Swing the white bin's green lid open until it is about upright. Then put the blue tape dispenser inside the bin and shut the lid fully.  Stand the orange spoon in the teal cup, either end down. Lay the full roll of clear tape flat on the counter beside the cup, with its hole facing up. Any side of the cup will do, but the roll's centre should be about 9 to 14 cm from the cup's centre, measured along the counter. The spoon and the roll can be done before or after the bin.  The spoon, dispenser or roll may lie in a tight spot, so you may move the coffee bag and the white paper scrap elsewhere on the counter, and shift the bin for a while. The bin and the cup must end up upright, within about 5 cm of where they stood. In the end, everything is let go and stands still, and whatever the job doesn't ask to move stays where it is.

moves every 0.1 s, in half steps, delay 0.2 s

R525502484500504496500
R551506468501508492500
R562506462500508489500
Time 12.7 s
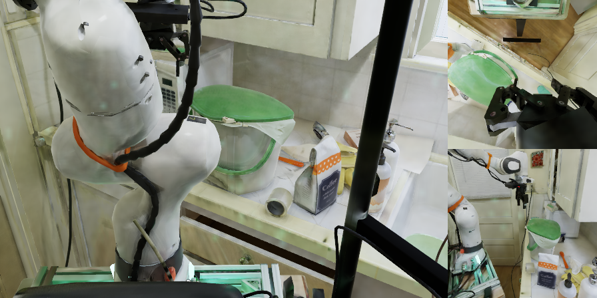C531 R463595486496600500400496500088e466509367

R577506451502512488500
R584506445502512488500
R590506439503512486500
R569504450504510491500
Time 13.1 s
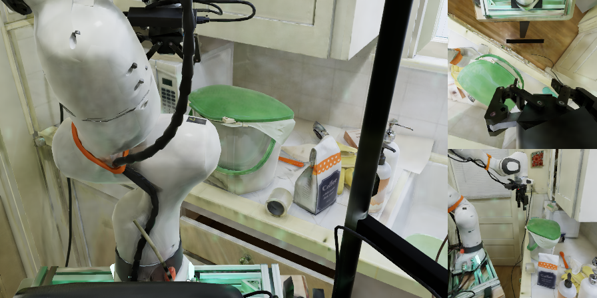C531 R472597482500600500400500504088e465511364

R569506450504508491495
R573510449505508491495
R586514445505508491500
R566510457507506494500
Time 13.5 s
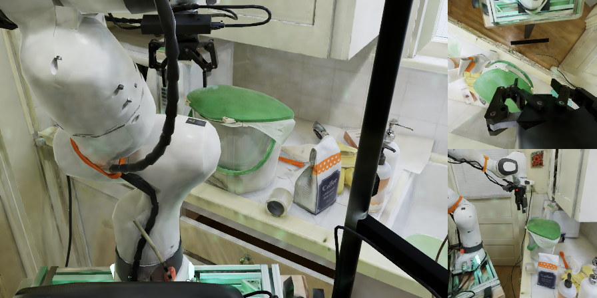C531 R482599476504600500401504510083e464514358

R567514460508504497500
R571520461510504495500
R583526457512506496500
R565520465510504497500
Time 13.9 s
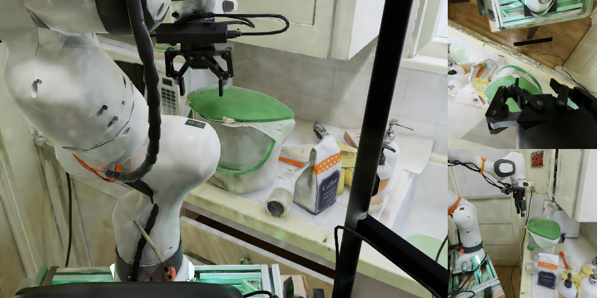C531 R491601470506600501401506515083e462516353

R565524465511504500500
R569530467513504501500
R581538463514504501500
R563530471511502500500
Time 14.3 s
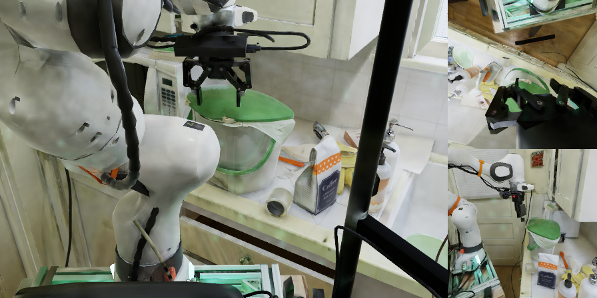C531 R501605465505600505402504519083e460519349

R562534473512502502500
R563538475514504503500
R573548473515506506500
R558538477511504504500
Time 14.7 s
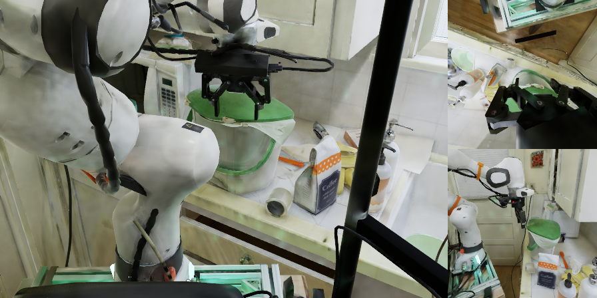C531 R510610461503599510402501522083e458520348

R559546480512504507500
R562554485514504508500
R570566484515506510500
R557552486510504506500
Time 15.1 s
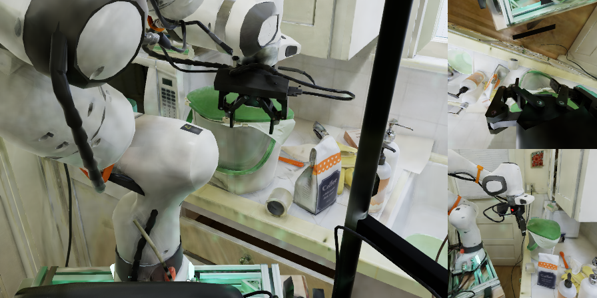C531 R518617459498598518403494525083e459519349

R554558487510504506500
R554564489512506507500
R556578489515508510500
R542562493511506511500
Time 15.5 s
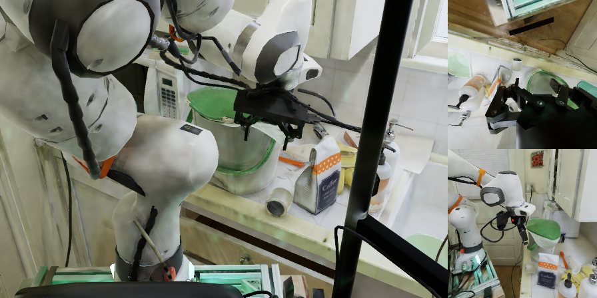C531 R526625457495597524405488528083e464516353

R534566496511506511500
R532564502510506508500
R532564502512508509500
R528562500510508508500e569490538
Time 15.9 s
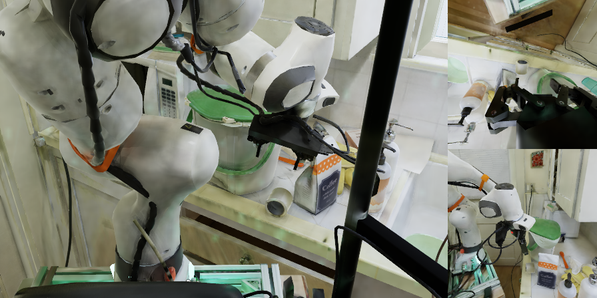C531 R531635455491595531407480532083e471513358

R522544500507504505500
R517534500506504502500
R516526502506504502500
R517524500506504502500
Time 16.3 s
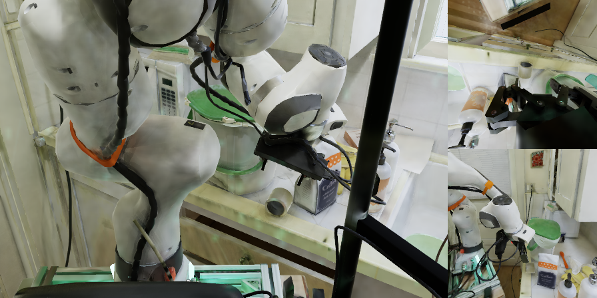C531 R533643454488593534409476535083e479512362

R515524499
R515522499504502501500
R514520501
R514518501504502500500
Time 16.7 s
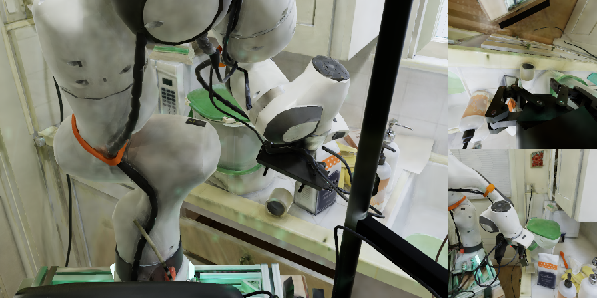C531 R534647454487592536411474536083e483512364

R514518501504504500500
R514512501
R512506502
R510502502
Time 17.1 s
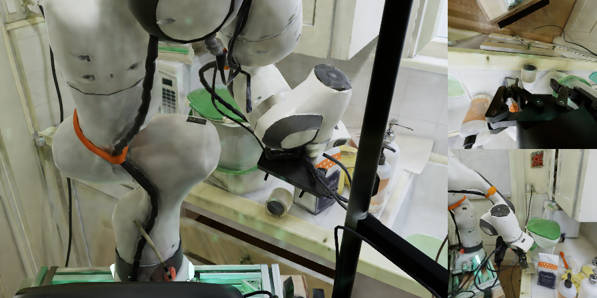C531 R535650454488592538412472538083e485512365

R509500504
R509500504
R509500504
R507500503
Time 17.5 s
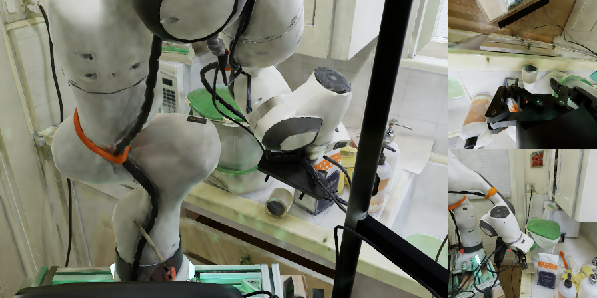C531 R535650454488592538412472538083e486512366

R506498502
R504498501
hold
hold
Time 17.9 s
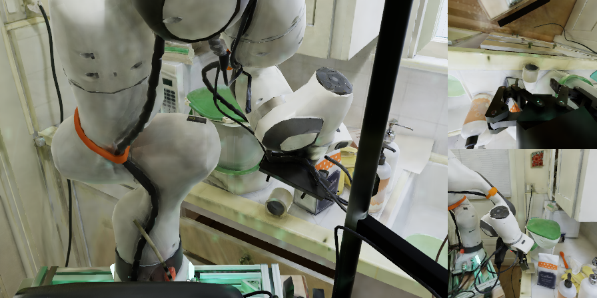C531 R536650454488591539411473537083e487512366

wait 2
R495518507
R490536515500500504500
R486554518
R486564520
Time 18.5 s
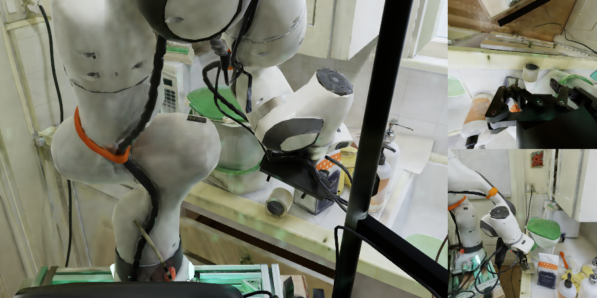C531 R536651455488591540412472537083e489513368

R489566517
R490564513
R490560509497502497500
R489554506
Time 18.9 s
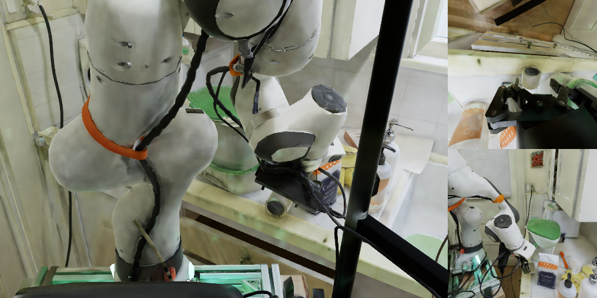C531 R533661458486591539412471537083e499514374

R492536505
R492520503
R497506503502500501460
R499502504502500501460
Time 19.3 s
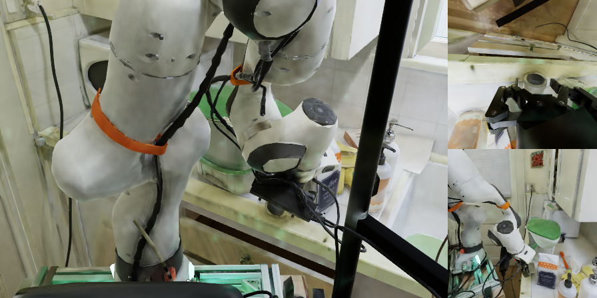C531 R532668458488592537412473539083e506516380

R499500504502500501460
R497500503502500501460
R496500505502500501460
R497500503502500501460
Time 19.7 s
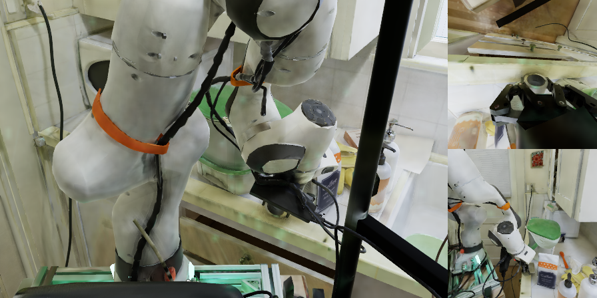C531 R532668458488592537412473539057e507517381

R497500503502500501460
R497500503502500501460
R497500503
R497500503
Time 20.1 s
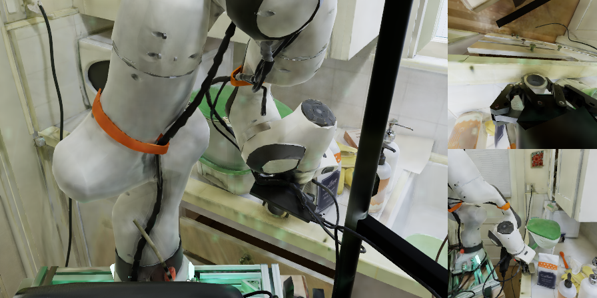C531 R532668458488592537412473538057e507517380

hold
hold
R500482500502502501490
R502464501
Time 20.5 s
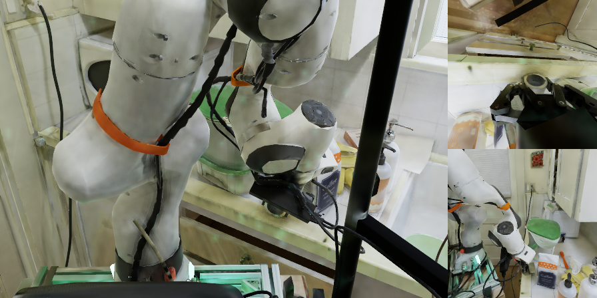C531 R532668459488592538412472538057e506517379

R501448496500500500490
R495444490
R492462482494500504490
R489484479492500505490
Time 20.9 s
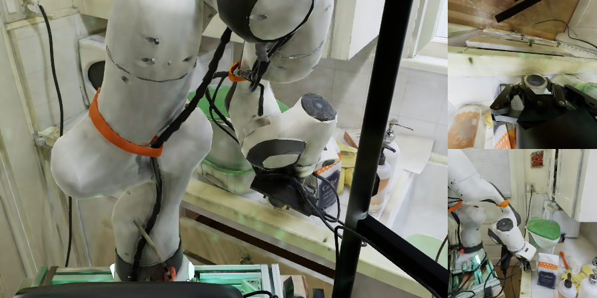C531 R533661461490590541411473537057e503515377

R487500478489500506490
R486504482489500506490
R488506482490500505490
R489506483490502505490
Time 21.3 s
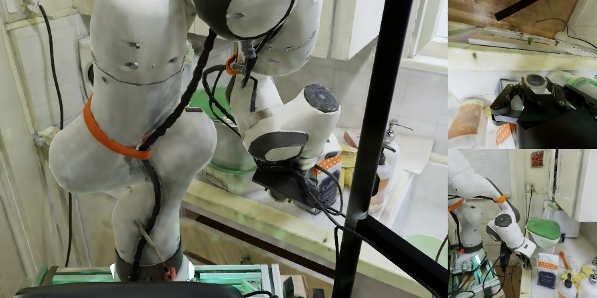C531 R533658461489590542411473536057e498514374

R491506484492502503490
R494504487493500502490
R498502493
hold
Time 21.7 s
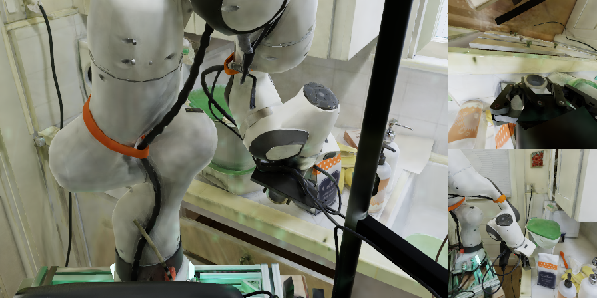C531 R532659459488592538412472538057e497513375

hold
hold
R500498504
R500498504
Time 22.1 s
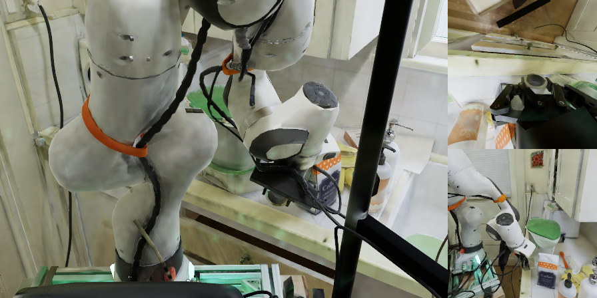C531 R532659458488592537412473538057e495512376

R500498504
R500498504
R500498504
R500498504
R500498504
R491482501497488501490
R482468497491476501490
R479460481481468499490
R479460466475466499490
R472462457469464497490
R466464455467464496490
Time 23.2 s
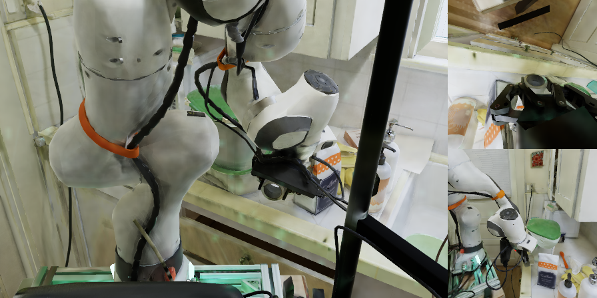C531 R528654457483594529407475526057e489511374

R458456464468464494490
R453448471469464490490
R449442478471464487490
R446438479472464485490
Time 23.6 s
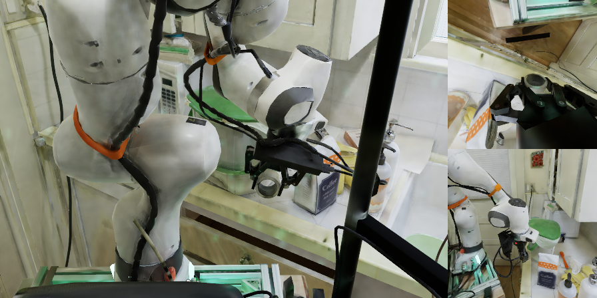C531 R523648452482598509402482510057e481509372

R438436482475464482490
R431436484476464480490
R428440487476464478490
R425444488477462476490
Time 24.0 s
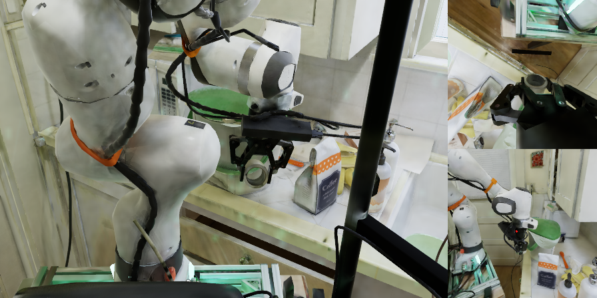C531 R516639450492599491401491493057e474510366

R420452490478462474490
R416458495480460473490
R416464502482458474490
R419470505483458472490
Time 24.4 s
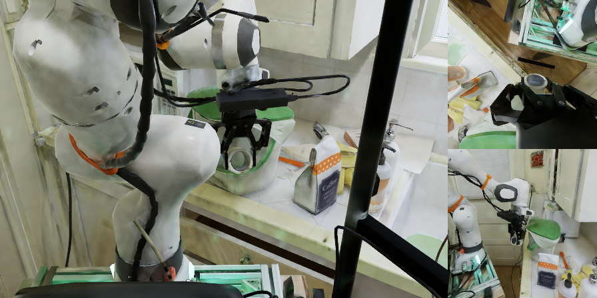C531 R507630449509597479403503474057e470513360

R422478513483458472490
R424484518483458472490
R428492526483456472490
R433496534483456472490
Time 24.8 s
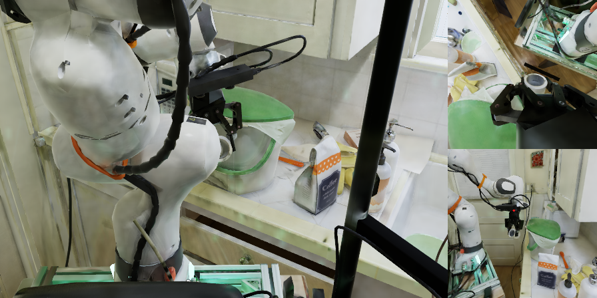C531 R496624451528593476412515454057e470513358

R437504546483456472490
R440510556481456471490
R441518565481456471490
R440524571479456472490
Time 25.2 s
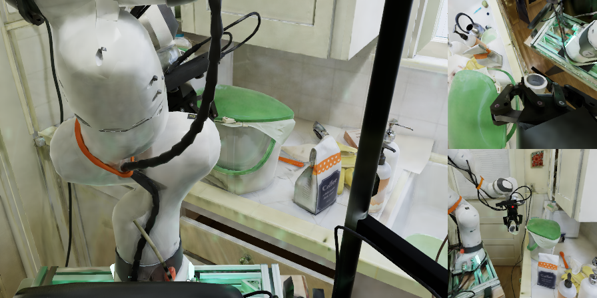C531 R488623457547586481428525435057e470511365

R440532578480456473490
R438538583480456473490
R438546588480456473490
R437552589482456476490
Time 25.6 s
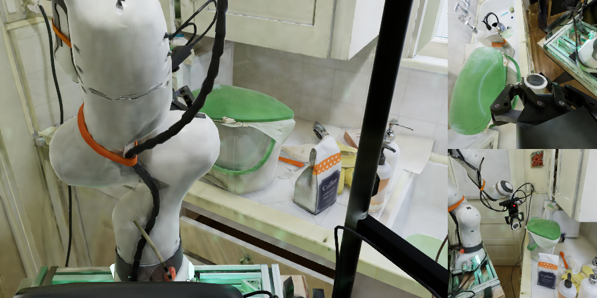C531 R482623468564576489449531419057e467507379

R449548566485470483490
R449552564484470485490
R450554568485468483490
R456546554486472486490
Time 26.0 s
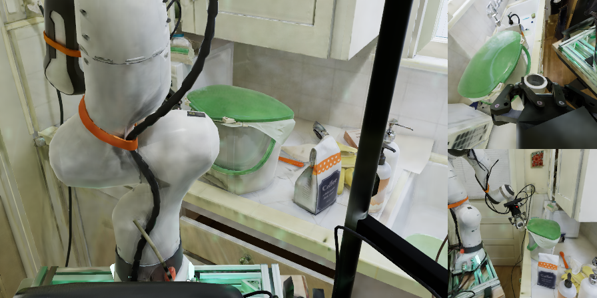C531 R477626479574567498469531410057e463505395

R452552557487470484490
R450556562486468482490
R457550550487474484490
R456554554488472482490
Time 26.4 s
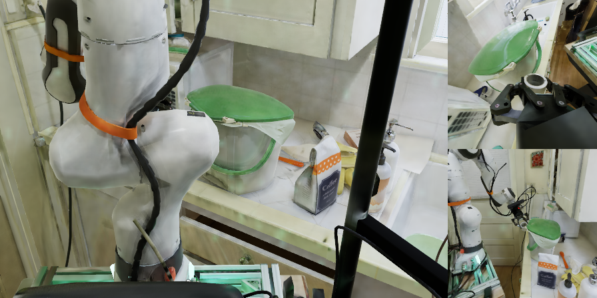C531 R472630490579560508487530406057e459507407

R453558559486468480490
R460552549488474482490
R457558550486472480490
R457562556487468478490
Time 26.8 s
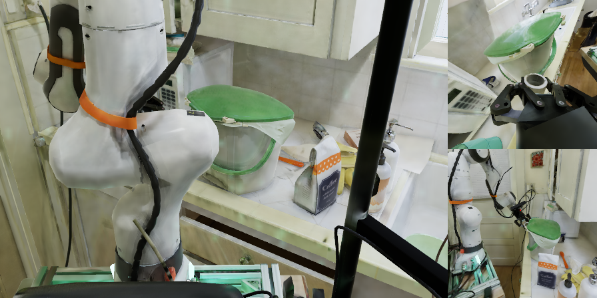C531 R468634500582553519504528404057e456510418

R461556545488474480490
R458562548486472480490
R457566554487468478490
R463560541488474480490
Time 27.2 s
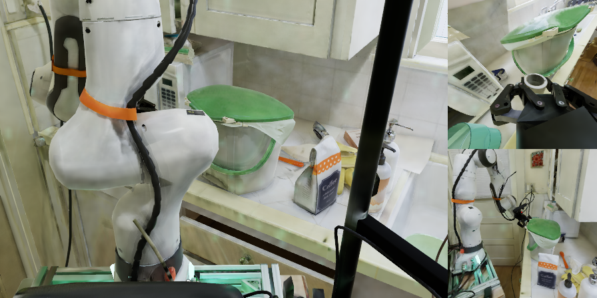C531 R464638509584546530521524405057e452514428

R464568544487472478490
R463572550486468475490
R468564537486474480490
R469568535485474479490
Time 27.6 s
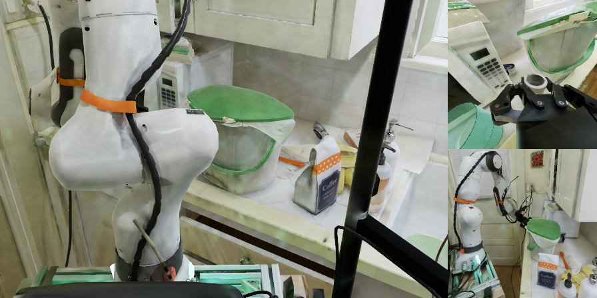C531 R460643519582538543538520410057e448520436

R469568535485474477490
R475560527486478480490
R476566517486480482490
R480566507485482483490
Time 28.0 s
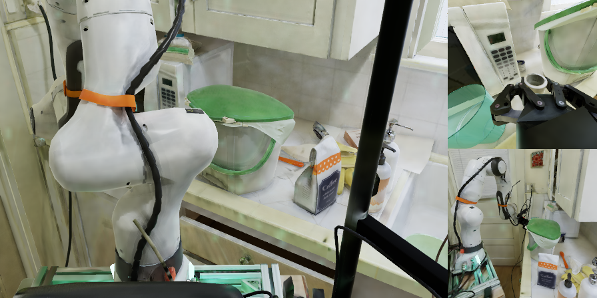C531 R457648527579531553551515415057e445525443

R482566502485484483490
R486560497487488484490
R488556491487492489490
R490554487488496491490
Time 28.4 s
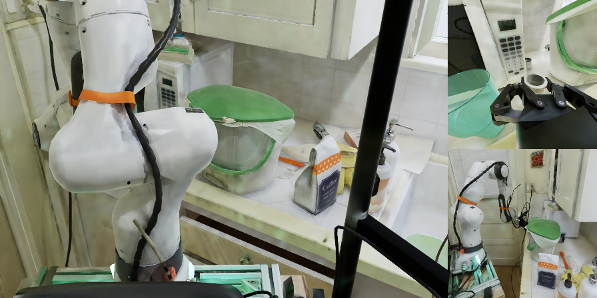C531 R455654530576528558558511419057e442530447

R491552486490500494490
R493550484491502496490
R494550483491502496490
R495550481491502496490
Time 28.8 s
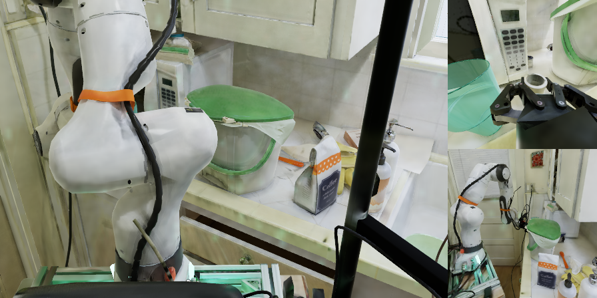C531 R455657531576527559559509420057e441533450

R493546478491502496490
R494540476491502496490
R494536476491502496490
R495532474493502497490
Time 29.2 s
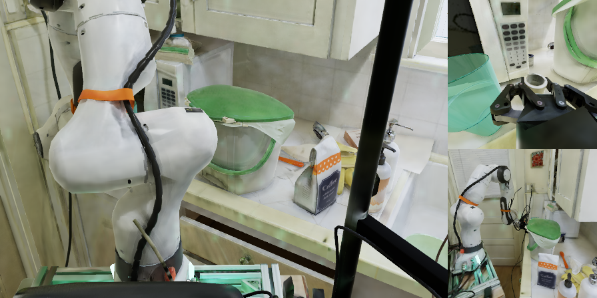C531 R455659532577527558558509419057e441535451

R495532474493502497490
R496532473491502496490
R497530475492502499490
R498520482494502500490
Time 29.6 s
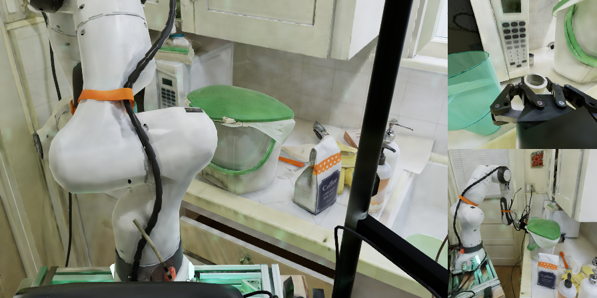C531 R454660531577527558559508419057e440535451

R499510491
R501502496
hold
hold
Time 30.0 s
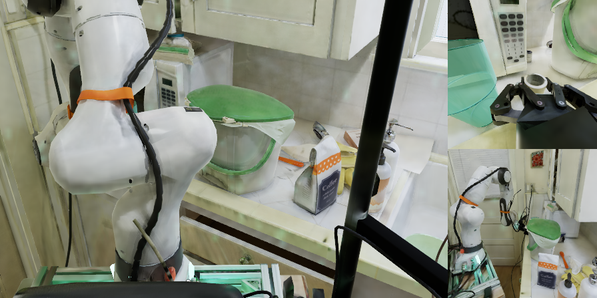C531 R454663529577527557558506419057e438537452

hold
R500502500497500501517
R500502500497500501517
R500502500497500501517
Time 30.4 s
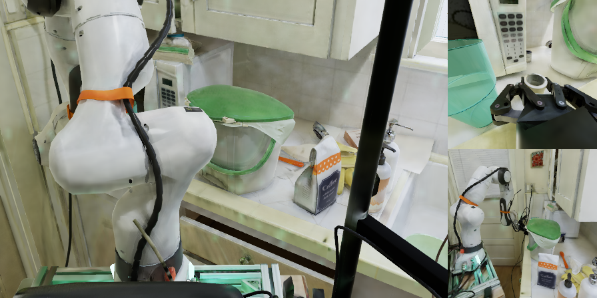C531 R454663529578528557558505419057e438537452

R499502502499500502510
hold
hold
hold
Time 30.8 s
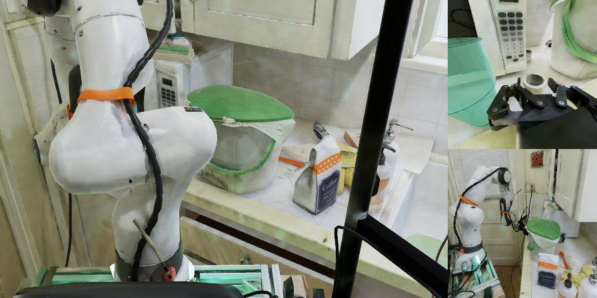C531 R454663528578528556558505418074e438537452

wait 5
R476496484499496497500
R450492470499494497500
R442470452501504503500
R445446436504514506500
R471420437508528512500
R496402443511536515500
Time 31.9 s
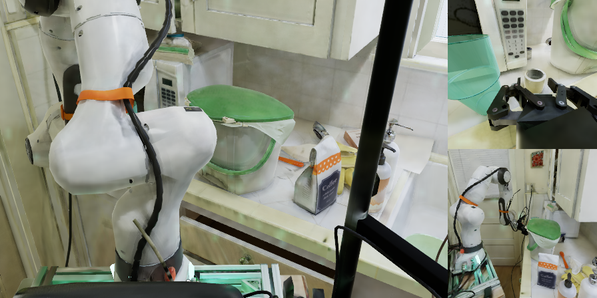C531 R448663524578532554556506417074e438535450

R520396450512540518500
R534396451514542518500
R543400450514544520500
R547402450514544520500
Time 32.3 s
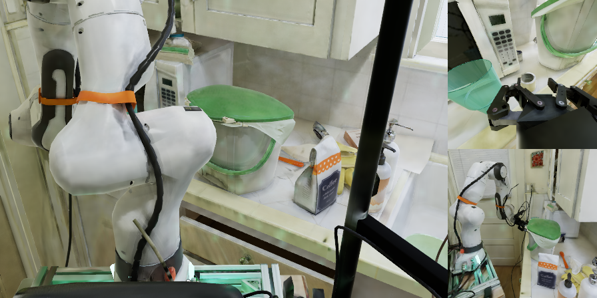C531 R446651518583539540537516408074e440527443

R550404449514544520500
R551406447514544520500
R553408446514546520500
R556408444514546518500
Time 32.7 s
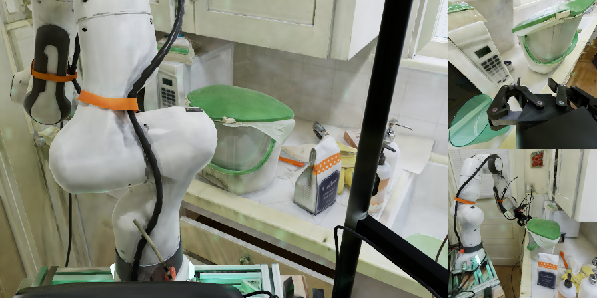C531 R452638514585547523512525404074e446519434

R562410445514546518500
R565410444513548516500
R568414441513548516500
R569416439513548516500
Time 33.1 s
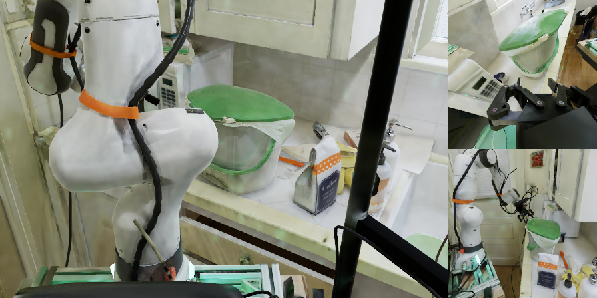C531 R459626509582557507485532406074e453512424

R572422436512548513500
R575426433512548513500
R578434432512550513500
R579440430512550513500
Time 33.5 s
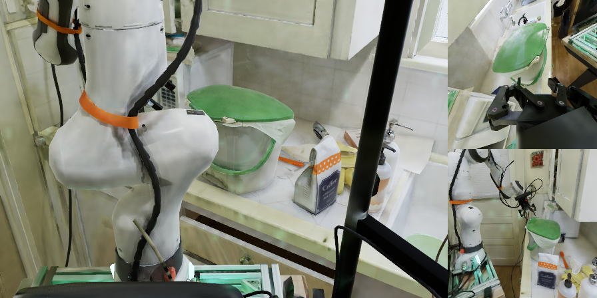C531 R469614504575566493460536416074e459508415

R581448429512552513500
R581456429512552513500
R584464427513554511500
R584470427513554511500
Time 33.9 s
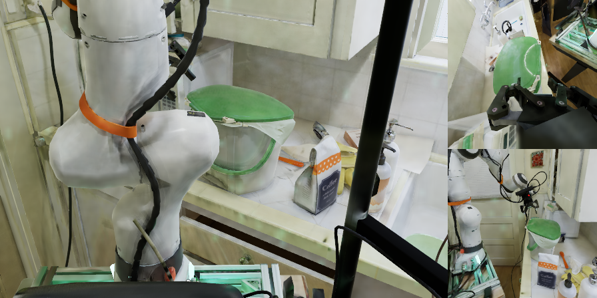C531 R481606498564574481438536430074e464506406

R557480441509540505500
R555486440508540507500
R557490441508542507500
R546494449505534504500
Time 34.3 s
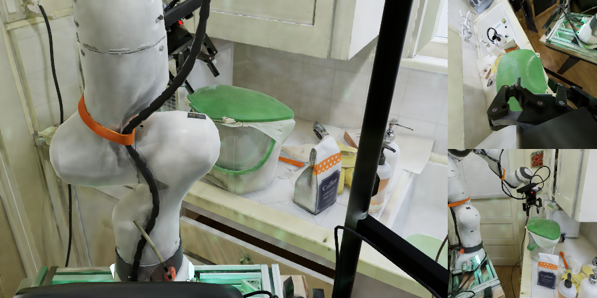C531 R492602492553580474422535448074e467505399

R557496447506538507500
R561500447510542508500
R546502453508534507500
R555506453510536508500
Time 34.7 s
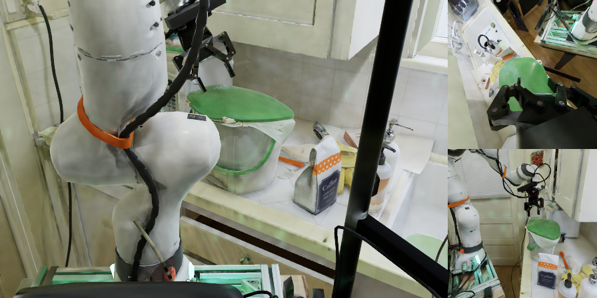C531 R501600487544584469413533464074e469505395

R559510452512540509500
R546512460509534505500e497500480
R553516458510536506500e498500482
R557520458512540509500
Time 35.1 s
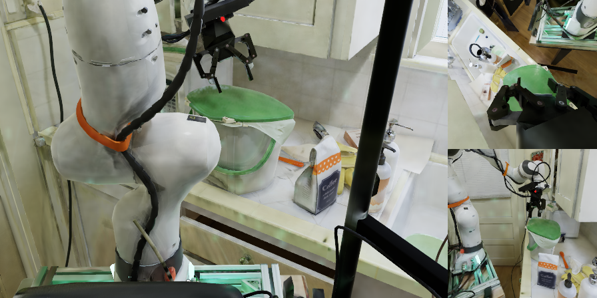C531 R511600483534588467406530482074e470505392

R544518464509532505500
R552522460510536508500
R556526460512540509500
R542524465508534507500
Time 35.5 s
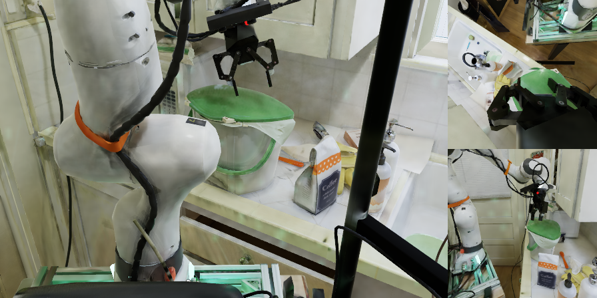C531 R521602479525591468403526499074e471505390

R549530463510536508500
R552536465512540509500
R539534470509534505500
R547540467508536507500
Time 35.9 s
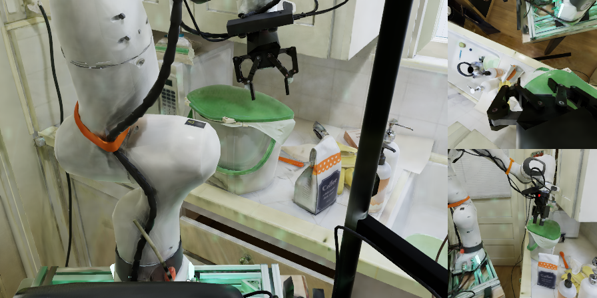C531 R530604475515595472404521517074e472505389

R553546469508538507500
R539542477504532506500
R546548475505536508500
R548554476507538509500
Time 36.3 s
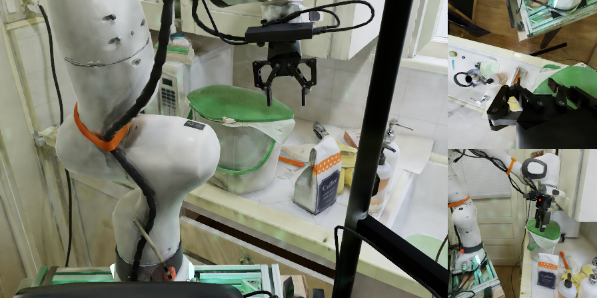C531 R539608471508597478407515534074e474505389

R535546481503532508500
R538548480503530508500
R534546485503530508500
R535546488503528508500
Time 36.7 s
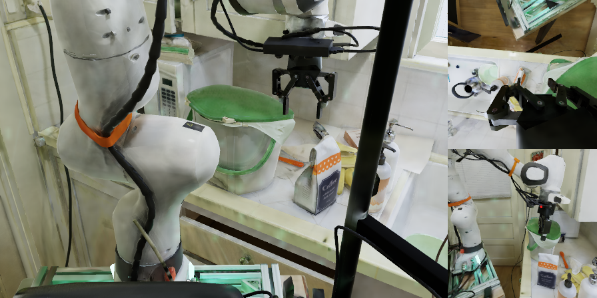C531 R546613469501599483413509548074e476505392

R528538487500524506500
R524534488499520504500
R519528490499516504500
R516524491499516504500
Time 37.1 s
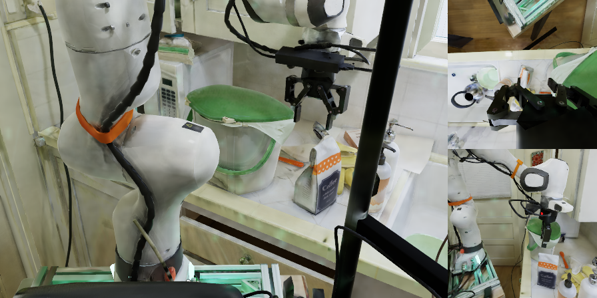C531 R552618467497599488419504558074e477506395

R514522491497514503500
R513522490497514503500
R512522492497512503500
R512522492496512505500
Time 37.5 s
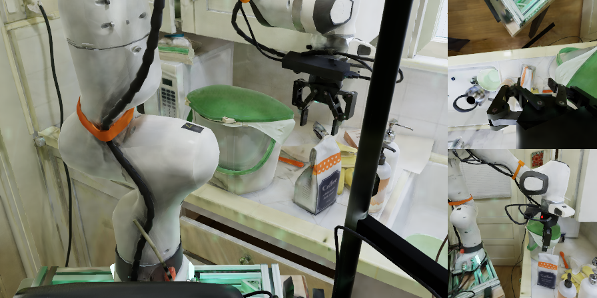C531 R555620466496599491422502563074e478506396

R508520490496510505500
R505518493494508504500
R500514494494506504500
R497512497492504503500
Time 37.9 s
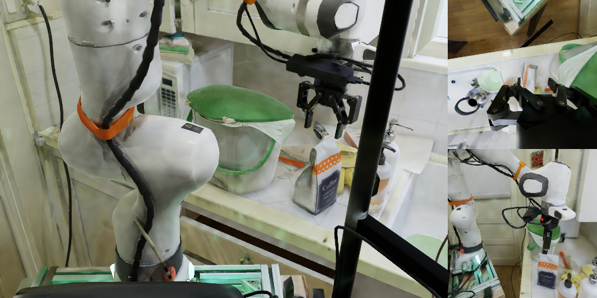C531 R557621466495600493425501566074e479506397

R495512496492502503500
R495512496492502503500
R495510496495502502500
R494506498495502502500
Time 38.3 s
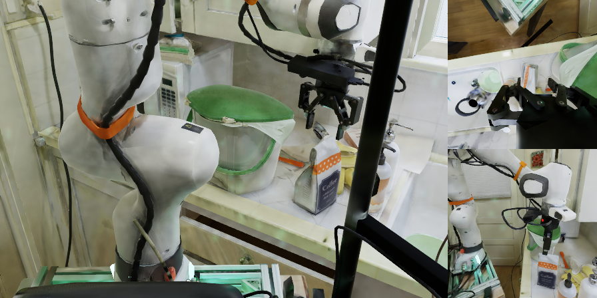C531 R557622465494600492425501567074e479506399

R494502498
R494498498
R494496500
R494496500
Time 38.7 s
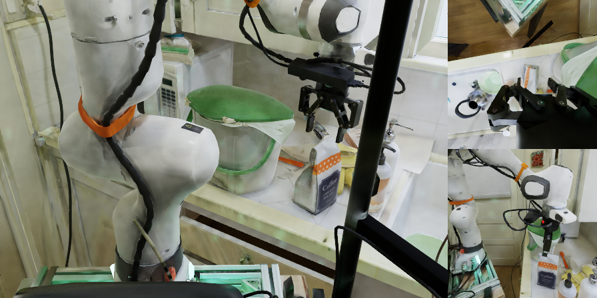C531 R557623465494599490426502567074e480506400

R496496499
R496498499
hold
hold
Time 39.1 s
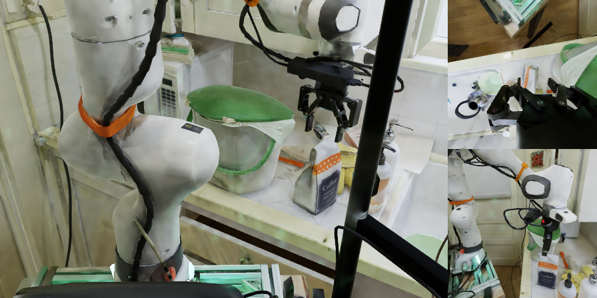C531 R557623465493599490426502567074e480506401

R501520503
R506544507502502501500
R509566510
R515582512503502499500
R520586510
R521582508505498498500
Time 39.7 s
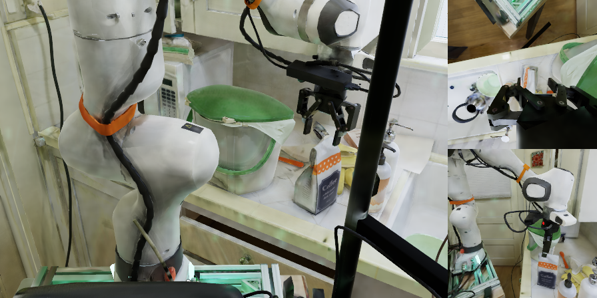C531 R556628466491599490428501569074e481507404

R519558505505496498500
R516536502505496498500
R515518499503496497460
R515510499506496496460
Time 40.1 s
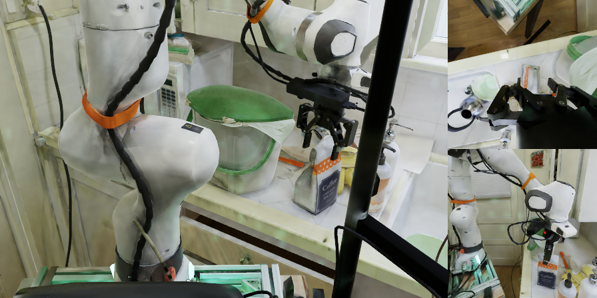C531 R557637468490599490429500570074e483508411

R515506499506496496460
R515506499506494496460
R510508497503496497460
R505508498503496499460
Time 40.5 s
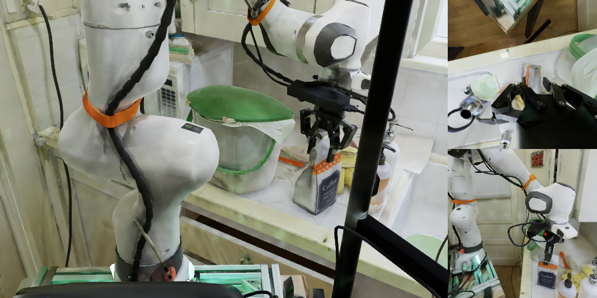C531 R558637468491599491428500570041e483509412

R501508498501498498469
R498506499500500500477
R496506499500500500477
R496506499500500500477
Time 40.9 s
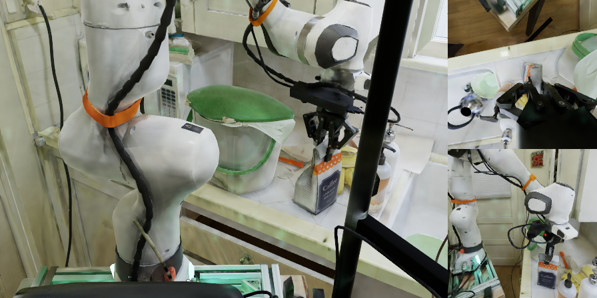C531 R559637468492599492427500569023e484509411

R496506499
R496506499
R496506499
R496506499
R497478490
R498450482
R505444453
R511438427
R513438404
R505448420
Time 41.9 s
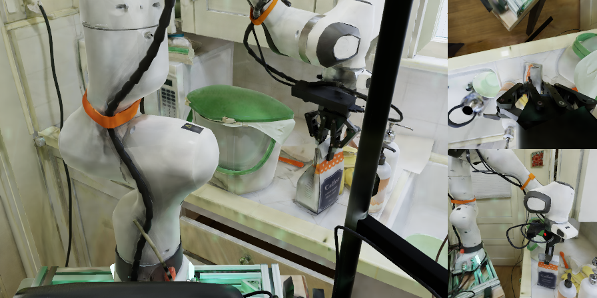C531 R561635465493599492428500569023e483508408

R511460421499502502490
R520472422
R531480415495504502490
R527482429
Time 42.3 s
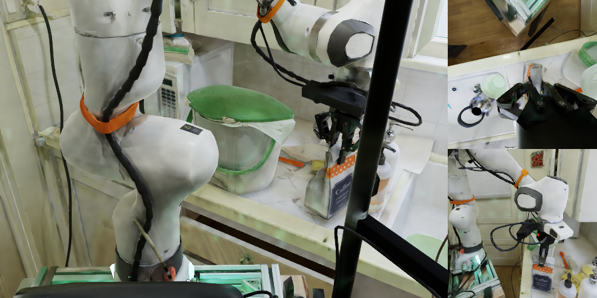C531 R565632454493600494429499570023e482507402

R533488442
R534494455
R538500463496500500490
R541500471
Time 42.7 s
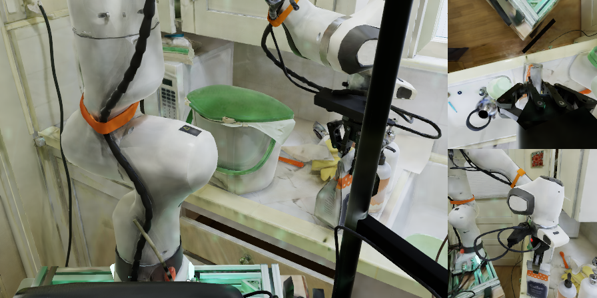C531 R569632445492599494430499571023e483507400

R542498480
R534500490
R527502496
R520504499
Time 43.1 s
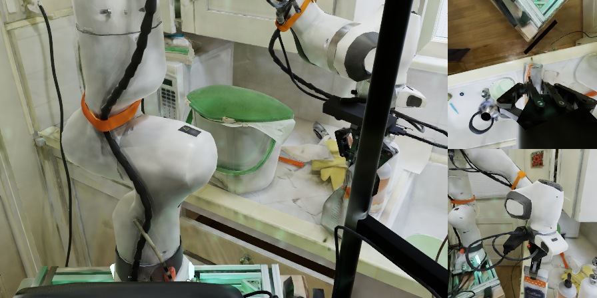C531 R572635440491599493430499571023e484507403

R516504502
R516504502
R514502501
R513500501
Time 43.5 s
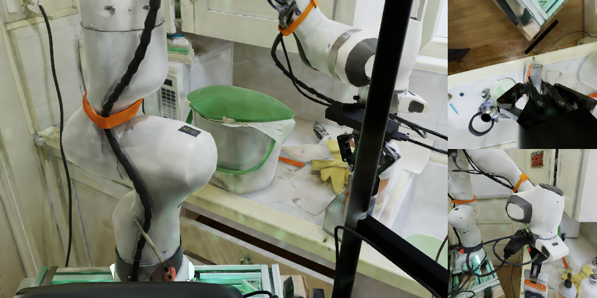C531 R573637440492599492430500571022e486508405

R511500500
R511500500
R509500499
R509500499
R509500499
R507500498
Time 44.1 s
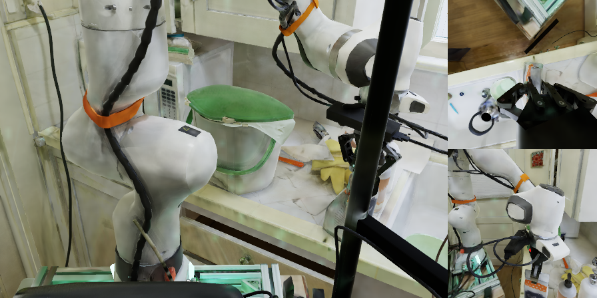C531 R574637441492599493430500571021e486508406

R504500500
hold
hold
hold
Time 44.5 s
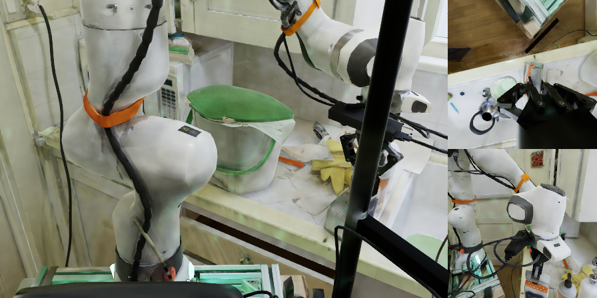C531 R575637441492599492430500571021e486508406

hold
hold
hold
R497500497499502502540
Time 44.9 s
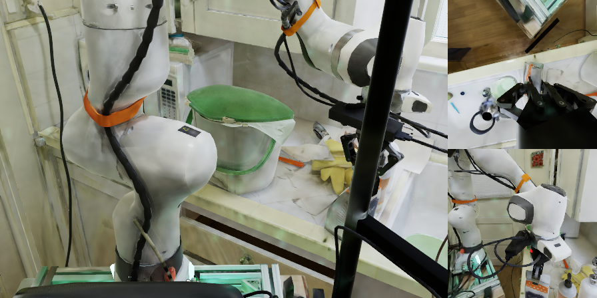C531 R575637441492599492430500571021e486508407

R497500497499502502540
R496500499499502502540
R497498501500502500531
R499492504502502501522
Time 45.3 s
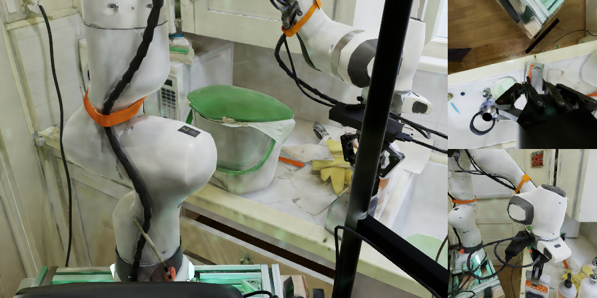C531 R575638440492599491430501571040e487509407

R498488506503502499512
R498488506
R497490503
R495492502
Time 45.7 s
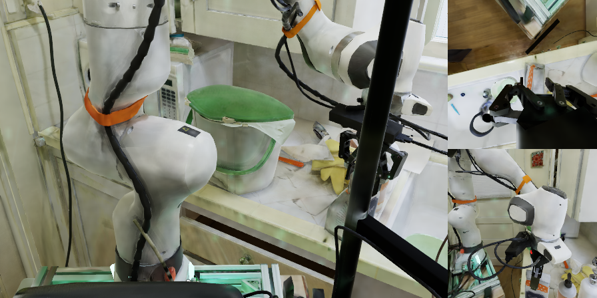C531 R575638440492599491430501571062e487509408

R493494502
R494496500
R494498500
R496502499
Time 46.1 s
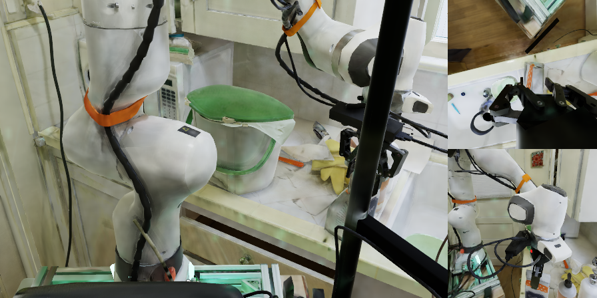C531 R575637441492599492431500572062e487508407

R496504499
R501470498
R506434500
R502402516502500505500
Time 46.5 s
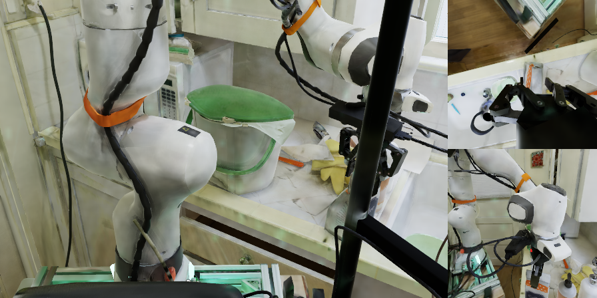C531 R575637441491599492431500572062e486508405

R501380530507500509500
R488402553514504520500
R477432570521506529500
R468466582527506536494
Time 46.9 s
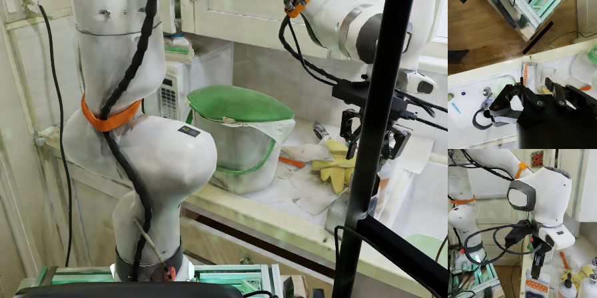C531 R573622443486599496432494573062e484507401

R467490584528502539494
R471506581529502537494
R473512575530502538500
R475514570531502536500
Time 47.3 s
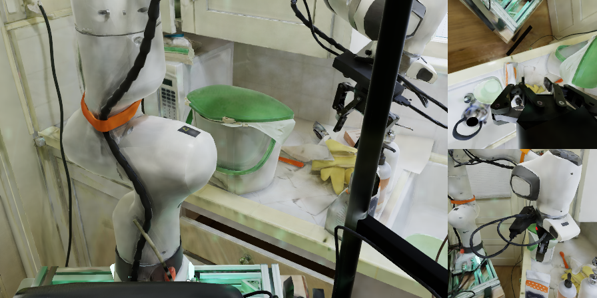C531 R564616456467594512440469574056e485507403

R475512565534502535500
R474510563536504533500
R472508562537504532500
R471506559537506532500
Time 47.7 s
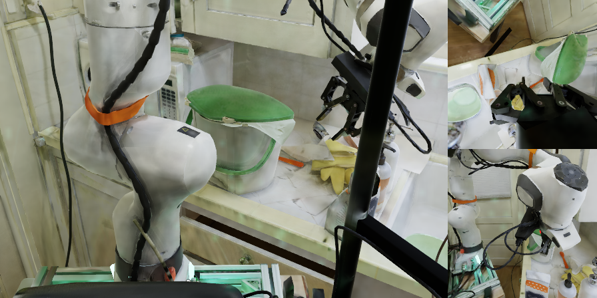C531 R556616466450581529451445568054e488509409

R471506557536506529500
R484510541527504519500
R486512535524504516500
R486512531522504515500
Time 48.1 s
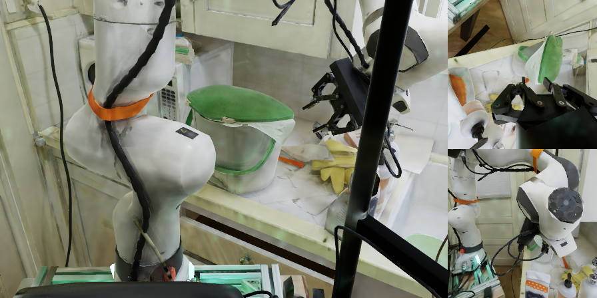C531 R549615475439566544464427558054e491511413

R484510530522504515500
R489514524521504512500
R498516516514504508500
R501516513513504505500
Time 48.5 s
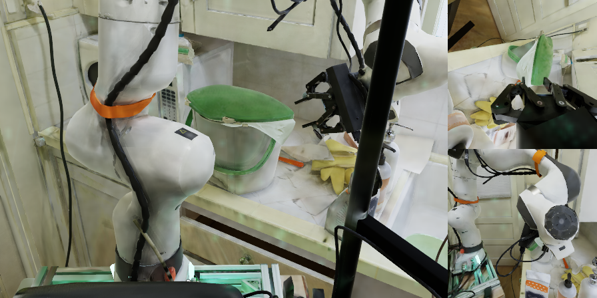C531 R544614479434555551471419551054e493512415

R504516512511504504500
R501514513511504504500
R501516513512504507500
R501516515512504507500
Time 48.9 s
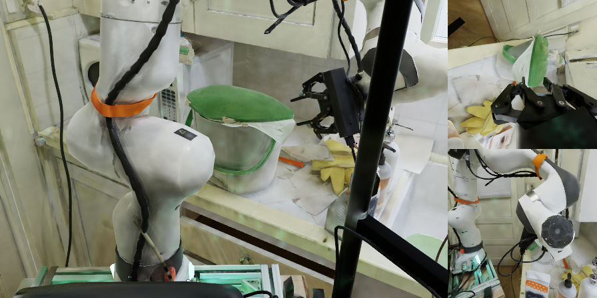C531 R542613481432550554475416547054e494513416

R504518512511504504500
R508520507508504501500
R512520502
R514518501
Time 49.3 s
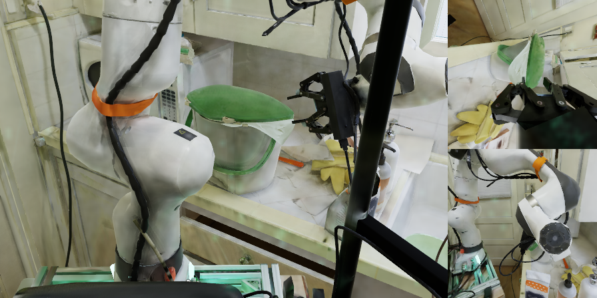C531 R540613483431545556479413544054e494513417

R514516501
R514516501
R513516501
R511514500
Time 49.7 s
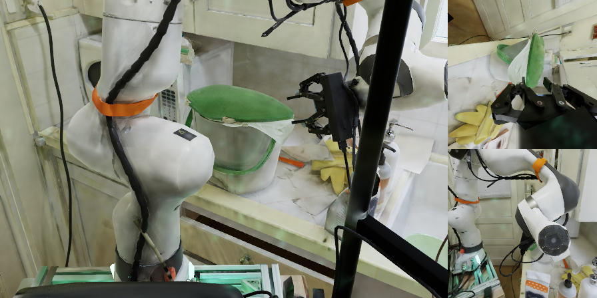C531 R540614483431545558479412543054e495513417

R508510501
R506504502
R503500503
R503496503
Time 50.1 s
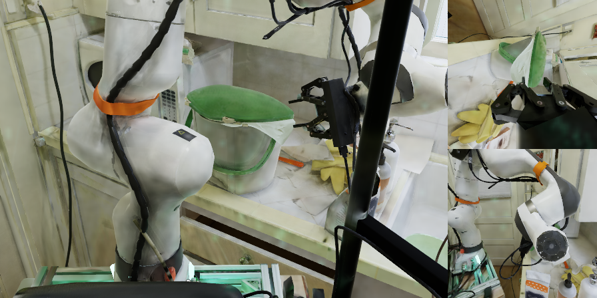C531 R541616483432544559479412542054e496514418

R504496501
hold
hold
hold
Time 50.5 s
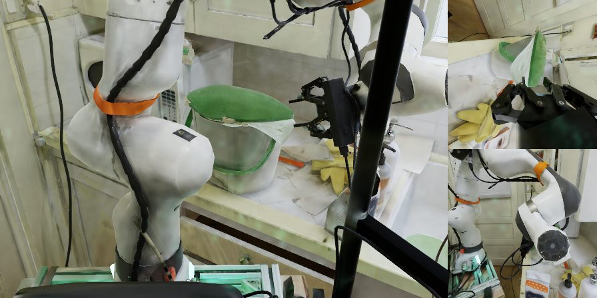C531 R542615483432544558479412542054e496514418

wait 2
R490506509
R479512520
R469518531
R462522537497500501500
R460524538
R461524534
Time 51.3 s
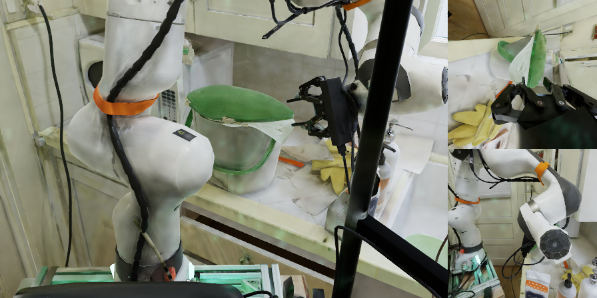C531 R539616486431544557478412542054e495514419

R474518524
R483512515
R493486508507504494500
R498464506513506488500
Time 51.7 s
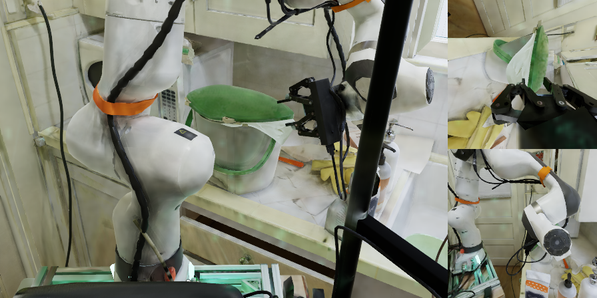C531 R535619490430544556478412542054e494514420

R497444503527504485500
R490430498539504483500
R487430490548504487494
R484432485554504489494
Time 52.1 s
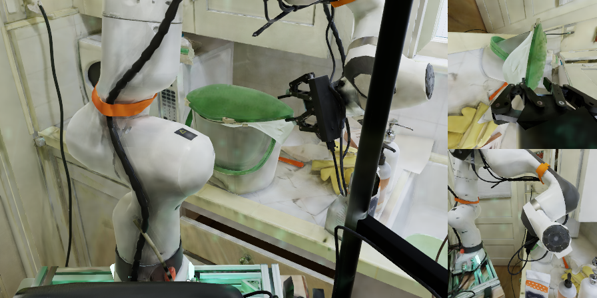C531 R536614491433543560473410534054e493513417

R481434482557500492494
R476432480559498493500
R475434477560494495495
R473436477559492497500
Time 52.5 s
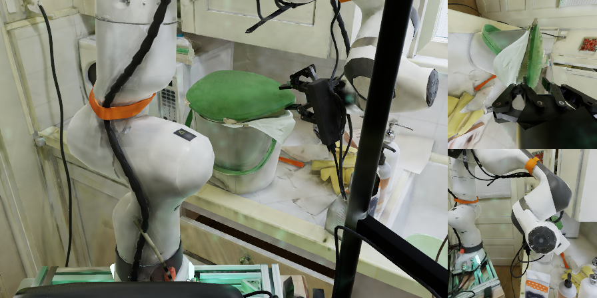C531 R536606490435531570467406512046e492511412

R473440475559490497495
R475446475557488496500
R475452475557486496495
R478454474556484494500
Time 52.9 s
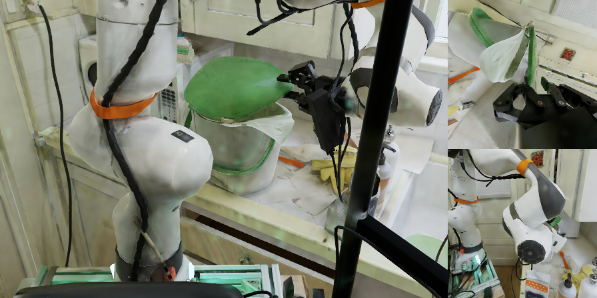C531 R533597486432513572465408484040e493512412

R480456475554482493493
R482458476555482491500
R480460475553484486464
R480464473551486479467
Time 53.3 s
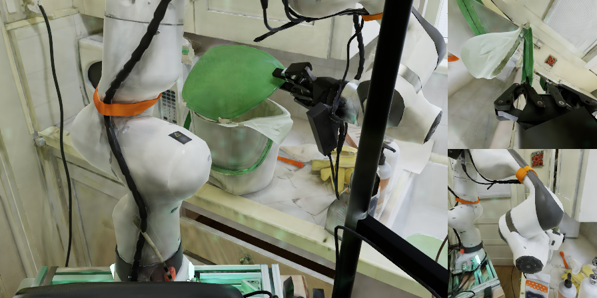C531 R530591482427497568465416458033e497513414

R476466469546490471471
R471464465542494465481
R465464458541496460487
R456466453540498458487
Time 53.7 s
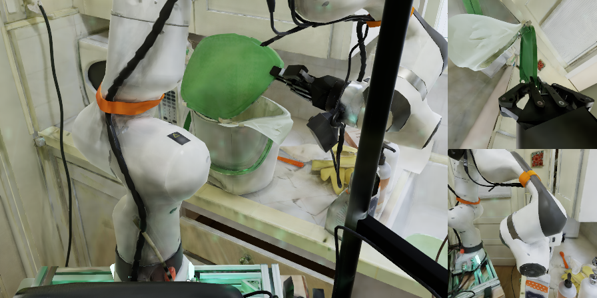C531 R527586479423490563459432439013e498514414

R449470448543500456487
R446474447541502456490
R444480446541502456490
R443486448538504457490
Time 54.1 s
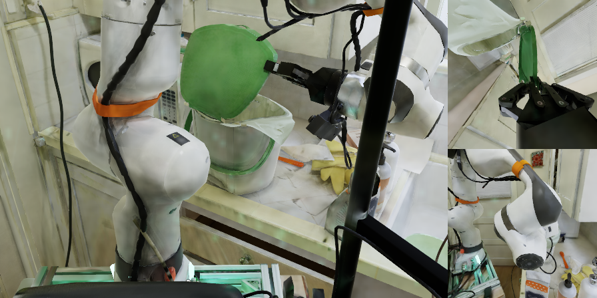C531 R523581474420492560450454427013e494511409

R454494459530504467490
R457500462527504470490
R460502465523502473490
R462504466523502475490
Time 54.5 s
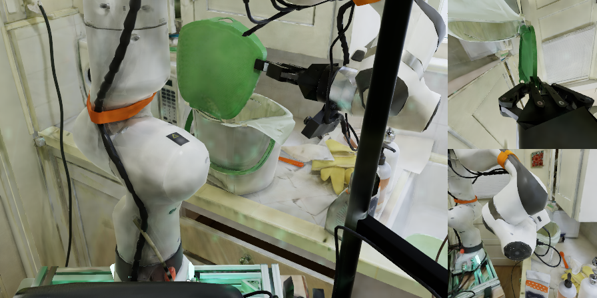C531 R517578468420496560443474422013e487508401

R465506469519502478490
R468508472519502479490
R471510476516502481490
R471510476515502482490
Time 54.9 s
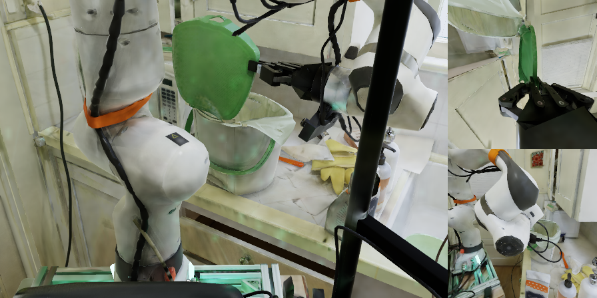C531 R514578465420497559441487420013e484507396

R472510478515502482490
R474510479515502484490
R479512483511502487490
R482512486508502490490
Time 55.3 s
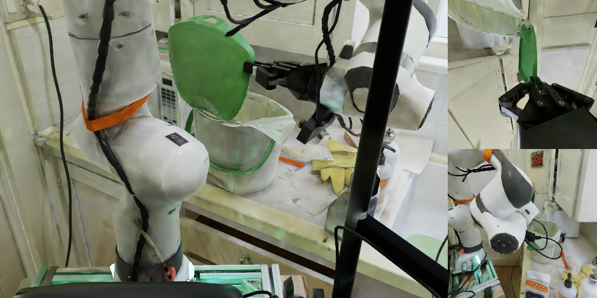C531 R512578462419499559441495419013e481506393

R485510490505502493490
R487510490503502493490
R488510491502502494490
R488510491502502494490
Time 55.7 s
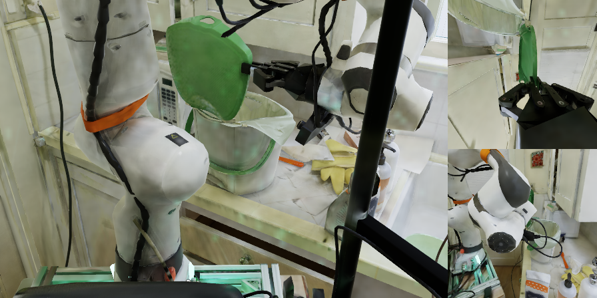C531 R511578462420499559441498420013e480506392

R490510492
R491510495
R494510498
R497510501
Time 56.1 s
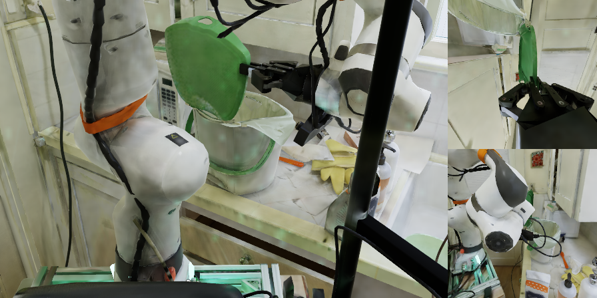C531 R510578461420499560440500420013e479506390

R501510503
R501510503
R503510503
R503510503
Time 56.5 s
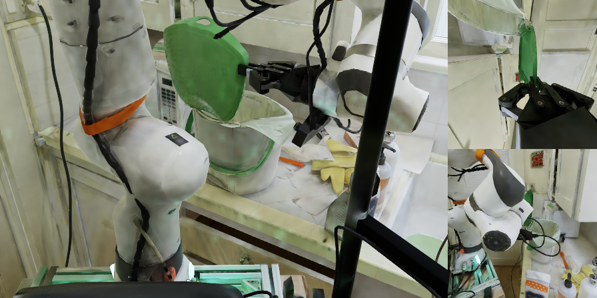C531 R509578461420499560440501420013e478506389

R503510503
R503510503
R503510503
R503510503
R503510503498498499528
R503510503498498499528
R503508503498498499527
R500494504501498503517
R500486504503498503508
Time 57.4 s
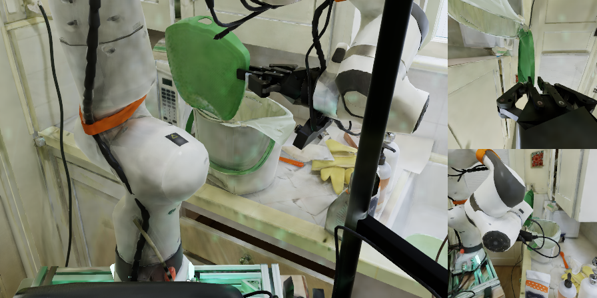C531 R509581460420502560440500420032e478506390

R503484503
R504484501
R504484501
R504484501
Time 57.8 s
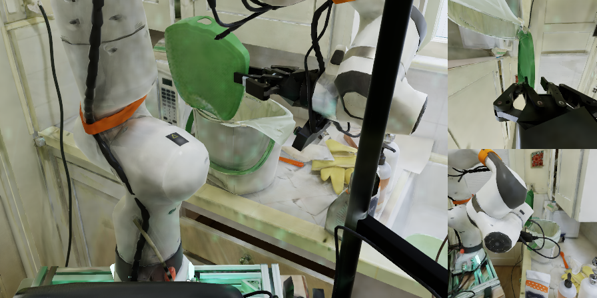C531 R509581461420502560440500420040e479506390

R504486501
R504492501
R502496501
R524498482
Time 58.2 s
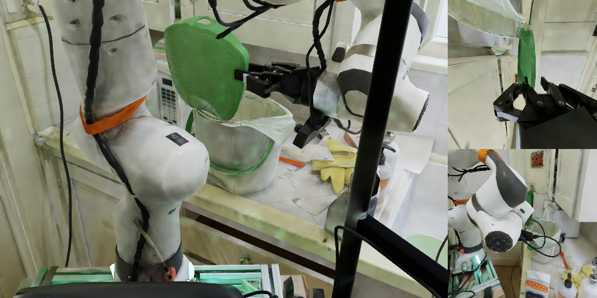C531 R509579461420501559441501420040e479506390

R547498462502500501500
R552500460
R561514466487504499500
R562528473473506498500
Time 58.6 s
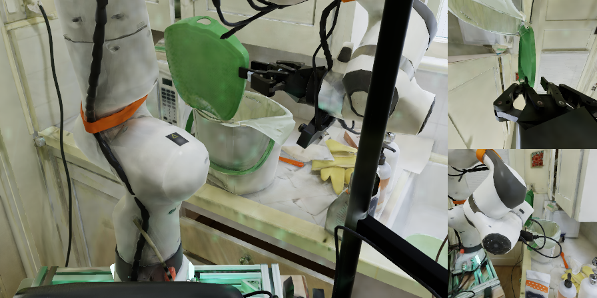C531 R514577458421498561439501421040e481506392

R555532485460510499500
R551534496451514500500
R544536508444518500500
R535534514443518497500
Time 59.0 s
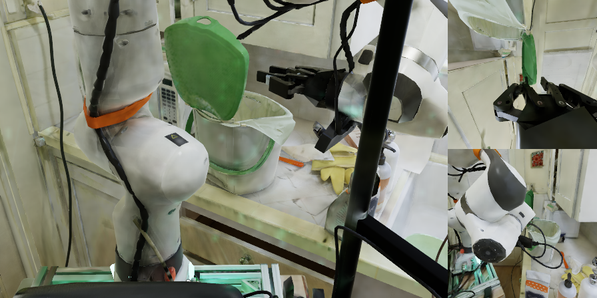C531 R523580457424505564435490424040e484507394

R528530517443520497500
R524526520443520497500
R520526521444522495500
R517526522446524496500
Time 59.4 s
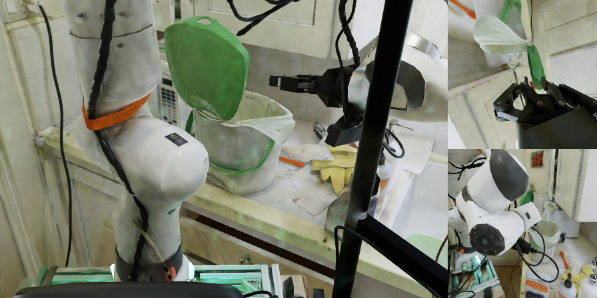C531 R529585460429521567429471435040e481506392

R515528521446524496504
R512528520446526496505
R508530518446528496500
R508530518446528494500
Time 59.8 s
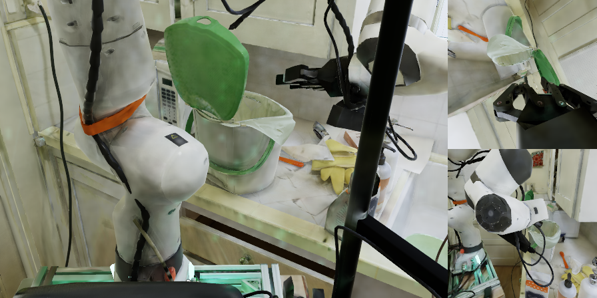C531 R533588465436539566424456452045e476506389

R506530517446530494500
R505530515447530492500
R505530515449530493500
R506530513449532493500
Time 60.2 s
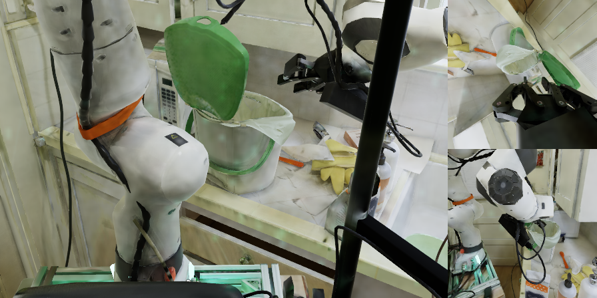C531 R535592470444555562419447474045e472505387

R506530511450532491500
R506532511449534489500
R505530510449534489500
R505530508451534488500
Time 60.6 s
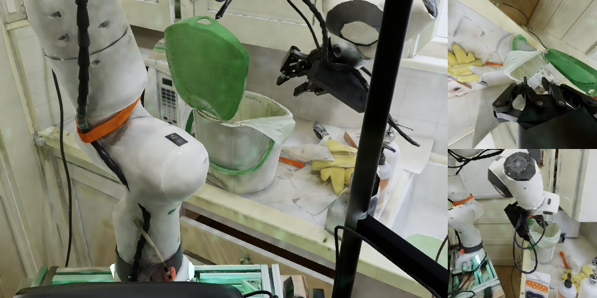C531 R535595475452569553417444498045e469505387

R506528507451536488500
R507530505452536486500
R507530505453536484500
R506528507455536484500
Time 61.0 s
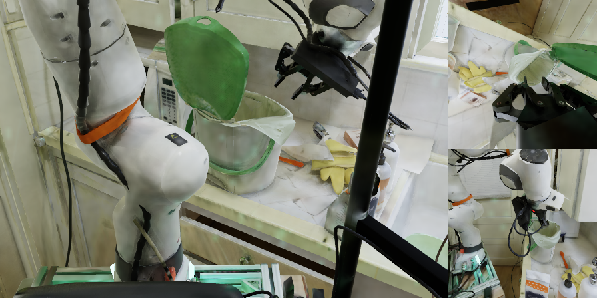C531 R535599478460582541417448523045e467505388

R506528507455536483500
R509528505455536483500
R510528506456536481500
R513528510458536481500
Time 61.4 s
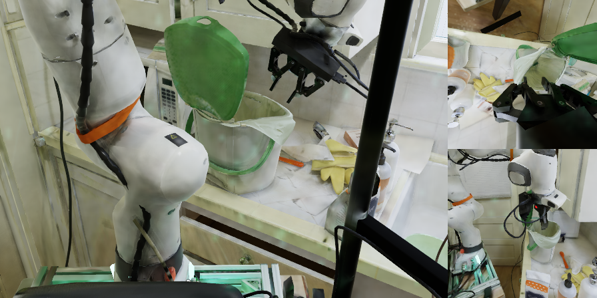C531 R533603481469591527421459546045e465505391

R519520507470528484500
R519518507474524484500
R520516504476522484500
R520516504476522484500
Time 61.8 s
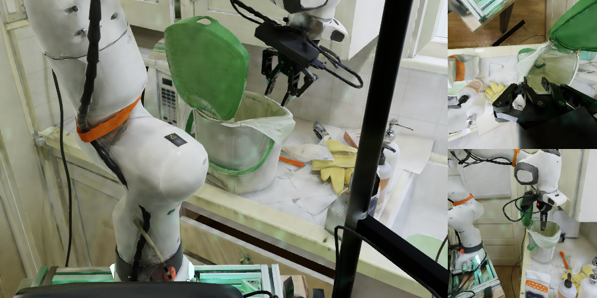C531 R531607483475596514427472562045e465505394

R519512505482518486500
R517512507482518486500
R518512505481518484500
R516512504481518484500
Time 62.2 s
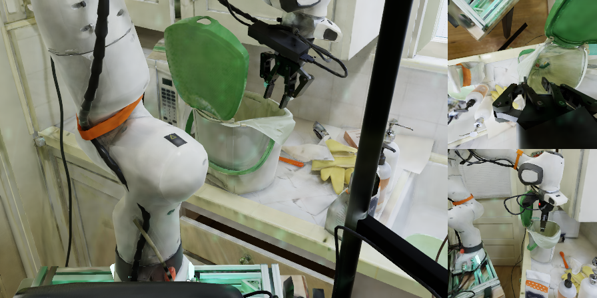C531 R530609483479598506431481570045e466505396

R516508504486512486500
R516504502492508488500
R520500499495506490500
R520498497497504490500
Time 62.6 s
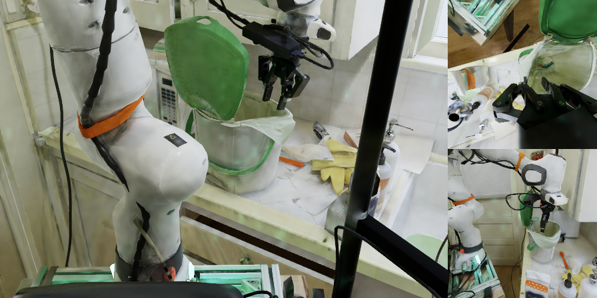C531 R530611484482598500435488575045e467505398

R520496497497504490500
R519496496497502490500
R516498498498502493500
R511498500
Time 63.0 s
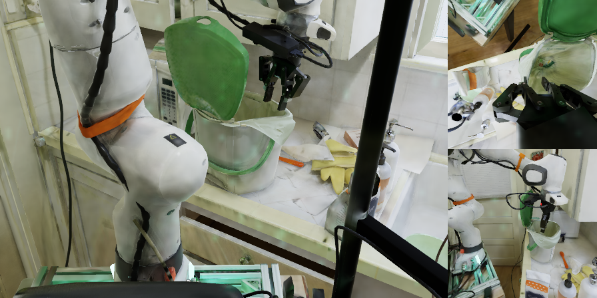C531 R531611484484599499436490576045e467505399

R504500500
hold
hold
hold
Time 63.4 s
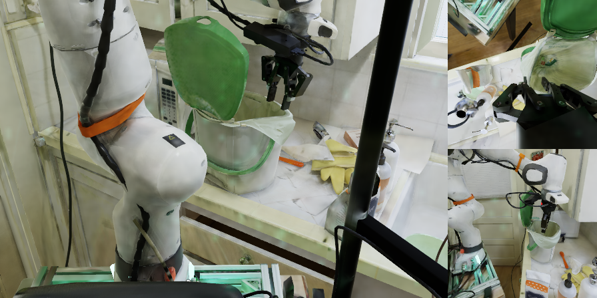C531 R532610484486599499436492577045e467505399

hold
R497520501498502499500
R497542503498504499500
R497562503
R495574502496504500500
R496572500
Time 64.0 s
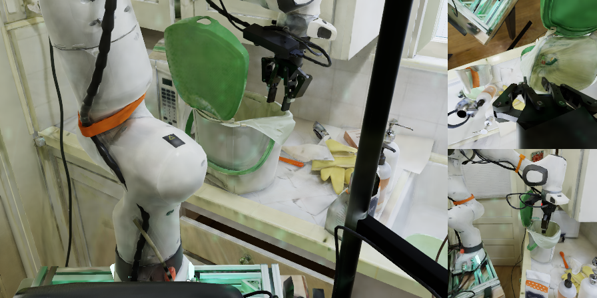C531 R533614485487599499437492577045e468505400

R495566502
R495544502
R496524500
R496510500500500500460
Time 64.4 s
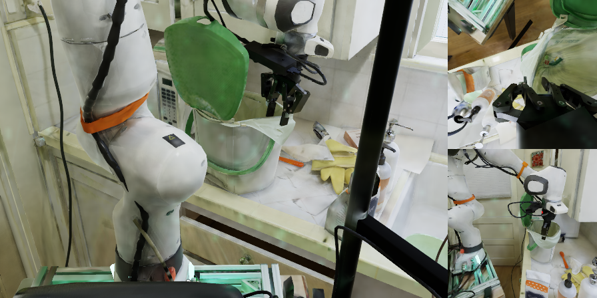C531 R533623485486599498438493578045e471506404

R496504500501500498460
R494502500501500498460
R494504498500500500469
R493502497500500500479
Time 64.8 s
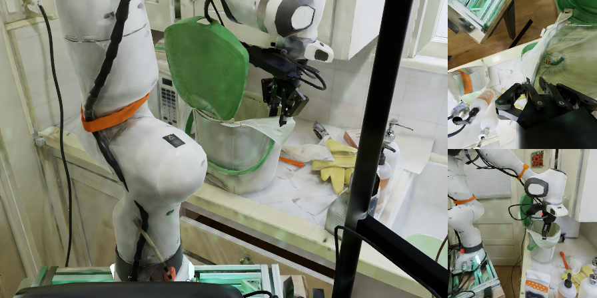C531 R533624485486599498438493578022e472506405

R494502498500500500489
R493502497500500500492
R493502497500500500492
R493502495500500500492
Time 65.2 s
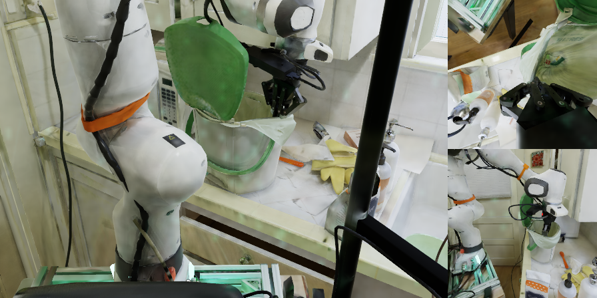C531 R533624485487599498438493578008e472506404

R493502495
R495502496
R494502498
R497502497
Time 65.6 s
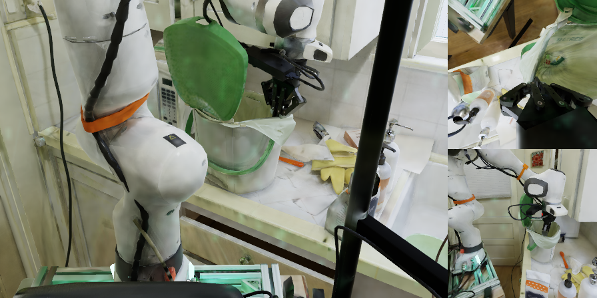C531 R533624485487599498438493579008e472506404

R496488499
R494474498
R508468490
R522462483499496502493
R548464469499492502493
R570468458499488502493
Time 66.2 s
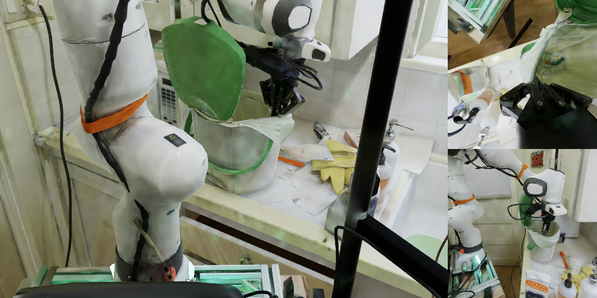C531 R532624485487599498439494579007e471506403

R588468455499484502493
R596470456499482502493
R602470463499480502493
R607474468499480502493
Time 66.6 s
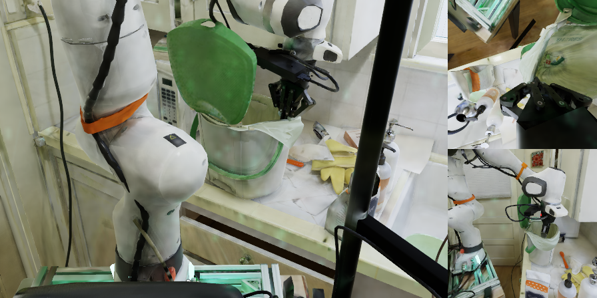C531 R540623478488599497435494576007e472506403

R610476472499480502493
R612478472499480502493
R613478473499480504493
R610478476499480504493
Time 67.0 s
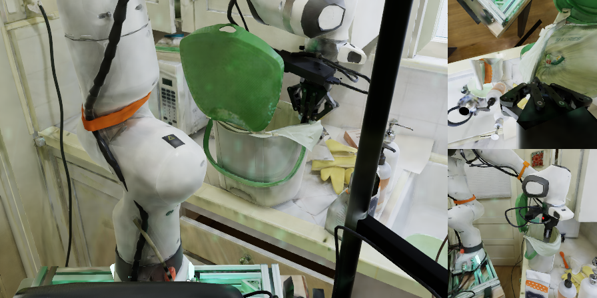C531 R551622473488599496429494571007e476506404

R593478482499484504493
R582478487499486504493
R573478488499486502493
R569476488499486502493
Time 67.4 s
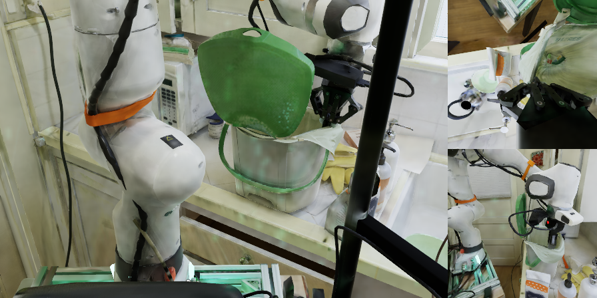C531 R561622469488599495425494566007e481507407

R565476489499488502493
R560476489499490502493
R553482491499490502493
R546488492499492502493
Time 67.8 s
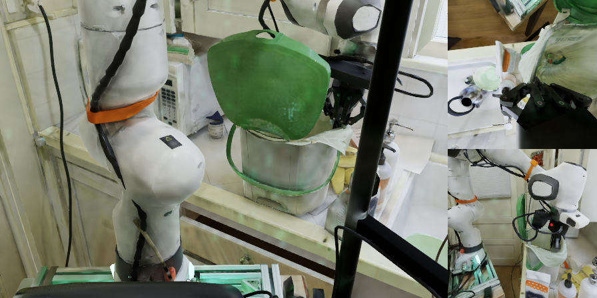C531 R566622468488599495423494563007e484508409

R543492493499492502493
R542496493500492500493
R539496494500492500493
R537494493500494500493
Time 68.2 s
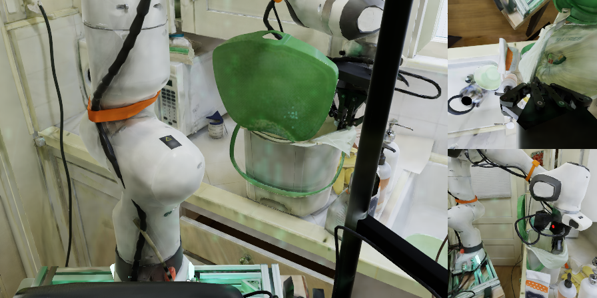C531 R568623468488599495422494562007e485509409

R537494493500494500493
R535492492500494500493
R534492494500494500493
R534492494500494500493
R532492495
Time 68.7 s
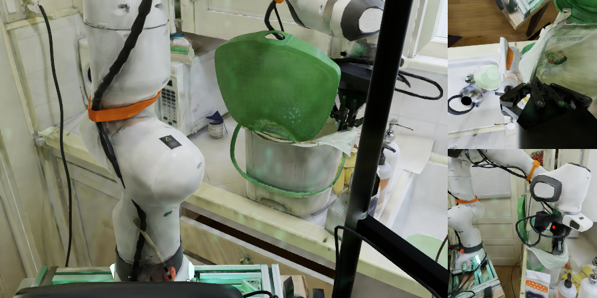C531 R569624468488599494421494562007e486509410

R523492496
R511492500
R500492504
R493492506
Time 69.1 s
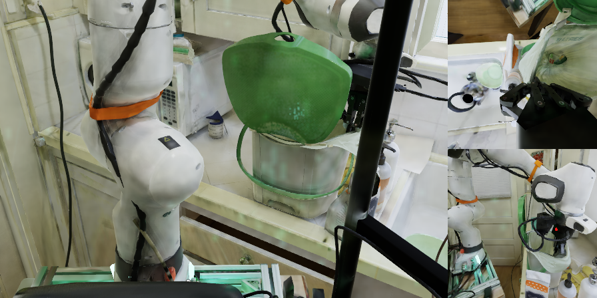C531 R573623466488599494420494560007e488510411

R492492505
R493494502
R494496500
R494498498
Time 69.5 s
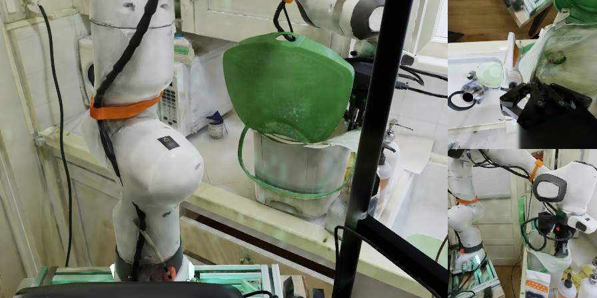C531 R573623467488599494419494559007e488510411

R494498498
R494498498
R494498498
R494498500
R496498500
R496498500
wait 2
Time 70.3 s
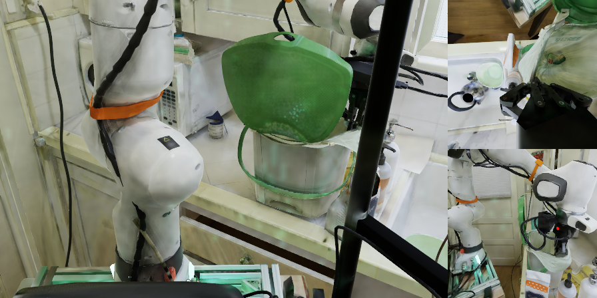C531 R573622467488599494420494560007e488510411

hold
hold
hold
hold
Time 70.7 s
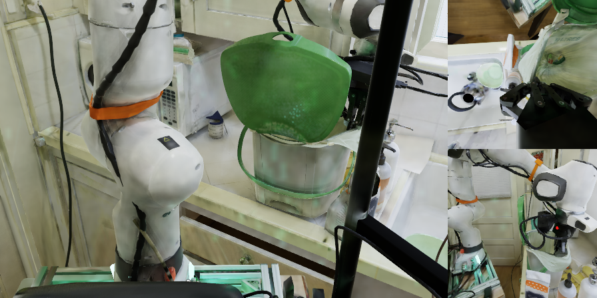C531 R573622467488599494420494560007e488510411

hold
R499502502502500501533
R499502502502500501533
R499504502502500501531
R499506502502500501521
R500510500500500500512
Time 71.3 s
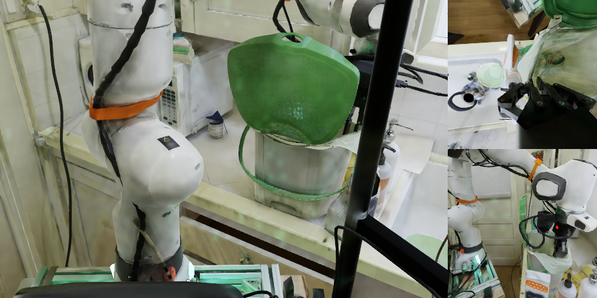C531 R573621467488599494420494560028e488509411

R500510500
R502508501
R504506501
R506504502
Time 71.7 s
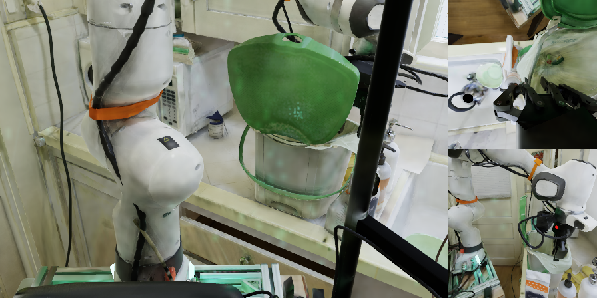C531 R572622467487599494420493560040e487509410

R505504504
R505504504
R504502501
R504502501
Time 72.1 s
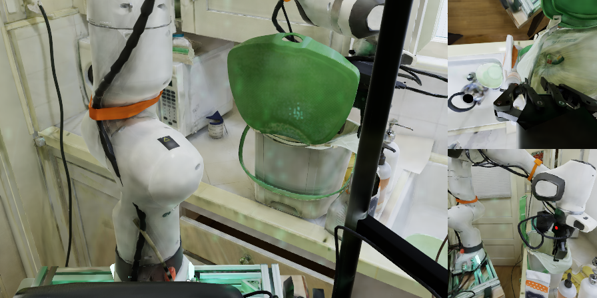C531 R572622467488599495420494560040e487509410

R509468504499498502500
R516434504
R497396507499506497500
R474366505500514496500
R437354503499524491506
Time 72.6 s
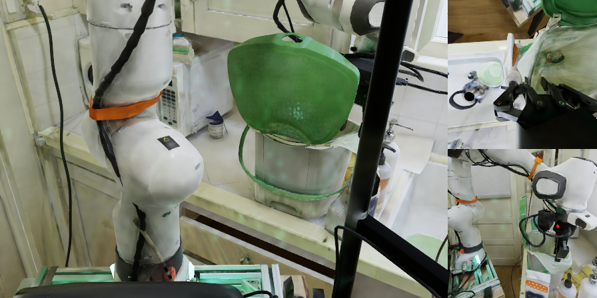C531 R574618468489599496420494560040e486509409

R409352503500530489506
R394380502501532487509
R390414496499530487500
R392442490497528486500
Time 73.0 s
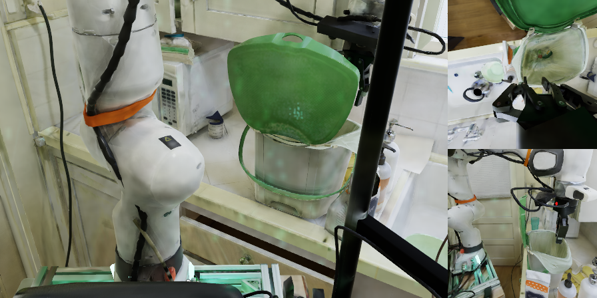C531 R566597473494600500428495570046e477506403

R418468483495520490500
R423482494494520489500
R424492507494520487500
R419496522492522486500
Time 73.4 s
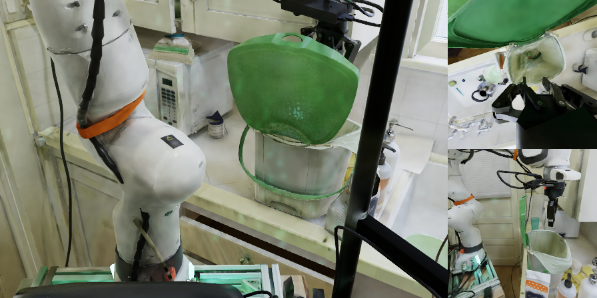C531 R553590474499600502436498577049e465505395

R435498518494518487500
R441502524492518486505
R443508530492518486505
R440514539491520484500
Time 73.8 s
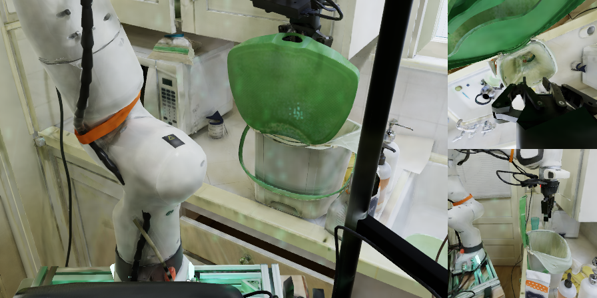C531 R542590480503600500443502582050e460505392

R454512531492516486500
R455516534492516486500
R457522539492516486500
R453528548492518486500
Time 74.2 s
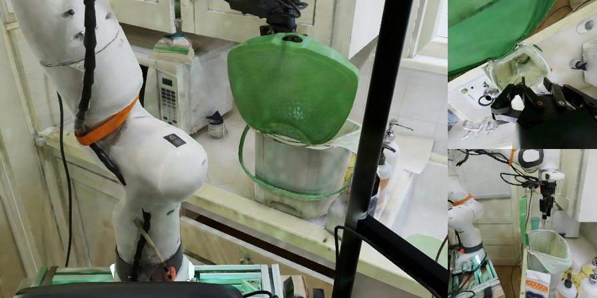C531 R533593486508600496450507586054e459505393

R465526540492514488500
R468534543494516489500
R471542547494516487500
R468548554495518485500
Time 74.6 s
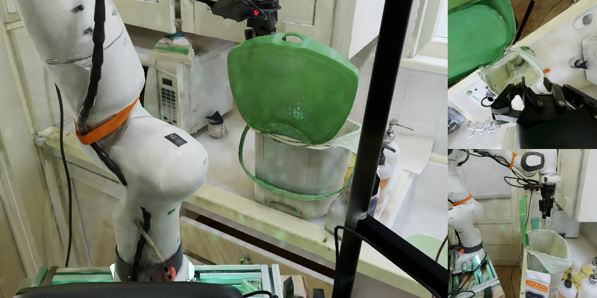C531 R525597493512599494457511589054e459505396

R476540544494514487500
R479546543497514486500
R483552545499516485500
R480562550500518483500
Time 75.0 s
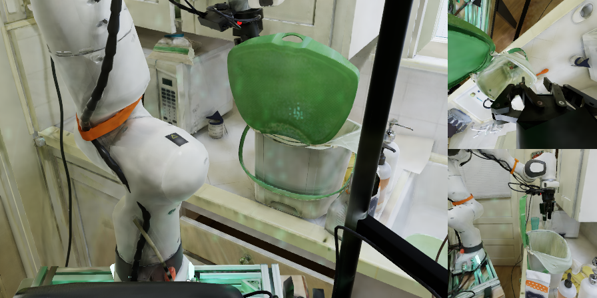C531 R519604500517598491464514592054e461505401

R485552539501514487500
R487560538501514487500
R492564538504514484500
R492574542507516483500
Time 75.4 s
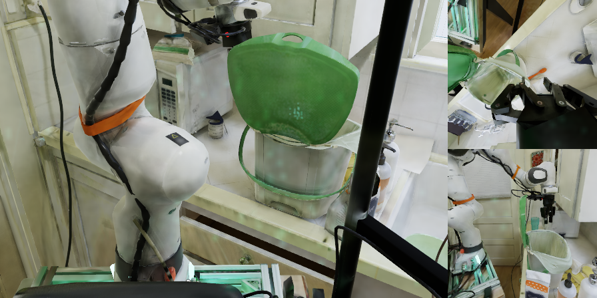C531 R516613507522597491471515595054e465506406

R494562532505512487500
R498566532506514485500
R504570534509516482500
R506580539512518481500
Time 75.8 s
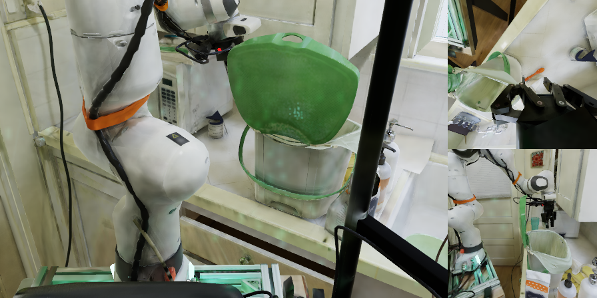C531 R514623512527596493478513597054e469507413

R504564529508514484500
R511566532510516485500
R522566538513518484500
R528566543514518482500
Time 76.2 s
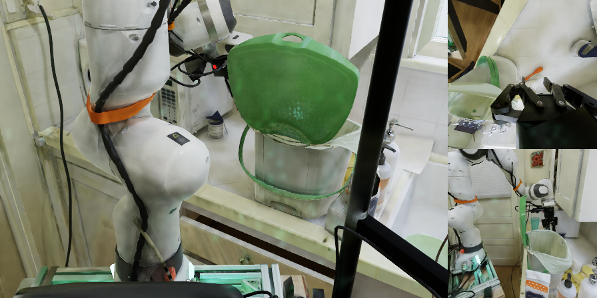C531 R514633516534594496487509599054e474510419

R532566549513518484500
R535558552513516484500
R535550552510516485500
R530536544509512488500
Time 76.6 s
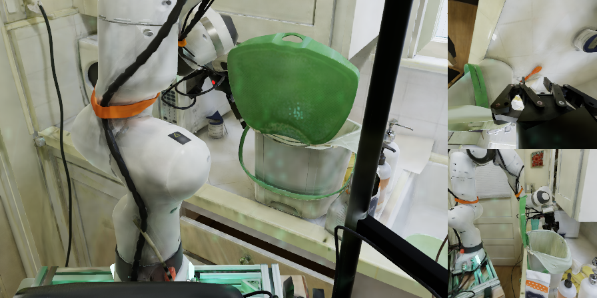C531 R517643521542591499495503600054e480513426

R528528539506510490500
R527520534506508490500
R529516531506508490500
R526514527504506489500
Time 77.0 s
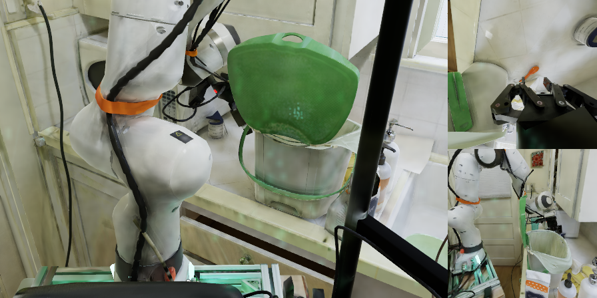C531 R520649525545589500501500600054e484517433

R525512525504506489500
R523512524504506491500
R524512522504506491500
R524510522504506491500
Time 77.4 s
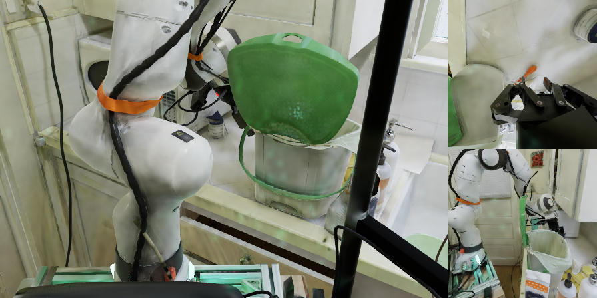C531 R522651527547588500504498600054e485519435

R521506517502504490500
R518502514501502492500
R515498510501502492500
R515496510500502494500
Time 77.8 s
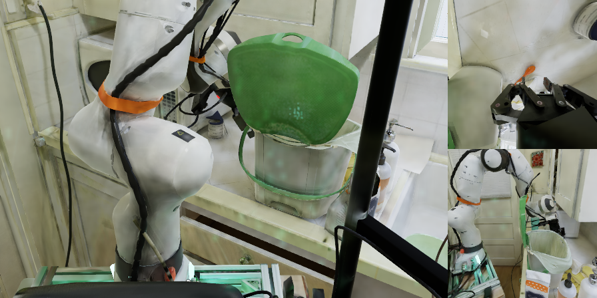C531 R523653529548588501505496600054e486520437

R516494508500500494500
R516496508500500494500
R512496507500500494500
R507500503
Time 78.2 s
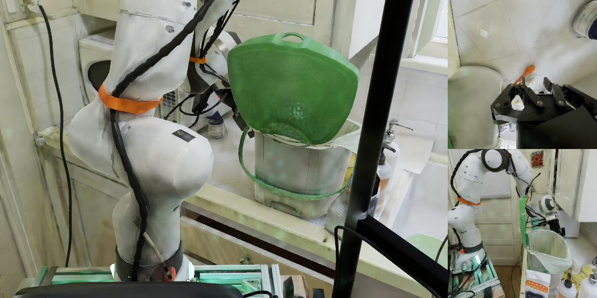C531 R524653530549587501505496600054e486520438

hold
hold
hold
hold
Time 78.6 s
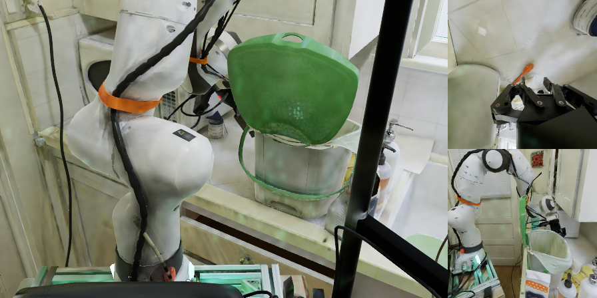C531 R524653530550586502505495600054e486521438

hold
hold
hold
R509516499498502499500
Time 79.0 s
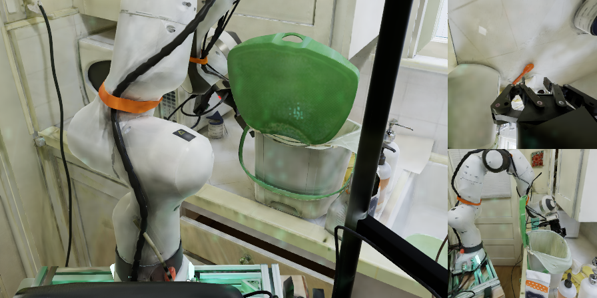C531 R525653530551586501505496600054e486522439

R518536498
R524554499497504497500
R526566499
R522572504497504497500
R519572507495504496500
R516566508494504498500
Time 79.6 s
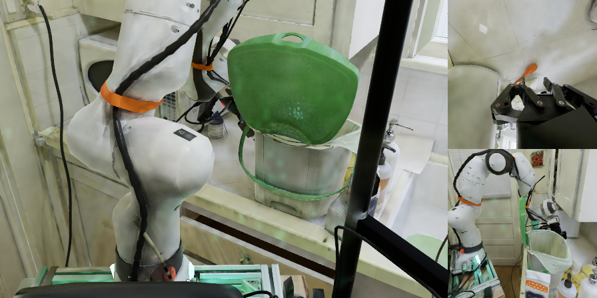C531 R529660528553585498507497600054e488525443

R514562508496504499500
R510542508
R506524507
R502508507500500500460
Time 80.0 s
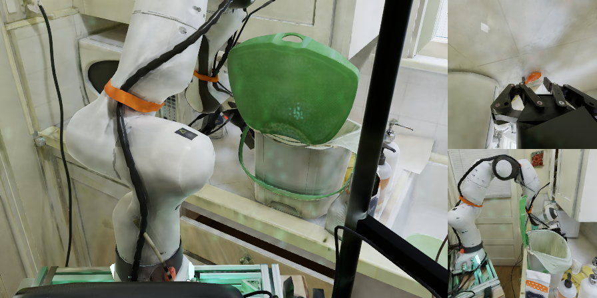C531 R531670529554584495509500600054e491530448

R500500506500500500460
R499500502500500500460
R499502497500500500460
R499504497500500500465
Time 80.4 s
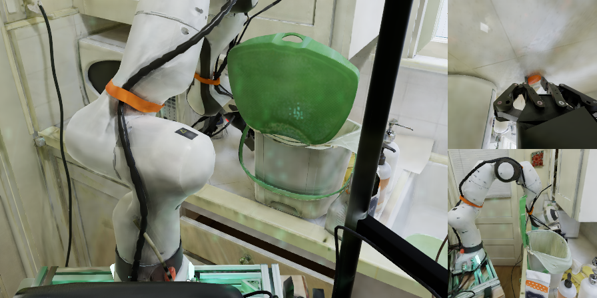C531 R531670530554584495509499600035e491532449

R499504497500500500465
R499504497500500500465
R499504497
R499504497
R499504497
R499504497
R501484498
R501466496
R500450496
R496434494500498500490
R495440492
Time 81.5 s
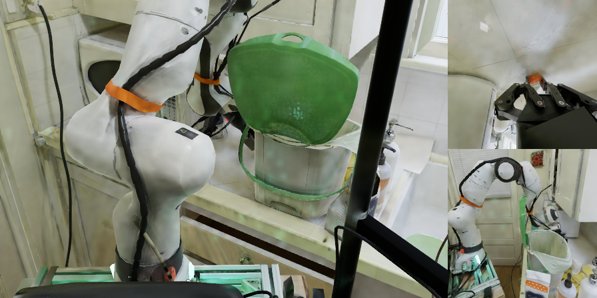C531 R531670530555583496509499600035e491531449

R492452486
R491466484
R489474483
R492478486
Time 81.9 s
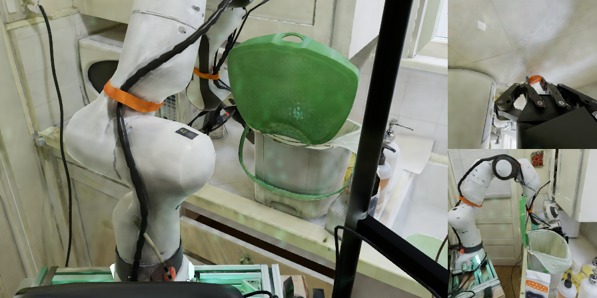C531 R532665531556583497509498600035e489529447

R495484492
R500492496
hold
R504504501
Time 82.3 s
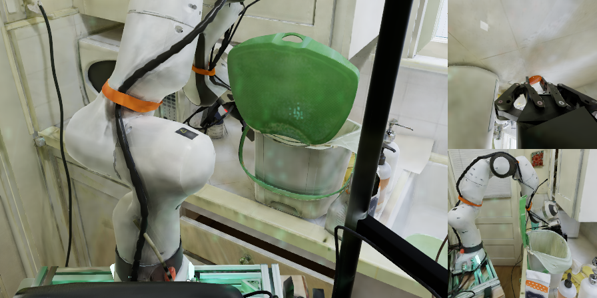C531 R530661529555583496508499600035e488527445

R504506501
R500504504
R500504504
R498504506
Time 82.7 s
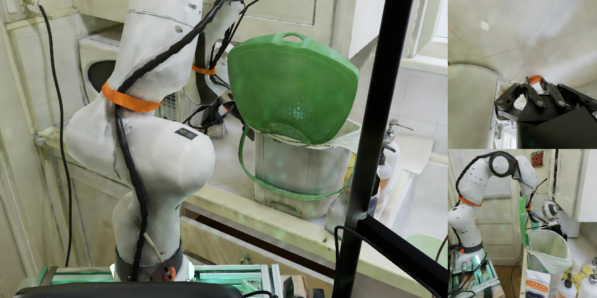C531 R531661528555583496509500600035e488526444

R500504506
R500504504
R500504504
R500504504
R475492499504496506490
R450476491506490513490
R426464482508486518490
R415448471508484518490
R433448468508486514490
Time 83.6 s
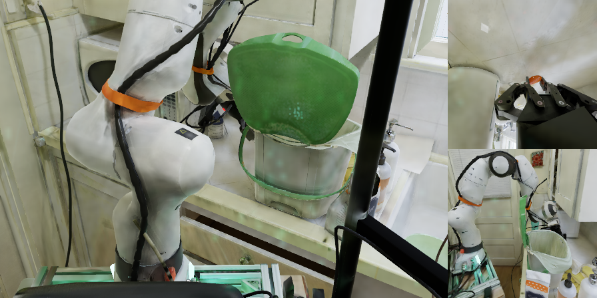C531 R525661529551586498506499600035e487525443

R432446465508486512490
R426448465508486514490
R418448464508486514490
R439458470506488511490
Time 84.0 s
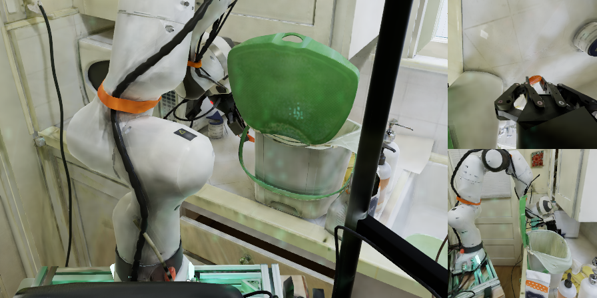C531 R514655527544590504499496600035e483519436

R439454470507490509490
R434454472508488512490
R423450472509488514490
R439456474509490510490
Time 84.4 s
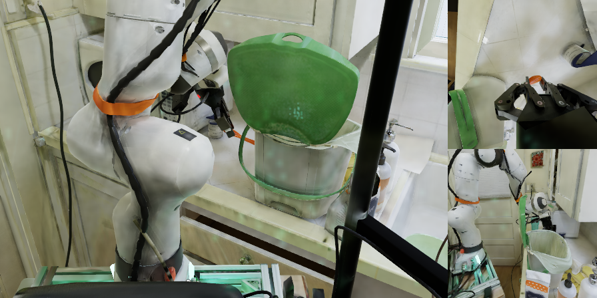C531 R504650525538592508494494600035e479514430

R439454474509490510490
R434452477509490510490
R424448479510490513490
R441456481510492508490
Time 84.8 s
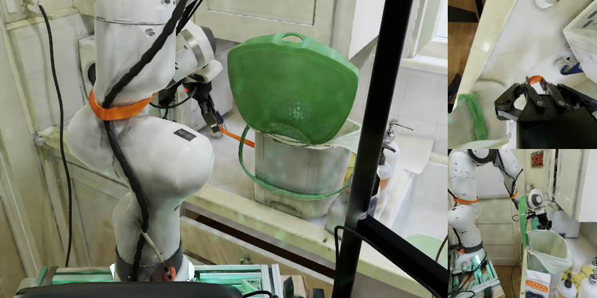C531 R493645523531594512490490599035e474511423

R439454487510492508490
R432452488511490511490
R421448493512490513490
R438456493510492508490
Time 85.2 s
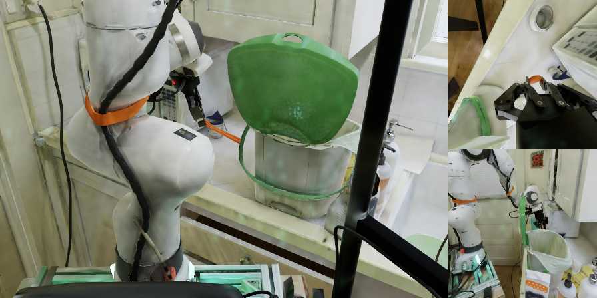C531 R483640522524596516487487598035e469508417

R439452498512492509490
R435450501510492513490
R425446505511492515490
R443454504511494511490
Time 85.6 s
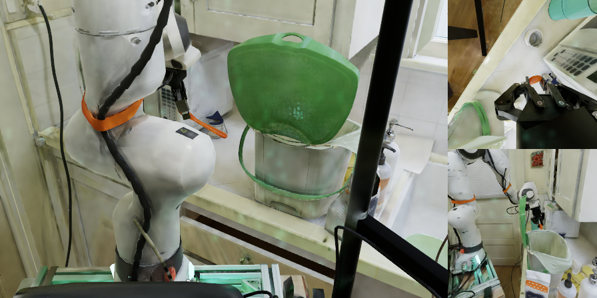C531 R472634523517596520484482597035e464507412

R427444510511492515490
R409434518513490522490
R390420528514488529490
R380408537516486532490
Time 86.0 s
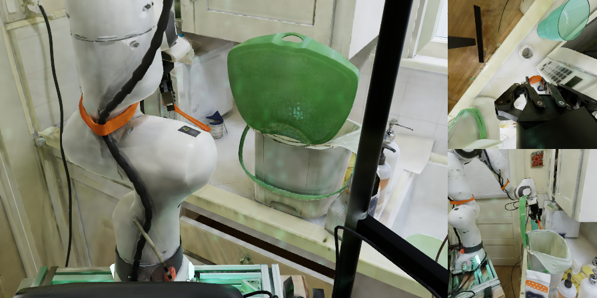C531 R460628525507597524482477596034e462506408

R379404541516486536490
R380406544513486537476
R395418539510488536486
R500500500500500500493
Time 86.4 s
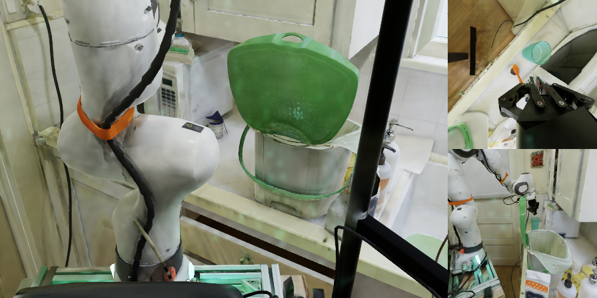C531 R440615531487594533480465592007e460506404

R500500500500500500500
R513510494
hold
R501494503
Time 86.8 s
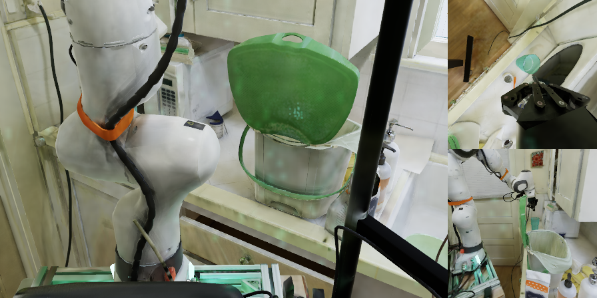C531 R436613532482593533479464591000e460506404

R501494503
R501494503
R501496503
R501496503
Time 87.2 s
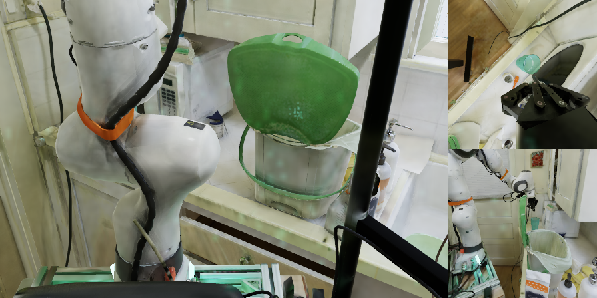C531 R436613532482593533479463591000e460506404

R501496503
R501496503
hold
hold
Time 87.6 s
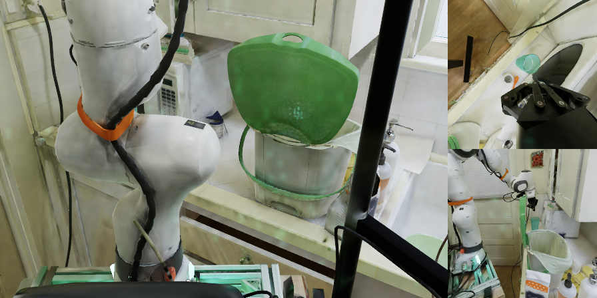C531 R436613532482592534479463591000e460506404

hold
hold
R514526492496504499514
R527552487494510498512
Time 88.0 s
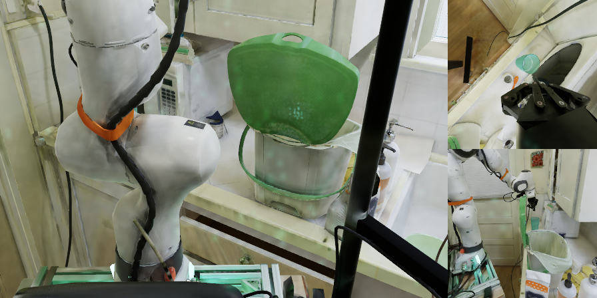C531 R436612533482592534480463591000e461506404

R534568483492512499508
R543586482492512499514
R548592482490514498513
R553598480489514500514
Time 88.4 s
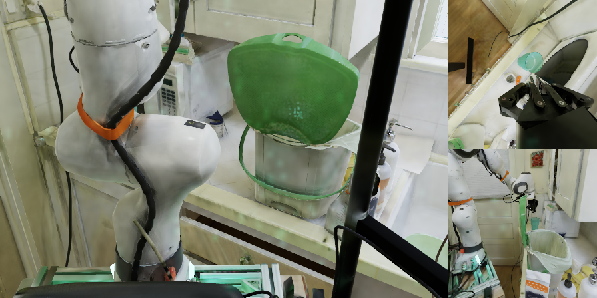C531 R439619531483593532485465593012e461506406

R540574485492512499505
R543574484493512502516
R543574482493514502516
R551584479490514503512
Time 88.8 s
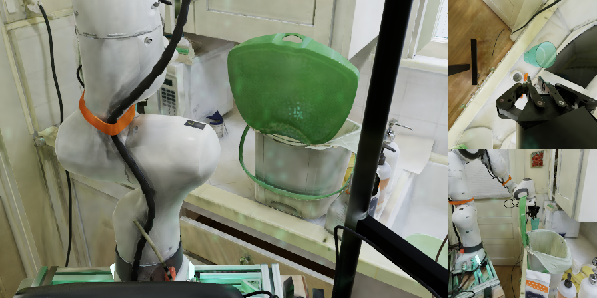C531 R445630528485594529491469595029e463507412

R541568482492512503500
R545570483493514506518
R548570482492514510518
R557578479492516510515
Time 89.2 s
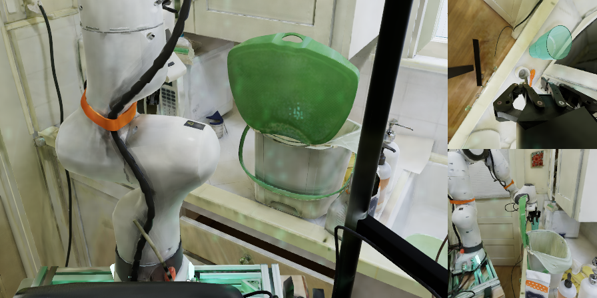C531 R451640526486595526499473596045e464508417

R547564484495510509506
R557562492495510513500
R563560499495512518500
R569558503496514522500
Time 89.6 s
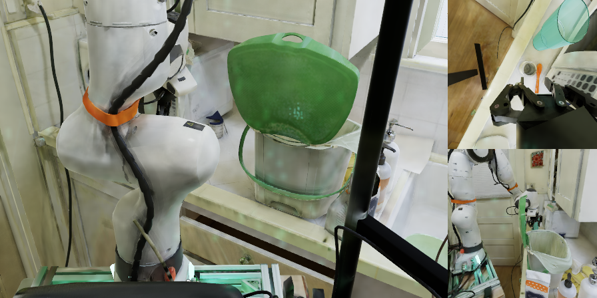C531 R458648523483596524508477597060e467510423

R577550521497516529500
R573542533497516535500
R550528532498510532500
R538518540503508531500
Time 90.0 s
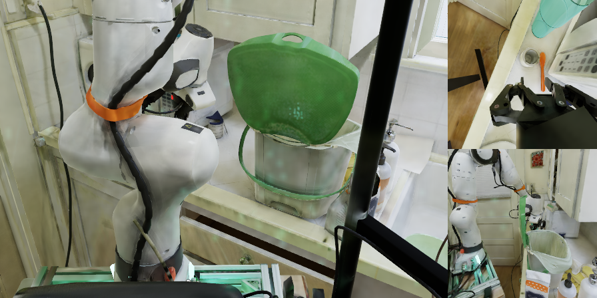C531 R470655523476594525521480596060e472513428

R525512542503506531500
R516508541504506529500
R512506535505504526500
R512506530504502523500
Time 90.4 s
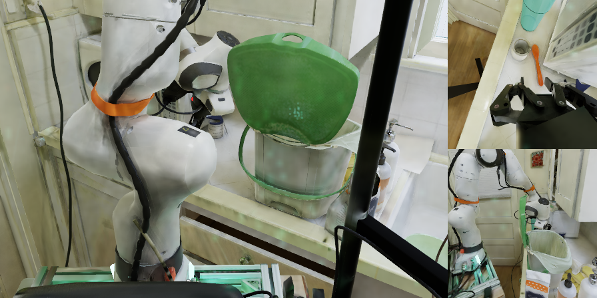C531 R477657528466590527530483594060e477516433

R508504524505500521500
R506504524505500519500
R507502522506500517500
R507502522504500517500
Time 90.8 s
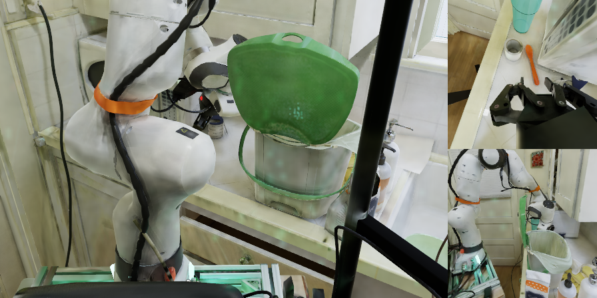C531 R479657532460587529534484593060e481518435

R507502520504500517500
R506502517504500517500
R501504513504500512500
R499504508505498510500
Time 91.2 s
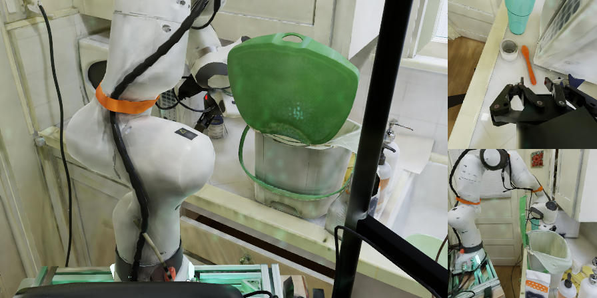C531 R481657534457585530536485592060e483519436

R495504507503496510500
R494502504503496508500
R497502503503496508500
R499502502504498506500
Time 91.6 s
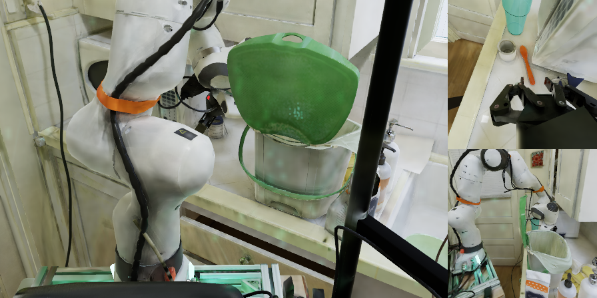C531 R481657535456584531536486592060e484520437

hold
hold
R495500502
R495498502
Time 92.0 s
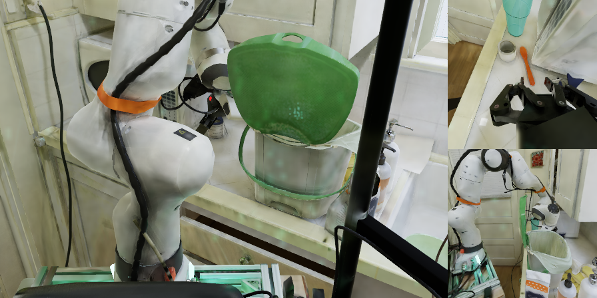C531 R481657535453582532536485592060e485520438

R496498500
hold
hold
hold
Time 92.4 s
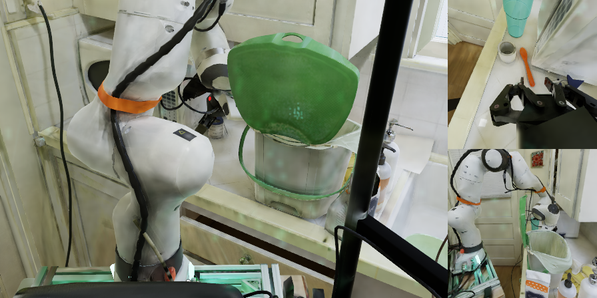C531 R480657535453582532535485592060e485520438

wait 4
R491520501496500500500
R485536501493498502500
R481544504492498503500
R483548506490494505500
R487546510488492504500
R490542509488492504500
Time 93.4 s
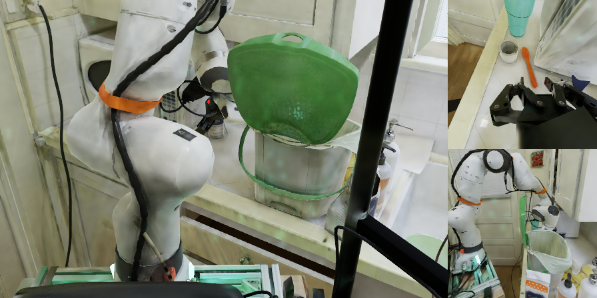C531 R479661535451582530535488593060e486522440

R493536508488492504500
R495532507488492504500
R499528504486492503500
R501528503484492502500
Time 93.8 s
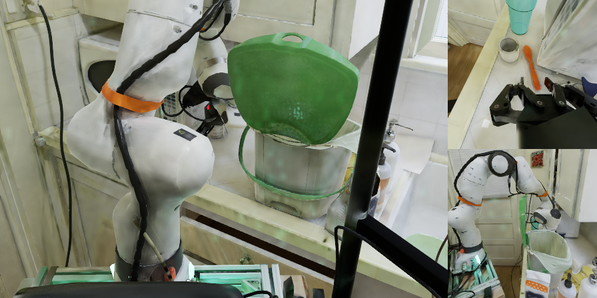C531 R477666535448582525532492594060e489526444

R504528501484490502500
R504524501487492501500
R503518503489494500500
R502514501492496499500
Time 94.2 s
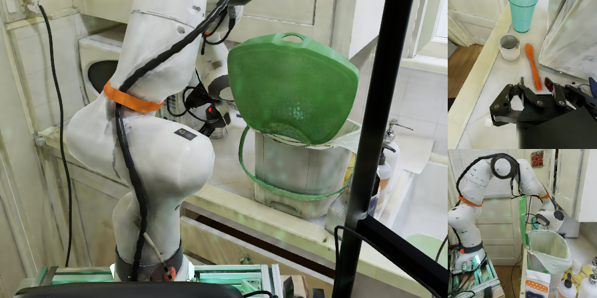C531 R477669535446582520529496596060e490528446

R500510500492498499500
R499508497492498499500
R499506497493498497500
R498506499
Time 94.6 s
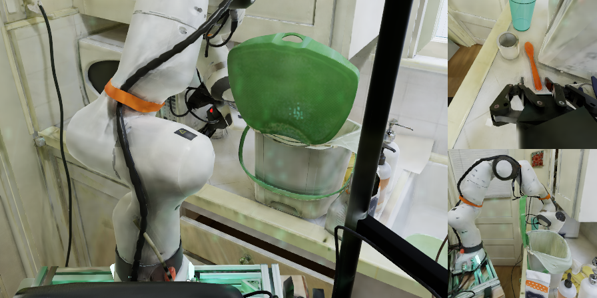C531 R478670536445582518528498596060e490530447

R498504499
hold
hold
hold
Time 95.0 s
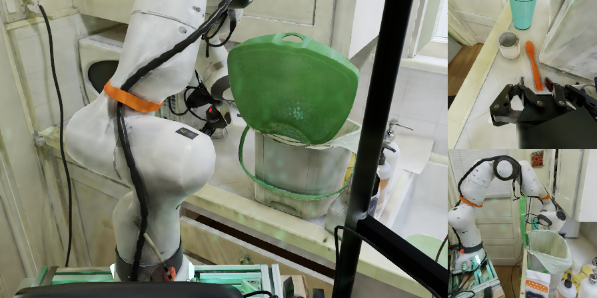C531 R477670536446583516528500596060e489530448

hold
hold
hold
hold
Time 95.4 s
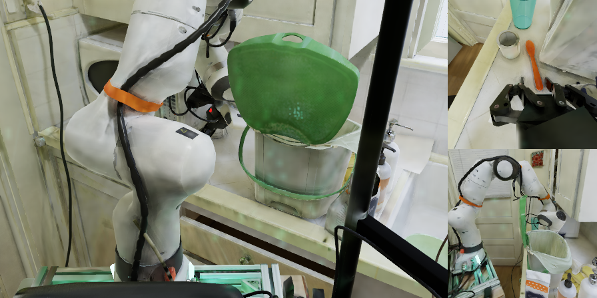C531 R478670536446583516528500596060e489530448

R500500500
R500502500
R500502500501500503460
R500502500501500503460
R500502500502500501460
R501500503502500501460
R500502500502500501464
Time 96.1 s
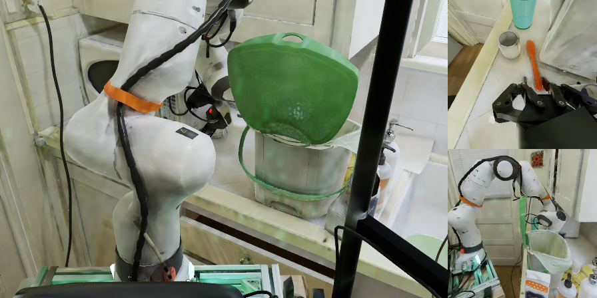C531 R478670536446583516528500596036e489530448

R499502497500500500474
R500504496499500502482
R500504496500500500482
R499504497500500500482
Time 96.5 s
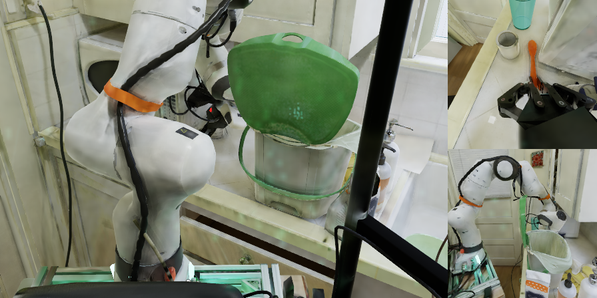C531 R478670536446583516528500596018e489530448

R499504497
R499504497
R499504497
R499504497
R495484492506502502490
R491466486511506504490
R491466486509504504490
R497466490508504501490
R501468496507502498490
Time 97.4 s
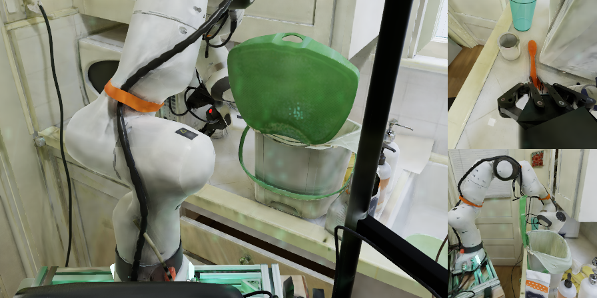C531 R476670535444581518529499596018e490530448

R501470503506502496490
R501474503506502496490
R501474503506502496490
R503478503506502496490
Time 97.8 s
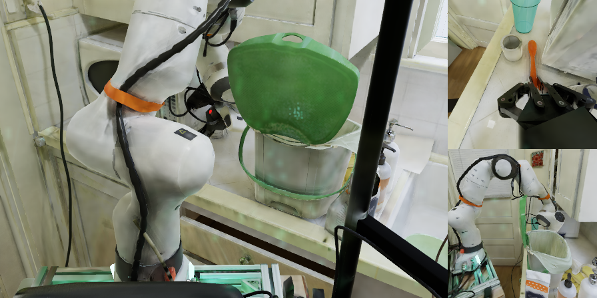C531 R476669534443580518529499596018e490528446

R504486501
R503494499
hold
R500504500
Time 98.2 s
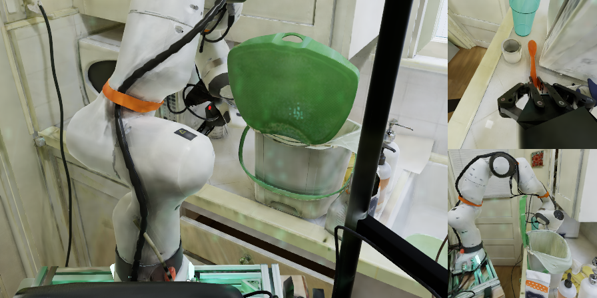C531 R476665534445581521530496595018e489526444

R501506503
R500504504
R500504504
R500504504
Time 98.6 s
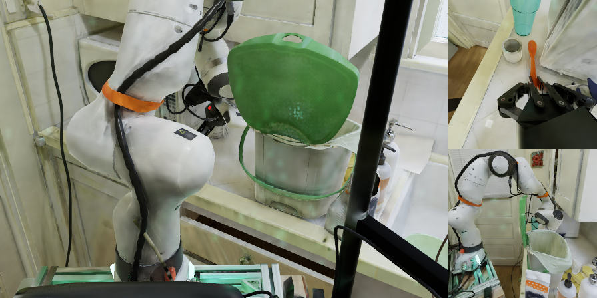C531 R476666534445581521530496595018e488525444

R500504504
R500504504
R500504504
R486478497505504498490
R475454488510508495490
R467426468513508488490
R466404448513506484490
R470376433509498476490
R474360423508490469490
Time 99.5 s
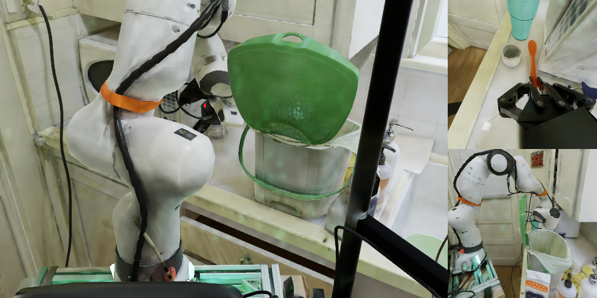C531 R473660534448581528534489594018e484521439

R471352426502482462490
R465352429498478456490
R455362444495474453490
R451374455492474454490
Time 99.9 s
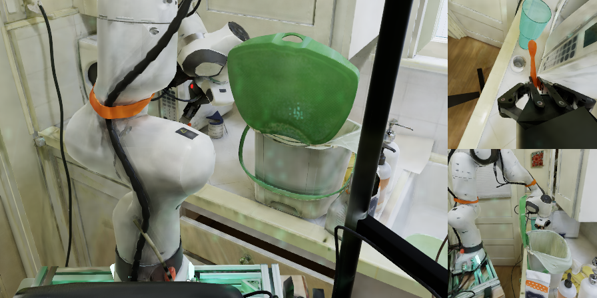C531 R469641528459587528523480595018e473511423

R449386476490476453490
R453396493490476453490
R457404516490480453490
R459408533490482453490
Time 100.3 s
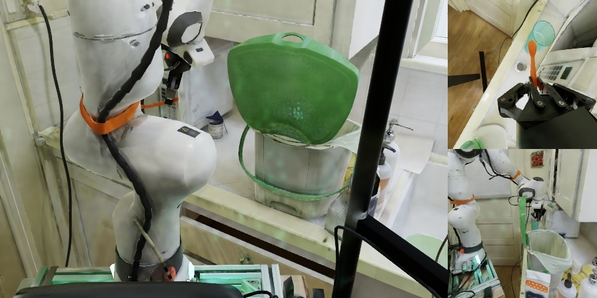C531 R460623526478595522502478597018e463506409

R460416547493484452490
R462424554495486451490
R465436557498488450490
R466448560498488450490
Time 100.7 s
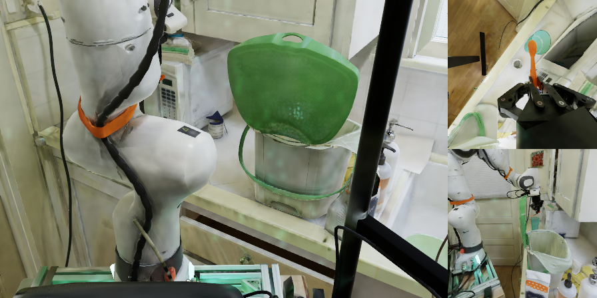C531 R452610532500598521485479597018e460506407

R465466557501490449490
R464478555502490449490
R464504548504492452490
R464524544505492455490
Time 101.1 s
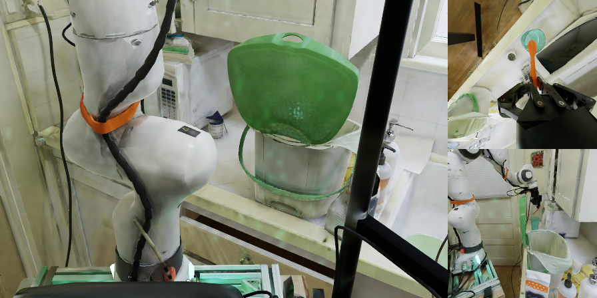C531 R445604539523594524471483594018e460508413

R469546535504492461490
R473560530504494467490
R478566524503496471490
R481568521505496472490
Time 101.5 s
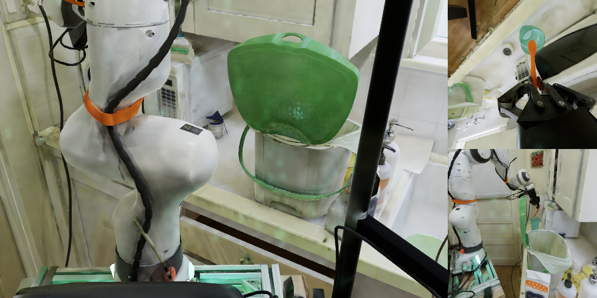C531 R438610543539588529461487591018e461510422

R482566519504496474490
R483566517506496474490
R492542516505498481490
R495538518507498481490
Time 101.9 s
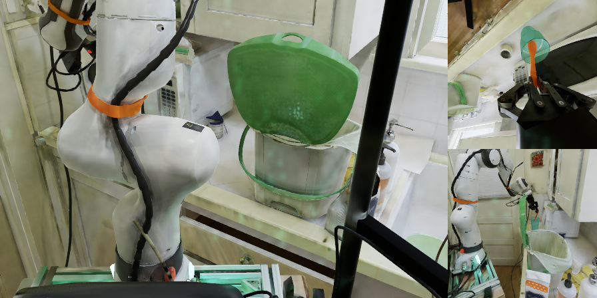C531 R434622543547583531455491589018e462514432

R500530517507500481490
R502528518507500481490
R502520516506500485490
R502516516507500488490
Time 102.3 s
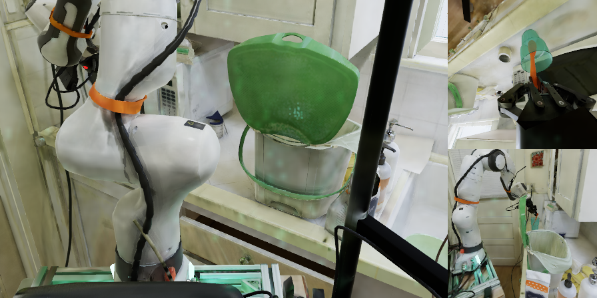C531 R431629543550580533452494587018e461518437

R504512517507502488490
R506508517508502486490
R505508515507502488490
R503508514509502488490
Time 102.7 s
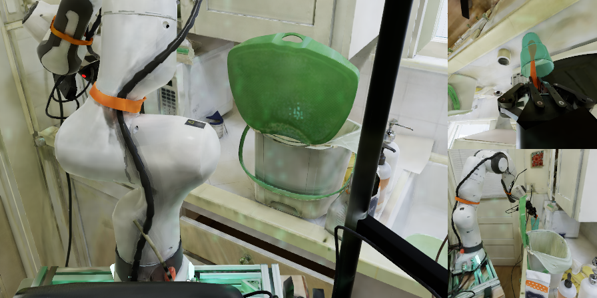C531 R430633543552578534450495587018e460520440

R505506515509500488490
R505506515509500488490
R507500516507502488490
R509496514506504490490
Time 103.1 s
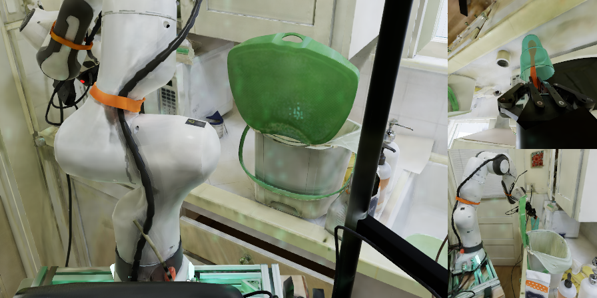C531 R429636543553577536449495586019e460521442

R511490517507504492490
R511488517507504492490
R513486516507502492490
R511488515507502492490
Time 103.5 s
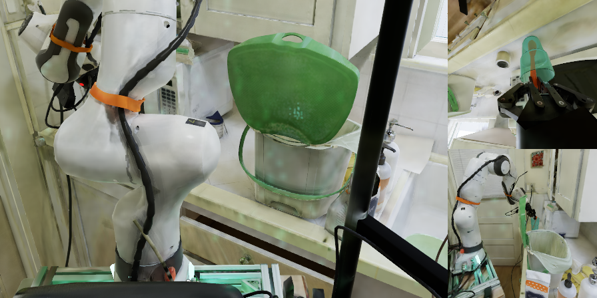C531 R429637543554576536449496586018e459522443

R508490512507502494490
R503494508504502495490
R500498504
hold
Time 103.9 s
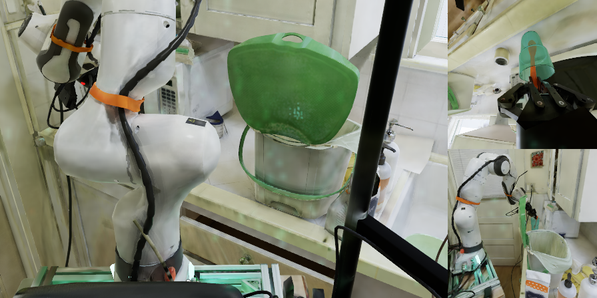C531 R430635545556574537450495586019e459522443

hold
hold
hold
hold
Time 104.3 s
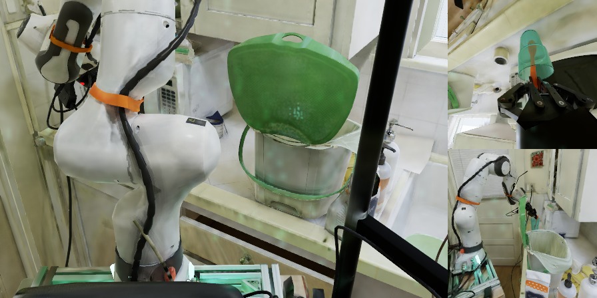C531 R430635545557573537450495586019e458523444

hold
R501500498499500502518
R501500498499500502518
R501500498499500502518
R501500498499500502510
hold
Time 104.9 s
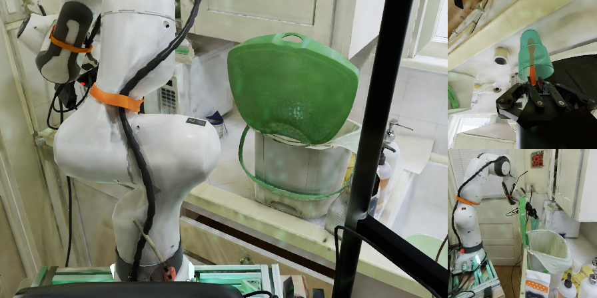C531 R430635545557573537450495586036e458523444

hold
hold
hold
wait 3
R482470491
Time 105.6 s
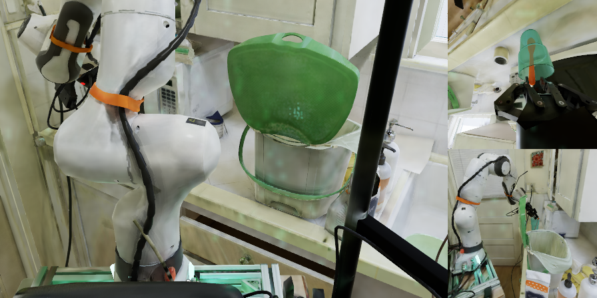C531 R430635545557573537450495587037e458522444

R466442483501500503500
R476416467496492500508
R497402454490484498508
R540422447484472496517
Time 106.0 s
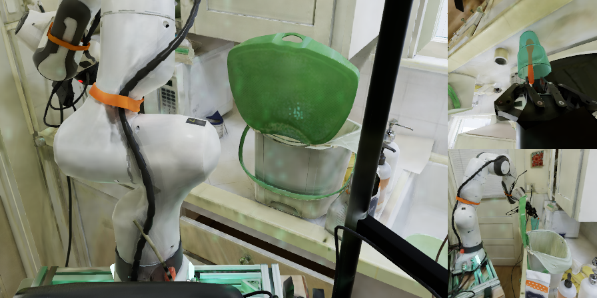C531 R427631545555574538450493586039e458520440

R574450443481466495511
R578476449482468495508
R589496449481468495509
R588506450480466496509
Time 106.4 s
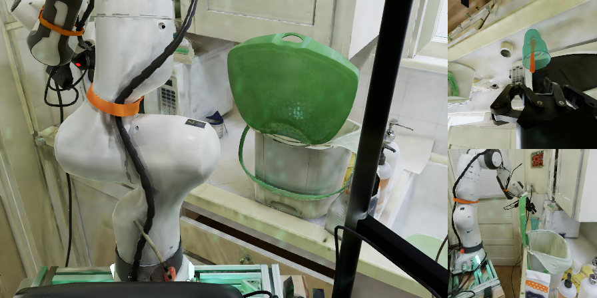C531 R432621540550577539439500579056e459514429

R575508456482470497506
R580510460482468497508
R584514462481464499509
R573514466483468500509
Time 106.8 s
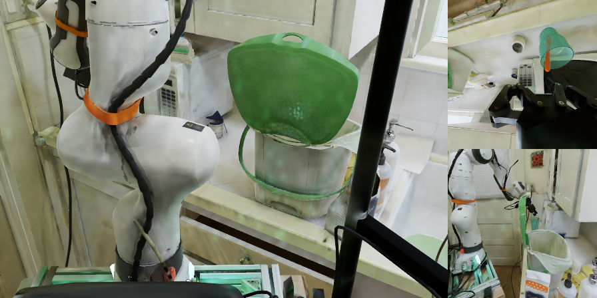C531 R443623535545581538428507569065e461509420

R579518468483468500506
R580524471481466499500
R570522474483468500500
R574528480483466500500
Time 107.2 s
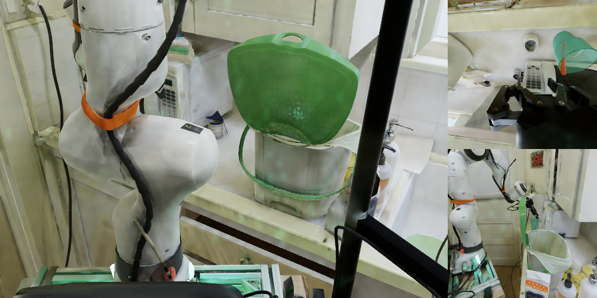C531 R455626532538585538418512556078e462508415

R576534482482464502500
R570534486484466502500
R571540493486466503500
R570546502486464503500
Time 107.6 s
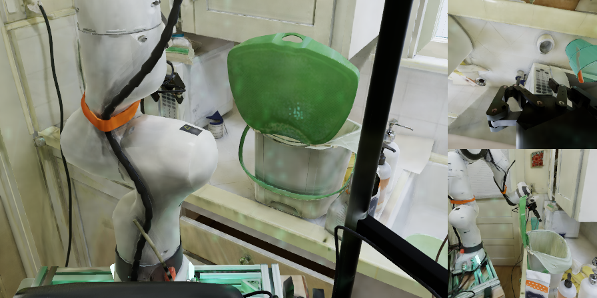C531 R466631531531588536410514542078e464508414

R564550506488466504500
R564558518490464505500
R561562530493462506500
R560564538495462507500
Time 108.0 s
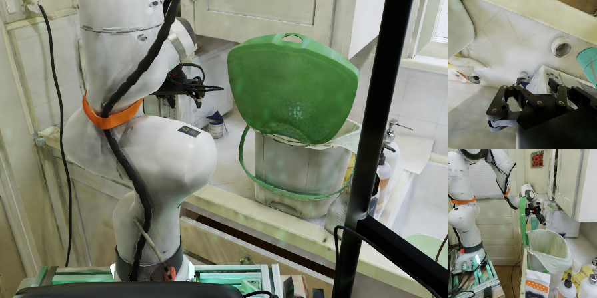C531 R478636531524590536405515526078e469509418

R556560550500466506500
R547552555503470508500
R535546554504474506500
R526538549504478506500
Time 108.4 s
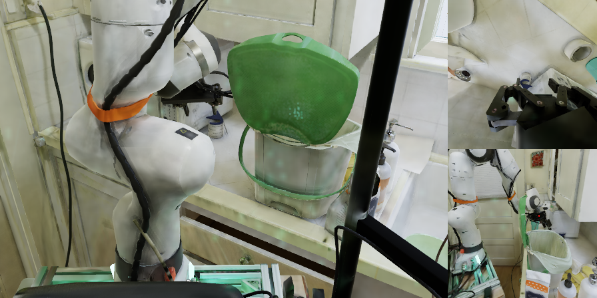C531 R487643536515591539401512511078e476512425

R518532541505480504500
R513526537505482504500
R509522531506486502500
R506520528504488501500
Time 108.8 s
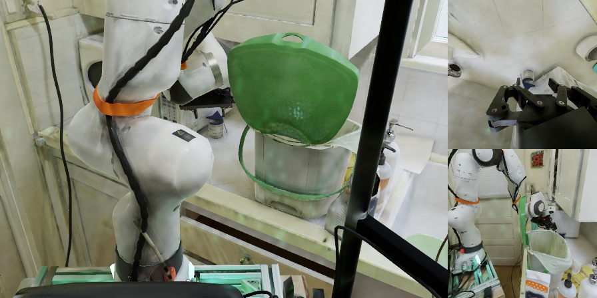C531 R492647541509590543400509503078e482515431

R505518526504488501500
R507518522504488501500
R509518521504488501500
R505518519502490501500
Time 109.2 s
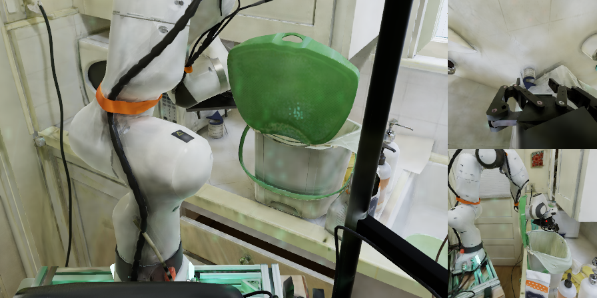C531 R493648544507589546400508499078e485517433

R501514515500492500500
R497512514500492500500
R494510510500494500500
R495510507
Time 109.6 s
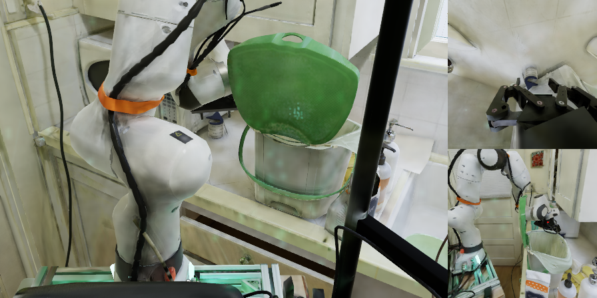C531 R495649545506588547400508497078e487519435

R495510507
R495510507
R496508505
R496506505
R497504503
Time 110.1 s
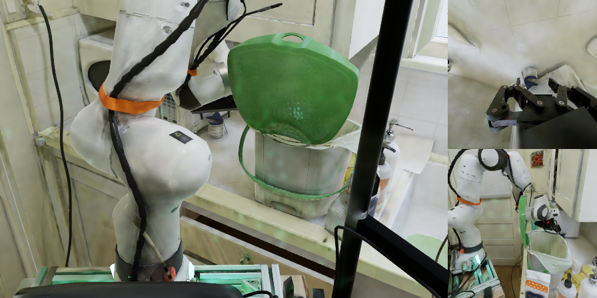C531 R494650546505588547400508496078e488519435

R500500500
hold
hold
hold
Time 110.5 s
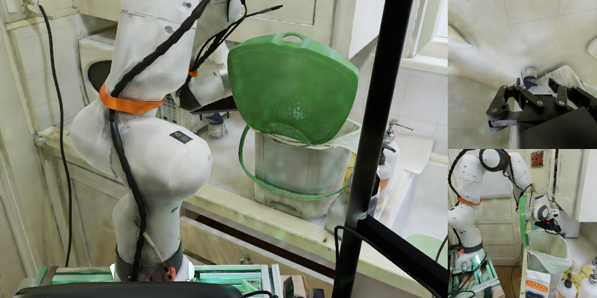C531 R494650547504588547400508495078e488520436

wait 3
R501512513
R503526527500498500500
R502542539
R500556549502498501500
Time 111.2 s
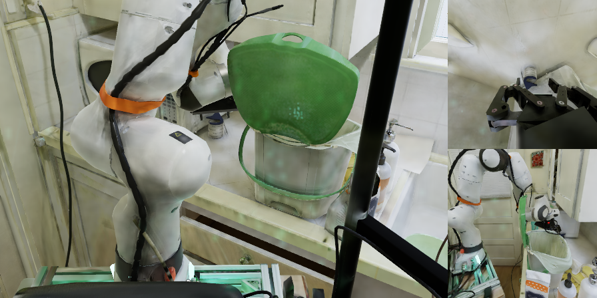C531 R494650547504588547401508494078e489521437

R499564553
R496566554
R498564551502500501500
R499558547504502501500
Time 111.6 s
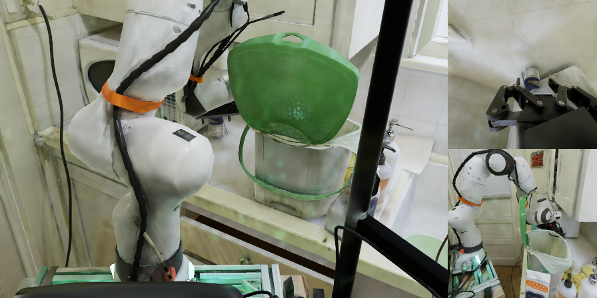C531 R495658552503588547401508492078e490526444

R500542534
R499526523
R499512514502502501460
R500504511500502500460
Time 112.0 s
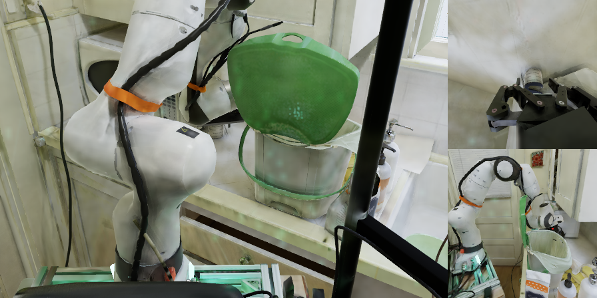C531 R495664557502587548401508491078e490532450

R502502507500504500460
R500502504500504500460
R499504502498502499460
R498506499498500499460
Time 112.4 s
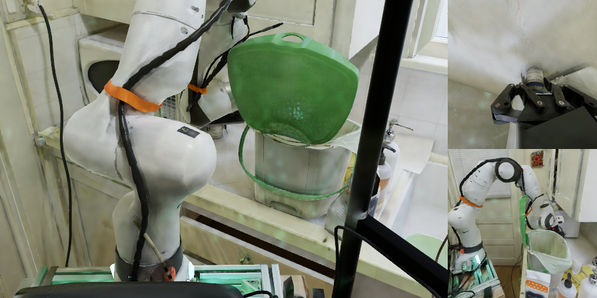C531 R495664558503587549401507492051e490533451

R498506499498500499460
R501506498498500499460
R501506498
R501506498
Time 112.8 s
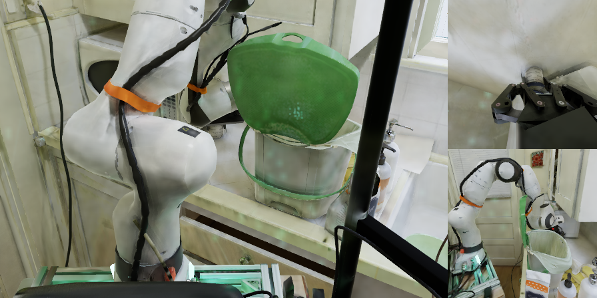C531 R494664559503587549401508492051e490533451

R501506496
R501504496
R501486498
R500468500
R500452496500502500490
R501436492
R506440490
R506450485
R505464482
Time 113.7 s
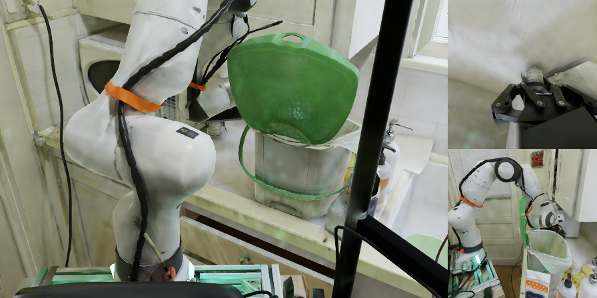C531 R494661560503587549400507493051e490532450

R501472481
R501476481
R502474484
R504476484
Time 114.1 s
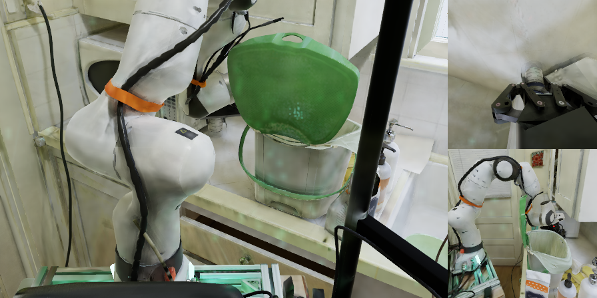C531 R494659560503587549400507494051e491530448

R502482488
R501490492
R499498497
hold
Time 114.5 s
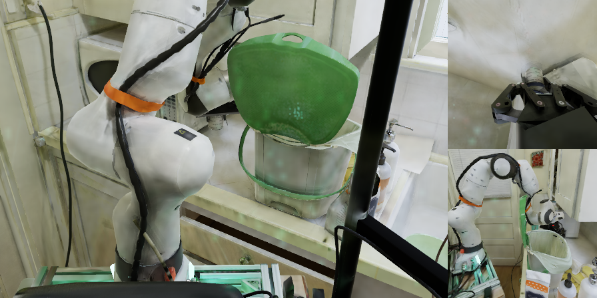C531 R495656558503587549401508493051e491528446

R500504504
R500504504
R500504504
R500504504
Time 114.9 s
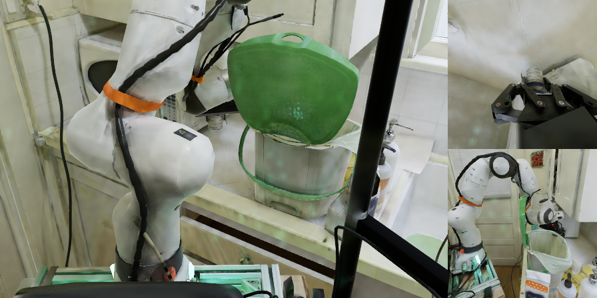C531 R494656557503587549401508493051e489527445

R500504504
R500504504
R500504504
R500504504
R501498477494512498490
R501492449490524498490
R499482420486538499490
R493466401486544499490
R494458412490538498490
R501448408491542496490
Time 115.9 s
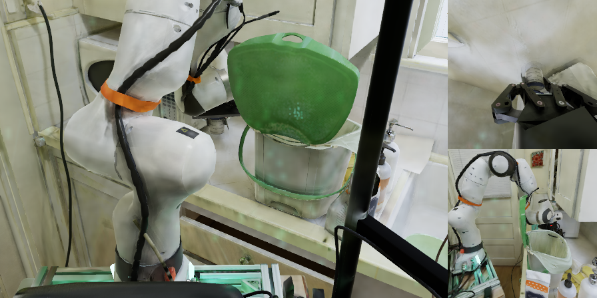C531 R495658551509590543400508505051e485524443

R507444404491546496490
R507452421493538495490
R513438423496540494490
R519428424495546492490
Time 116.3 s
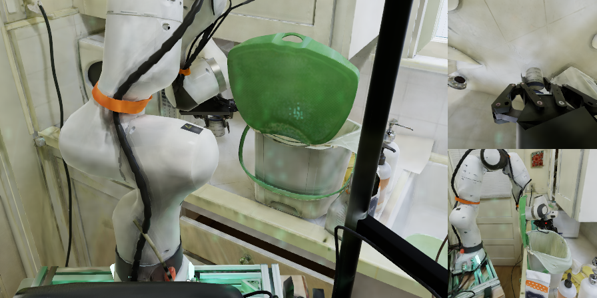C531 R496653540518592535403510523051e478518436

R530412422495552490490
R536400424496554488490
R539392427499556487490
R543390429501556487490
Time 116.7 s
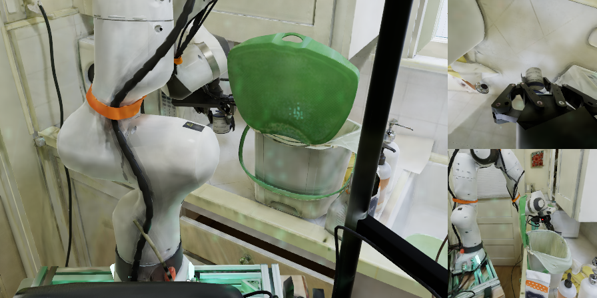C531 R501643531530592527411516543051e474512426

R546390432501556487490
R548390433501556487490
R549392433501556487490
R551394440501556487490
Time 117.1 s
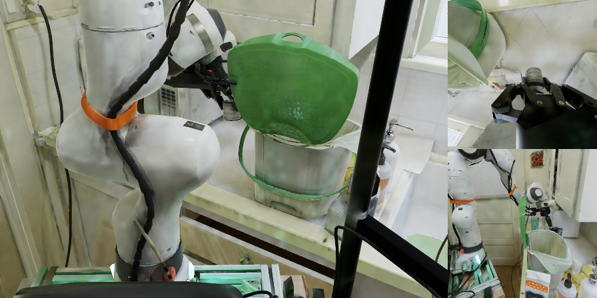C531 R509628522542590515427523565050e470508414

R553400441501556487490
R554406444500556489490
R557422441500556489490
R560434440502556490490
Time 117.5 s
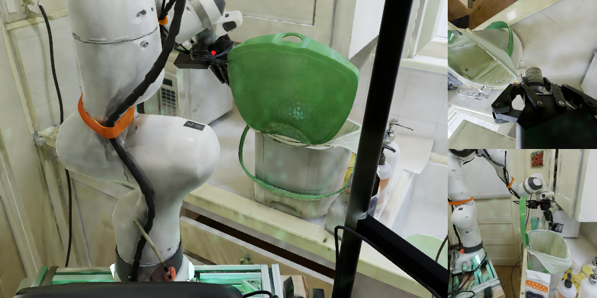C531 R517614512550587501449529581050e469506406

R547456456503542493490
R549470452500542494490
R552476443500546494490
R556492434498554495490
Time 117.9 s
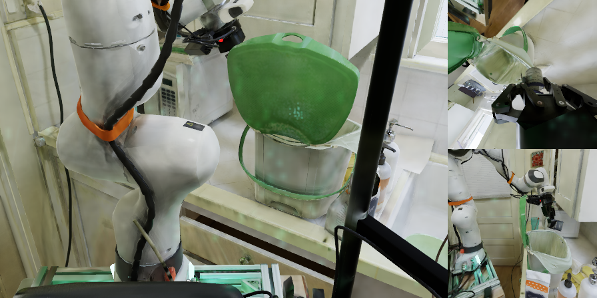C531 R525607504552585488469531590050e468505403

R559504431498558495490
R551530436499554497490
R544550442498552499490
R534552455498544499490
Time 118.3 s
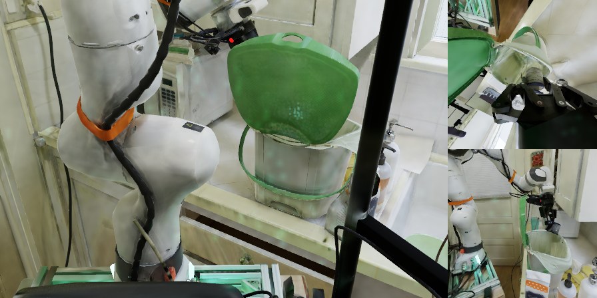C531 R532607493548583474492534594050e470506404

R527562457500538500490
R523568457501534503490
R519562462501530503490
R519570462503528503490
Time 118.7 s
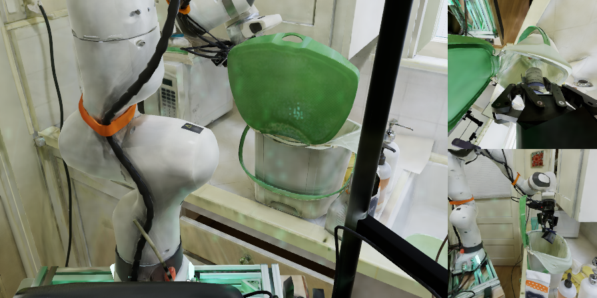C531 R536616485541583463510536593050e472506408

R520576465505526504490
R519584469508524507490
R515586472510524508490
R513564484509518505490
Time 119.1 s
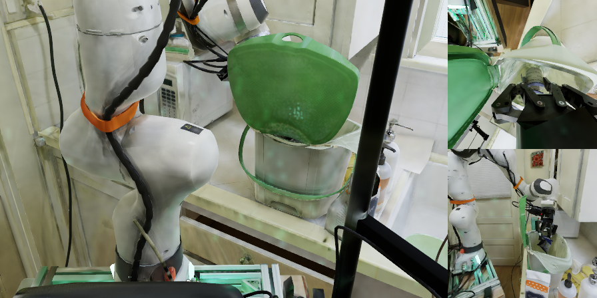C531 R538627478533584458519538591050e475508413

R509558493510514506490
R506550500511512504490
R504548501511512504490
R506540500509510504490
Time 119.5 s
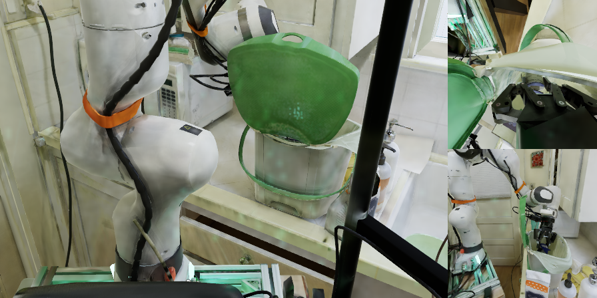C531 R539636476526587457523537590050e477509416

R506536500509508504490
R507532503507508503490
R507528503508506501490
R507526503508504501490
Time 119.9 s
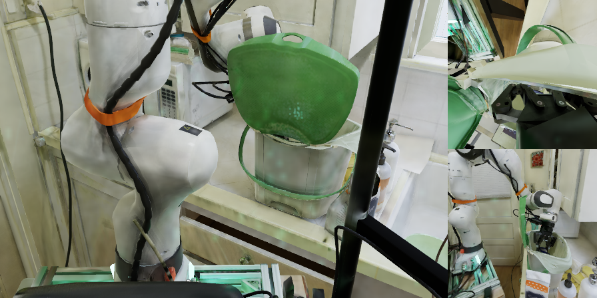C531 R539641475522588458525536590050e479510419

R507526503508504501490
R506524502507504503490
R506522502507504503490
R507516503506504502490
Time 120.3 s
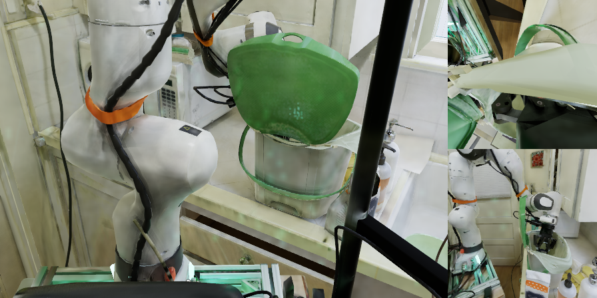C531 R539644475520589459526535590050e480510420

R507510503506502500490
R507506503
R509504504
R507504503
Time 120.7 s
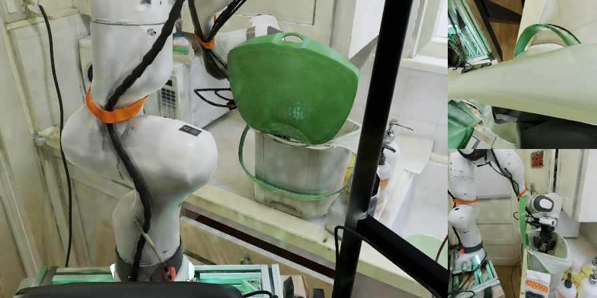C531 R539646475519589459527535590050e480511421

R507504503
R506504500
R504502500
hold
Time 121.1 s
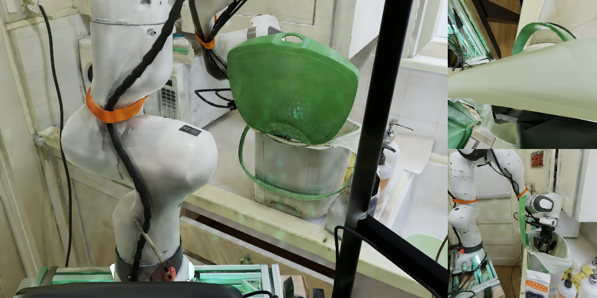C531 R540646475519590461527533590050e480511421

hold
hold
hold
R498498499500500500516
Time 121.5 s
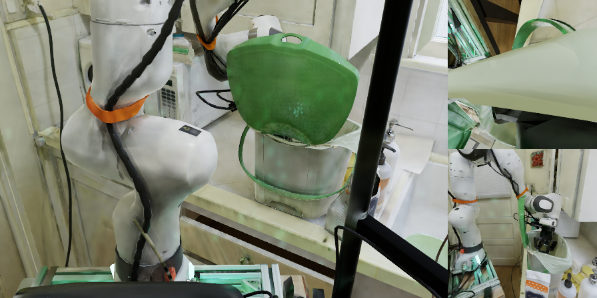C531 R540647475519590462527533590050e480511421

R498498499500500500516
R498498499500500500516
R498498499500500500509
hold
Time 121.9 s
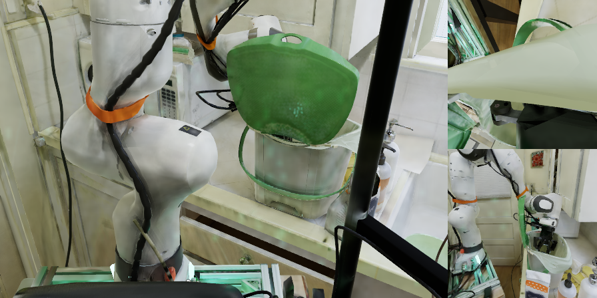C531 R540647475519590462527533590066e480511421

hold
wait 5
R494470504499500497500
R488444508500502496500
R482418514
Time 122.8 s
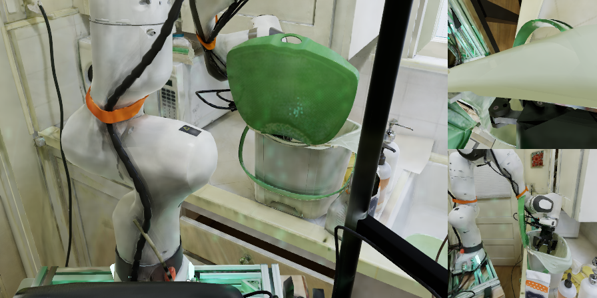C531 R540646475519590462527532591066e480510419

R474402518497500497500
R469396524499496497500
R468398528498490499500
R463398529496484500494
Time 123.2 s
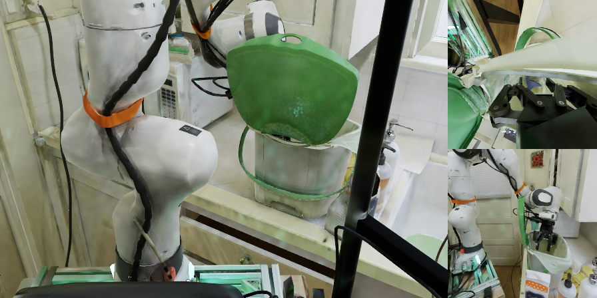C531 R538635478521591464527530591066e477508414

R461398530496480500494
R457396533494472504492
R452394535493464508500
R455402534491458512493
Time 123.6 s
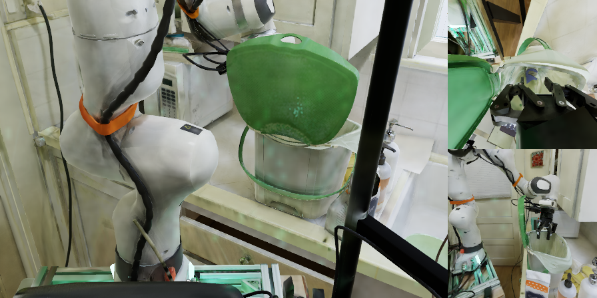C531 R532620482524591467517530594059e472506406

R458412531492454514500
R466430527492452516493
R472442523491452518500
R476456518491452518495
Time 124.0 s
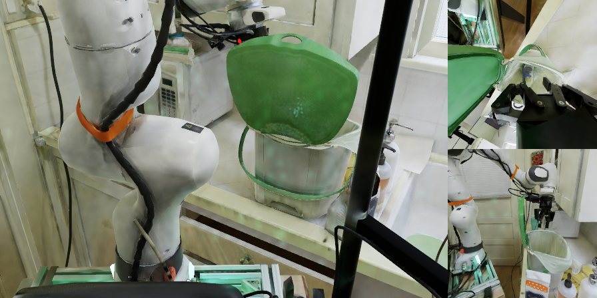C531 R526607487526592472493531595051e470505400

R478462517490452520500
R482470514490452520500
R484474513490452520500
R487480512492452521500
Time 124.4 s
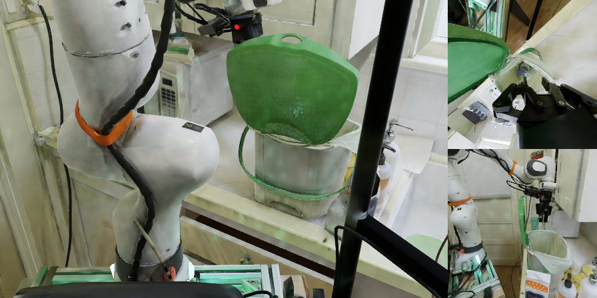C531 R522602490524594476466531589046e469505396

R487484510492452521500
R491492507494452521500
R493496508494454521500
R495504507496454520500
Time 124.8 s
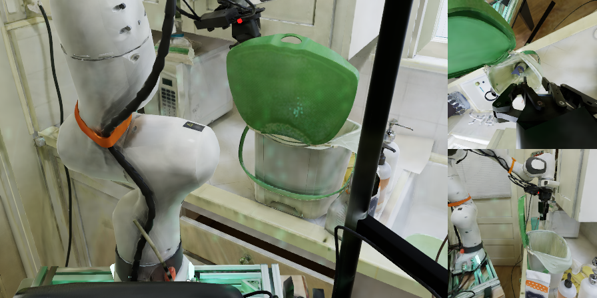C531 R520600490520596480441528576046e469505394

R498510506496456520500
R500518506499456519500
R502524505501458520500
R505528504502462518500
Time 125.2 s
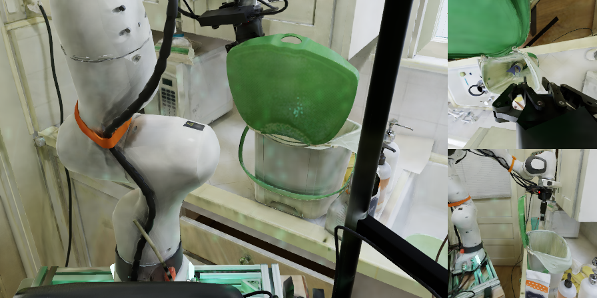C531 R520601490513597482422522559046e470505394

R505528504501468515500
R504526506502472511500
R502520507502482507500
R501520509502484507500
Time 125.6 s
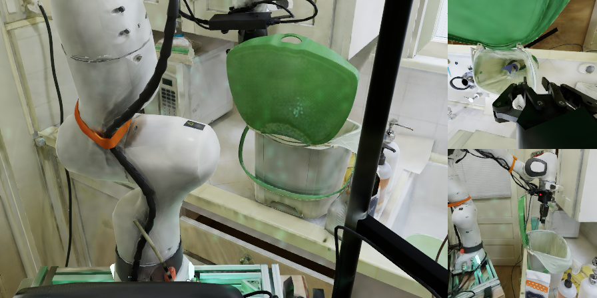C531 R521605489507598484411514544046e471505393

R502520507502482507500
R503520508502480507500
R505518508502484507500
R505514508501490503500
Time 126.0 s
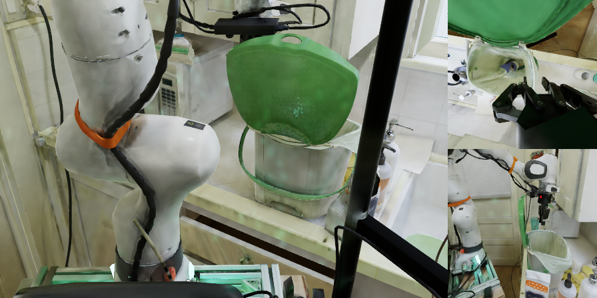C531 R520607489505599486407510535046e471505393

R505510510
R502508511
R502506511
R502504511
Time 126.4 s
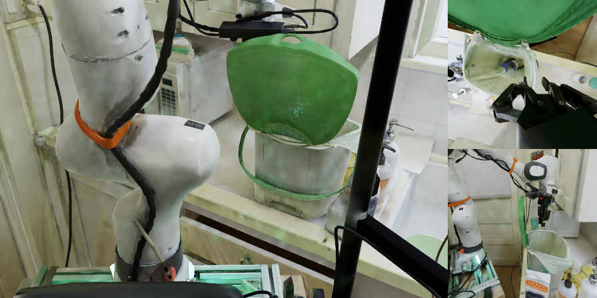C531 R521608488504599486405508531046e472505393

R505504510
R505504508
R506504507
R505502504
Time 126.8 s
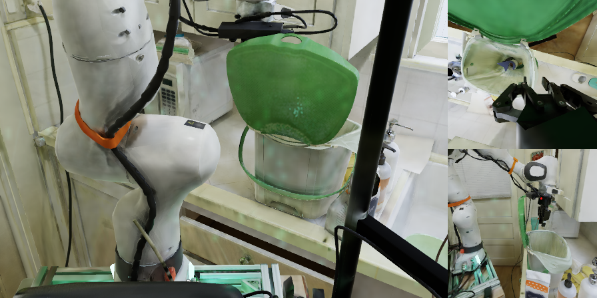C531 R520608489504599487405507531046e472505393

R505498504
R505496504
R504494501
R503496499
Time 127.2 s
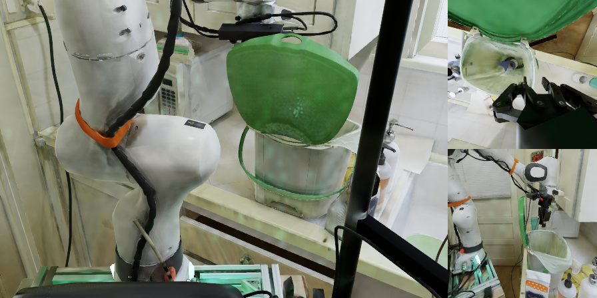C531 R521609490504599487405508531046e472505394

hold
hold
hold
hold
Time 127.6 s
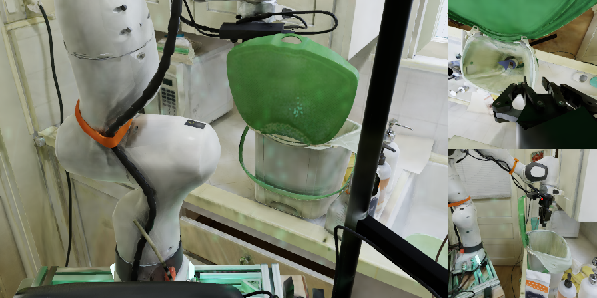C531 R521609490504599487405508531046e472505394

hold
hold
hold
hold
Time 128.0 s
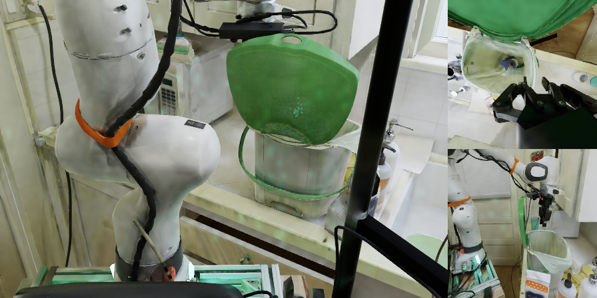C531 R521609490504599487405508532046e472505395

hold
R496520494499498502500
R495540492501496503500
R495560490503496503500
R497574490505494504500
R500572494506494502500
R500566496506492502500
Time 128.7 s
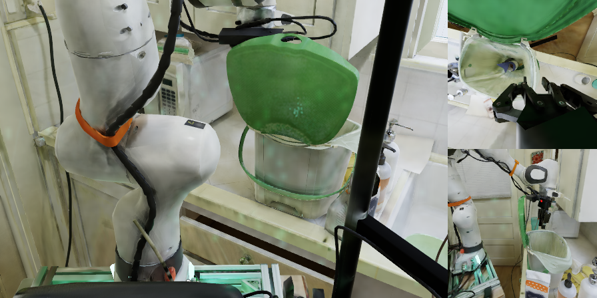C531 R521614488503599485405508531046e473505396

R500546500506494502500
R500528504506494502500
R502514507507494503460
R502508507508494501460
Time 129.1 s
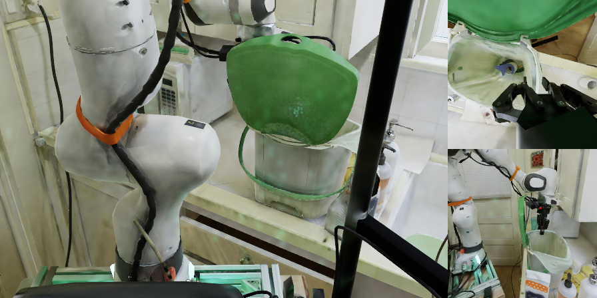C531 R521622487503599484405508531046e473505398

R502506507508494501460
R500506506507494503468
R499506504506496502478
R496504500506498502488
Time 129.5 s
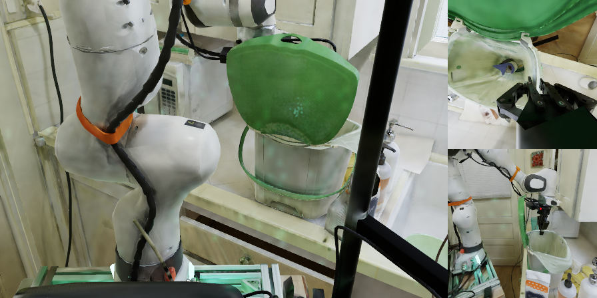C531 R521622487504599486405508529013e473505398

R492504499503500503492
R493504497501502503493
R493504497501502503493
R493504497
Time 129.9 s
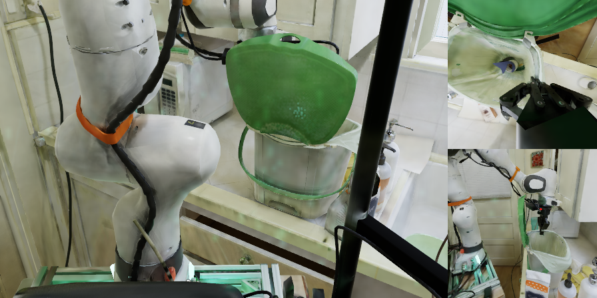C531 R522622488504599487404507528008e473505398

R493504497
R493504497
R494504498
R495488496
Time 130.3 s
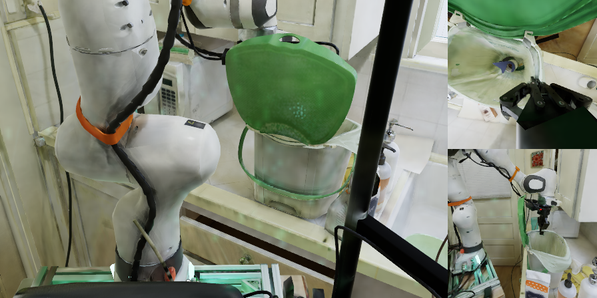C531 R521622488503599488404507528007e473505397

R497474497
R483468504
R472462511498504499493
R452464524498506499493
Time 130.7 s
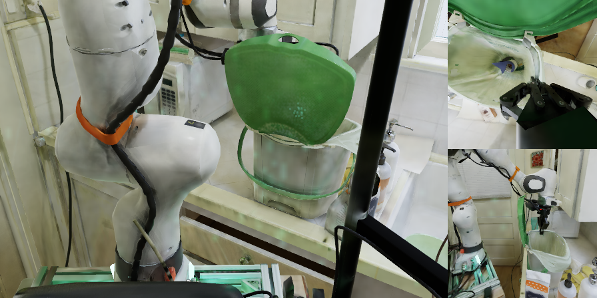C531 R521622488502599489404505529007e473505397

R436466537496510499493
R427466545497510497493
R425468550497510497493
R428468552495508496493
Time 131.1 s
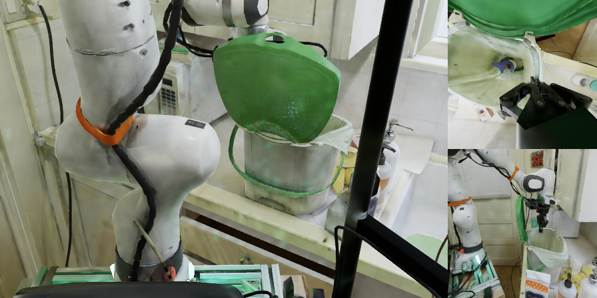C531 R512622492501599490405504530007e472505397

R431470555495508496493
R434472558494506498493
R434472560494506498493
R435474563493504497493
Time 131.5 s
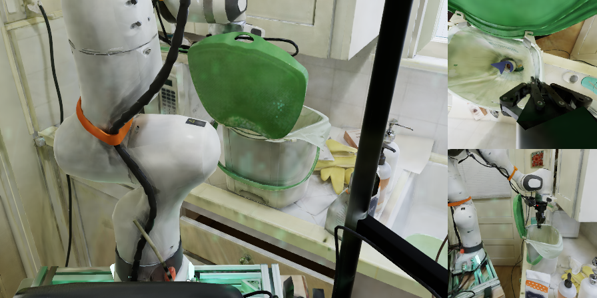C531 R500621498501600490405504532007e471505399

R439474562493504495493
R456474552493504495493
R464472548493504495493
R472472545495504496493
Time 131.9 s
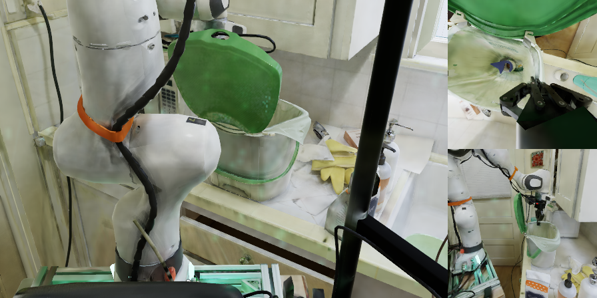C531 R490621505501599490405504532007e470506403

R475472542495504496493
R478472541495502496493
R481470538495502496493
R488470532495502496493
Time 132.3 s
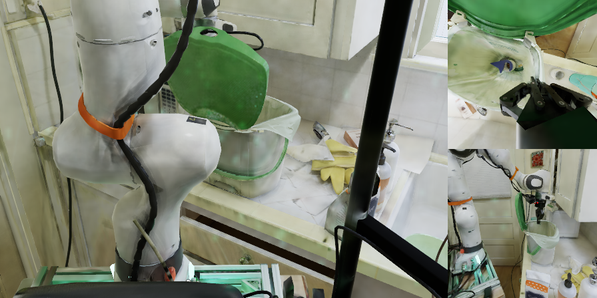C531 R485621508501599489405504532007e470506407

R491476529495504496493
R494480528497504497493
R494484528497504497493
R491488529
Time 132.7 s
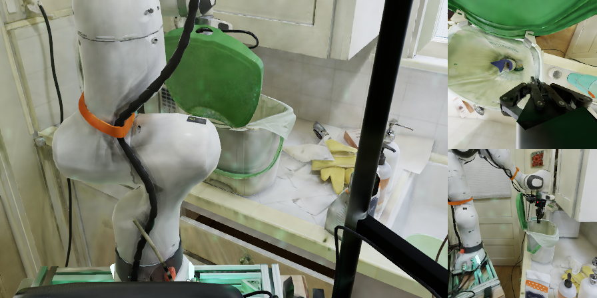C531 R484621510501599489405504532007e469506409

R492488527
R492486525
R495486524
R495486524
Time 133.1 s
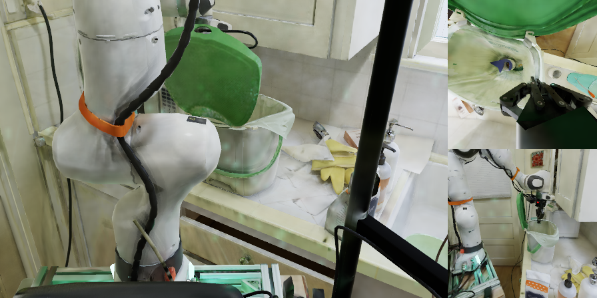C531 R483622511501599489405504531007e469506410

R495486524
R493486523
R495486519
R499486514
R503486508
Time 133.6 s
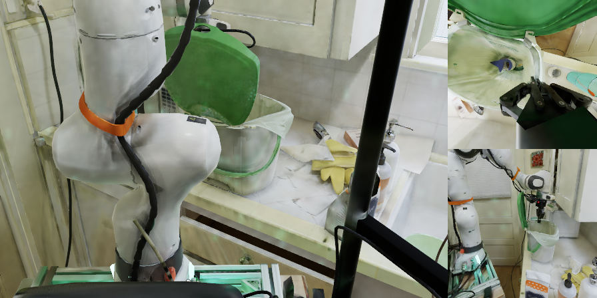C531 R482622513501599488406505533007e469507411

R508488501
R510490497
R508492495
R508494495
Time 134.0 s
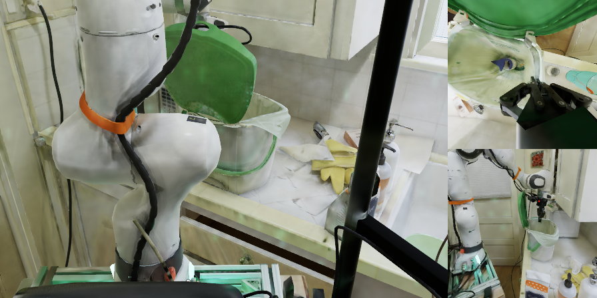C531 R481621514501599487406505533007e469507413

R508496495
R508496495
R508496495
R507496494
R507498494
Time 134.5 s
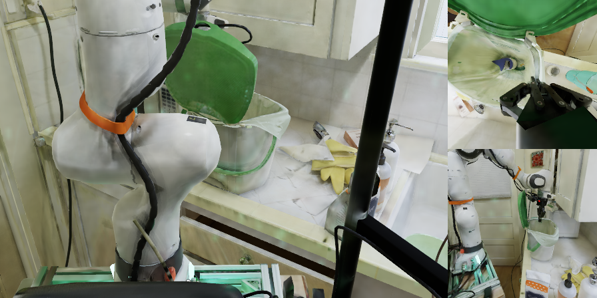C531 R482620514501599487406505533007e469507413

R504500495
R502502494
R500502496
R500502496
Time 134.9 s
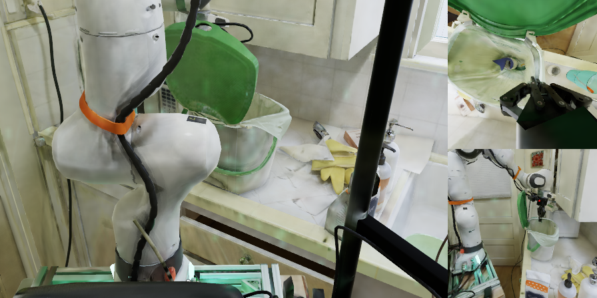C531 R483619514502599488406506533007e469507412

R500504496
R499504497
R499504497
R500504500
R500504500
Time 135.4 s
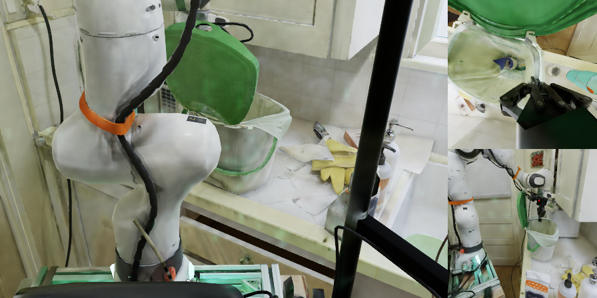C531 R483619514502599488406506533007e469507412

R500504500
R500504500500498500533
R500504500500498500533
R500504500500498500531
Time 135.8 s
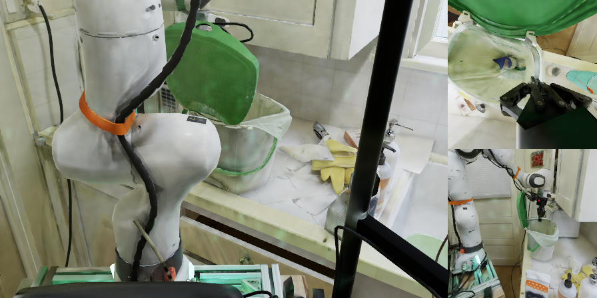C531 R483619514502599488406506533009e469507411

R500504500500498500521
R499502502500500500512
R499502504
R499502504
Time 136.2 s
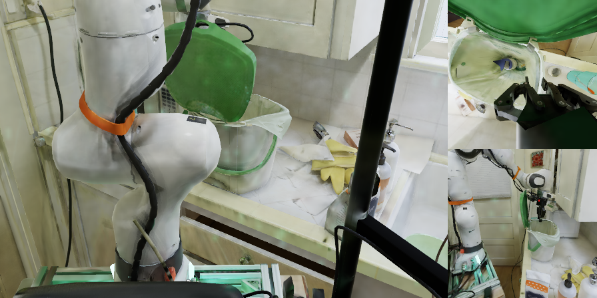C531 R483620513502599487406506533040e469507411

R499502504
R499502504
R499502504
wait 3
R501474509
R501446515
R499418514
R498398506503500499500
R494382493506500496490
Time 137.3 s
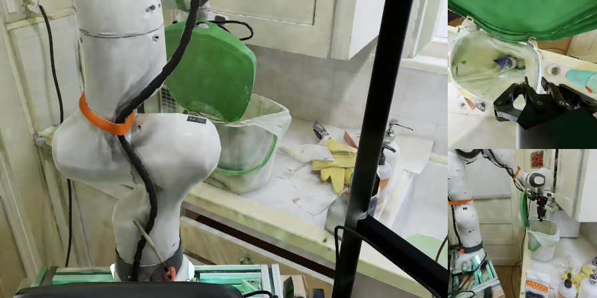C531 R483616515502599488406506533040e469507410

R492372482508500495490
R487360467514500492486
R486352458517502489493
R484348447521504489488
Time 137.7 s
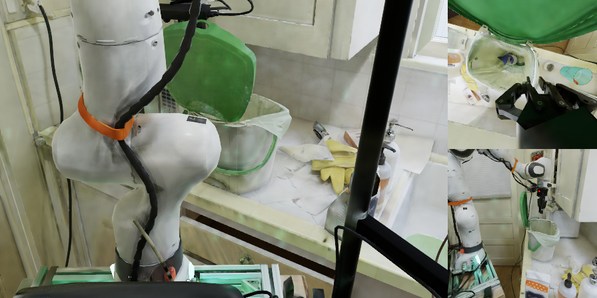C531 R482599515504600494405506531028e469506402

R481348439524504488493
R481354428524504488488
R481362417527504487492
R479378400529504486487
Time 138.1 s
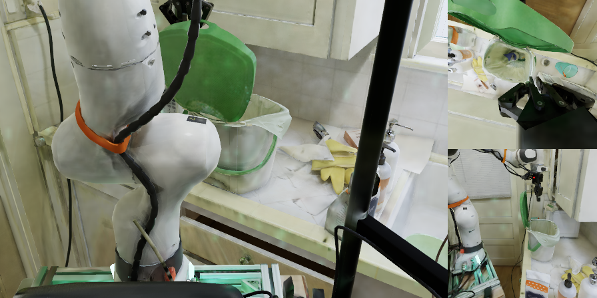C531 R480575510510599507405508532013e468506385

R478390386529506486492
R481428379527506487495
R484458380524506488500
R488484382522506487500
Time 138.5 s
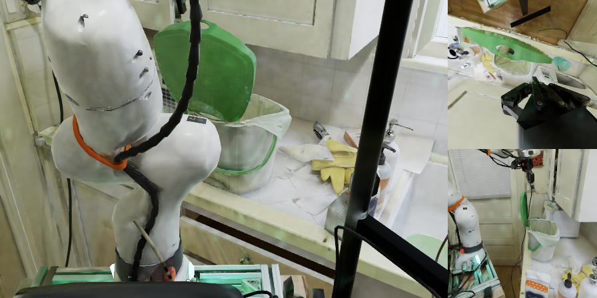C531 R477556497518596522406510533000e466511365

R495500414514504491500
R498520418514504492500
R500534418514506492500
R500544412516506491500
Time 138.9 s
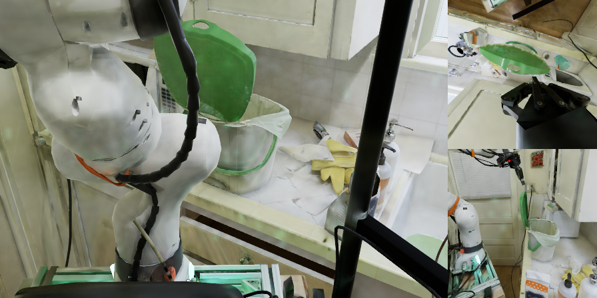C531 R475553483524592530407513535000e465520347

R501536432516504493500
R505546438517504494500
R508552447517504494500
R509558454517502494500
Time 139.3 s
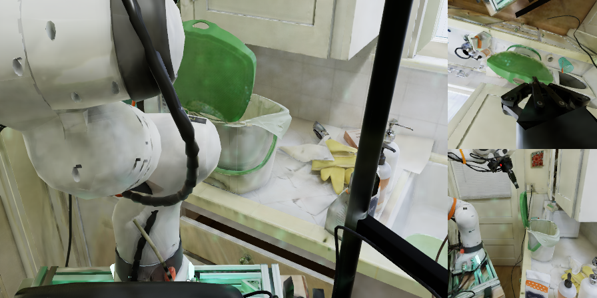C531 R475558472529589534409516537000e465531335

R506554462516502493500
R504540474514502497500
R504532484513500499500
R505528493511500500500
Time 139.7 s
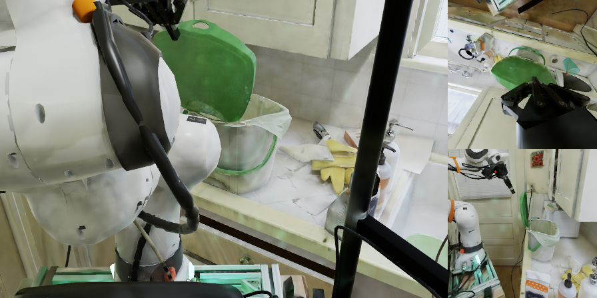C531 R477566466534586537410518540000e464541326

R503526497511500500500
R502524501509500499500
R502522501509500499500
R499520502508500501500
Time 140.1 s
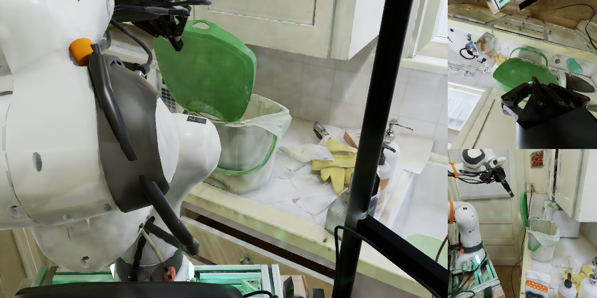C531 R479570464536584540411519541000e464547323

R499520502508500501500
R499518502508500501500
R499512504508500501500
R496506505506500502500
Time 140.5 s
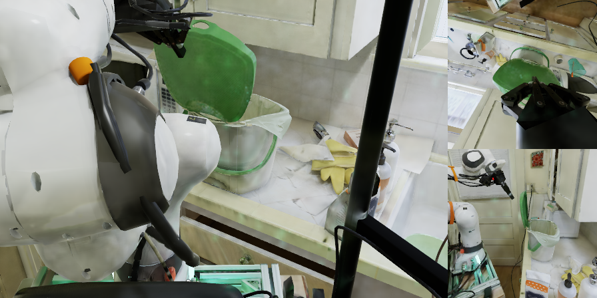C531 R480573463537583541411520541000e464550321

R494502504506500502500
R493500506
R493500506
R493500506
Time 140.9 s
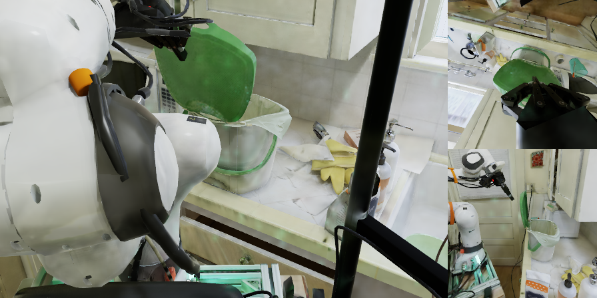C531 R481573463538583541411520542000e464551320

R493500506
R492500503
R493500502
hold
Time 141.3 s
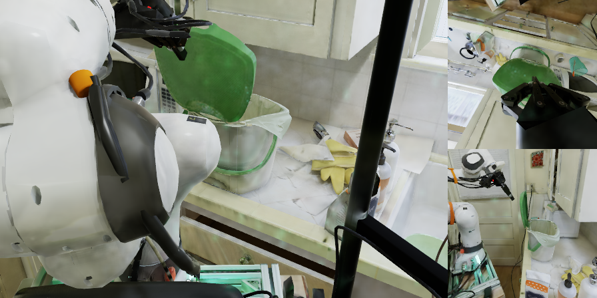C531 R480573464538582543411519543000e464552320

hold
hold
hold
hold
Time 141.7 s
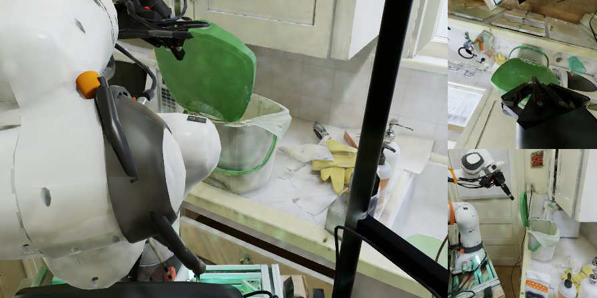C531 R479573464537582543411518542000e465552320

hold
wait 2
R519500522496502500500
R534500545493502502500
R550498569491504501500
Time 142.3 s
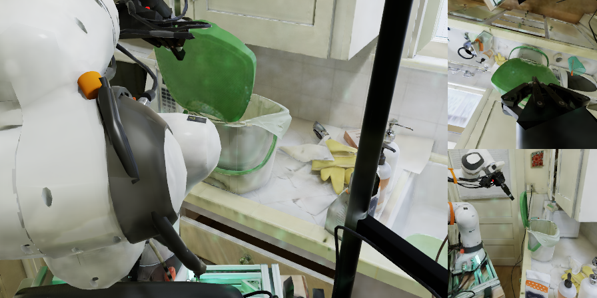C531 R480573464537582543411518542000e465550321

R561496581489504502500
R561492580487504499500
R565496581487504499500
R569502582487504499500
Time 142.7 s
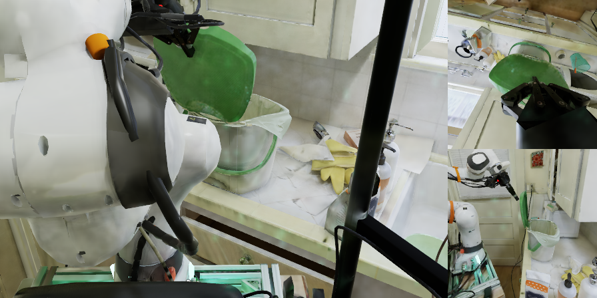C531 R486574473536583542411517543000e464541326

R567506577487502499500
R569520576486502499500
R569530576486502499500
R564536572487502499500
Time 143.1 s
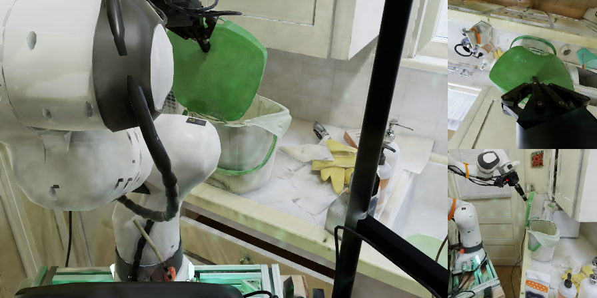C531 R494575482536585539412518544000e463529337

R564546572487502499500
R564550572487500499500
R562550567487500499500
R560556566487500499500
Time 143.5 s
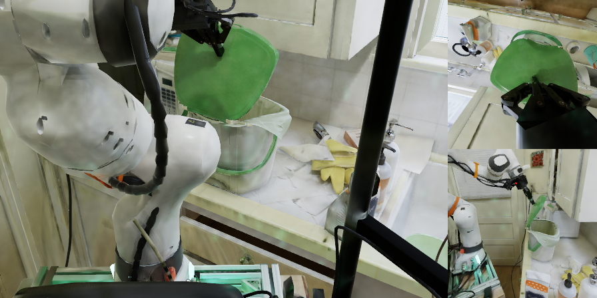C531 R501582491536586535412519544000e463519349

R558560567487500499500
R553560563487500499500
R549568557487500499500
R543570549487500499500
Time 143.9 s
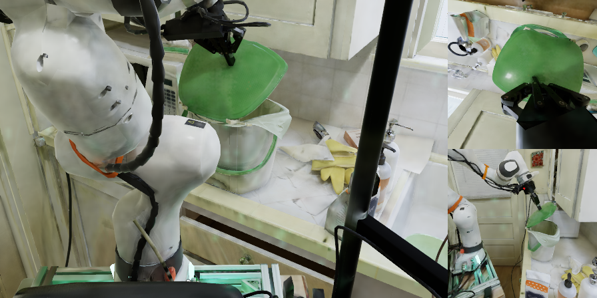C531 R507591499536588531412520544000e464511363

R539568543489500500500
R531546531492500499500
R527538525494500500500
R522532519
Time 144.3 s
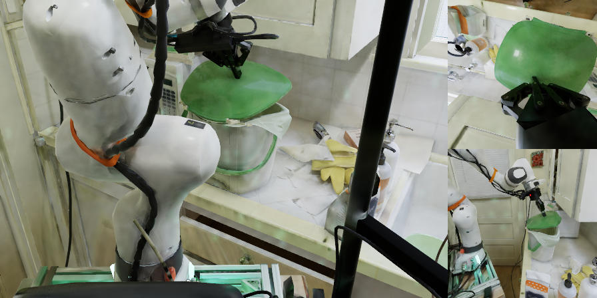C531 R511601504535590527412521542000e466507374

R521530517496502500500
R520524514
R519522512
R517518511
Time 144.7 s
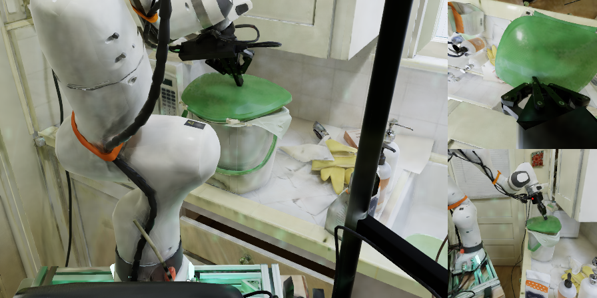C531 R512606505534591525412522541000e466506380

R517518511498502499500
R515520510
R516520508496502500500
R516520508
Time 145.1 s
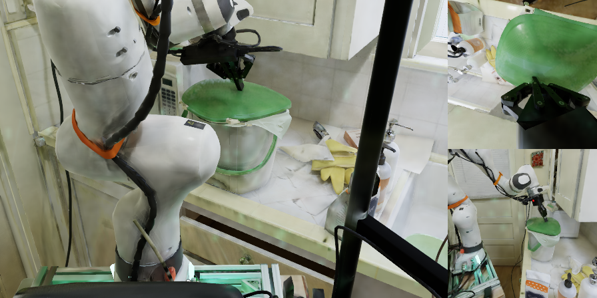C531 R512609506534591525411522541000e467506383

R516512508
R515506510
R513502510
R513500510
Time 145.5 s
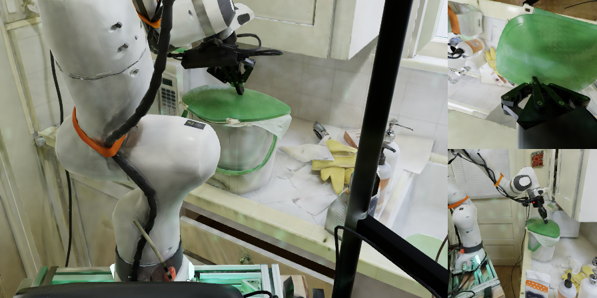C531 R512611505533591523411522540000e467505384

R514498508
R514498508
R512498507
R509500505
R502500505
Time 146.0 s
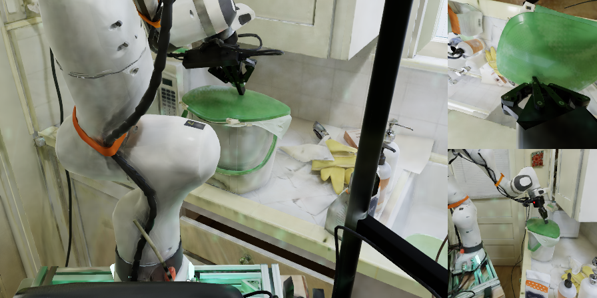C531 R513611506534591523412522541000e467505385

R499500502
hold
hold
hold
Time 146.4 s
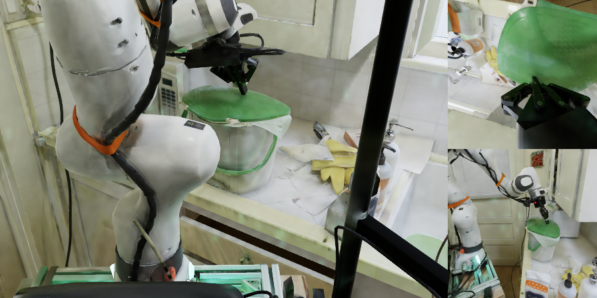C531 R514611507534591523412523541000e467505387

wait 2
R488474482
R477446465
R467418446500500500540
R457400430499500502540
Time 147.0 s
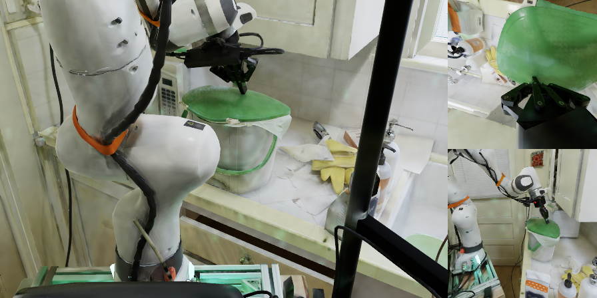C531 R514610507534591523412523541000e467506384

R452404425499500502540
R451418427499498504540
R460454444496498505540
R469482458496496505540
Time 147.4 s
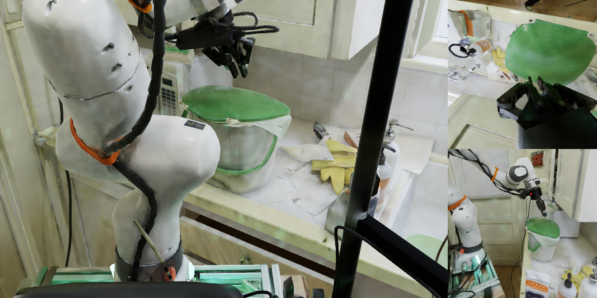C531 R510595500537590524413524543031e464508372

R477502470495496507540
R481512478495498507538
R482512480493498506529
R483510483495498507519
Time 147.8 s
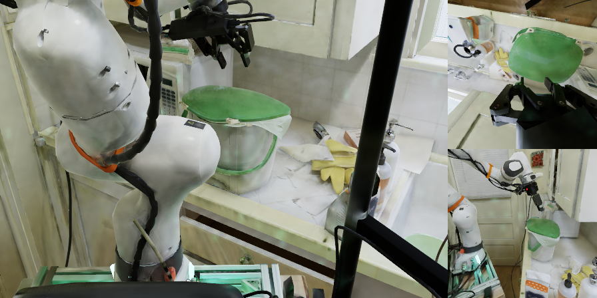C531 R508591497537590525413524543069e463510366

R486506486496498505510
R491502490
R497500492
hold
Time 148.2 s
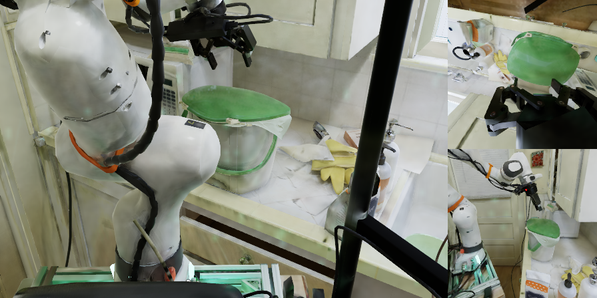C531 R506593496535591523412523542088e463510365

hold
hold
hold
hold
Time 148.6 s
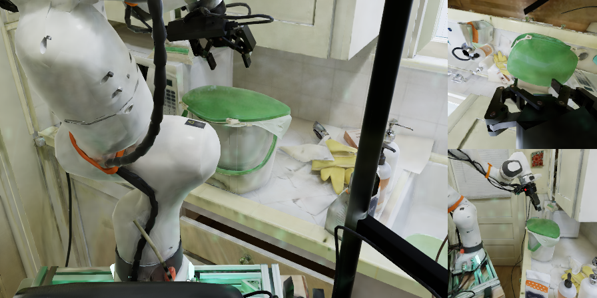C531 R506592495534591523412522542088e464511364

hold
hold
hold
hold
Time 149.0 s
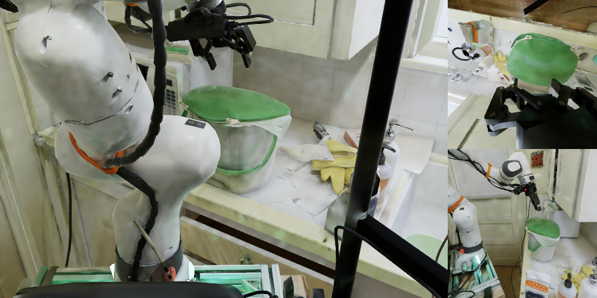C531 R506593495534591523412522542088e464511364

hold
hold
hold
hold
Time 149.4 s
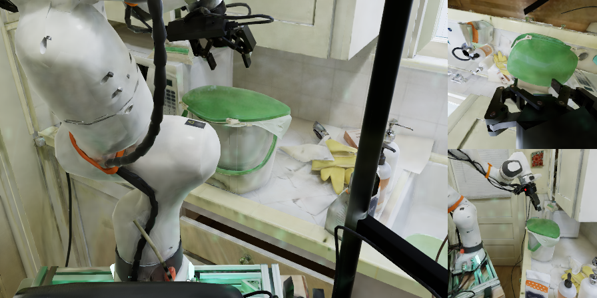C531 R506593495534591523412522542088e464511364

hold
hold
hold
hold
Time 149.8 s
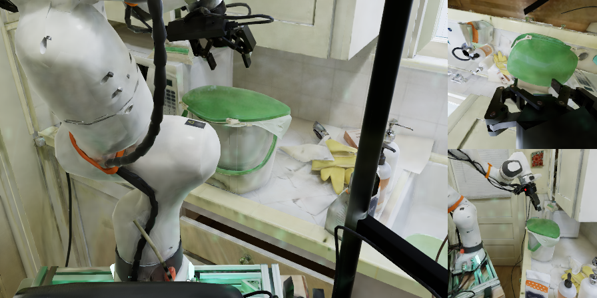C531 R506593495534591523412522542088e464511364

done
